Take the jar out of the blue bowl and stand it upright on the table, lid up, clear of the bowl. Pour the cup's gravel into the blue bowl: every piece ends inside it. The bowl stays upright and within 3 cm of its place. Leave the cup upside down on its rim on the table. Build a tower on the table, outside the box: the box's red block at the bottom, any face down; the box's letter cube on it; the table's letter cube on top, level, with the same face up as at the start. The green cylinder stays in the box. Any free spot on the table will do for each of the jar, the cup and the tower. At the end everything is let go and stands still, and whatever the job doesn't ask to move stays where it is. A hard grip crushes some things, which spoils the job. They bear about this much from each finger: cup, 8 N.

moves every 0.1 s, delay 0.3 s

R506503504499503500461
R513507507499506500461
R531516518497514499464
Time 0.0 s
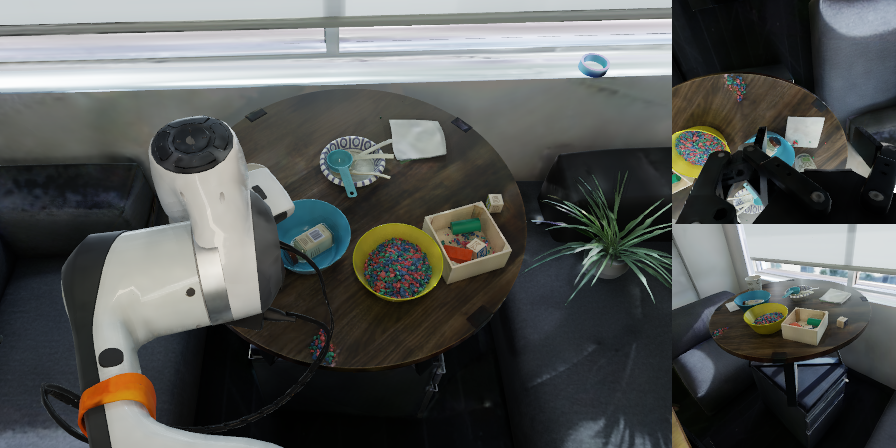C555 R461672345492598516402489517088e501610219

R546523527496521499475
R559530537495527499485
R565534542494530499495
R567536545494531498500
R567536545494532498500
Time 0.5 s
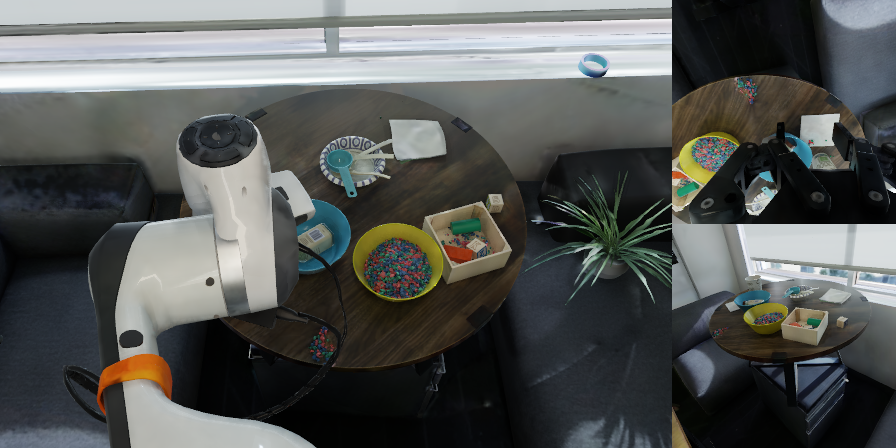C555 R470676348495599513405491530052e499609222

R566534546494532498500
R566532548494532498500
R566531549494532498500
R566532550494532498500
R566532551493533498500
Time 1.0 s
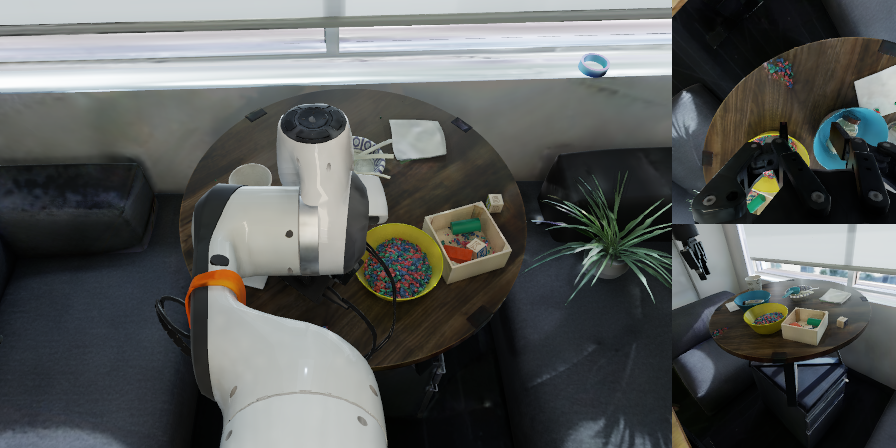C555 R495690361500600506423496564049e496605238

R567533551493533498500
R567534552493532499500
R568534552494532499500
R569534552493532498500
R569534551493533498500
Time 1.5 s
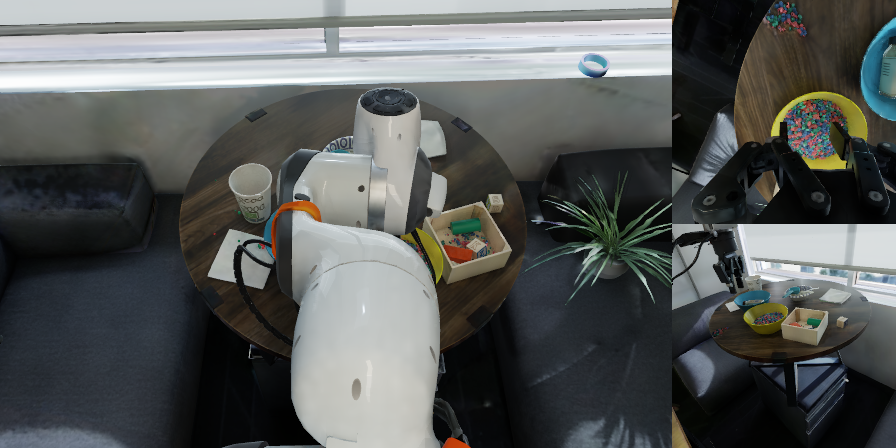C555 R520702374503600497455504589049e502604261

R569534549492533498500
R569534547491533498500
R560533541492528498500
R551532536493523499500
R533524525494515499500
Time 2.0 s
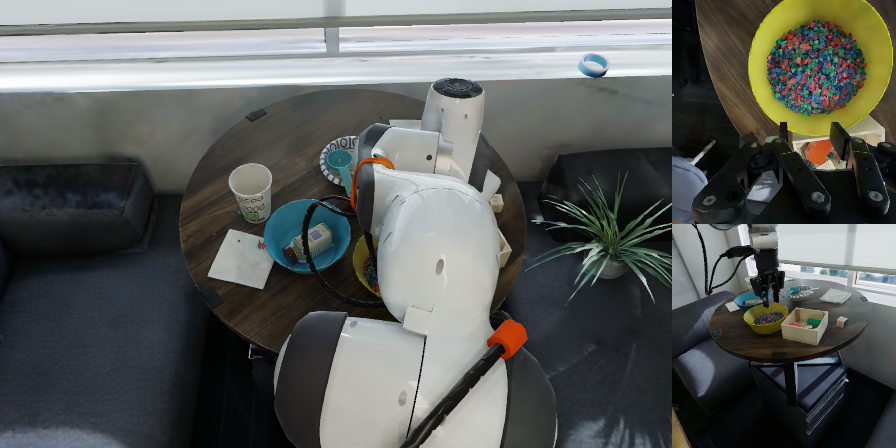C555 R545716390501599489494511599049e514611286

R519516517496510499500
R509506510497506499500
R504498505498503499500
R503494502498502499500
R503494501498502499500
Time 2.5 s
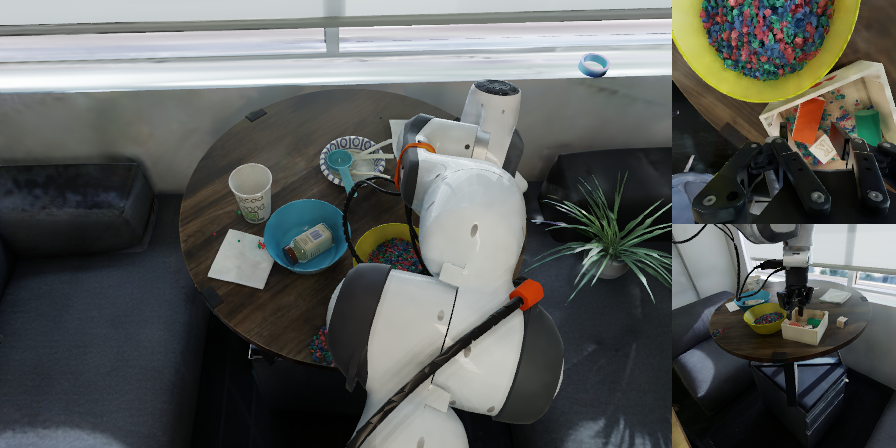C555 R559728399498599484516516597049e523622302

R502495500498502499500
R502496500
R502497501
R502498501
hold
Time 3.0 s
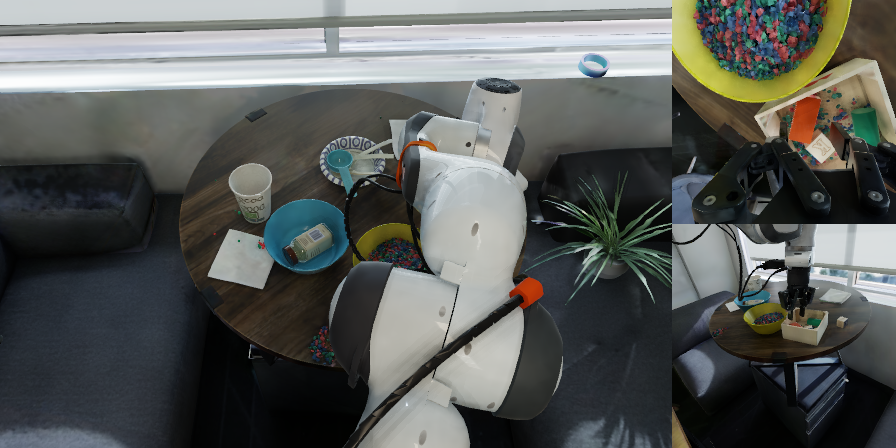C555 R560727400498599483517517597049e524623303

hold
hold
hold
hold
hold
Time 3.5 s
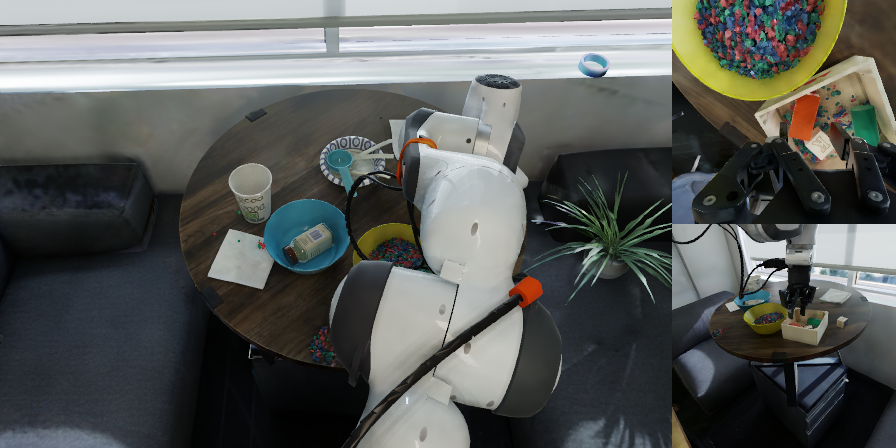C555 R560727400498598482519518597049e524624304

hold
R500504499501503500500
R500508498502506501500
R500512497503508502500
R499515497504509503500
R497513499505507503500
R496510501505505503500
R496507501505503502500
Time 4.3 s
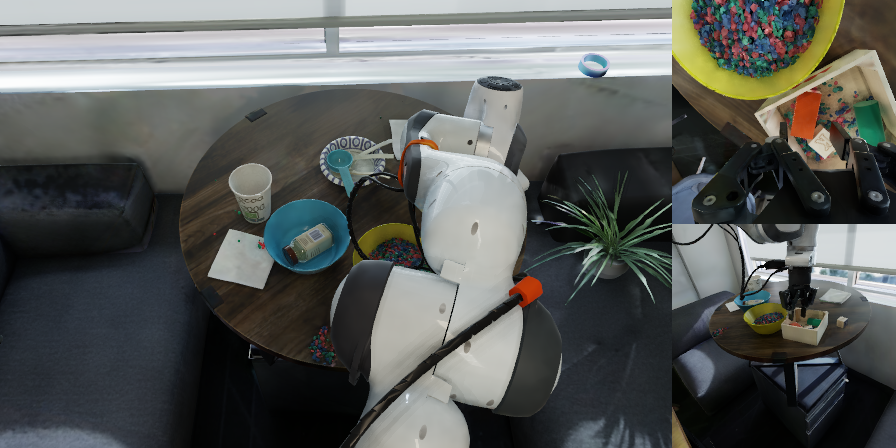C555 R561728399498598481523519595049e524624304

R496505502505502502500
R496504502504502502500
R496504501504502502500
R497503500503502502500
R498501499
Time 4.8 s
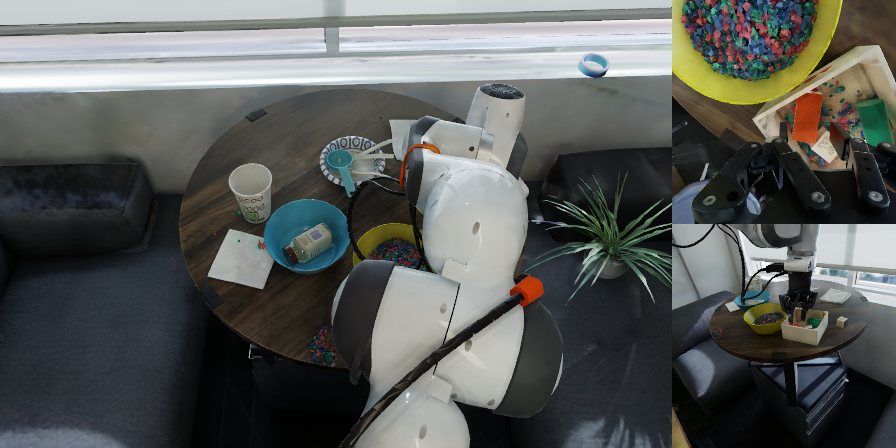C555 R561731399497598483527518595049e524624304

R498502498
R498503498
R498511499
R498518499
R498519500
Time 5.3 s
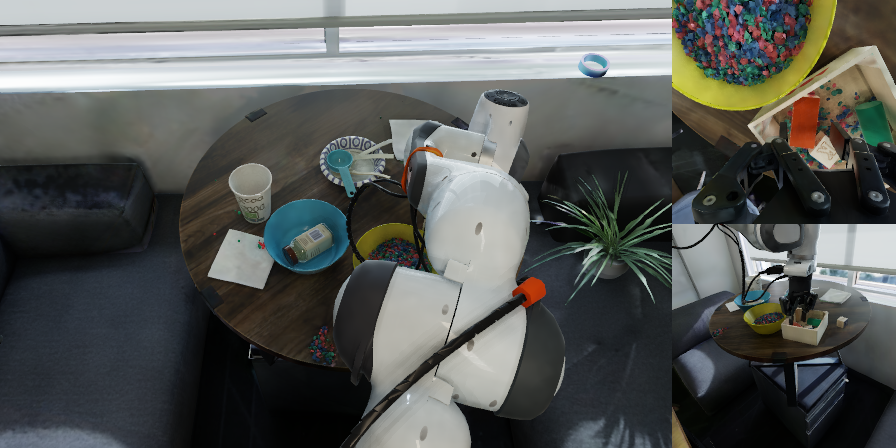C555 R561732399495599485529515595049e525624304

R499518501
R500513503
R500509504
R500506504
R501505505
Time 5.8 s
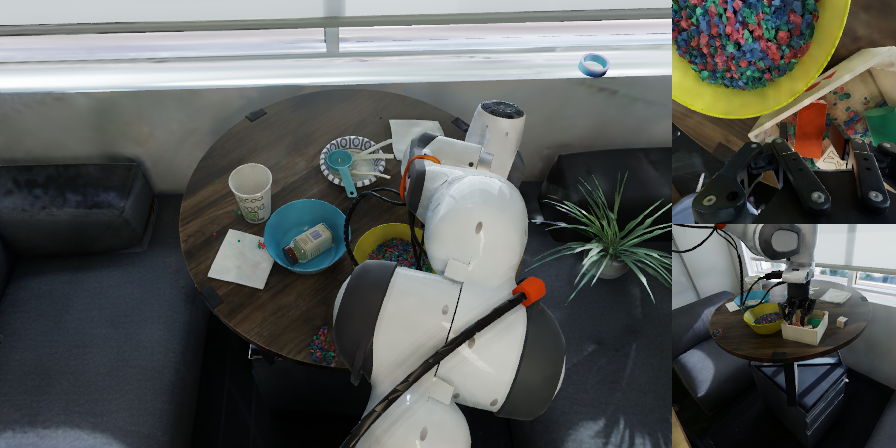C555 R560737398495599486529515595049e525624303

R501505505
R501505505
R501504505
R501503505
R501501505
R500500504
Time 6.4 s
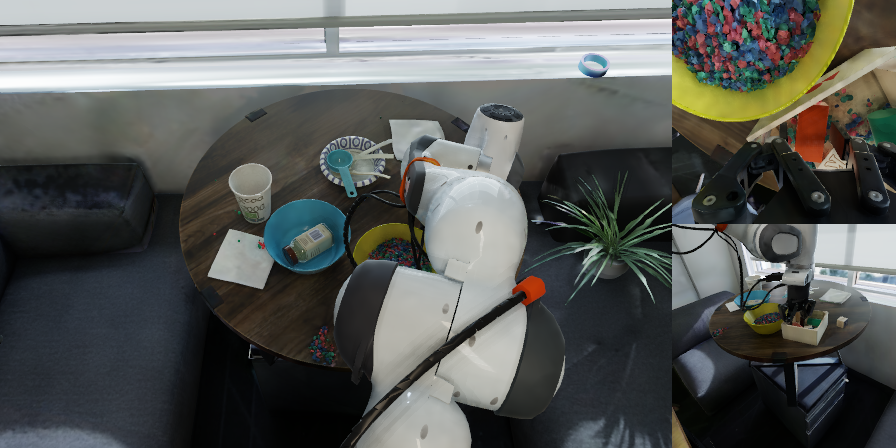C555 R560738398495599486529515595049e525625304

R500499502
hold
hold
R500499498
R500499498
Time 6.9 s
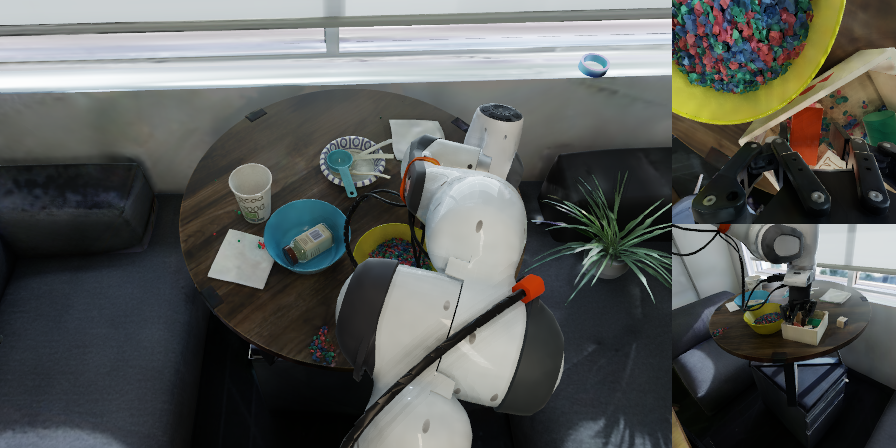C555 R560739400495599486528515595049e525626305

R500499498
R500499498
R500499497
R500499498
R500499498
R500499498
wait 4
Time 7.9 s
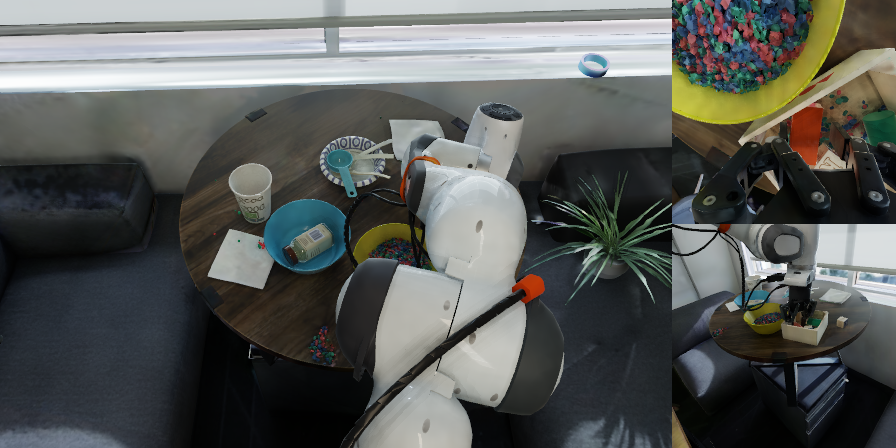C555 R560739399495599486528515595049e525626305

R500499499500499500460
R500499499500499500460
R500499499500499500460
R500498499500499500465
R500494498500499500470
R500489497500499500471
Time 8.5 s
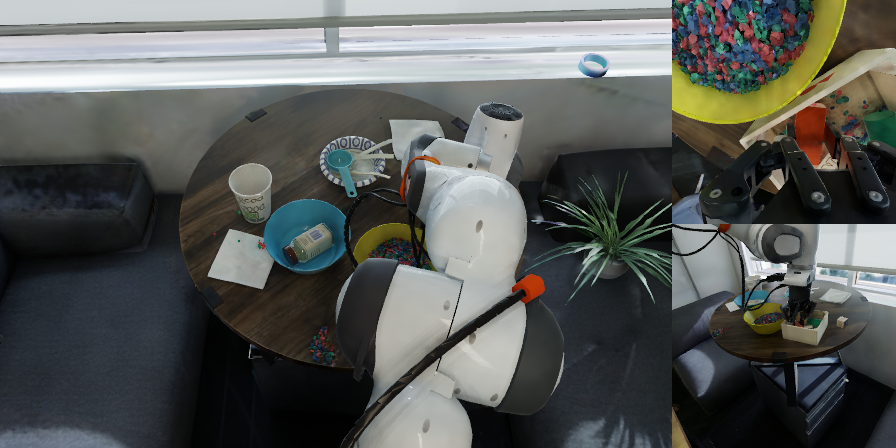C555 R560739399495599486528515595033e525626305

R501473496500499500471
R502459496
R501448498
R500443499
R488453510502493502490
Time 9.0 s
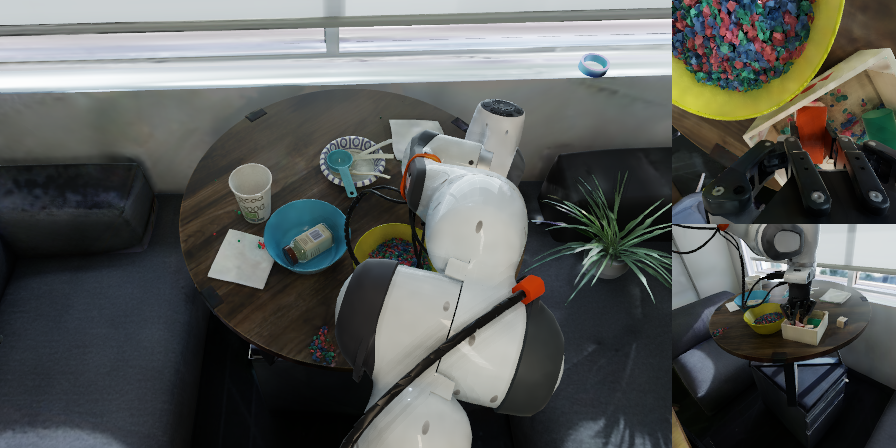C555 R560736399495599485528516595030e525625304

R476465521502488503490
R459482538503481506490
R447495551503477507490
R441504560503474509490
R439510565503473509490
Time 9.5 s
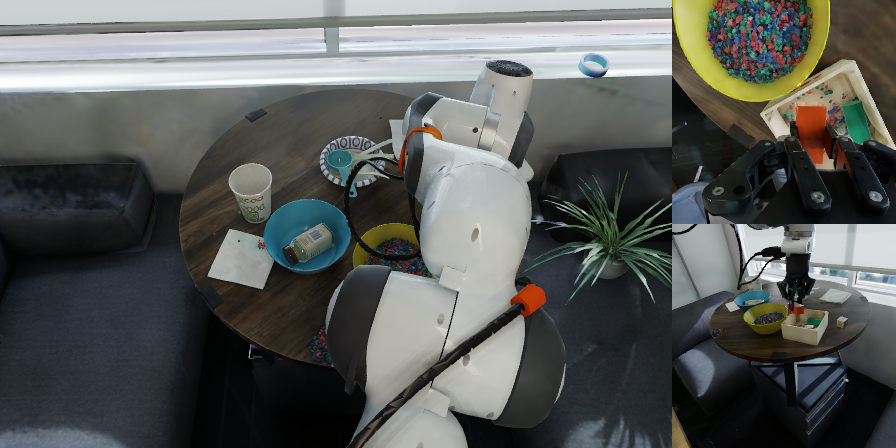C555 R557718402495599486521515597030e523622302

R445516563503474509490
R450520559503476509490
R466533546503483507490
R479545534502489505490
R491550521501494503490
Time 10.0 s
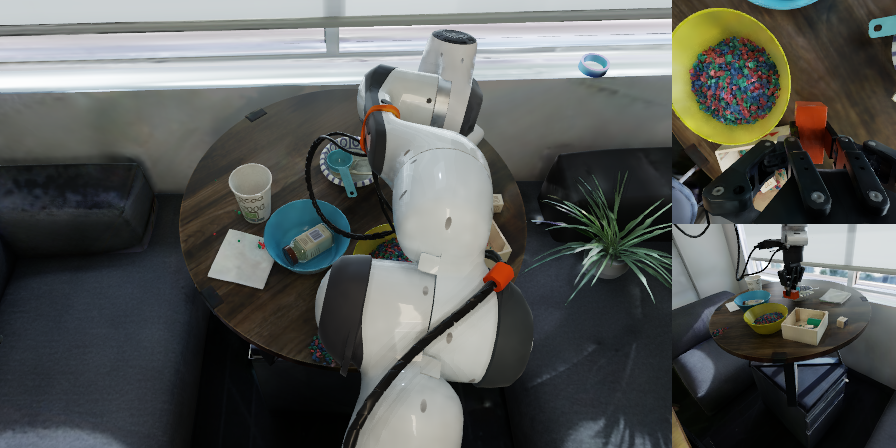C555 R535717420491599487488512599029e520630311

R497550516502496502490
R499541515503498501490
R500533513504499501490
R500522512504499500490
R500515511504499500490
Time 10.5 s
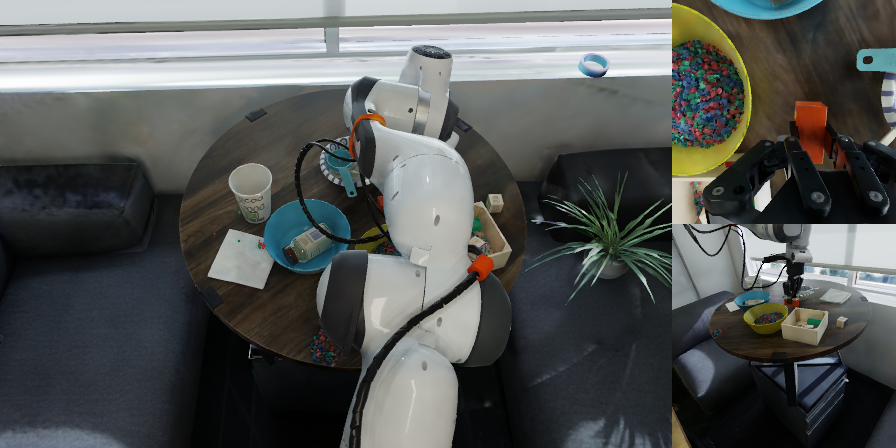C555 R528732427487598484476512596029e520642320

R500509509503499500490
R500506509503499500490
R500505509503500499490
R500505509503500499490
R500505509503500499490
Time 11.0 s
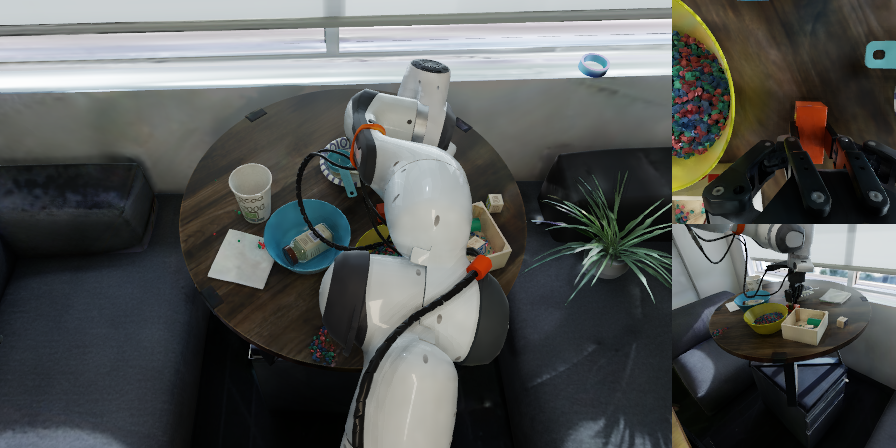C555 R528739428487598484475512596029e521645322

R500505509503500499490
R500505508503500500490
R500504506
R500503503
hold
hold
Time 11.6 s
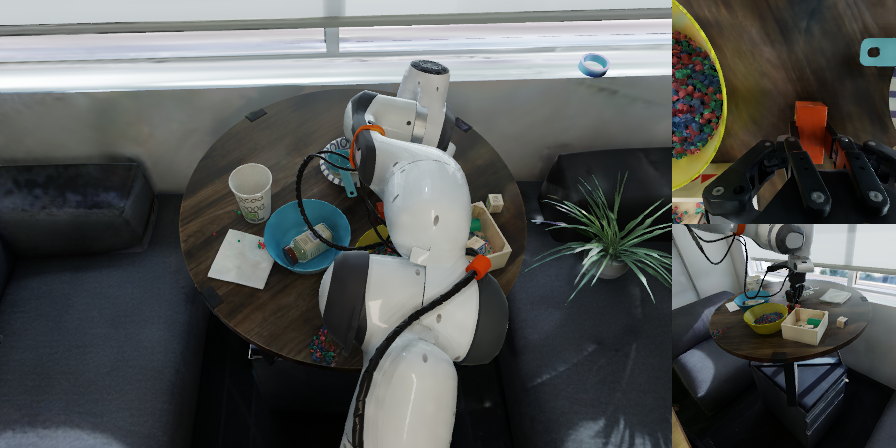C555 R528740429487598487475510596029e521646322

hold
hold
hold
hold
hold
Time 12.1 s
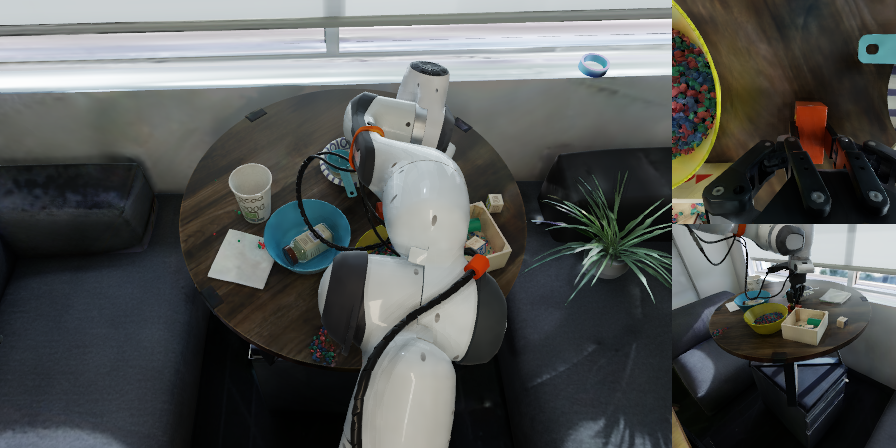C555 R528740430487598487475509596029e521646322

hold
hold
R500499499500500499529
R500499499500500499529
R500493498500500499529
R500487497500500499520
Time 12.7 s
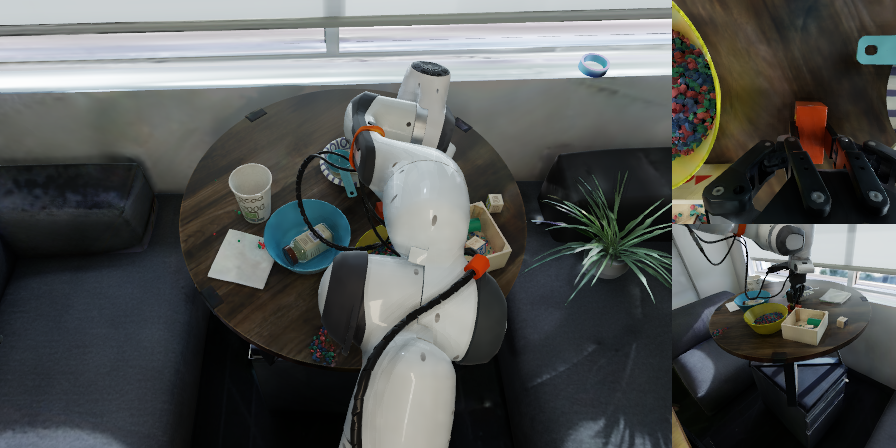C555 R528740430487598488475509596029e521646322

R502471497500500499510
R504457497
R514450489498495498500
R524450480497490497500
R543462467496482494490
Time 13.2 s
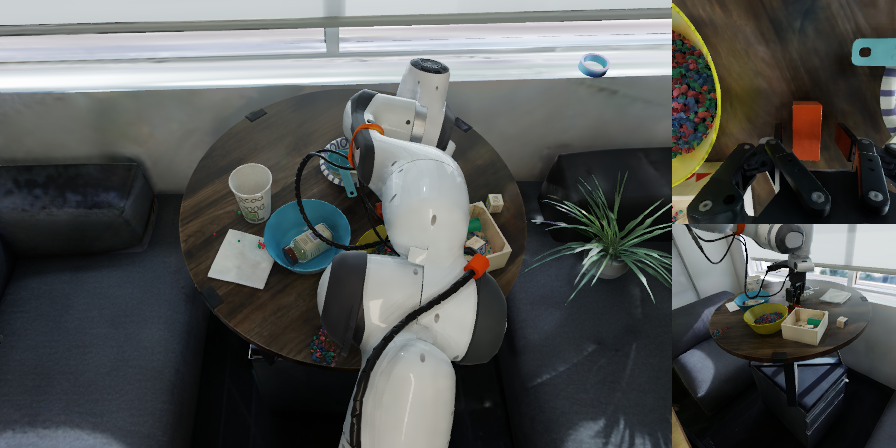C555 R528737431487599489475508597058e520645322

R558473457495477492490
R569483448495473490494
R572487442494470489500
R571488440494469489500
R569487442496469489500
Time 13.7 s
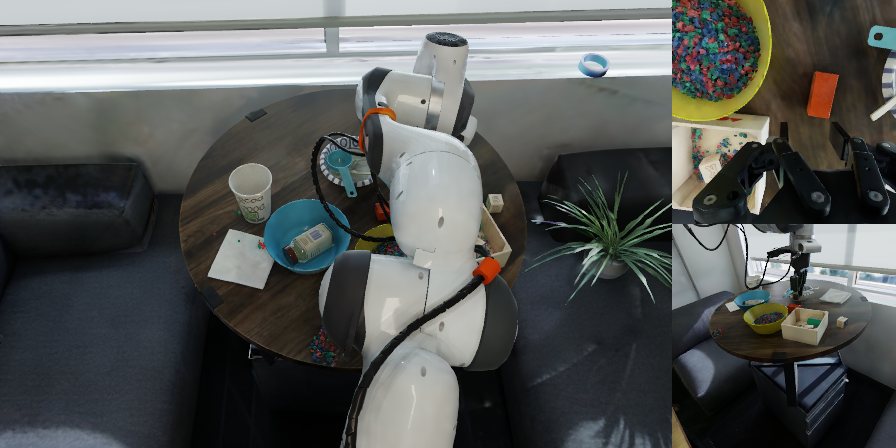C555 R540724426494599488459509591048e521638317

R549501455497477491500
R531515467498484493500
R514519478498491495500
R505518485499494497500
R503509489499497497500
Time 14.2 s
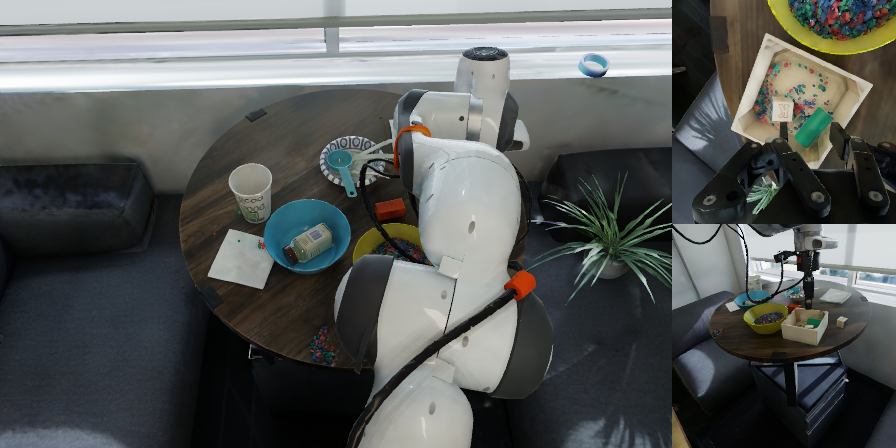C555 R565722411509598484433518572049e525630309

R504501492500498497500
R504497493500498497500
R504495493500498497500
R504495493499498497500
R504495493499498497500
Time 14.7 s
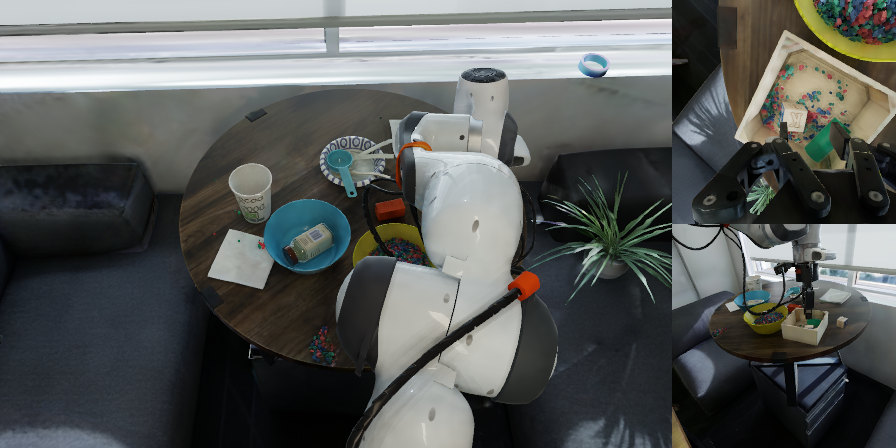C555 R567728408511598484430519568049e525628308

R503496494
R501497496
R500499498
hold
hold
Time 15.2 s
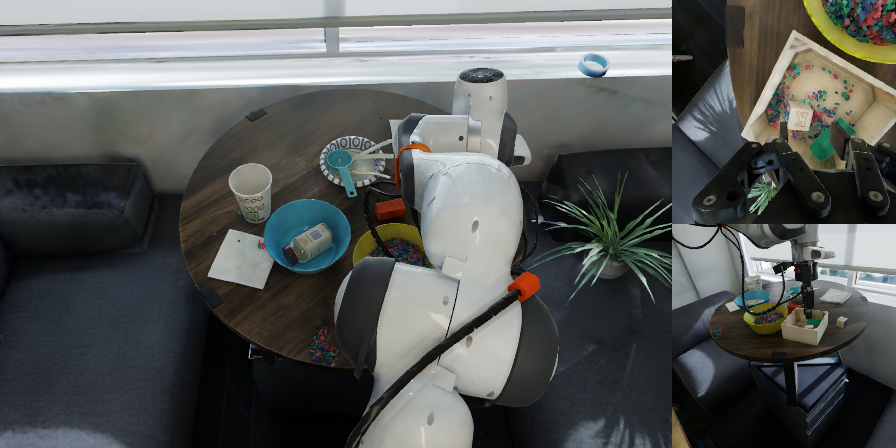C555 R568727406514598483429522567049e525627307

hold
hold
hold
hold
R501503501
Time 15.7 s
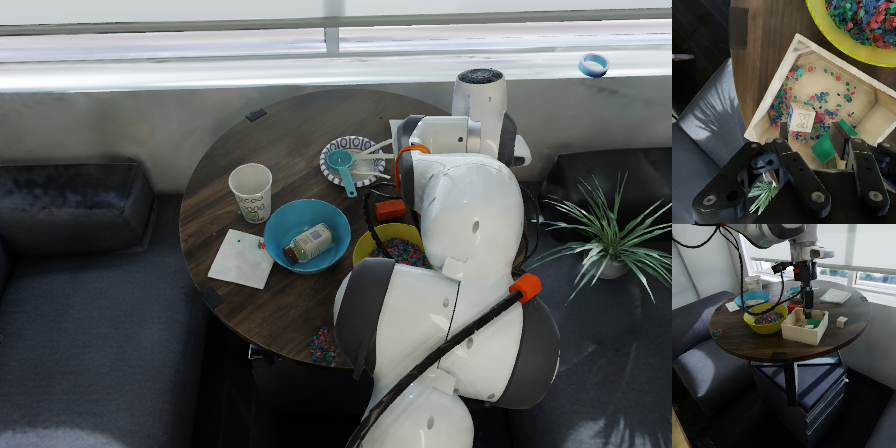C555 R568726406514598483429522567049e525627306

R501505501501501499500
R503512499501502499500
R504519498501503498500
R505524496501503498500
R506526496501503498500
R506527496501503499500
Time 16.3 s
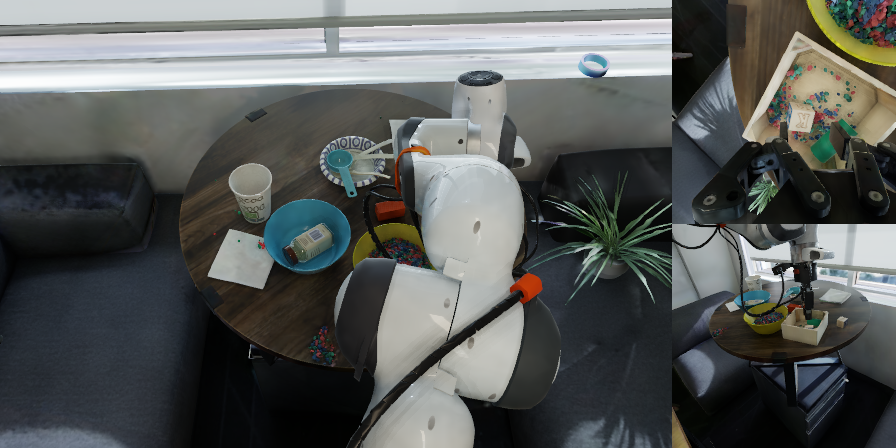C555 R568728406515598484429521567049e525627306

R507526496500503499500
R507521497500503499500
R506517499500503499500
R505511501500503498500
R504507502500503498500
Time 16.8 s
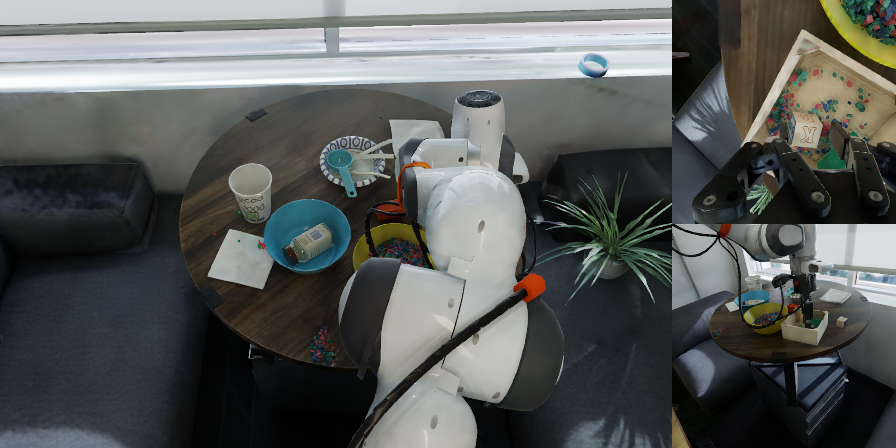C555 R569736404515598485429521567049e526627306

R503504502500503498500
R503504502
R503504502
R502504502
R501503503
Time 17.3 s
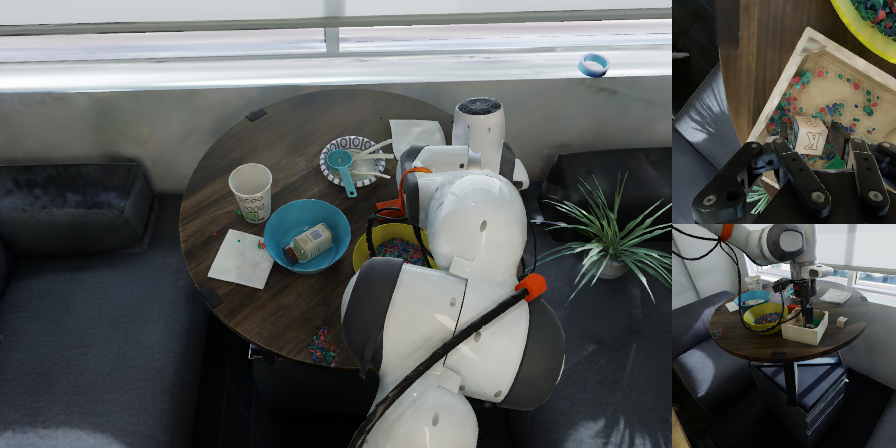C555 R570738403515598485429521568049e527628307

R500502503
R501500503
R501499503
R502498502
R501499501
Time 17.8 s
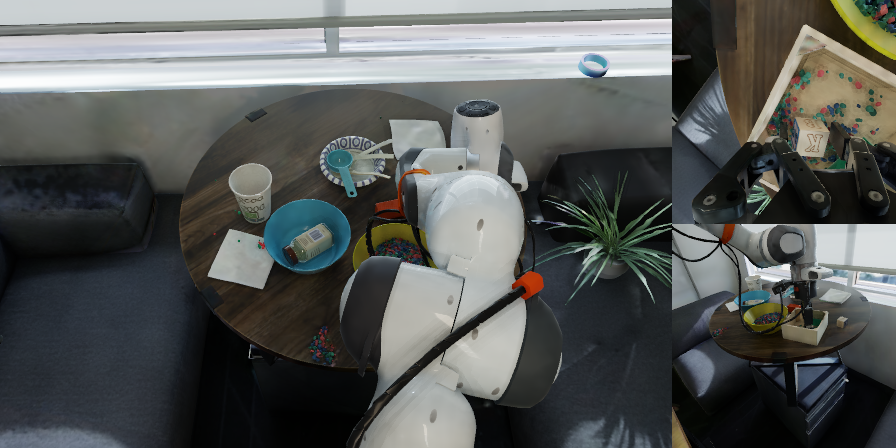C555 R570740403516597485431522569049e526628307

hold
hold
hold
hold
hold
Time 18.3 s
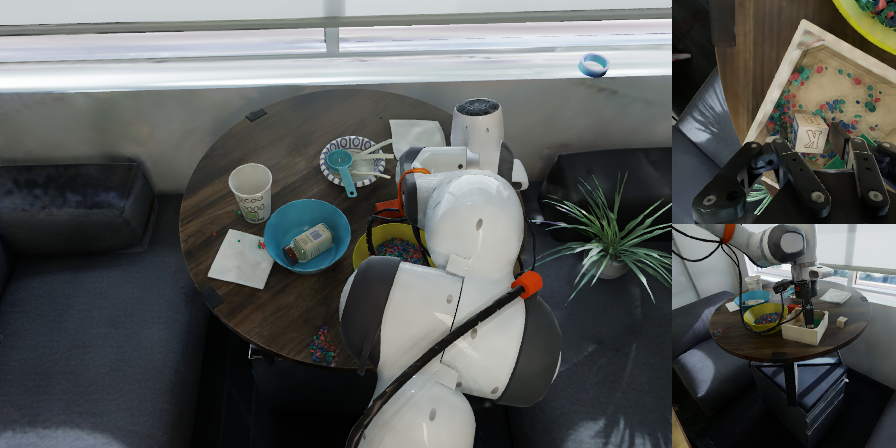C555 R571739404516598485431522569049e526628308

hold
R500499499500500501460
R499499499500500501460
R499498499500500501460
R499498499499500501466
R499493498499500501471
R499487497499500501471
R498472497500499501471
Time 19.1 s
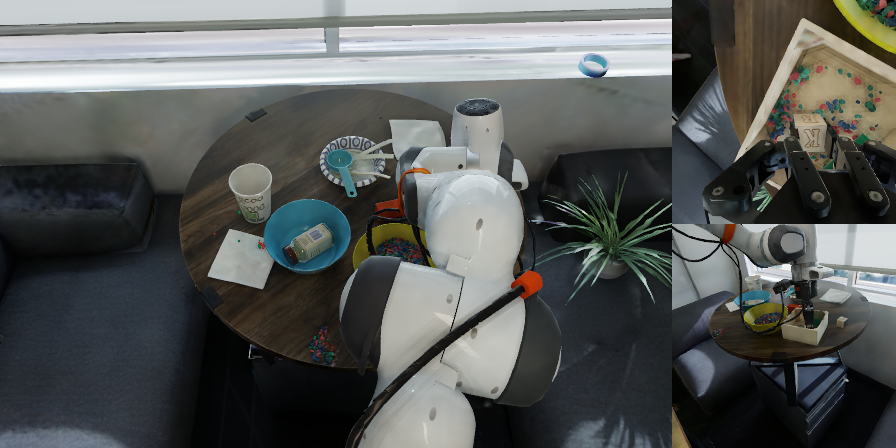C555 R571739404516598485431522569030e526628308

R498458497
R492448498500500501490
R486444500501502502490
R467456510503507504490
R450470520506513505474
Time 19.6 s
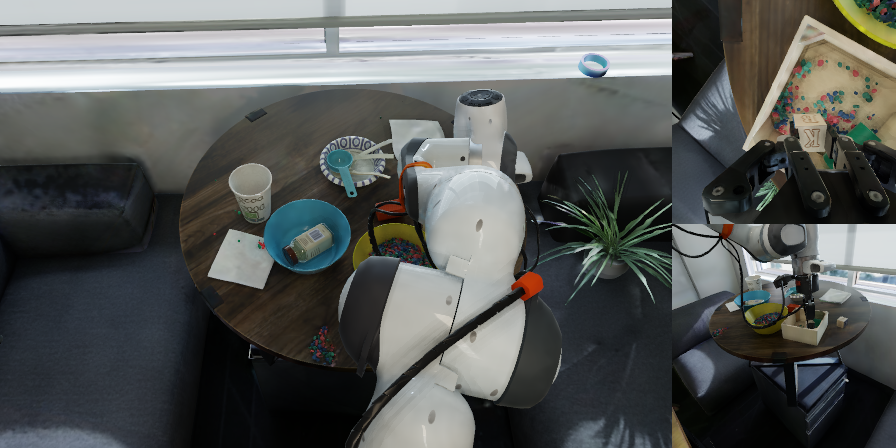C555 R572733405517597485432523570030e526627307

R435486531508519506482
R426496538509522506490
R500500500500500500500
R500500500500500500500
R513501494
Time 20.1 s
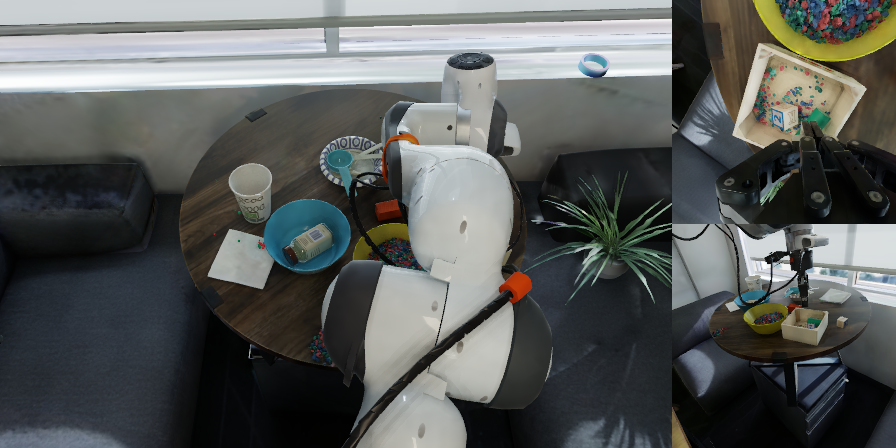C555 R559720412513599490440516579003e522624305

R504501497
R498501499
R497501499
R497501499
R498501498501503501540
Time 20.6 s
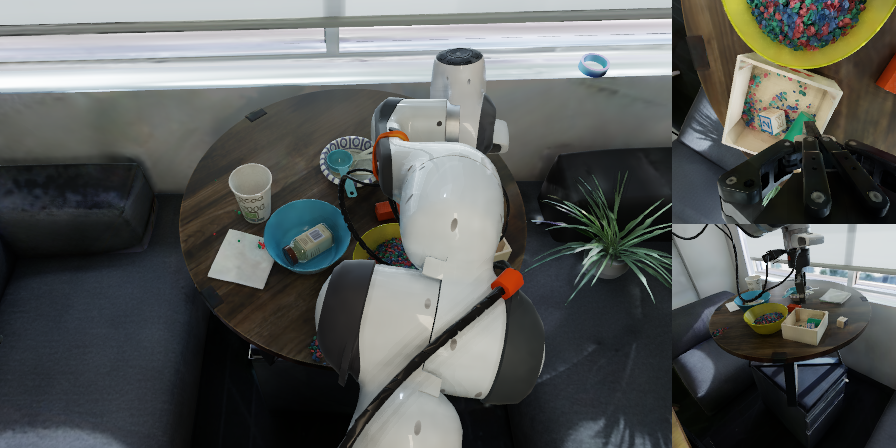C555 R557719413513599491443515581000e521625305

R499502498502506502540
R503503496504516503540
R507505493507525505535
R510506491509532506525
R512506490511536506516
R512505488512539506506
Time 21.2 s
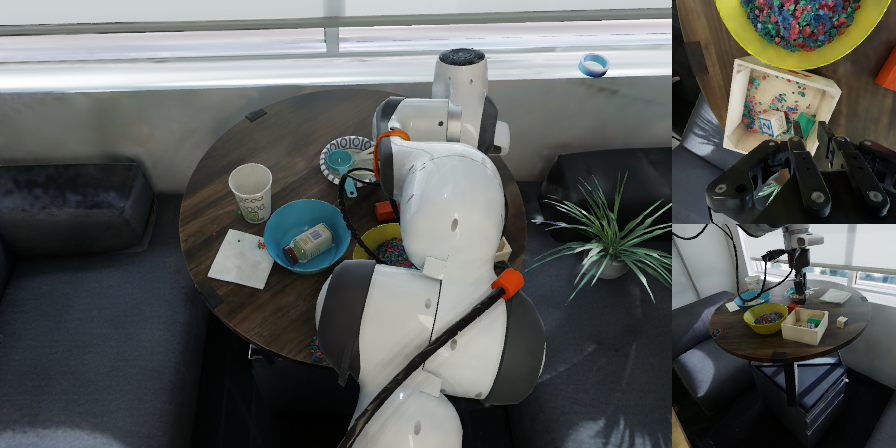C555 R557719413511599491449513585028e521624305

R511503486512540506500
R510502485512540506500
R509501484512540506500
R509501484512540505500
R509502483512541505500
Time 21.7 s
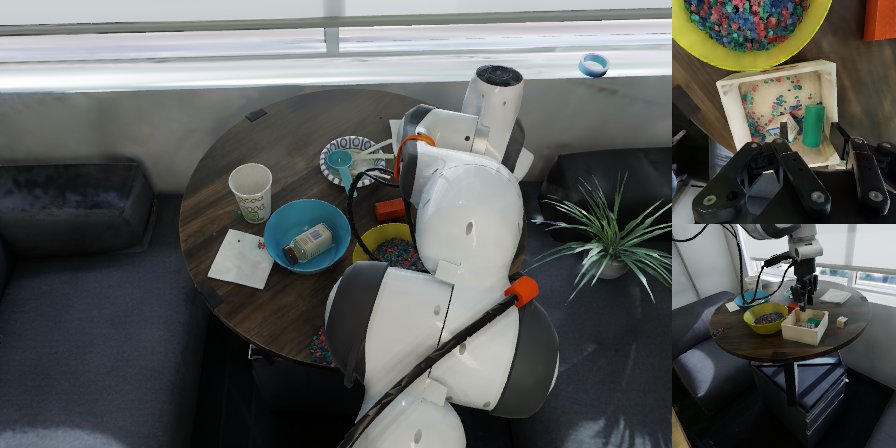C555 R562723412501600500490500599049e523623303

R509502483512541506500
R509502482512541506500
R509501482512539506500
R509501482511538506500
R505500485509529504500
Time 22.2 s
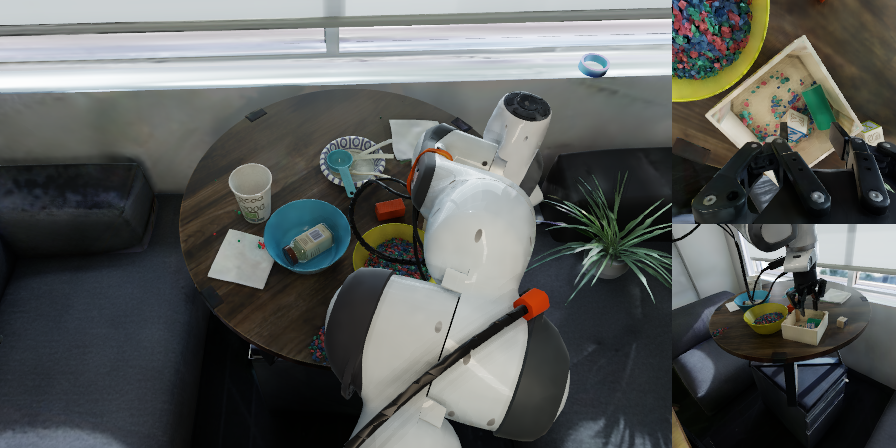C555 R568725409498599513538488592049e523619298

R502500487507521503500
R499499490505513502500
R497497492504508501500
R497496494503506501500
R497496494503504500500
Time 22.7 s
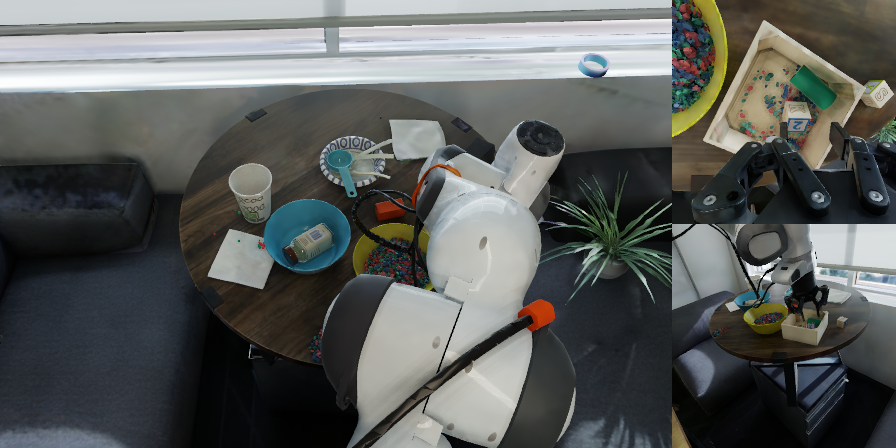C555 R571727406500597523568483571049e522616294

R498496495502504500500
R498496495502503500500
R497496495502503500500
R498497496
R499499497
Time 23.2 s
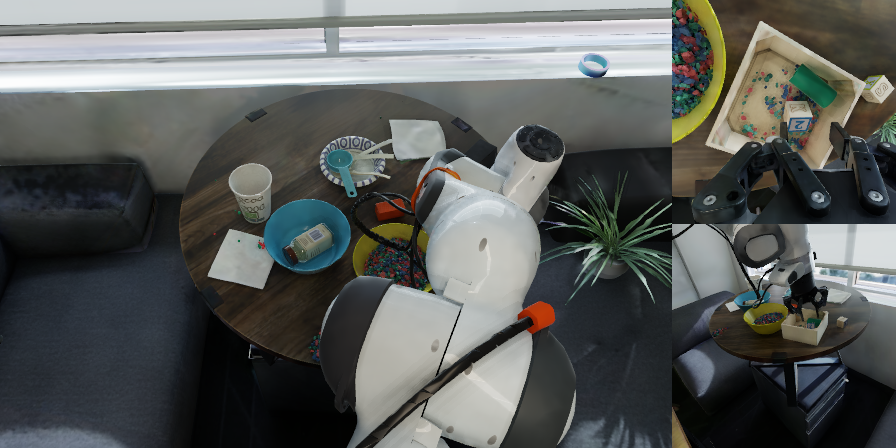C555 R571727406500597525571483568049e521616293

R499500499
hold
hold
R501501502
R501501502
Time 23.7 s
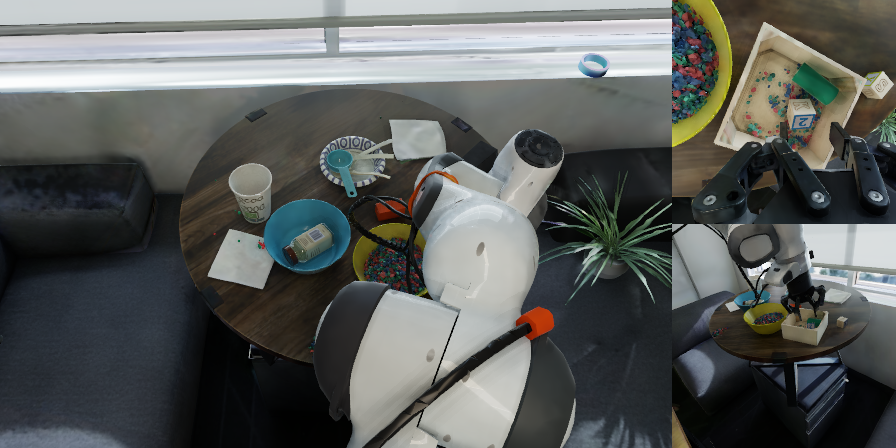C555 R570726404501597526573481566049e520615291

R501501502
R501501502
R501501502
R501501502
R501501502
R502503502
R502505503499500500500
R502512505498500499500
R503518507497500499500
R503523508497500499500
R504526509
R505526509
R504525509
R504519508
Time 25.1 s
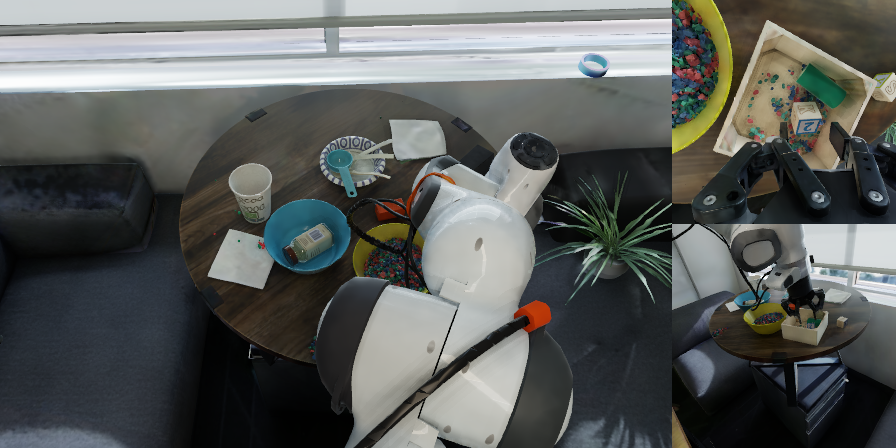C555 R570730405500597524573483566049e521616294

R503514507
R503507506
R503503505
R503501505
R503501504
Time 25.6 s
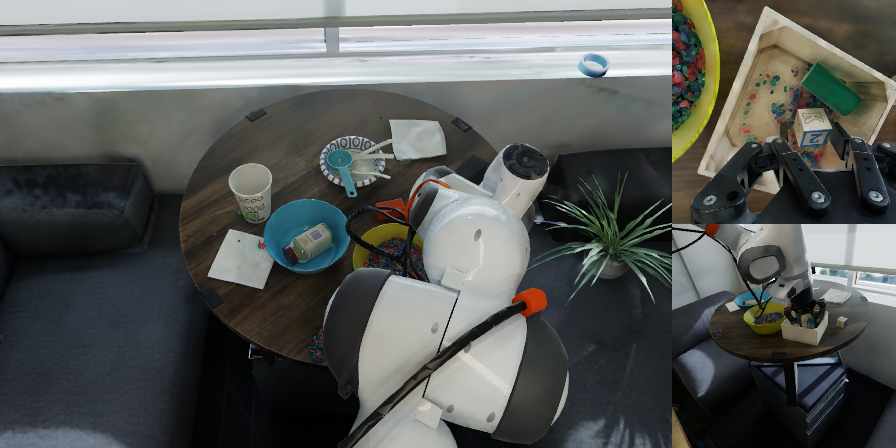C555 R570738406501597523573483566049e522619298

R503501504
R502502503
R502502502
R501502501
hold
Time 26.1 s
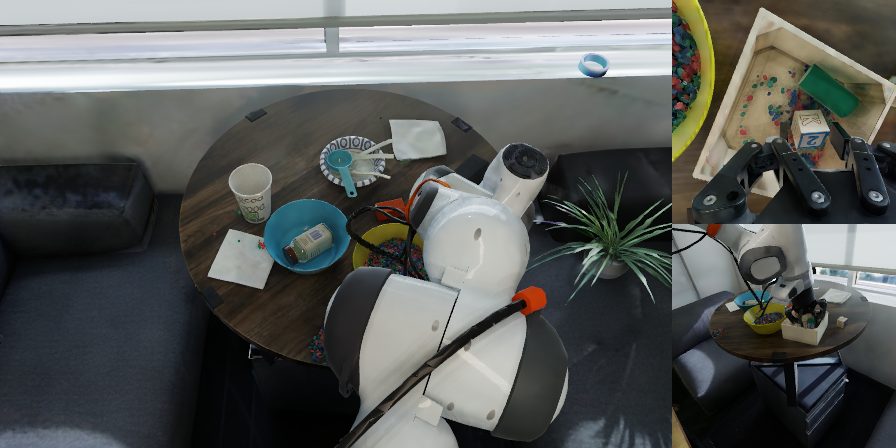C555 R570738407501597524573483566049e522619298

hold
hold
hold
hold
hold
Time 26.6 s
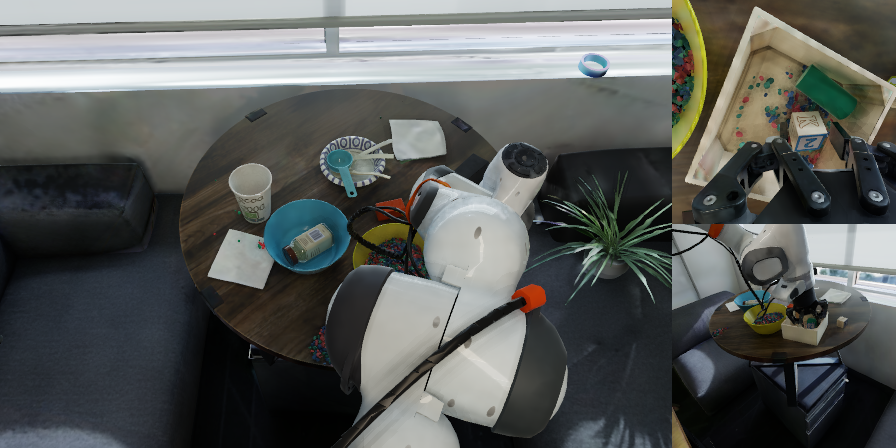C555 R571738407502597523573483566049e523620299

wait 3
R499499498500500500460
R499498498500500500460
R499498498500500500460
R499498498500500500466
R499493497500500500469
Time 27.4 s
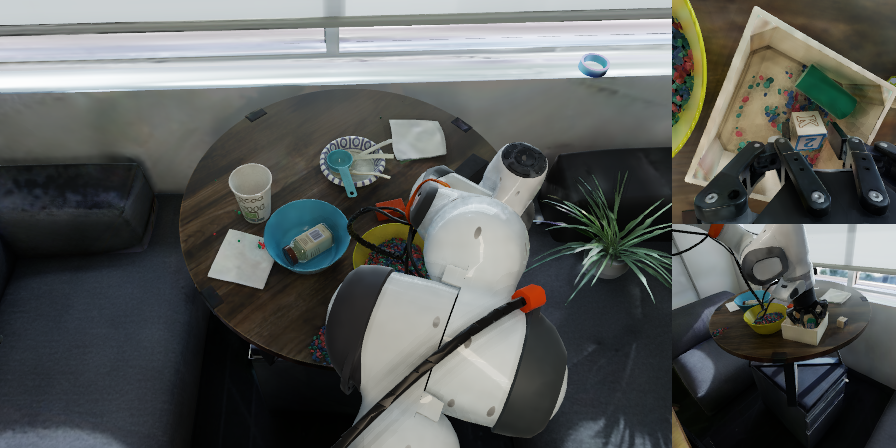C555 R571738407502597523573483566040e523620299

R498487497500500500469
R498472497500500500469
R498458496
R494450497499498499490
R490448499498495498490
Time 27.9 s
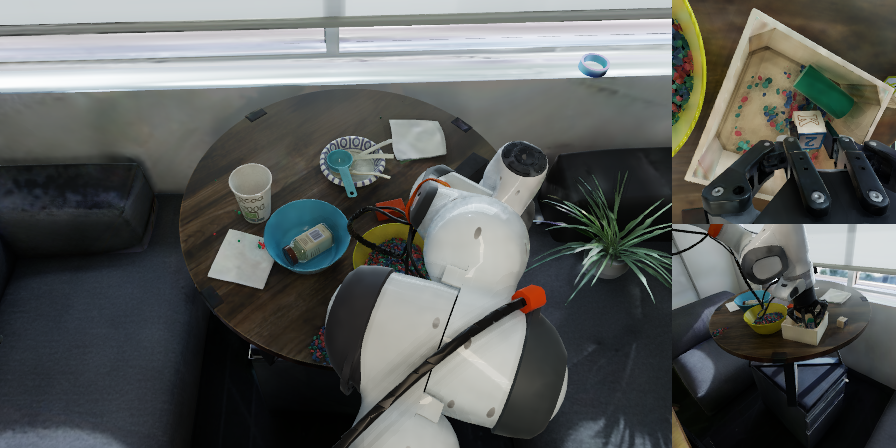C555 R571737408502597524573482566031e522620299

R480458504496488494490
R471469509494482490490
R461482516493475486490
R454492521491470483490
R451497524491467481490
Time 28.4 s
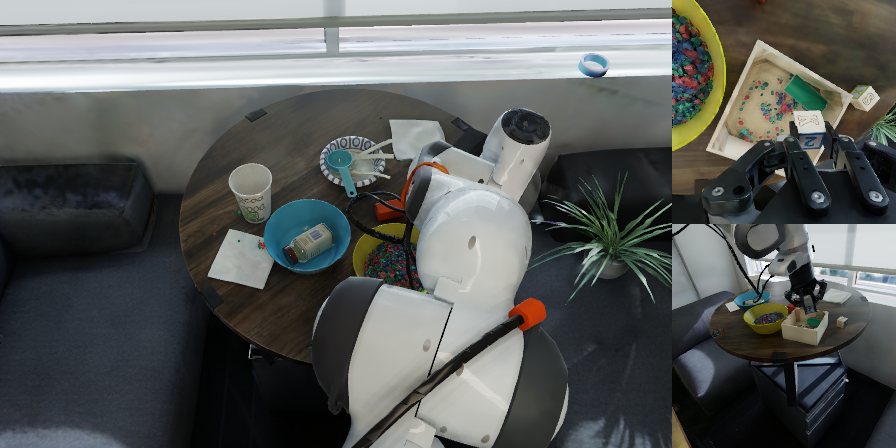C555 R568721410505597523567480572030e519616294

R451499526490465480490
R452501528490464480490
R454502529490463480490
R454502530489463480490
R455502531489462480490
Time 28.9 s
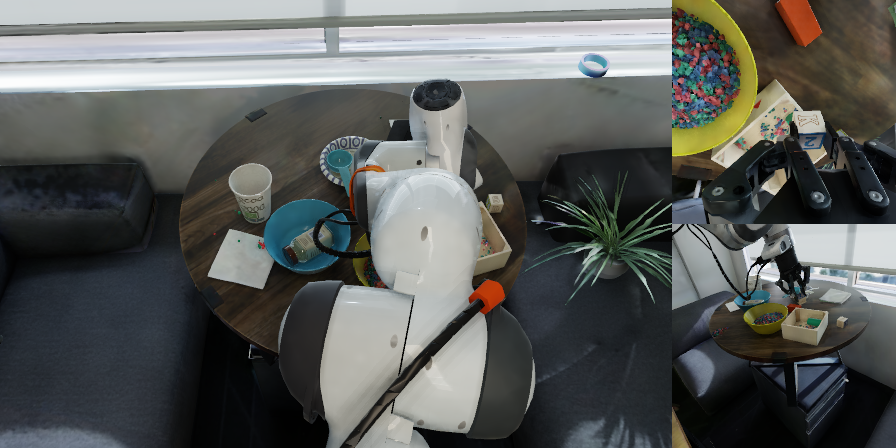C555 R550717418521596518531476592030e512615295

R461511528490467482490
R467519524491472485490
R482533516493481490490
R493542510495488494490
R500539508497493497490
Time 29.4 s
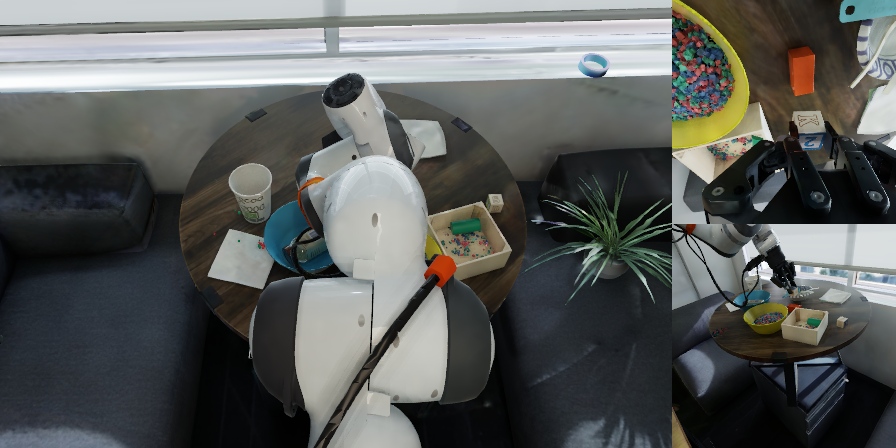C555 R532718427536591522484483597030e506619301

R502532508498495499490
R501521508500497500490
R500513508
R500507508
R500504508
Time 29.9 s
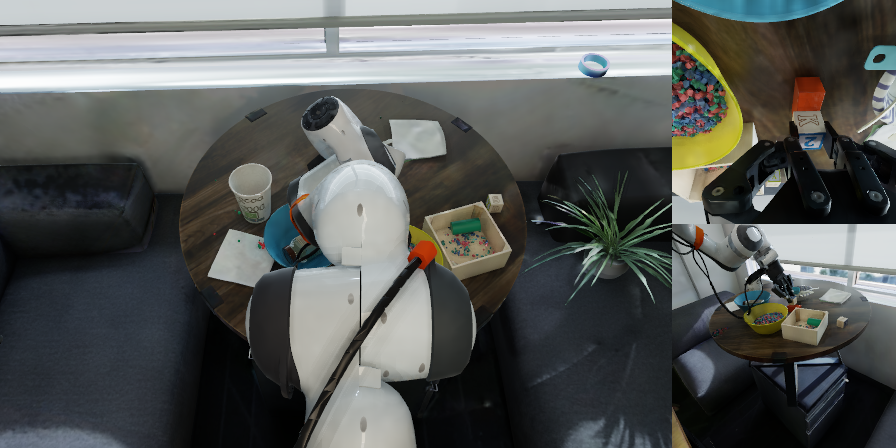C555 R528730429540589520472491596030e504623307

R500503507
R499503507
R499504507
R499504506
R500503505
R500502504
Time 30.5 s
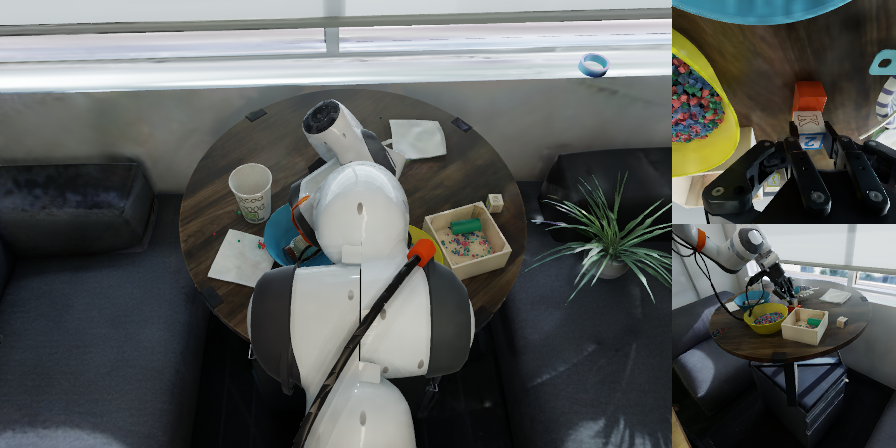C555 R529732429540589520472491596030e504624308

R500501502
hold
hold
hold
hold
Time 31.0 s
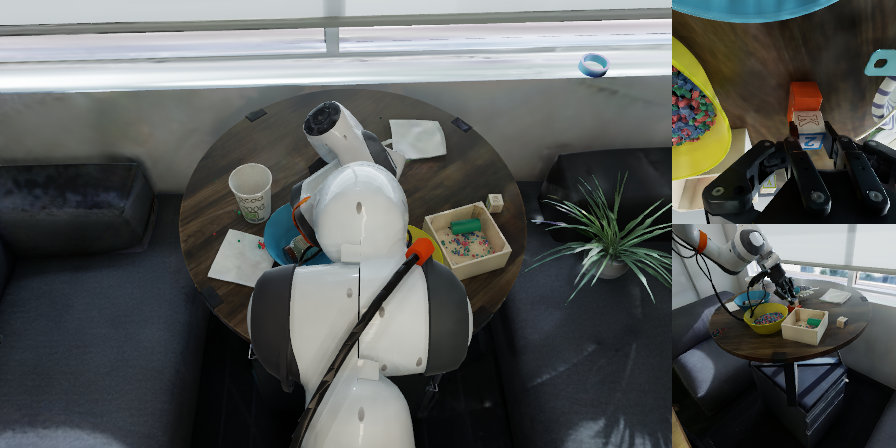C555 R529733431540589522471490595030e504625309

R499500499499499500529
R499500499499499500529
R498494497499499500529
R497487496500500500520
R503476495500501501510
R509465493499502502500
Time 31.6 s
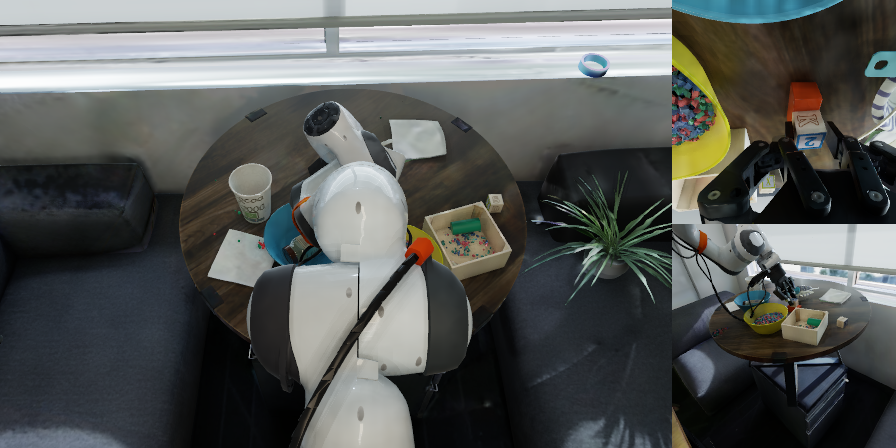C555 R528733431540589522470490595043e504625309

R532466493497504505500
R553471492496506508500
R572480493495508510500
R581487495494508510500
R582492498494509511500
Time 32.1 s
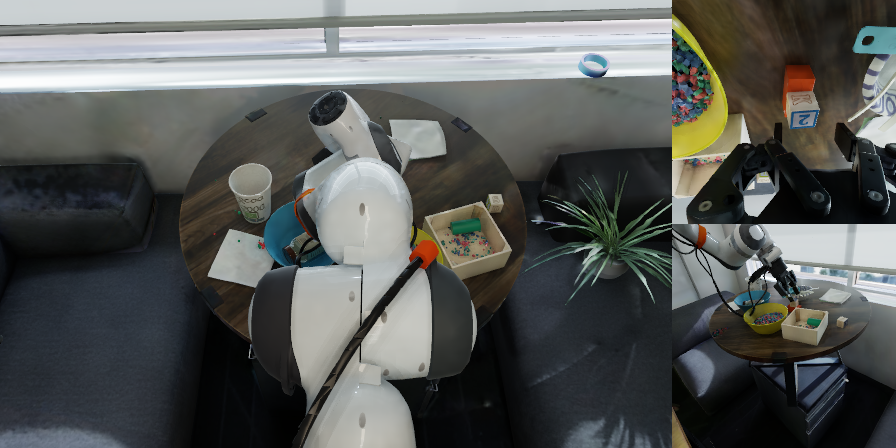C555 R532727432539589522471489595059e506624308

R579496503494508512500
R576499506494508512500
R575500509494508513500
R554512510495506511500
R534524511497504509500
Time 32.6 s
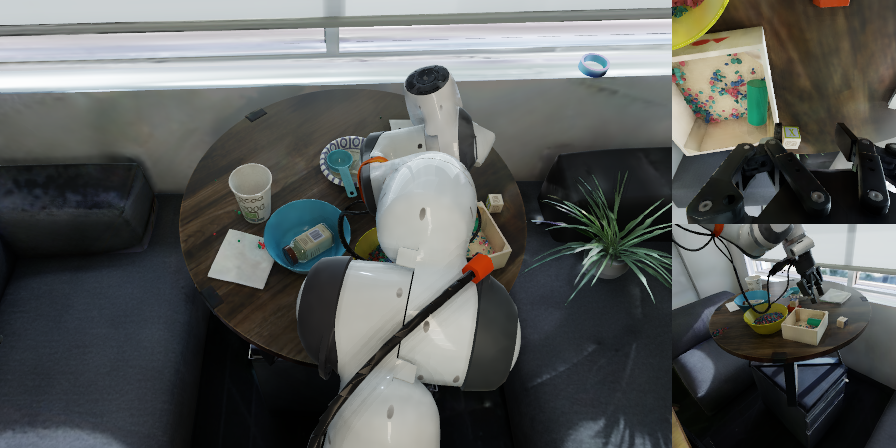C555 R565721431531594515482490598059e517627309

R512526510498502507500
R499522508498501506500
R494510505498501505500
R494501503499501504500
R494496500499501504500
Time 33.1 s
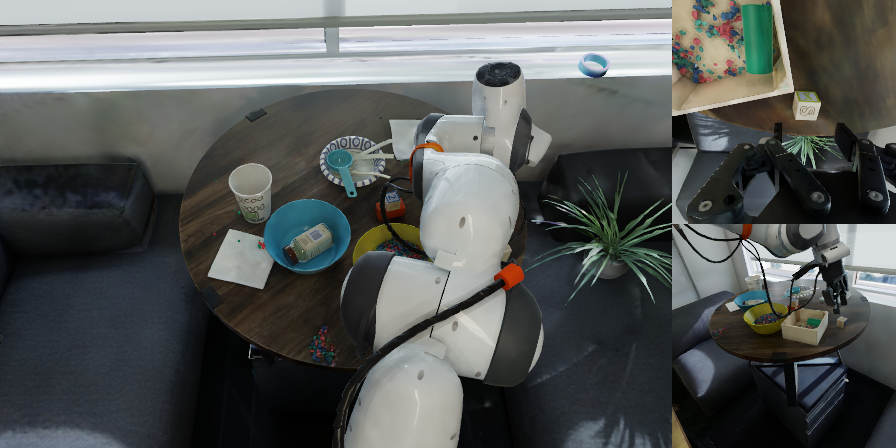C555 R585728432525596510488493599059e527638316

R494495498499502504500
R494495497499502504500
R494496496499502504500
R495497496499501504500
R497497497499501503500
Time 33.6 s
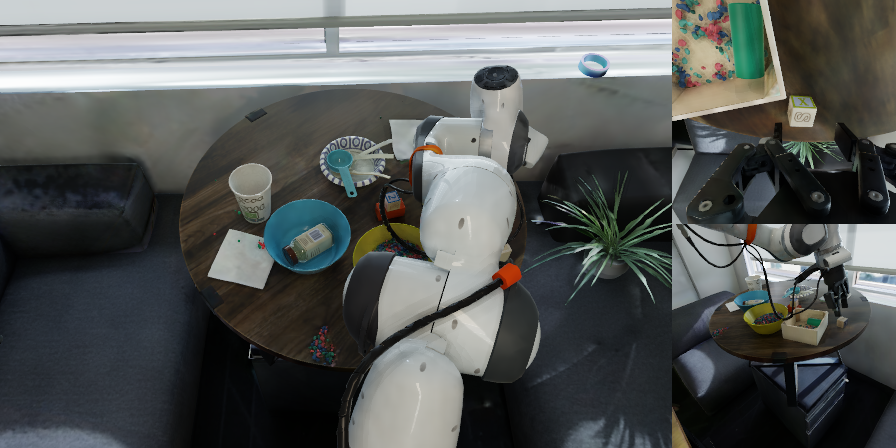C555 R585730434525596510488493599059e527641318

R499498497
R500499498
hold
hold
hold
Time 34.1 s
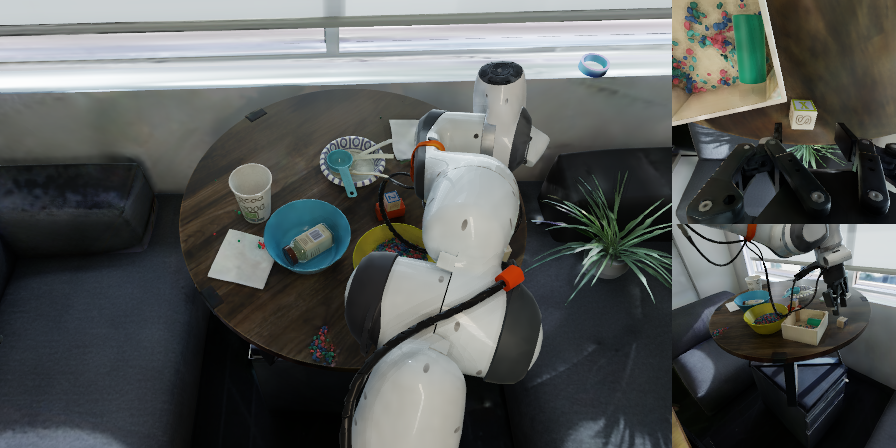C555 R584729434521597509489494599059e528642318

hold
R500502500
R501504500
R503511502
R506517503501500499500
R507523504
R509526506
R509526508
R510525509503500498500
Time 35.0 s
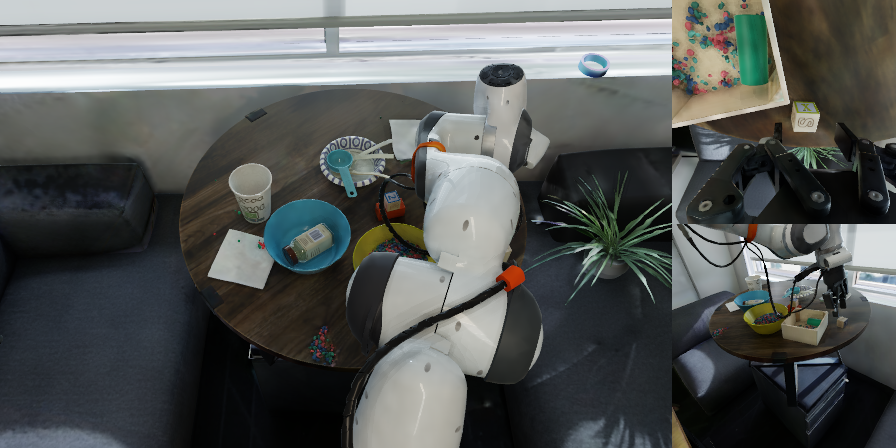C555 R584731433521598508489495599059e528642318

R509520510503500498500
R508514510503500498500
R508508510503500498500
R507504510503500498500
R506502510503500498500
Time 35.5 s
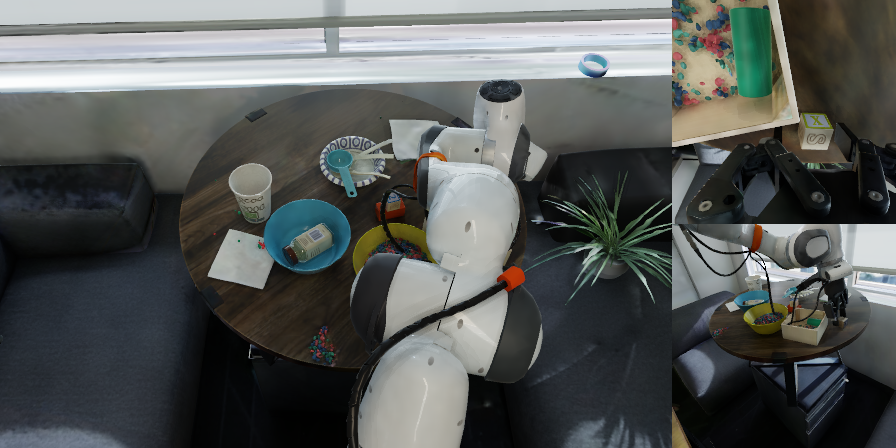C555 R585740432520598506490496599059e529646320

R506502509503500498500
R505502509503500498500
R505503508503500498500
R505503507503500498500
R504502505
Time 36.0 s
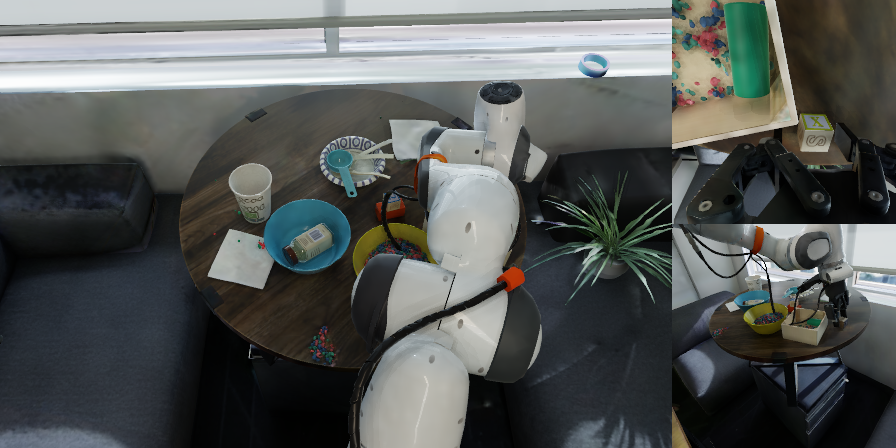C555 R586741433520598507490495599059e530647320

R503501502
hold
hold
hold
hold
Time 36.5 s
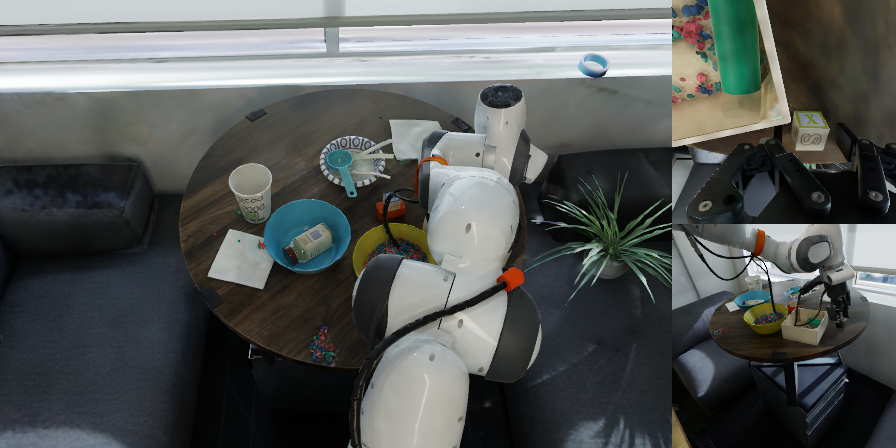C555 R587742435522597509489493599059e530648321

hold
hold
hold
hold
hold
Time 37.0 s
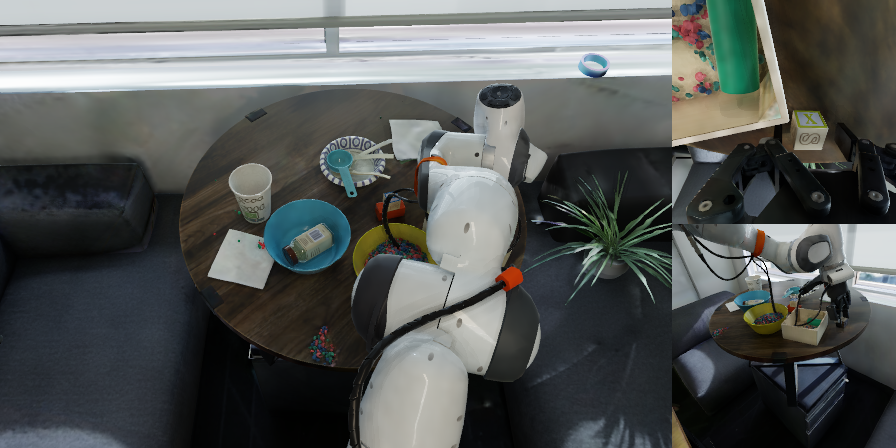C555 R587741435522597510489493599059e530648321

R499499499500500500460
R499499499500500500460
R499498499500500500460
R499498499500500500460
R499492498499500500466
R499487497499500500471
R499472497499500500471
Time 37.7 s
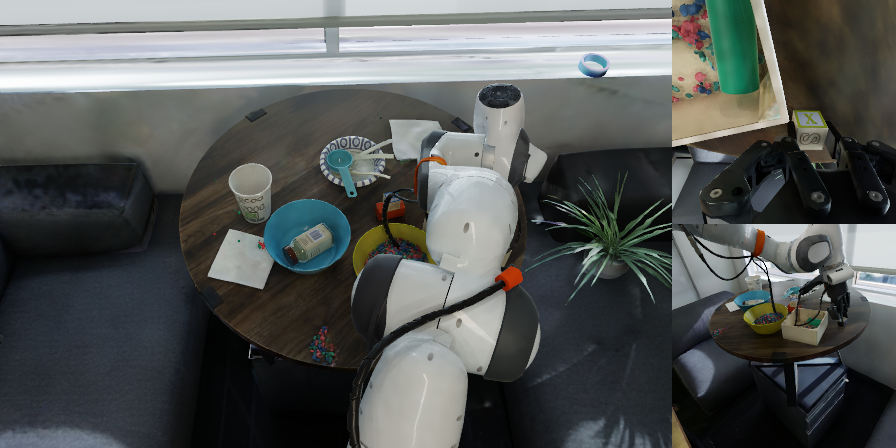C555 R587741435522597510489493599032e530648321

R499458496499500500471
R496448495
R492443493497499501490
R474453491496497501490
R457466489496495501490
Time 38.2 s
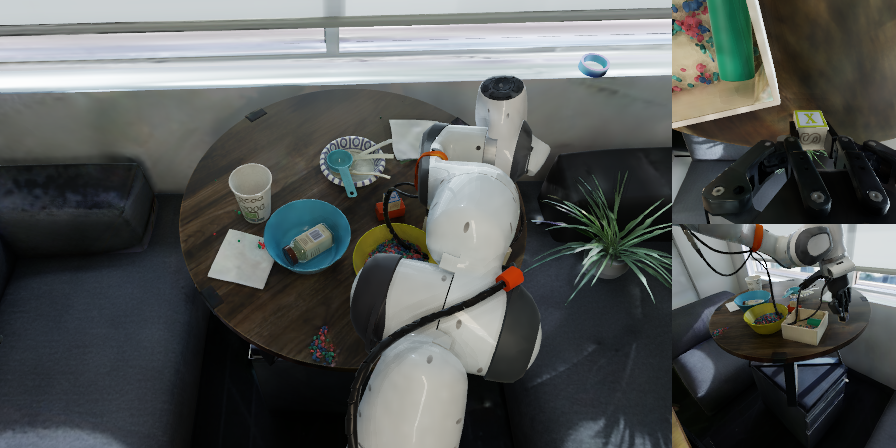C555 R588734436523597511489491599030e529645320

R436483488495492501490
R421495485494490501490
R413501481494490501490
R412501479495490500490
R413500478496489499490
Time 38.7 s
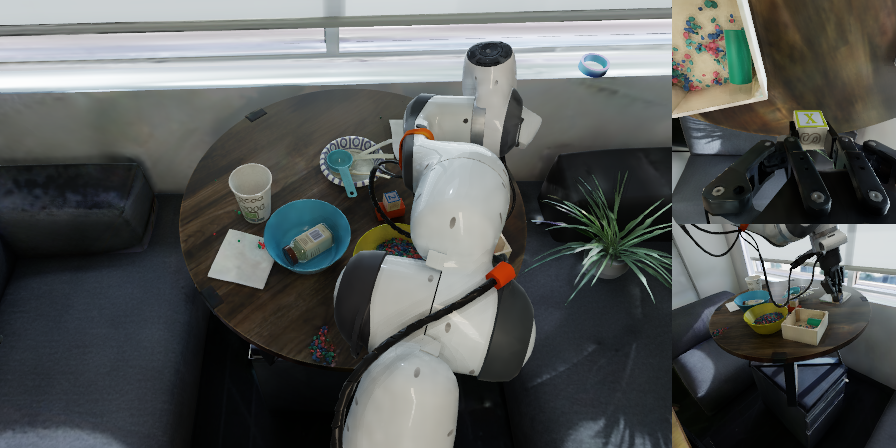C555 R576720438522597512485491598030e524638316

R415499479497489498490
R427502480498490498490
R439505482498492498490
R463510485499494499490
R482514488499496499490
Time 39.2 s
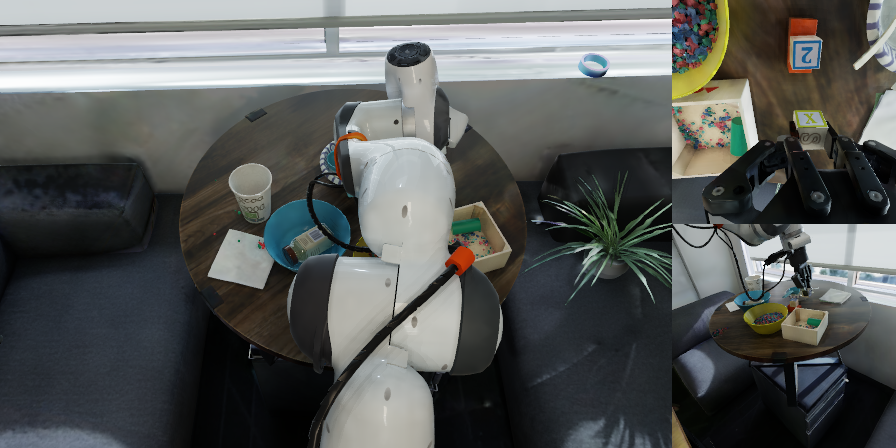C555 R542721435520597510472496596030e513630312

R496513491
R502510493
R502505496
R502502497
R502500498
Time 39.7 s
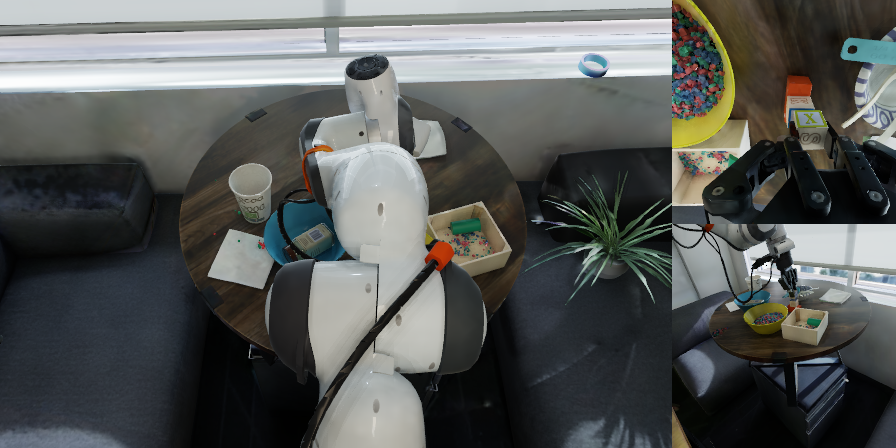C555 R528725432519598509467497594030e508627310

R502500498
R502500498
R502500498
R501500498
R500499498
R499499498
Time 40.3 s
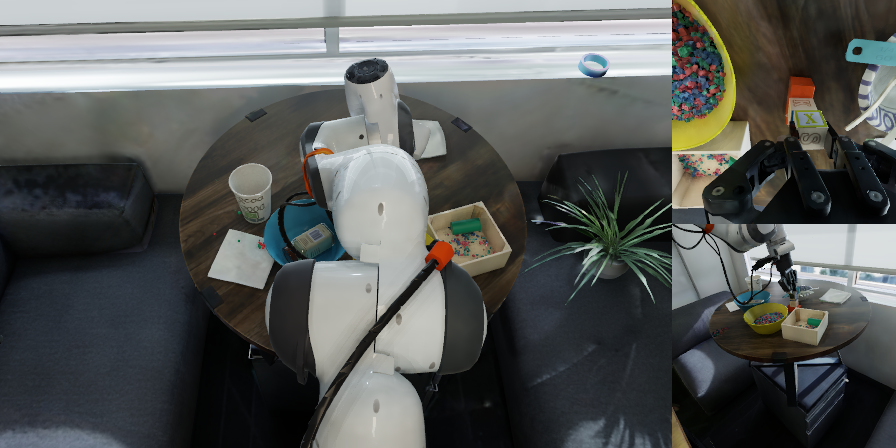C555 R529726431520598510467498594030e508627310

R499498498
R499498498
hold
hold
hold
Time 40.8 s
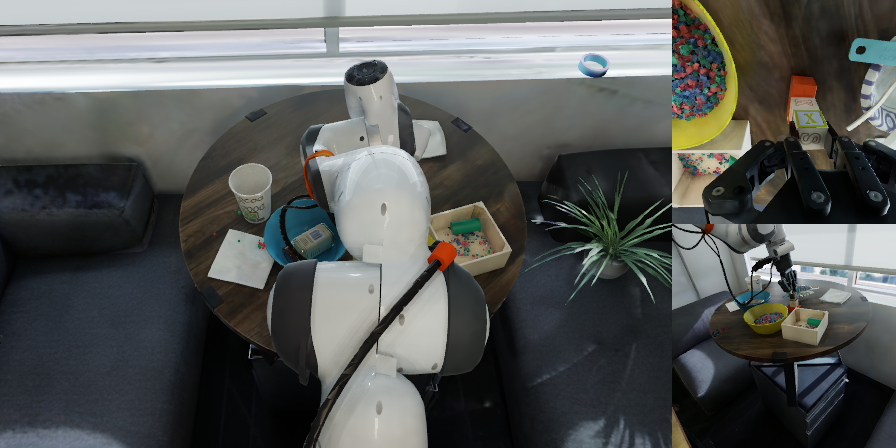C555 R529726431520597510466498594030e509627310

hold
hold
R501500501500500500538
R501500501500500500538
R500495499500500500538
R499489498500500500528
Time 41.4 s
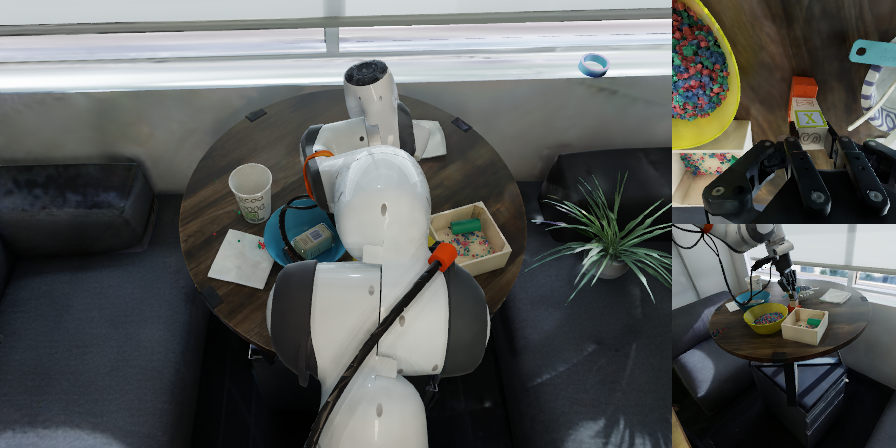C555 R529726431520597510466498594030e509626309

R492479494500500499518
R486471490500499499509
R470476480500497497500
R456484470499495495500
R443496460499493493500
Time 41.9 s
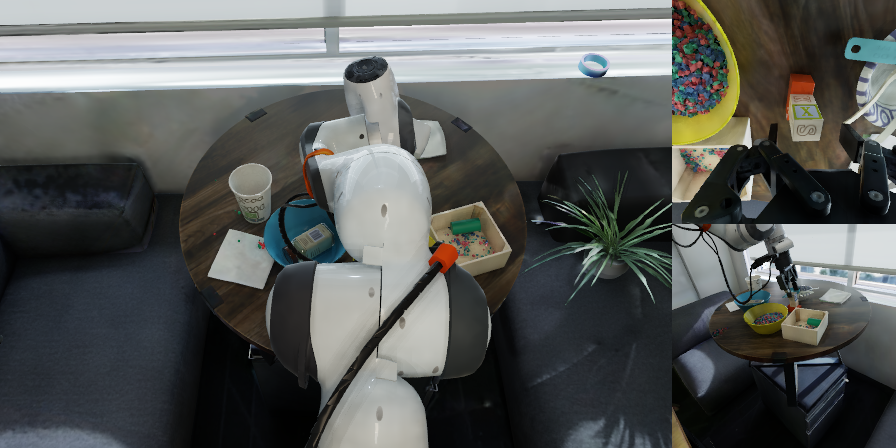C555 R528723431520597511466496594067e508625308

R435504455500491492500
R434508453501490492500
R435509452502490493500
R438508452502490493500
R439507454503491493500
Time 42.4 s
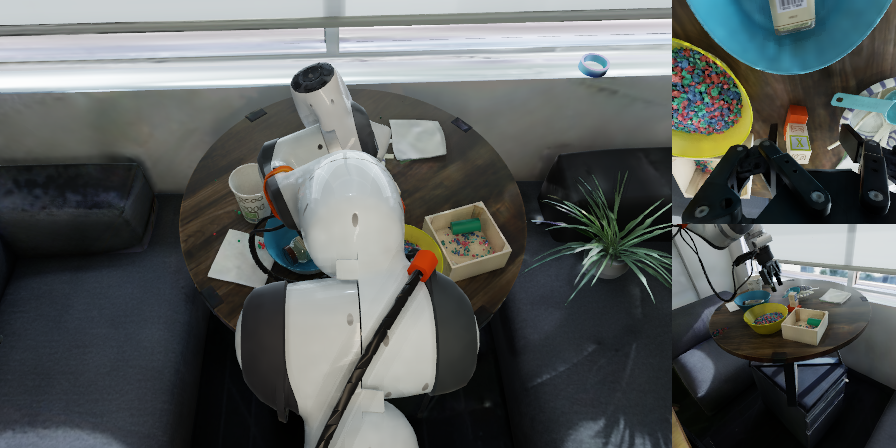C555 R510719422526595514458498591067e503618300

R452509462503492494500
R464511471502494495500
R484511484501497497500
R497510494
R503505501
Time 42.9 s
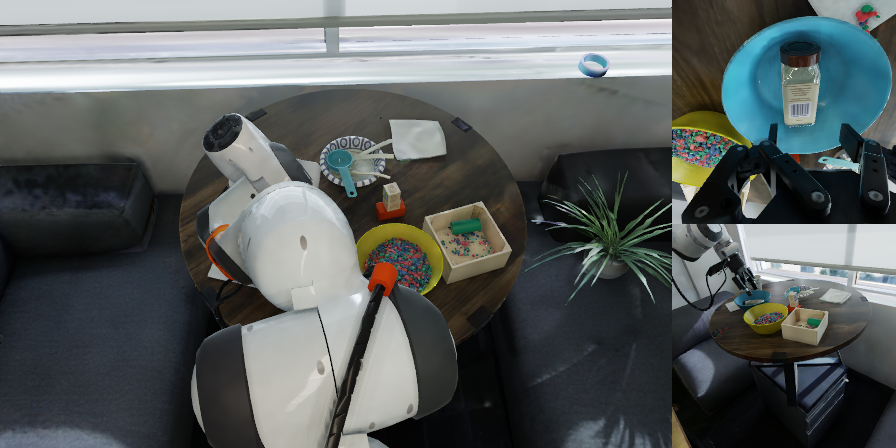C555 R485723407533592521447500584067e497612290

R504502503
R504500505
R504500505
R504500505
R503500505
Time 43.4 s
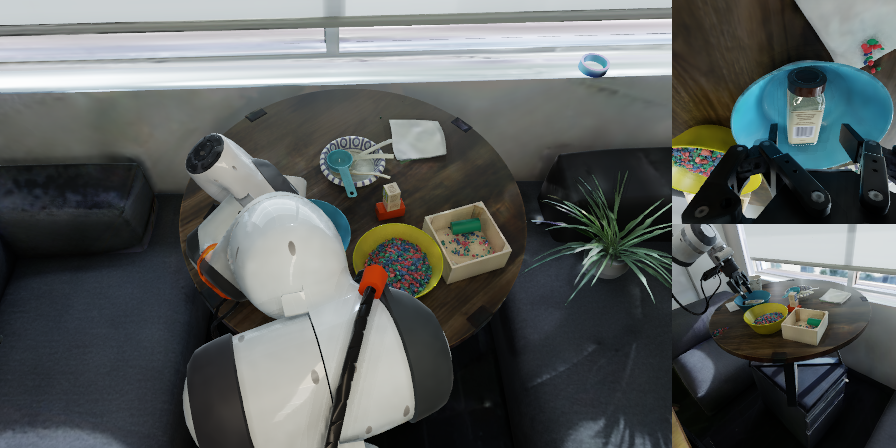C555 R482726403534592521445501583067e495612289

R503500504
R501500503
R499501503
R498501502
R498501502
R498501502
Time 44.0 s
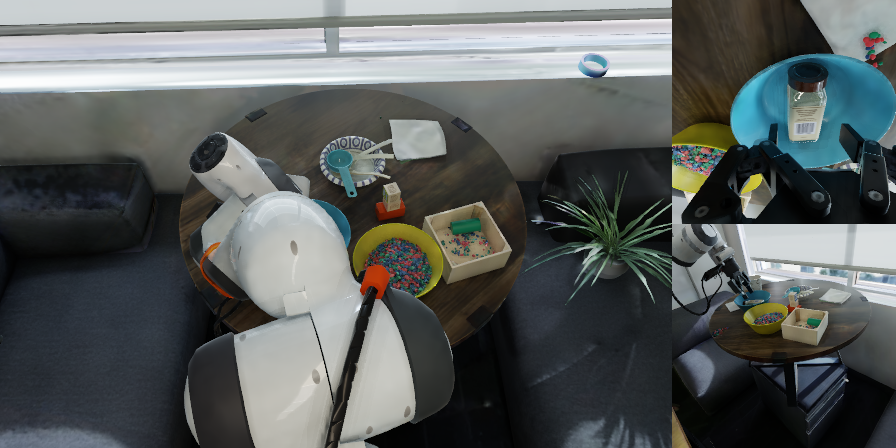C555 R483726404534592522445500584067e496612289

R499501502
R500501502
R500501502
hold
hold
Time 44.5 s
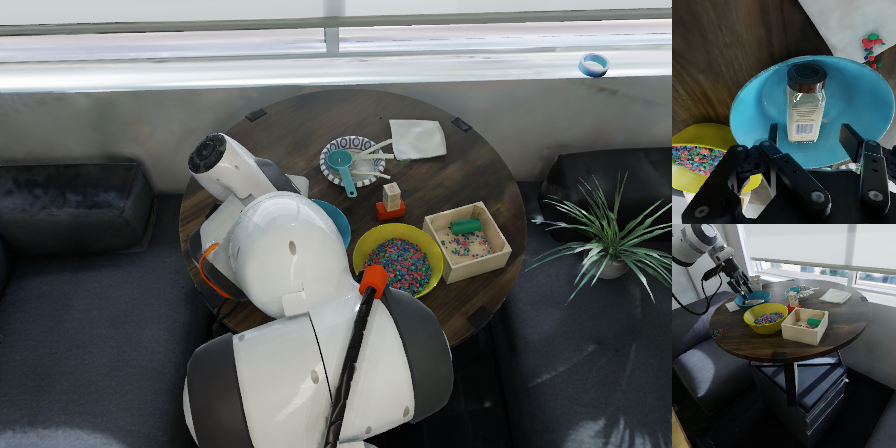C555 R483726404534591522445500584067e495612289

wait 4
R501502500500499500500
R502505500
R504512501500497499500
R505518503501496499500
R507524504501497500500
R508527504
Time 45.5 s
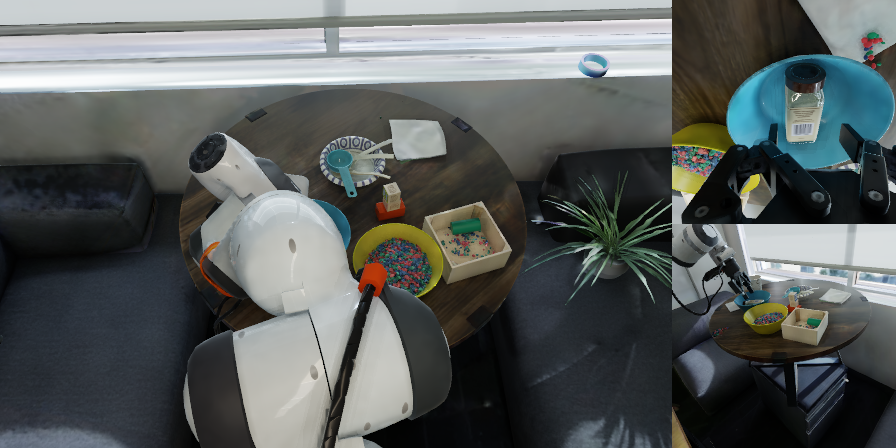C555 R483726404534591522445501583067e495612290

R509527503
R508526503
R506520502
R505514502
R503508501
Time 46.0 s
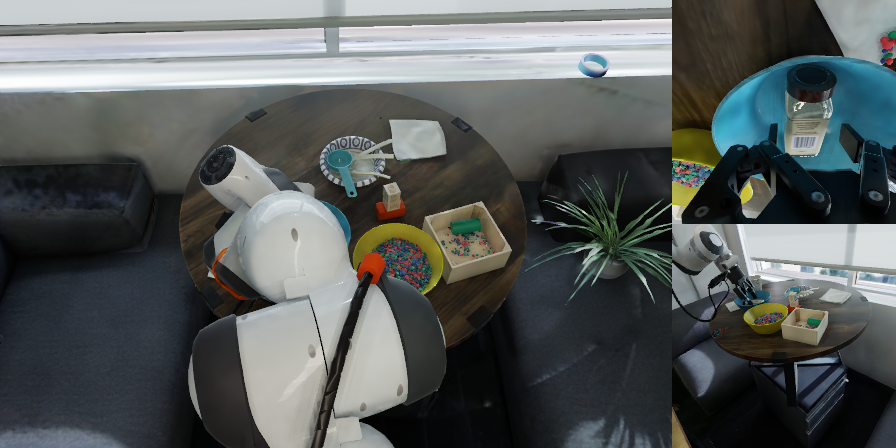C555 R485735407535591523442501581067e495615294

R502503501
hold
hold
hold
hold
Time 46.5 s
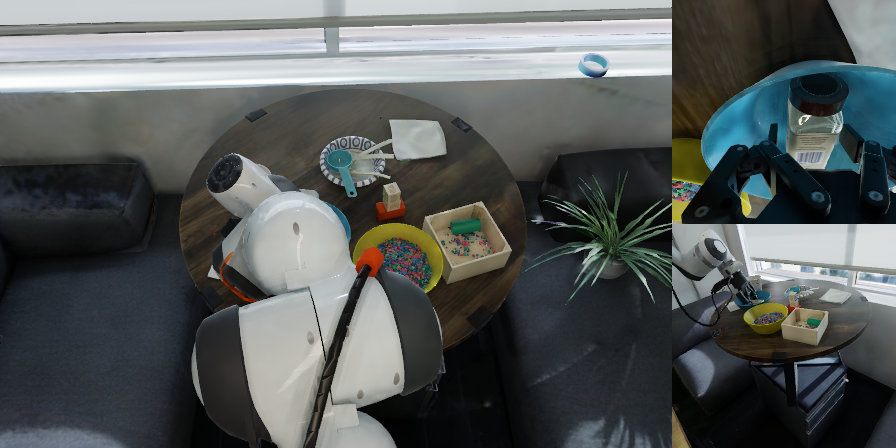C555 R487739407535591523442502581067e495616297

hold
R499501498
R498501497
R498501497
R499501497
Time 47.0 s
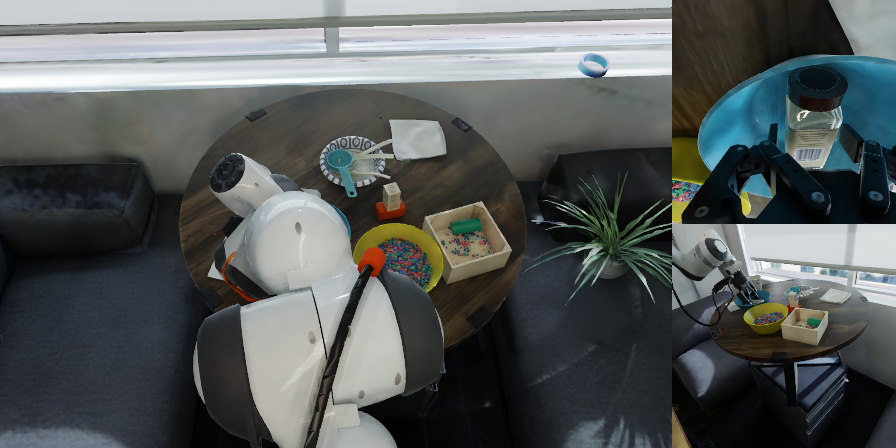C555 R487739408534591524442500582067e495616297

R500500498
hold
hold
hold
R500498499500499500460
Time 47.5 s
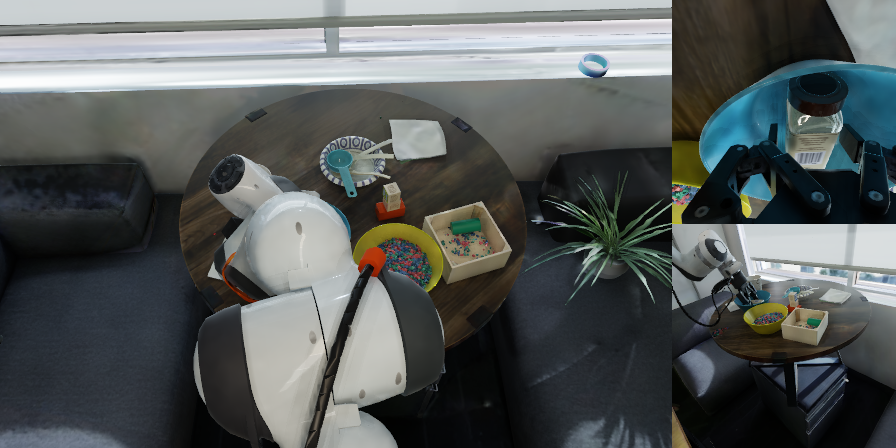C555 R487739407534591524442500582067e495616297

R500498499500499500460
R500498499500499500460
R501497499499500500460
R501491497499500500460
R500486496499500500460
R500470496499500500460
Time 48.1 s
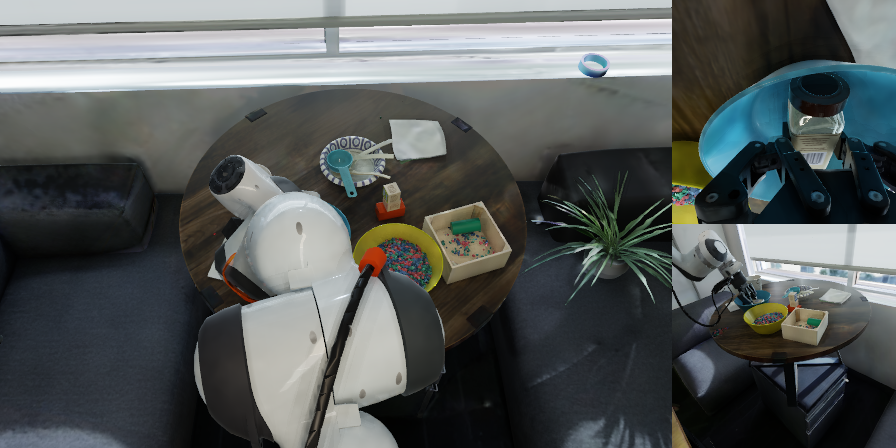C555 R487740407534591524442500582044e495616297

R499456495
R500444493
R500438492497499499490
R501442489493495496490
R502449487490491493490
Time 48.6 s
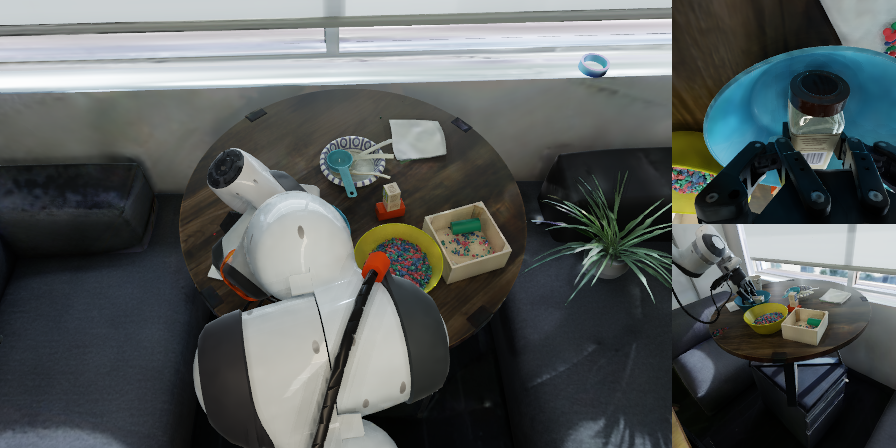C555 R486733408533591526442498582044e496614294

R504464484484483488490
R506475482479477485490
R507486480473471481490
R508491481470468478490
R509492482469465476490
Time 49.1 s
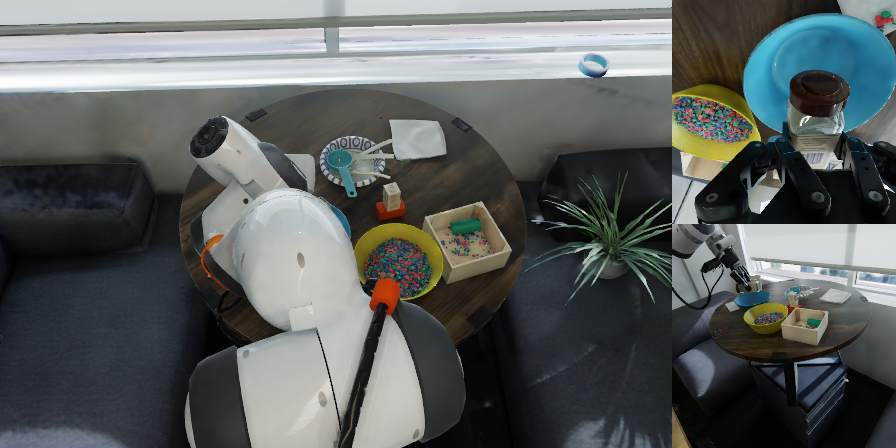C555 R488715404538590523434509574044e497610285

R509494483469464475490
R509495484469463475490
R510495484469463475490
R511495482469463474490
R511495480469464474490
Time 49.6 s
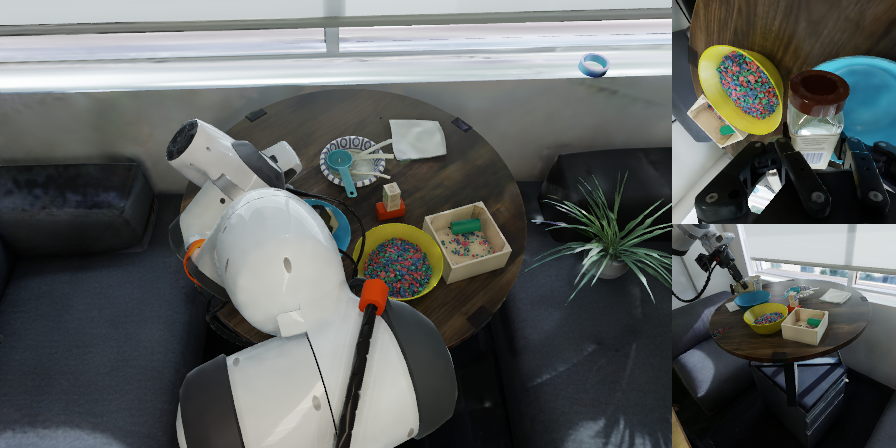C555 R492713396555583513419549532044e495610284

R512494478469464473490
R512493477469464473490
R512491476469464473490
R513488475469463473490
R514485474469463473490
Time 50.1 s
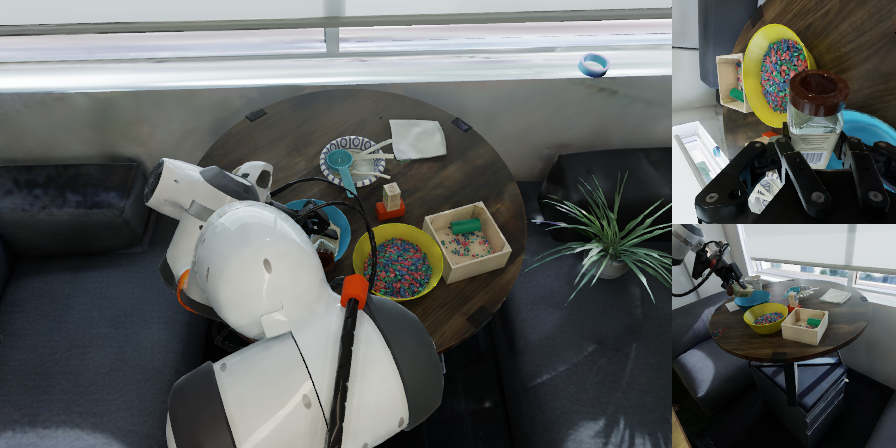C555 R495713390572567516437573473044e493610284

R514484473470463473490
R514484473471464474490
R513485473471463474490
R511486475471463475490
R511487475471462476490
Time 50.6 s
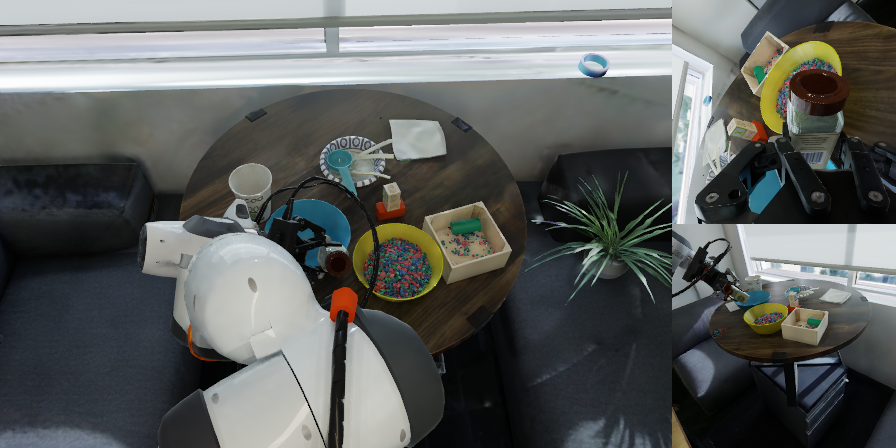C555 R499714382581551530486566426044e493608278

R510487475471462476490
R510487475471462476490
R511495478475467479490
R511502482478472481490
R509518488485481487490
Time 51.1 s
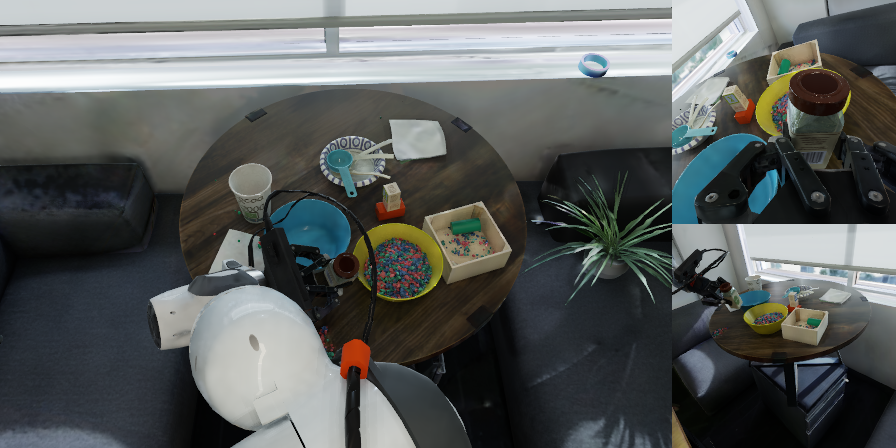C555 R503713374576541551542530414044e496604265

R506532494491489492490
R503538500495495496490
R501541506498498499490
R499537509
R499532511
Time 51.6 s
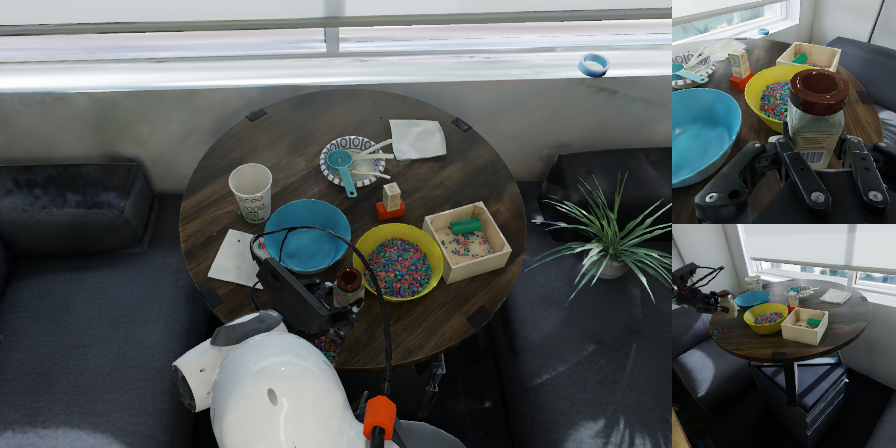C555 R506719366566540563569501427044e499603257

R499521513
R499512515503502500490
R500504515503502499490
R501499515503502499490
R501496514504502498490
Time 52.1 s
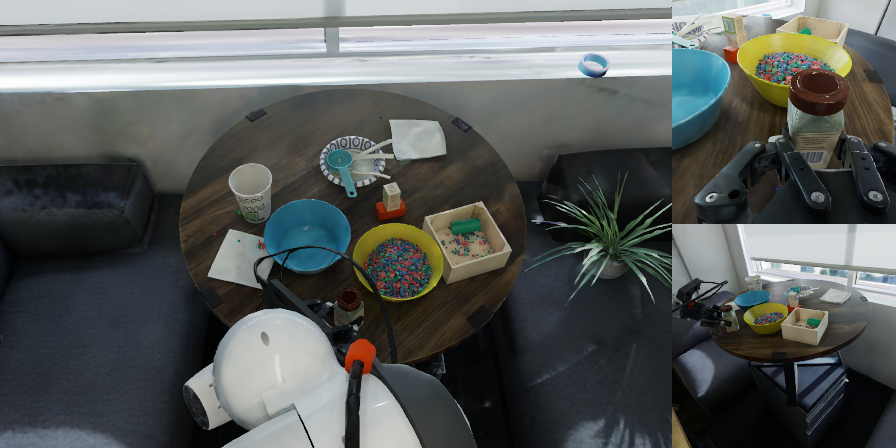C555 R506733365564543564571499429044e497604267

R501495513503502498490
R501495512503502498490
R501495512503502499490
R501496510503502499490
R501498507
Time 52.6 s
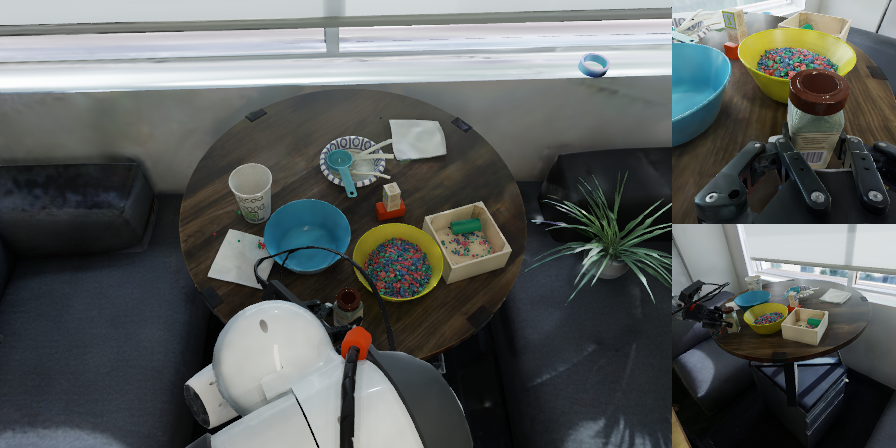C555 R506734366564543563571499429044e496605270

R500499504
R500500501
hold
hold
R500498499
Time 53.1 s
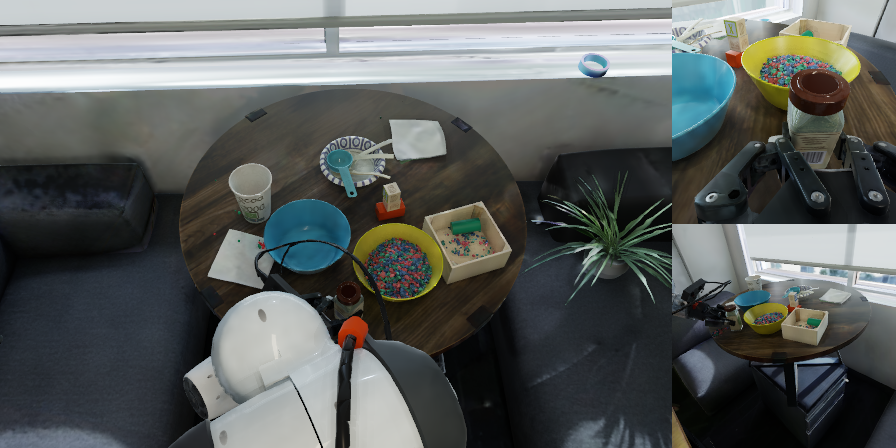C555 R506733369566540563569500428044e495606273

R500499499
R500499499
R500499499
R500499499
R500499498
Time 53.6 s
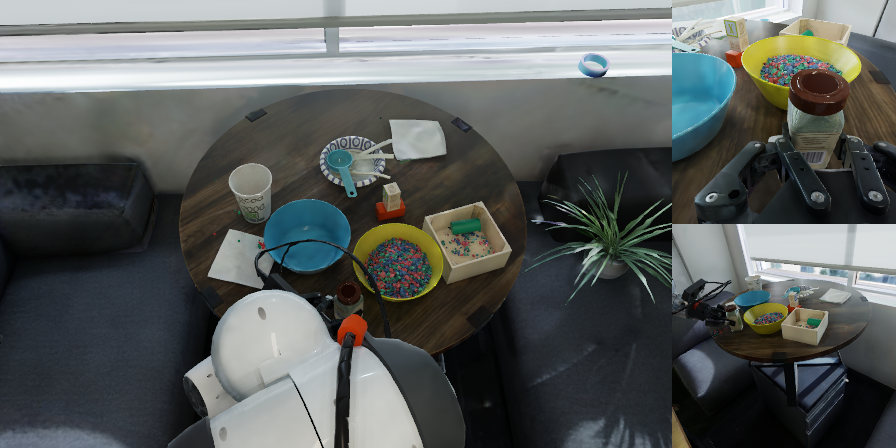C555 R506734369566540563569500428044e495606273

R500499498
R500499498500500500540
R500498498500500500540
R500498498500500500540
R500499497500500500536
R496498492500500500527
R492496487499500500517
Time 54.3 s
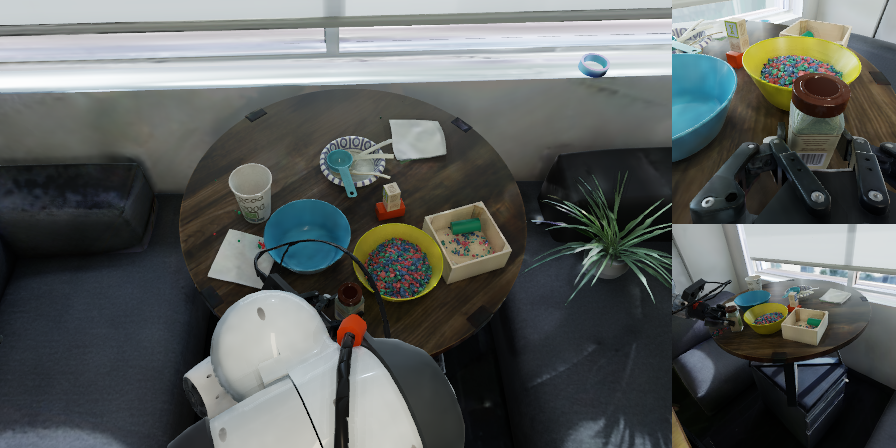C555 R506733369566540563569500428057e495606273

R481489477499500500507
R472483469
R463479476500501499500
R458478486501501497500
R454483513502502494500
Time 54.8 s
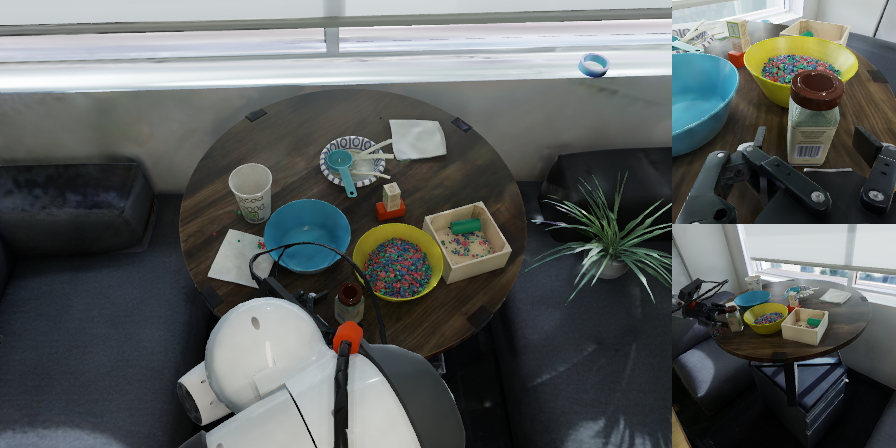C555 R503732366566540564569501428089e495605271

R450490536502504493500
R446498555502505492500
R443509566501507492500
R442517569500508491500
R441520571500509491500
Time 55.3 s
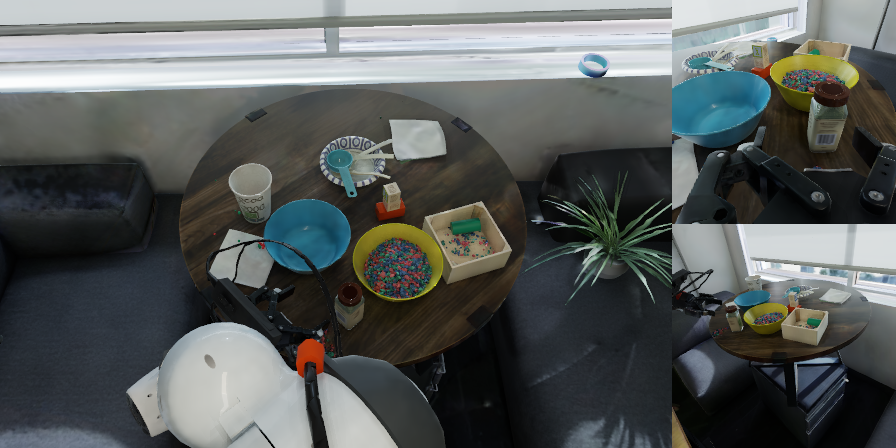C555 R487721366567532567570504428089e491606268

R440521571501509491500
R440520572501508491500
R441518574502508491500
R442517575502507490500
R447516574503508491500
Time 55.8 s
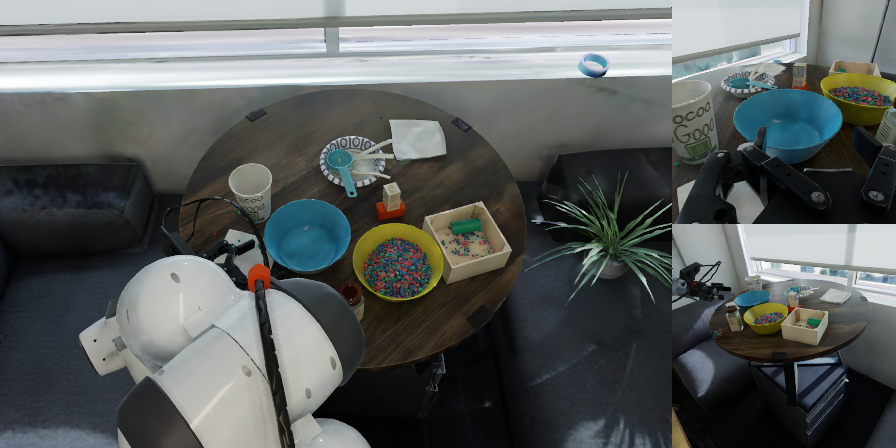C555 R467719389574520564565503424089e479618291

R451516572503508491500
R468517562501507493500
R484517553500506494500
R499516539499505496500
R506514528498504497500
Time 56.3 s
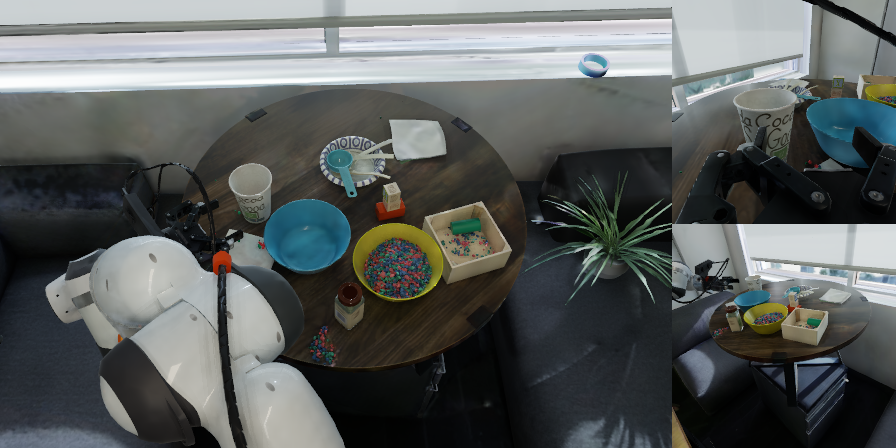C555 R447718413579509561561503421089e464638307

R506511517498503498500
R503510511497502498500
R502510507497501498500
R502510506497501498500
R502511506497501498500
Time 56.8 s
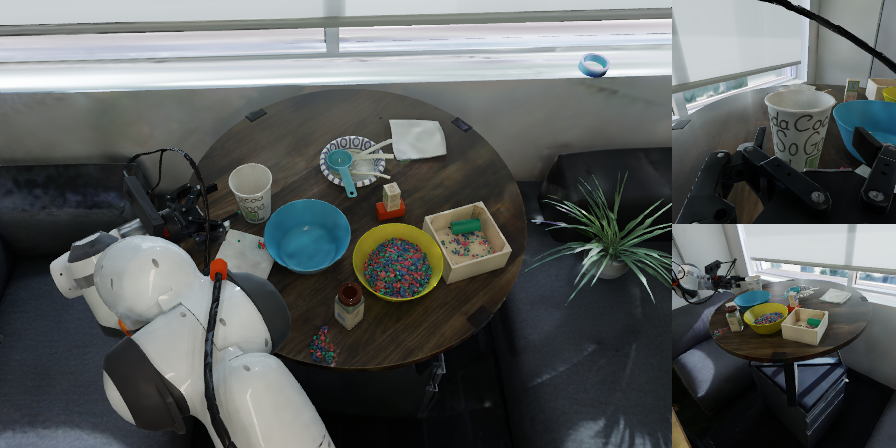C555 R446720423581505558558503419089e460650312

R502511506497501498500
R502510505497501498500
R502507504
R502504503
R501500502
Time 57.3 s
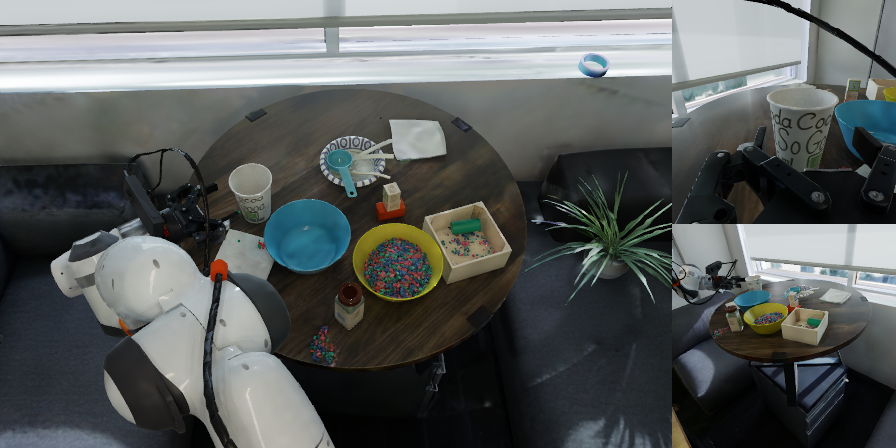C555 R446721424581505558558501419089e459652313

hold
R500498499
hold
hold
hold
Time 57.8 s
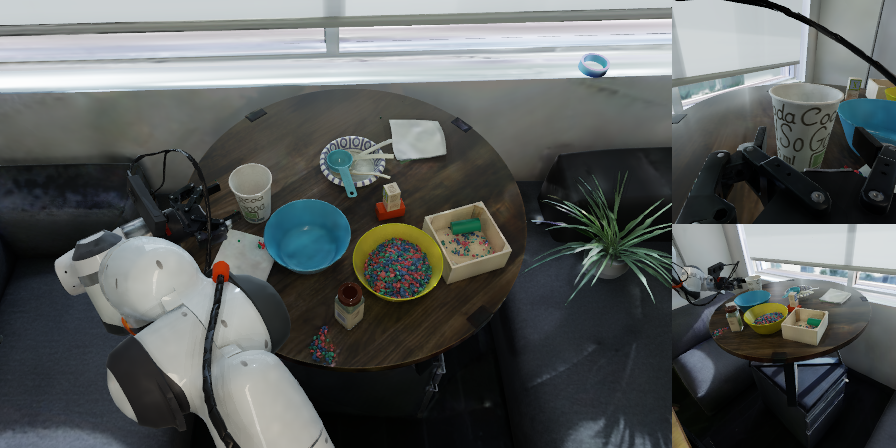C555 R446723426582505557557499418089e459654314

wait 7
R504499501
R507499504
R514498511
R519498517
R524499522
R527501525
R524502524
R521502521499497501500
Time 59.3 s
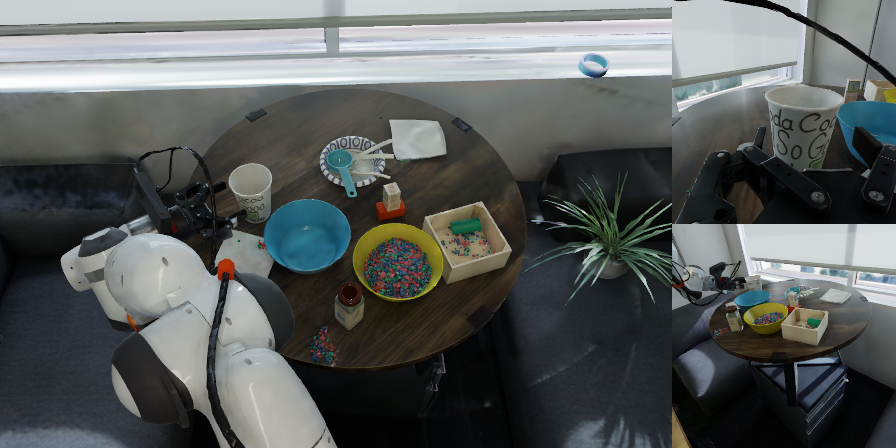C555 R450722427583504556556499417089e461654315

R513501515499497501500
R507501510499497501500
R501501507500497501500
R499501506500496501500
R498501506500496501500
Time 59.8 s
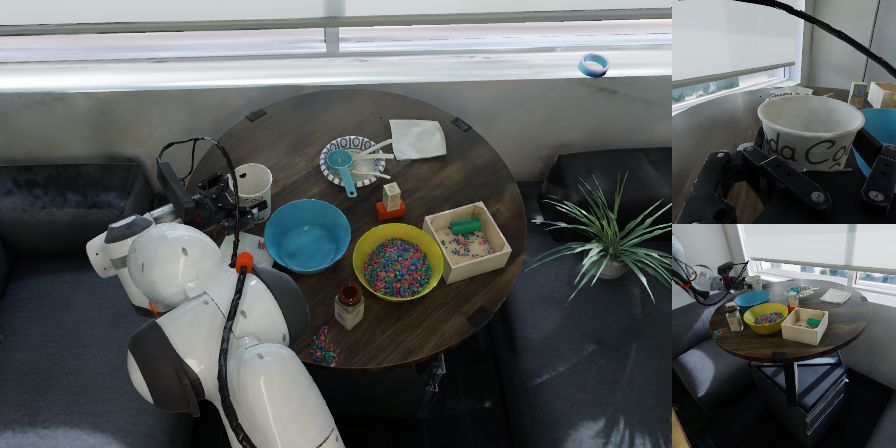C555 R460723433584504555555499416089e465654317

R498501506500496501500
R498500506500497501500
R499500506500497502500
R499500505
R499500503
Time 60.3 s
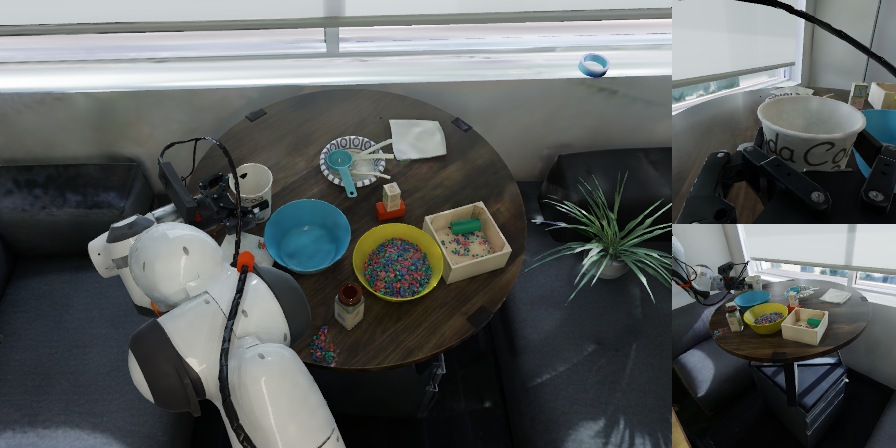C555 R460723433583504555555499417089e465653317

hold
R498500499
R498501499
hold
hold
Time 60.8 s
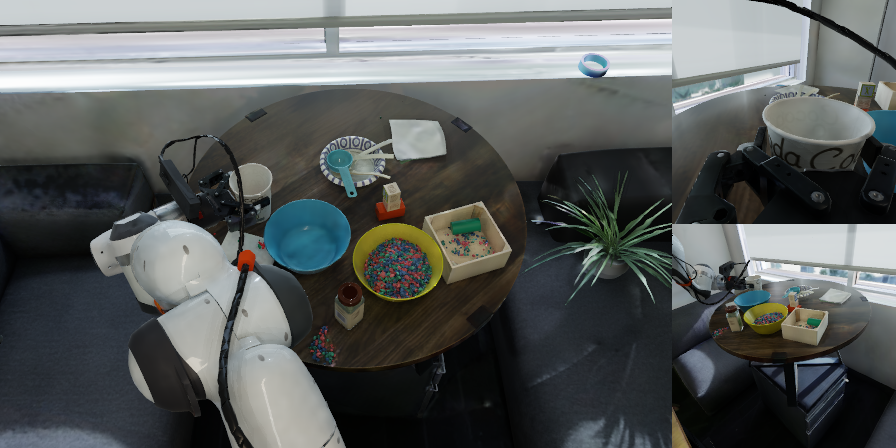C555 R460723435582506557557499418089e465652317

hold
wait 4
R501501499500501500491
R501500499500501500491
R501495499500501500494
R500490499
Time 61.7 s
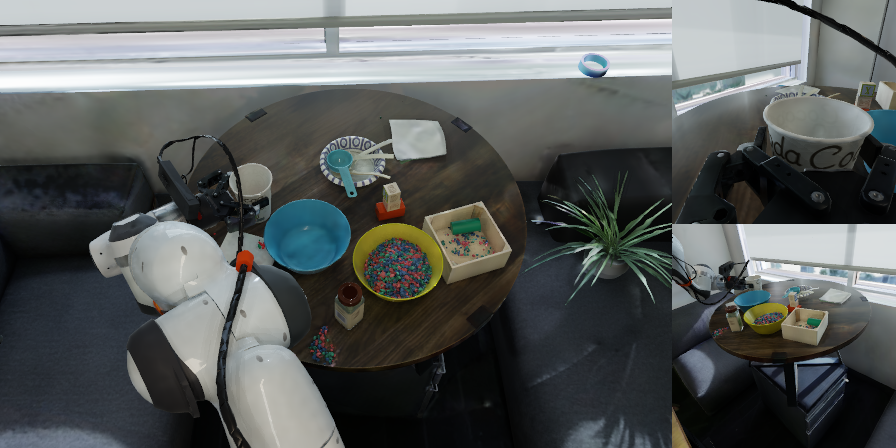C555 R459723435582505558558500418087e465652317

R502478499501501501500
R503467498502501502500
R508463493508501506500
R513463489513501509500
R521472483521501515500
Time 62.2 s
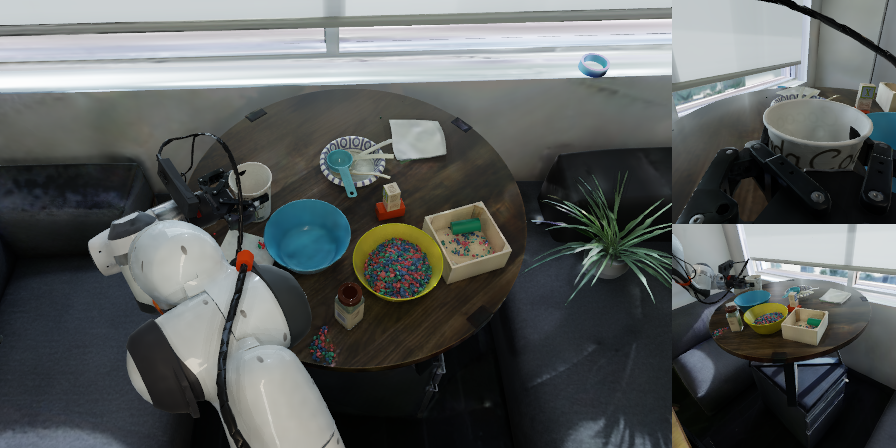C555 R459720435582505558558501418080e465651316

R527480479527502519500
R532486476531502522500
R533489475533501524500
R533489474535500525500
R533488474536500526500
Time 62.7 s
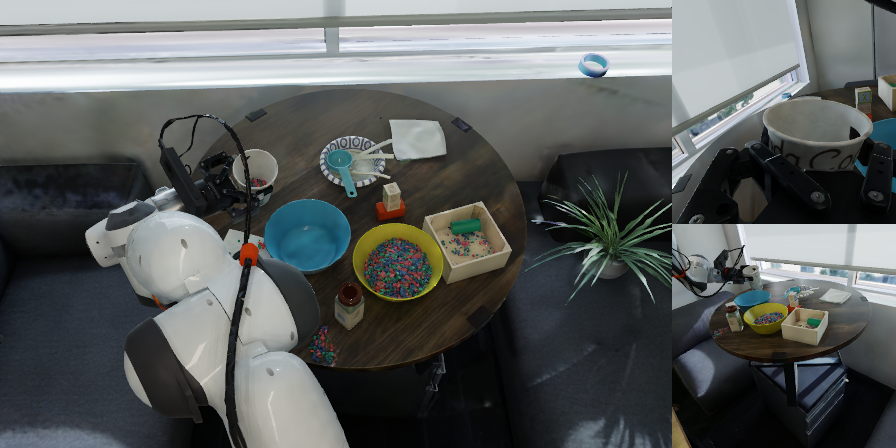C555 R464709432582504557553530421080e468642313

R531487475535500525500
R529487476534500524500
R523488481527499519500
R517490485521499514500
R509492491512498508500
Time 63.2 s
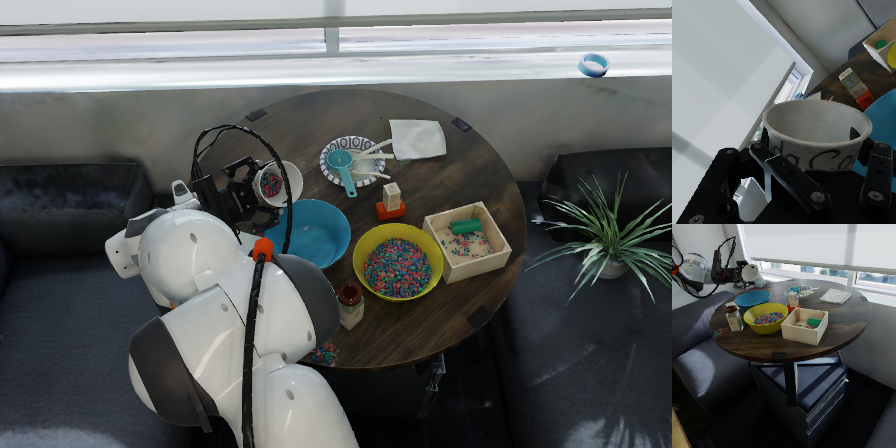C555 R476707424583504556534576444080e474632308

R503493496506498504500
R500494500503498502500
R499495502
R499495502
R499495503
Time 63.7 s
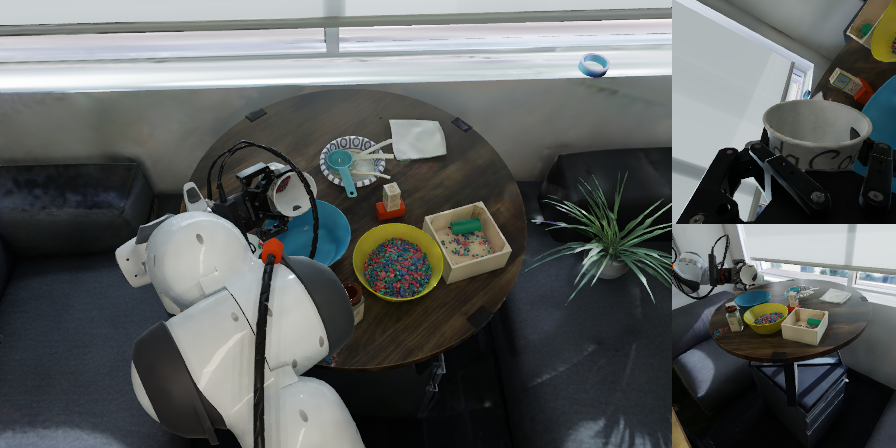C555 R481705419583504556521590462080e477627304

R499495502
R499496502
R499498501
hold
hold
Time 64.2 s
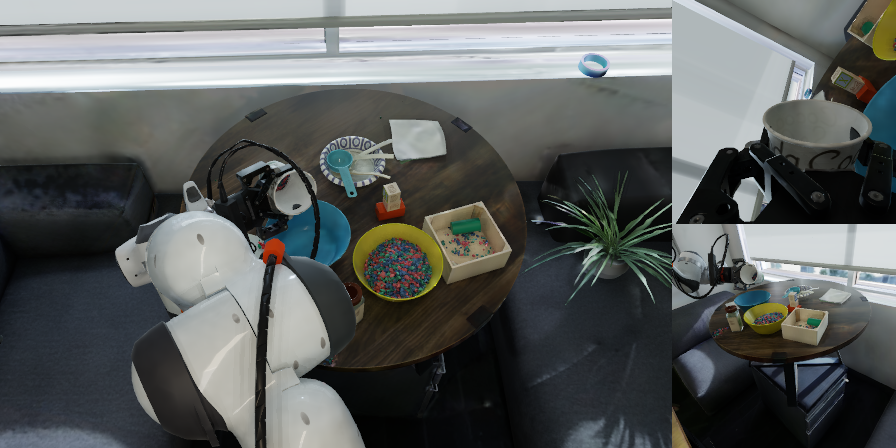C555 R481704419582504557521591463080e477626303

hold
hold
hold
hold
hold
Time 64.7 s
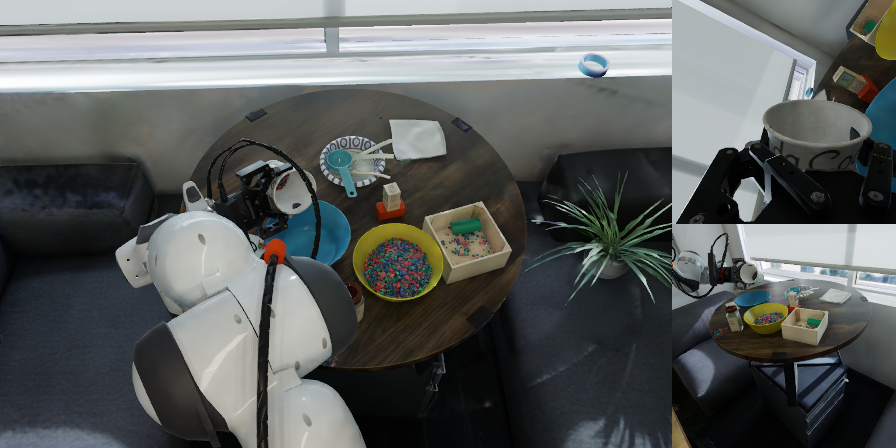C555 R481704419582504557521591464080e478626303

R500500500503500501500
R500500500505500503500
R501501499513500508500
R502502498519501512500
R503502497523501515500
R503502497524501516500
R503501497524501516500
R503501497524501516500
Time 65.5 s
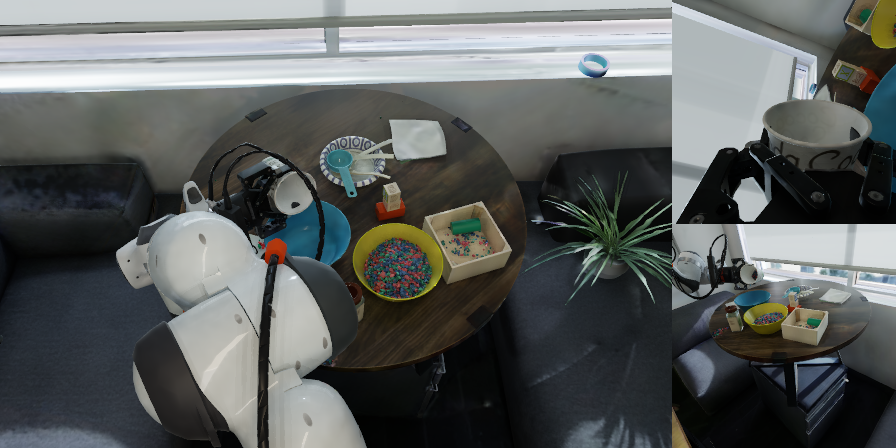C555 R481704419582504558513596475080e478626303

R503500496523501515500
R502499496522501514500
R502499495521501513500
R503498495520501512500
R503498495519501512500
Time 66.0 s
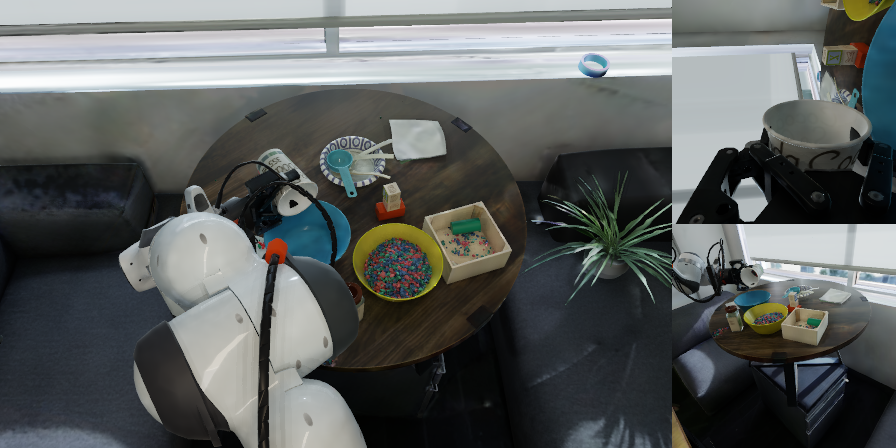C555 R482705419581503558493600504080e478626303

R503498495519501511500
R503497495519501511500
R504497494519502512500
R504497494520502512500
R505496493521502513500
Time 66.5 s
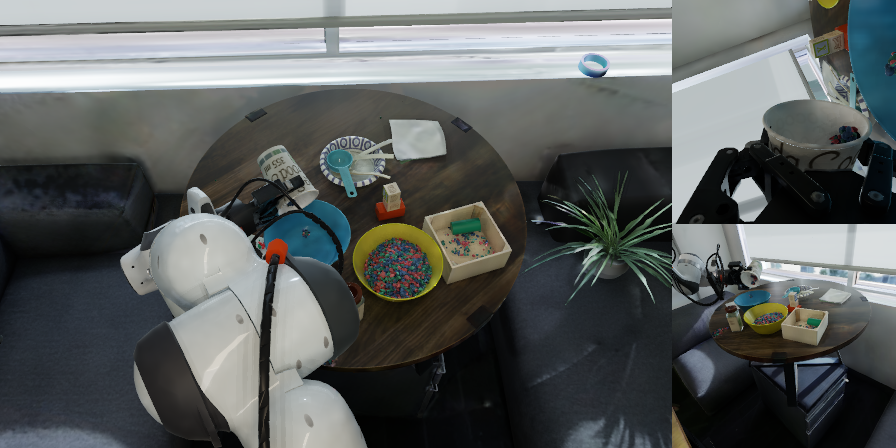C555 R482706418581503559476593527080e478625303

R505497492522502513500
R505497491523502514500
R505497491524502514500
R505496491525502515500
R506496490526502515500
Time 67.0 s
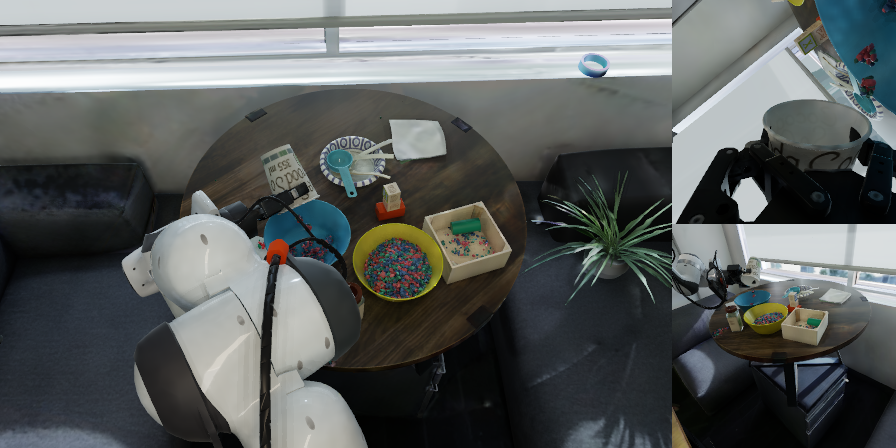C555 R483706418581503559461578550080e478625302

R506495490527502516500
R507495490528502517500
R507495489529502517500
R507495489530502517500
R506495489530502517500
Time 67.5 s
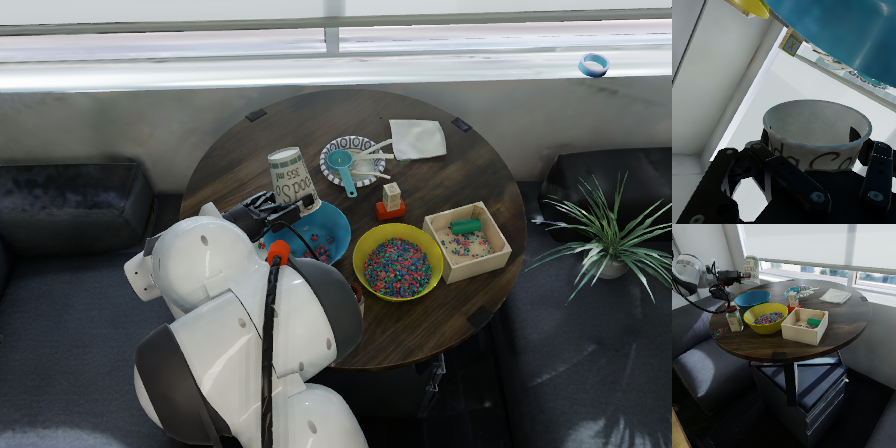C555 R484706416581503559447548570080e479624302

R505495490524502514500
R504495492519502510500
R504495493512502505500
R503495494507502502500
R503496495503502500500
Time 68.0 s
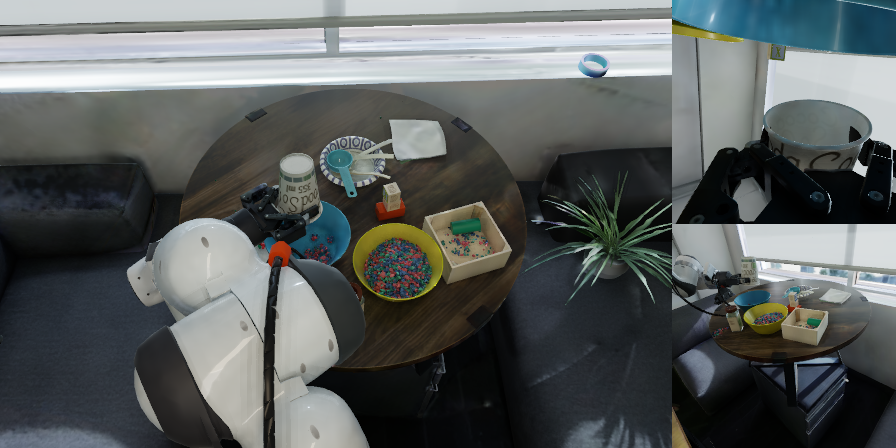C555 R486706414581502559441509581080e479623301

R502496495
R502496495
R502497495
R502498496
R502499497
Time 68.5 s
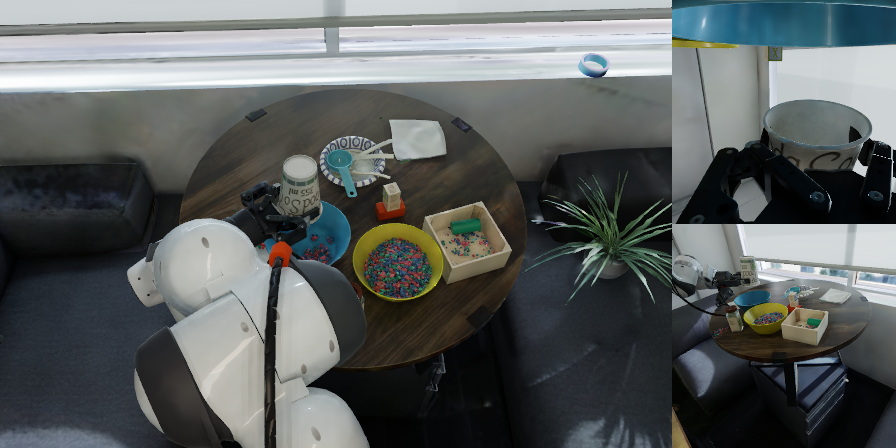C555 R486705413581502559441500581080e480623300

R501500498
hold
hold
hold
R493502502
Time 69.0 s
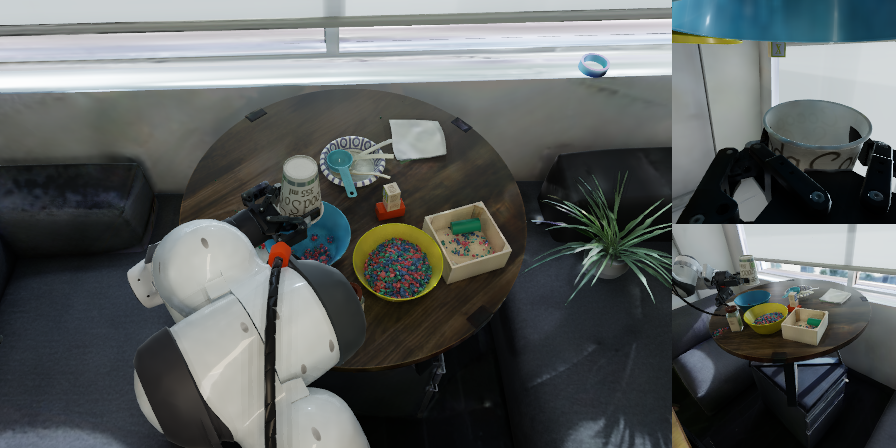C555 R487704412582500558442500582080e479623300

R486504505500500500500
R467507514500499500500
R450511523500498501500
R434515531
R425519536499499500500
R422522539499499499500
R422524541
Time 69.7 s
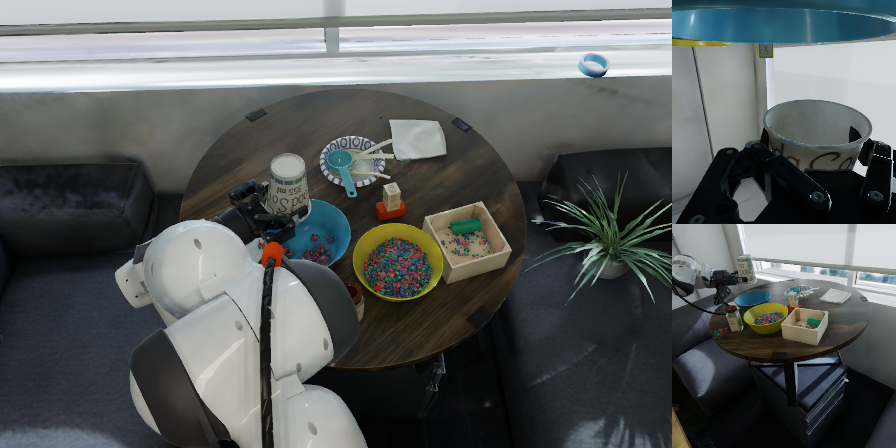C555 R478705414580501560440498580080e477625302

R423524542498500499500
R423524543
R431528540499500499500
R438532536
R457543527
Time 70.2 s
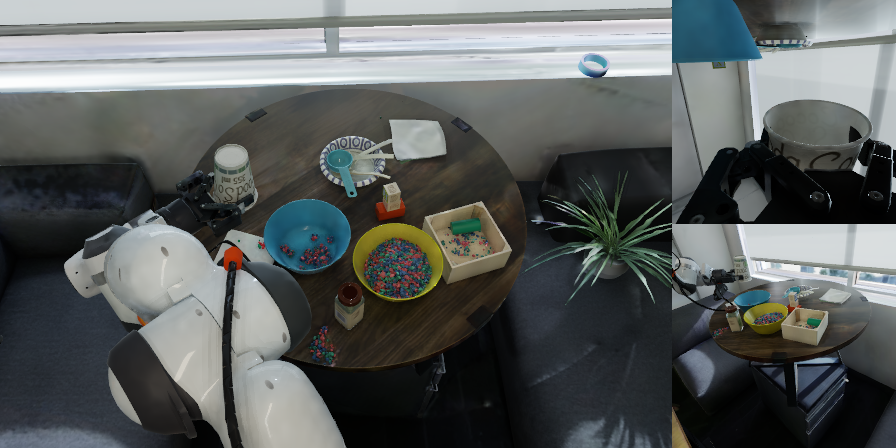C555 R450710425576502564436497576080e465640309

R473550521500502497500
R485549515500502496500
R492544512500501496500
R494531510501500496500
R493522508501500496500
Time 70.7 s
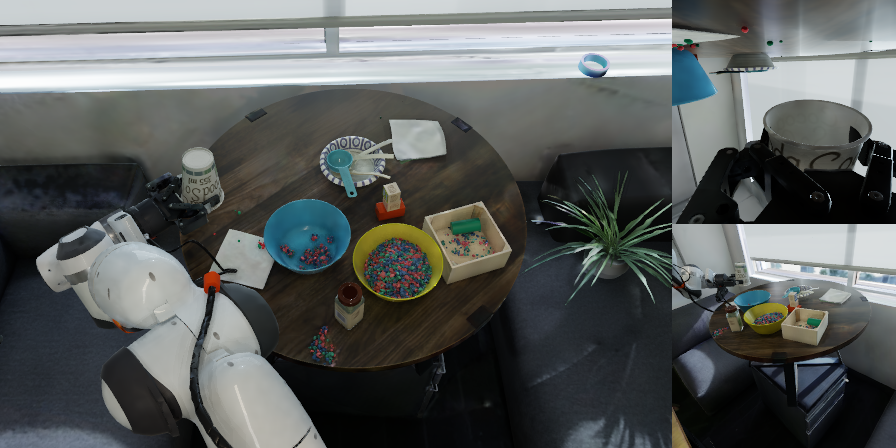C555 R433723433576505565435497576080e455662314

R492513508502499497500
R492508507502499497500
R492503506501499496500
R493500506501499496500
R493499505501499496500
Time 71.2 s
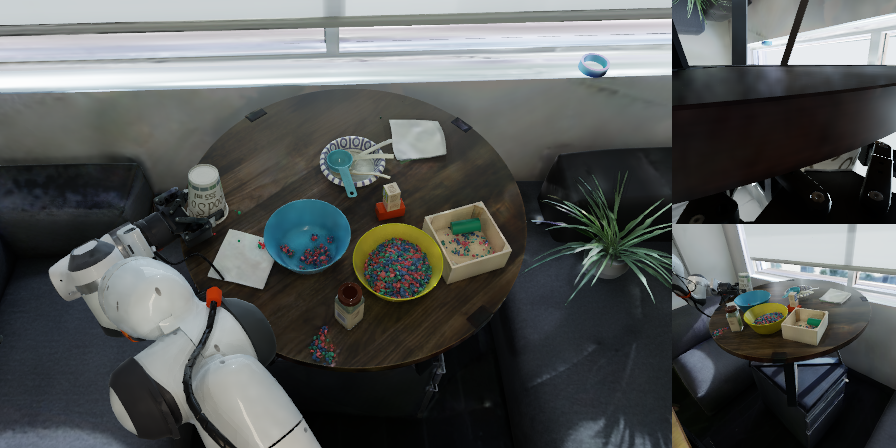C555 R433735435577505564436498577080e453674315

R494498505501499496500
R494498505501499496500
R495499504501499496500
R496499503
R498499502
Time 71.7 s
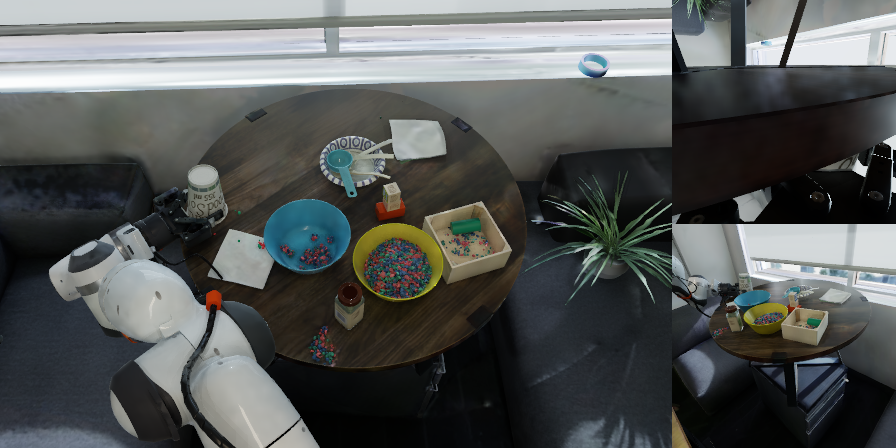C555 R432736435577505564436497577080e452676315

R500499502
R501498501
hold
hold
hold
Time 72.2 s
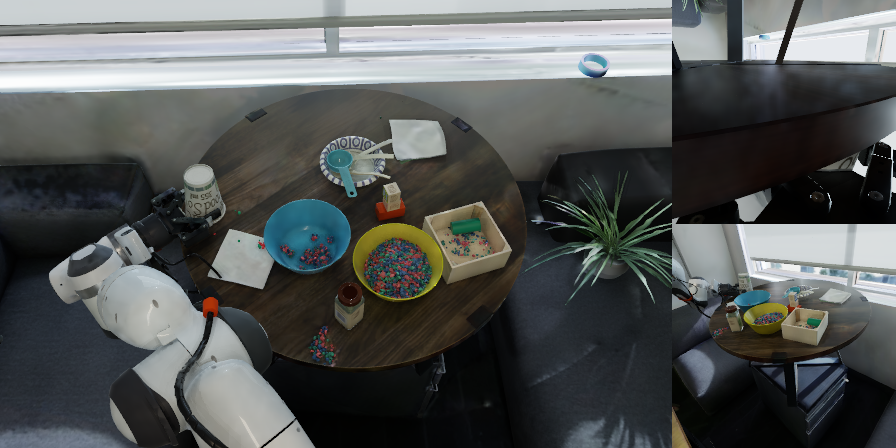C555 R431736436577501564436499577080e451679315

hold
R501500500499500501509
R501500500499500501509
R500497499499500501506
R500494499
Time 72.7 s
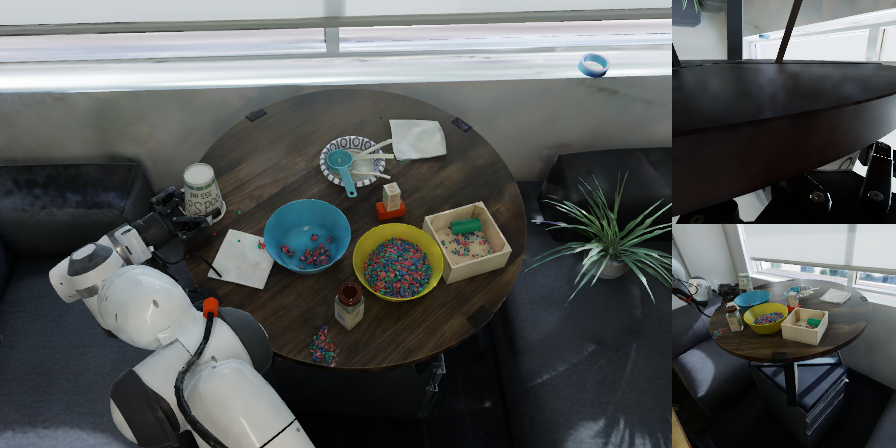C555 R431735436577501564436499577081e451679315

R498485497
R497477496
R491472490
R485471483
R476474473
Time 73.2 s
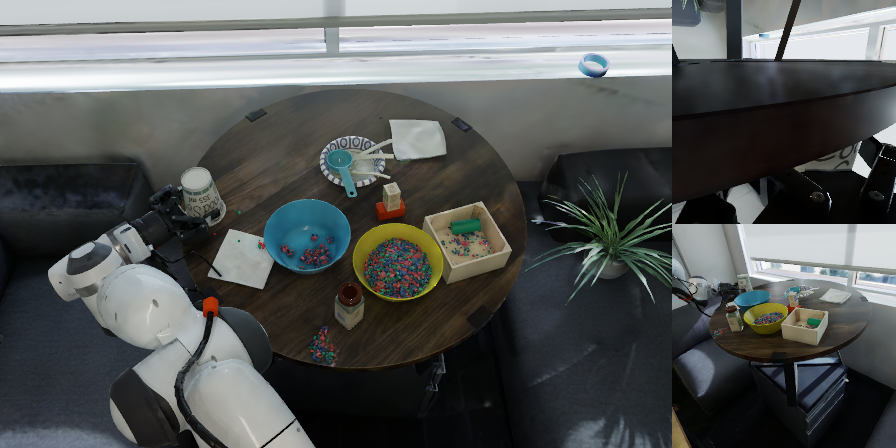C555 R431734436577501564436498577089e451678314

R470478466
R468482463
R469484464
R478489471
R486493479
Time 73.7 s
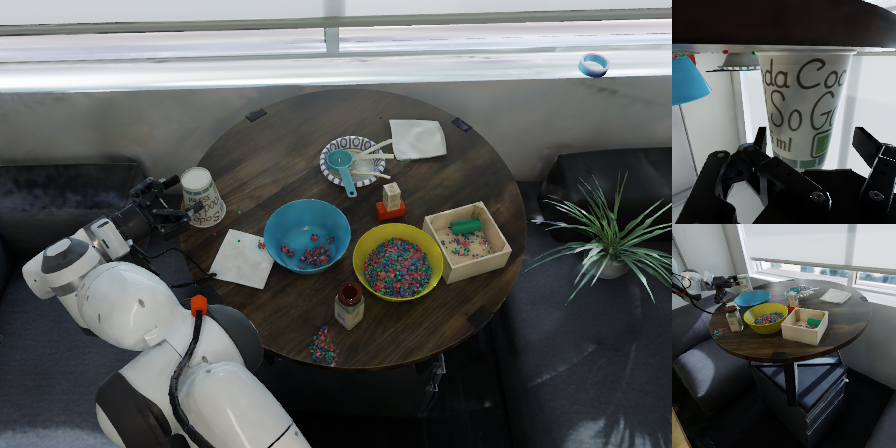C555 R423723432576500565435498576089e449673312

R495497487
R501500493
R503502495
R503502495
R503502495
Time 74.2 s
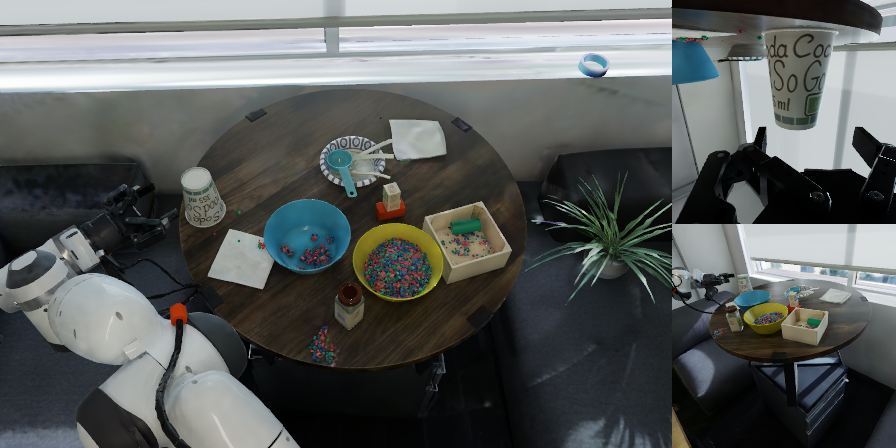C555 R414718424576500565435498576089e445671308

R503502495
R502501496
R502501497
R501501498
hold
hold
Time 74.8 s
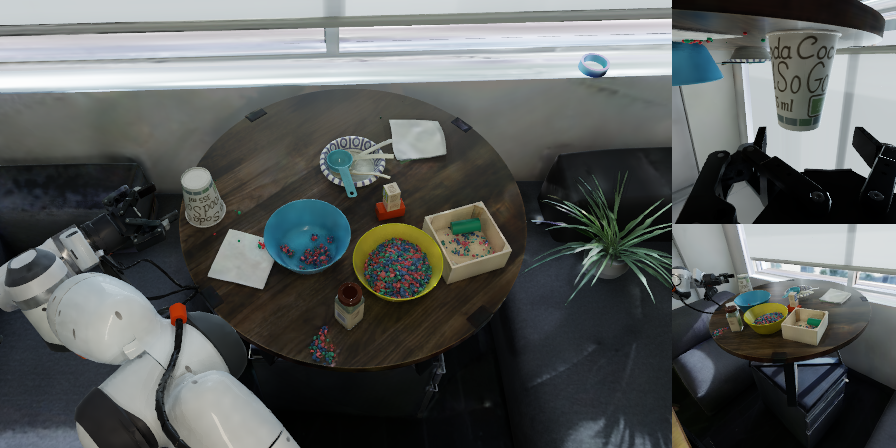C555 R415719423577502564436498577089e445670308

hold
hold
hold
hold
hold
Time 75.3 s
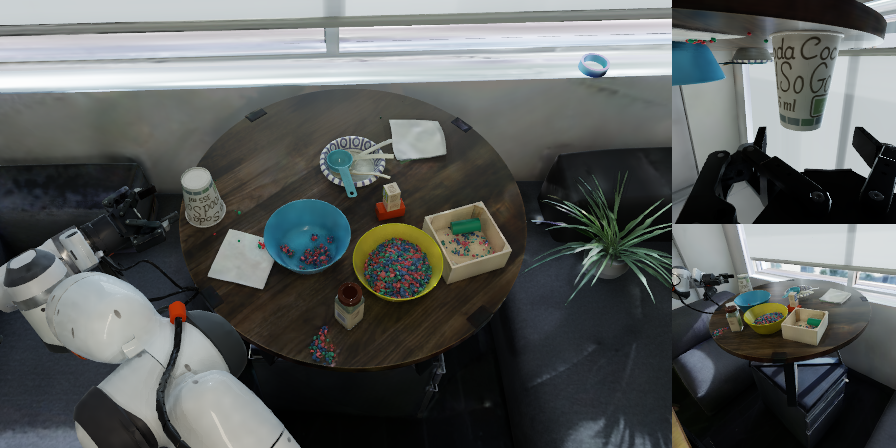C555 R415719422577502564436499577089e445669307

hold
hold
hold
hold
hold
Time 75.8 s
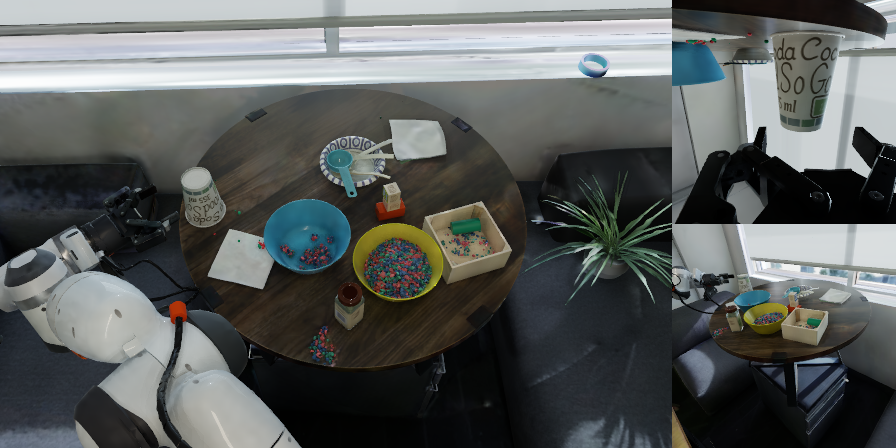C555 R415719422577503564436499577089e445669308

hold
hold
hold
hold
hold
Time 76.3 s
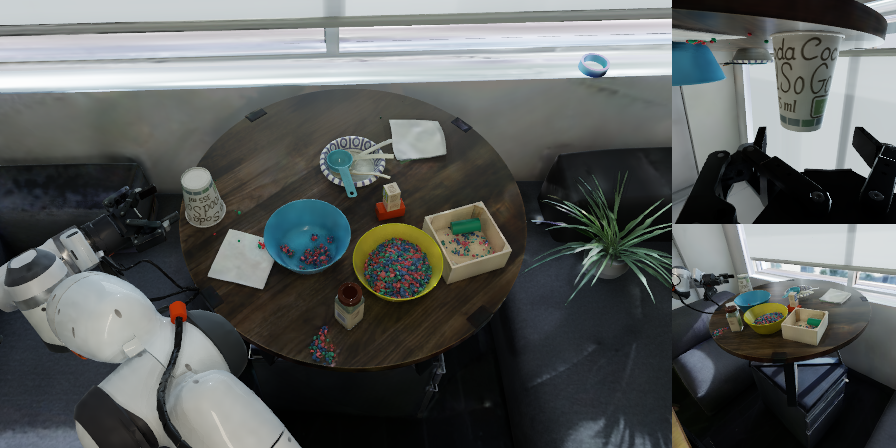C555 R415719422577503564436499577089e445669308

done
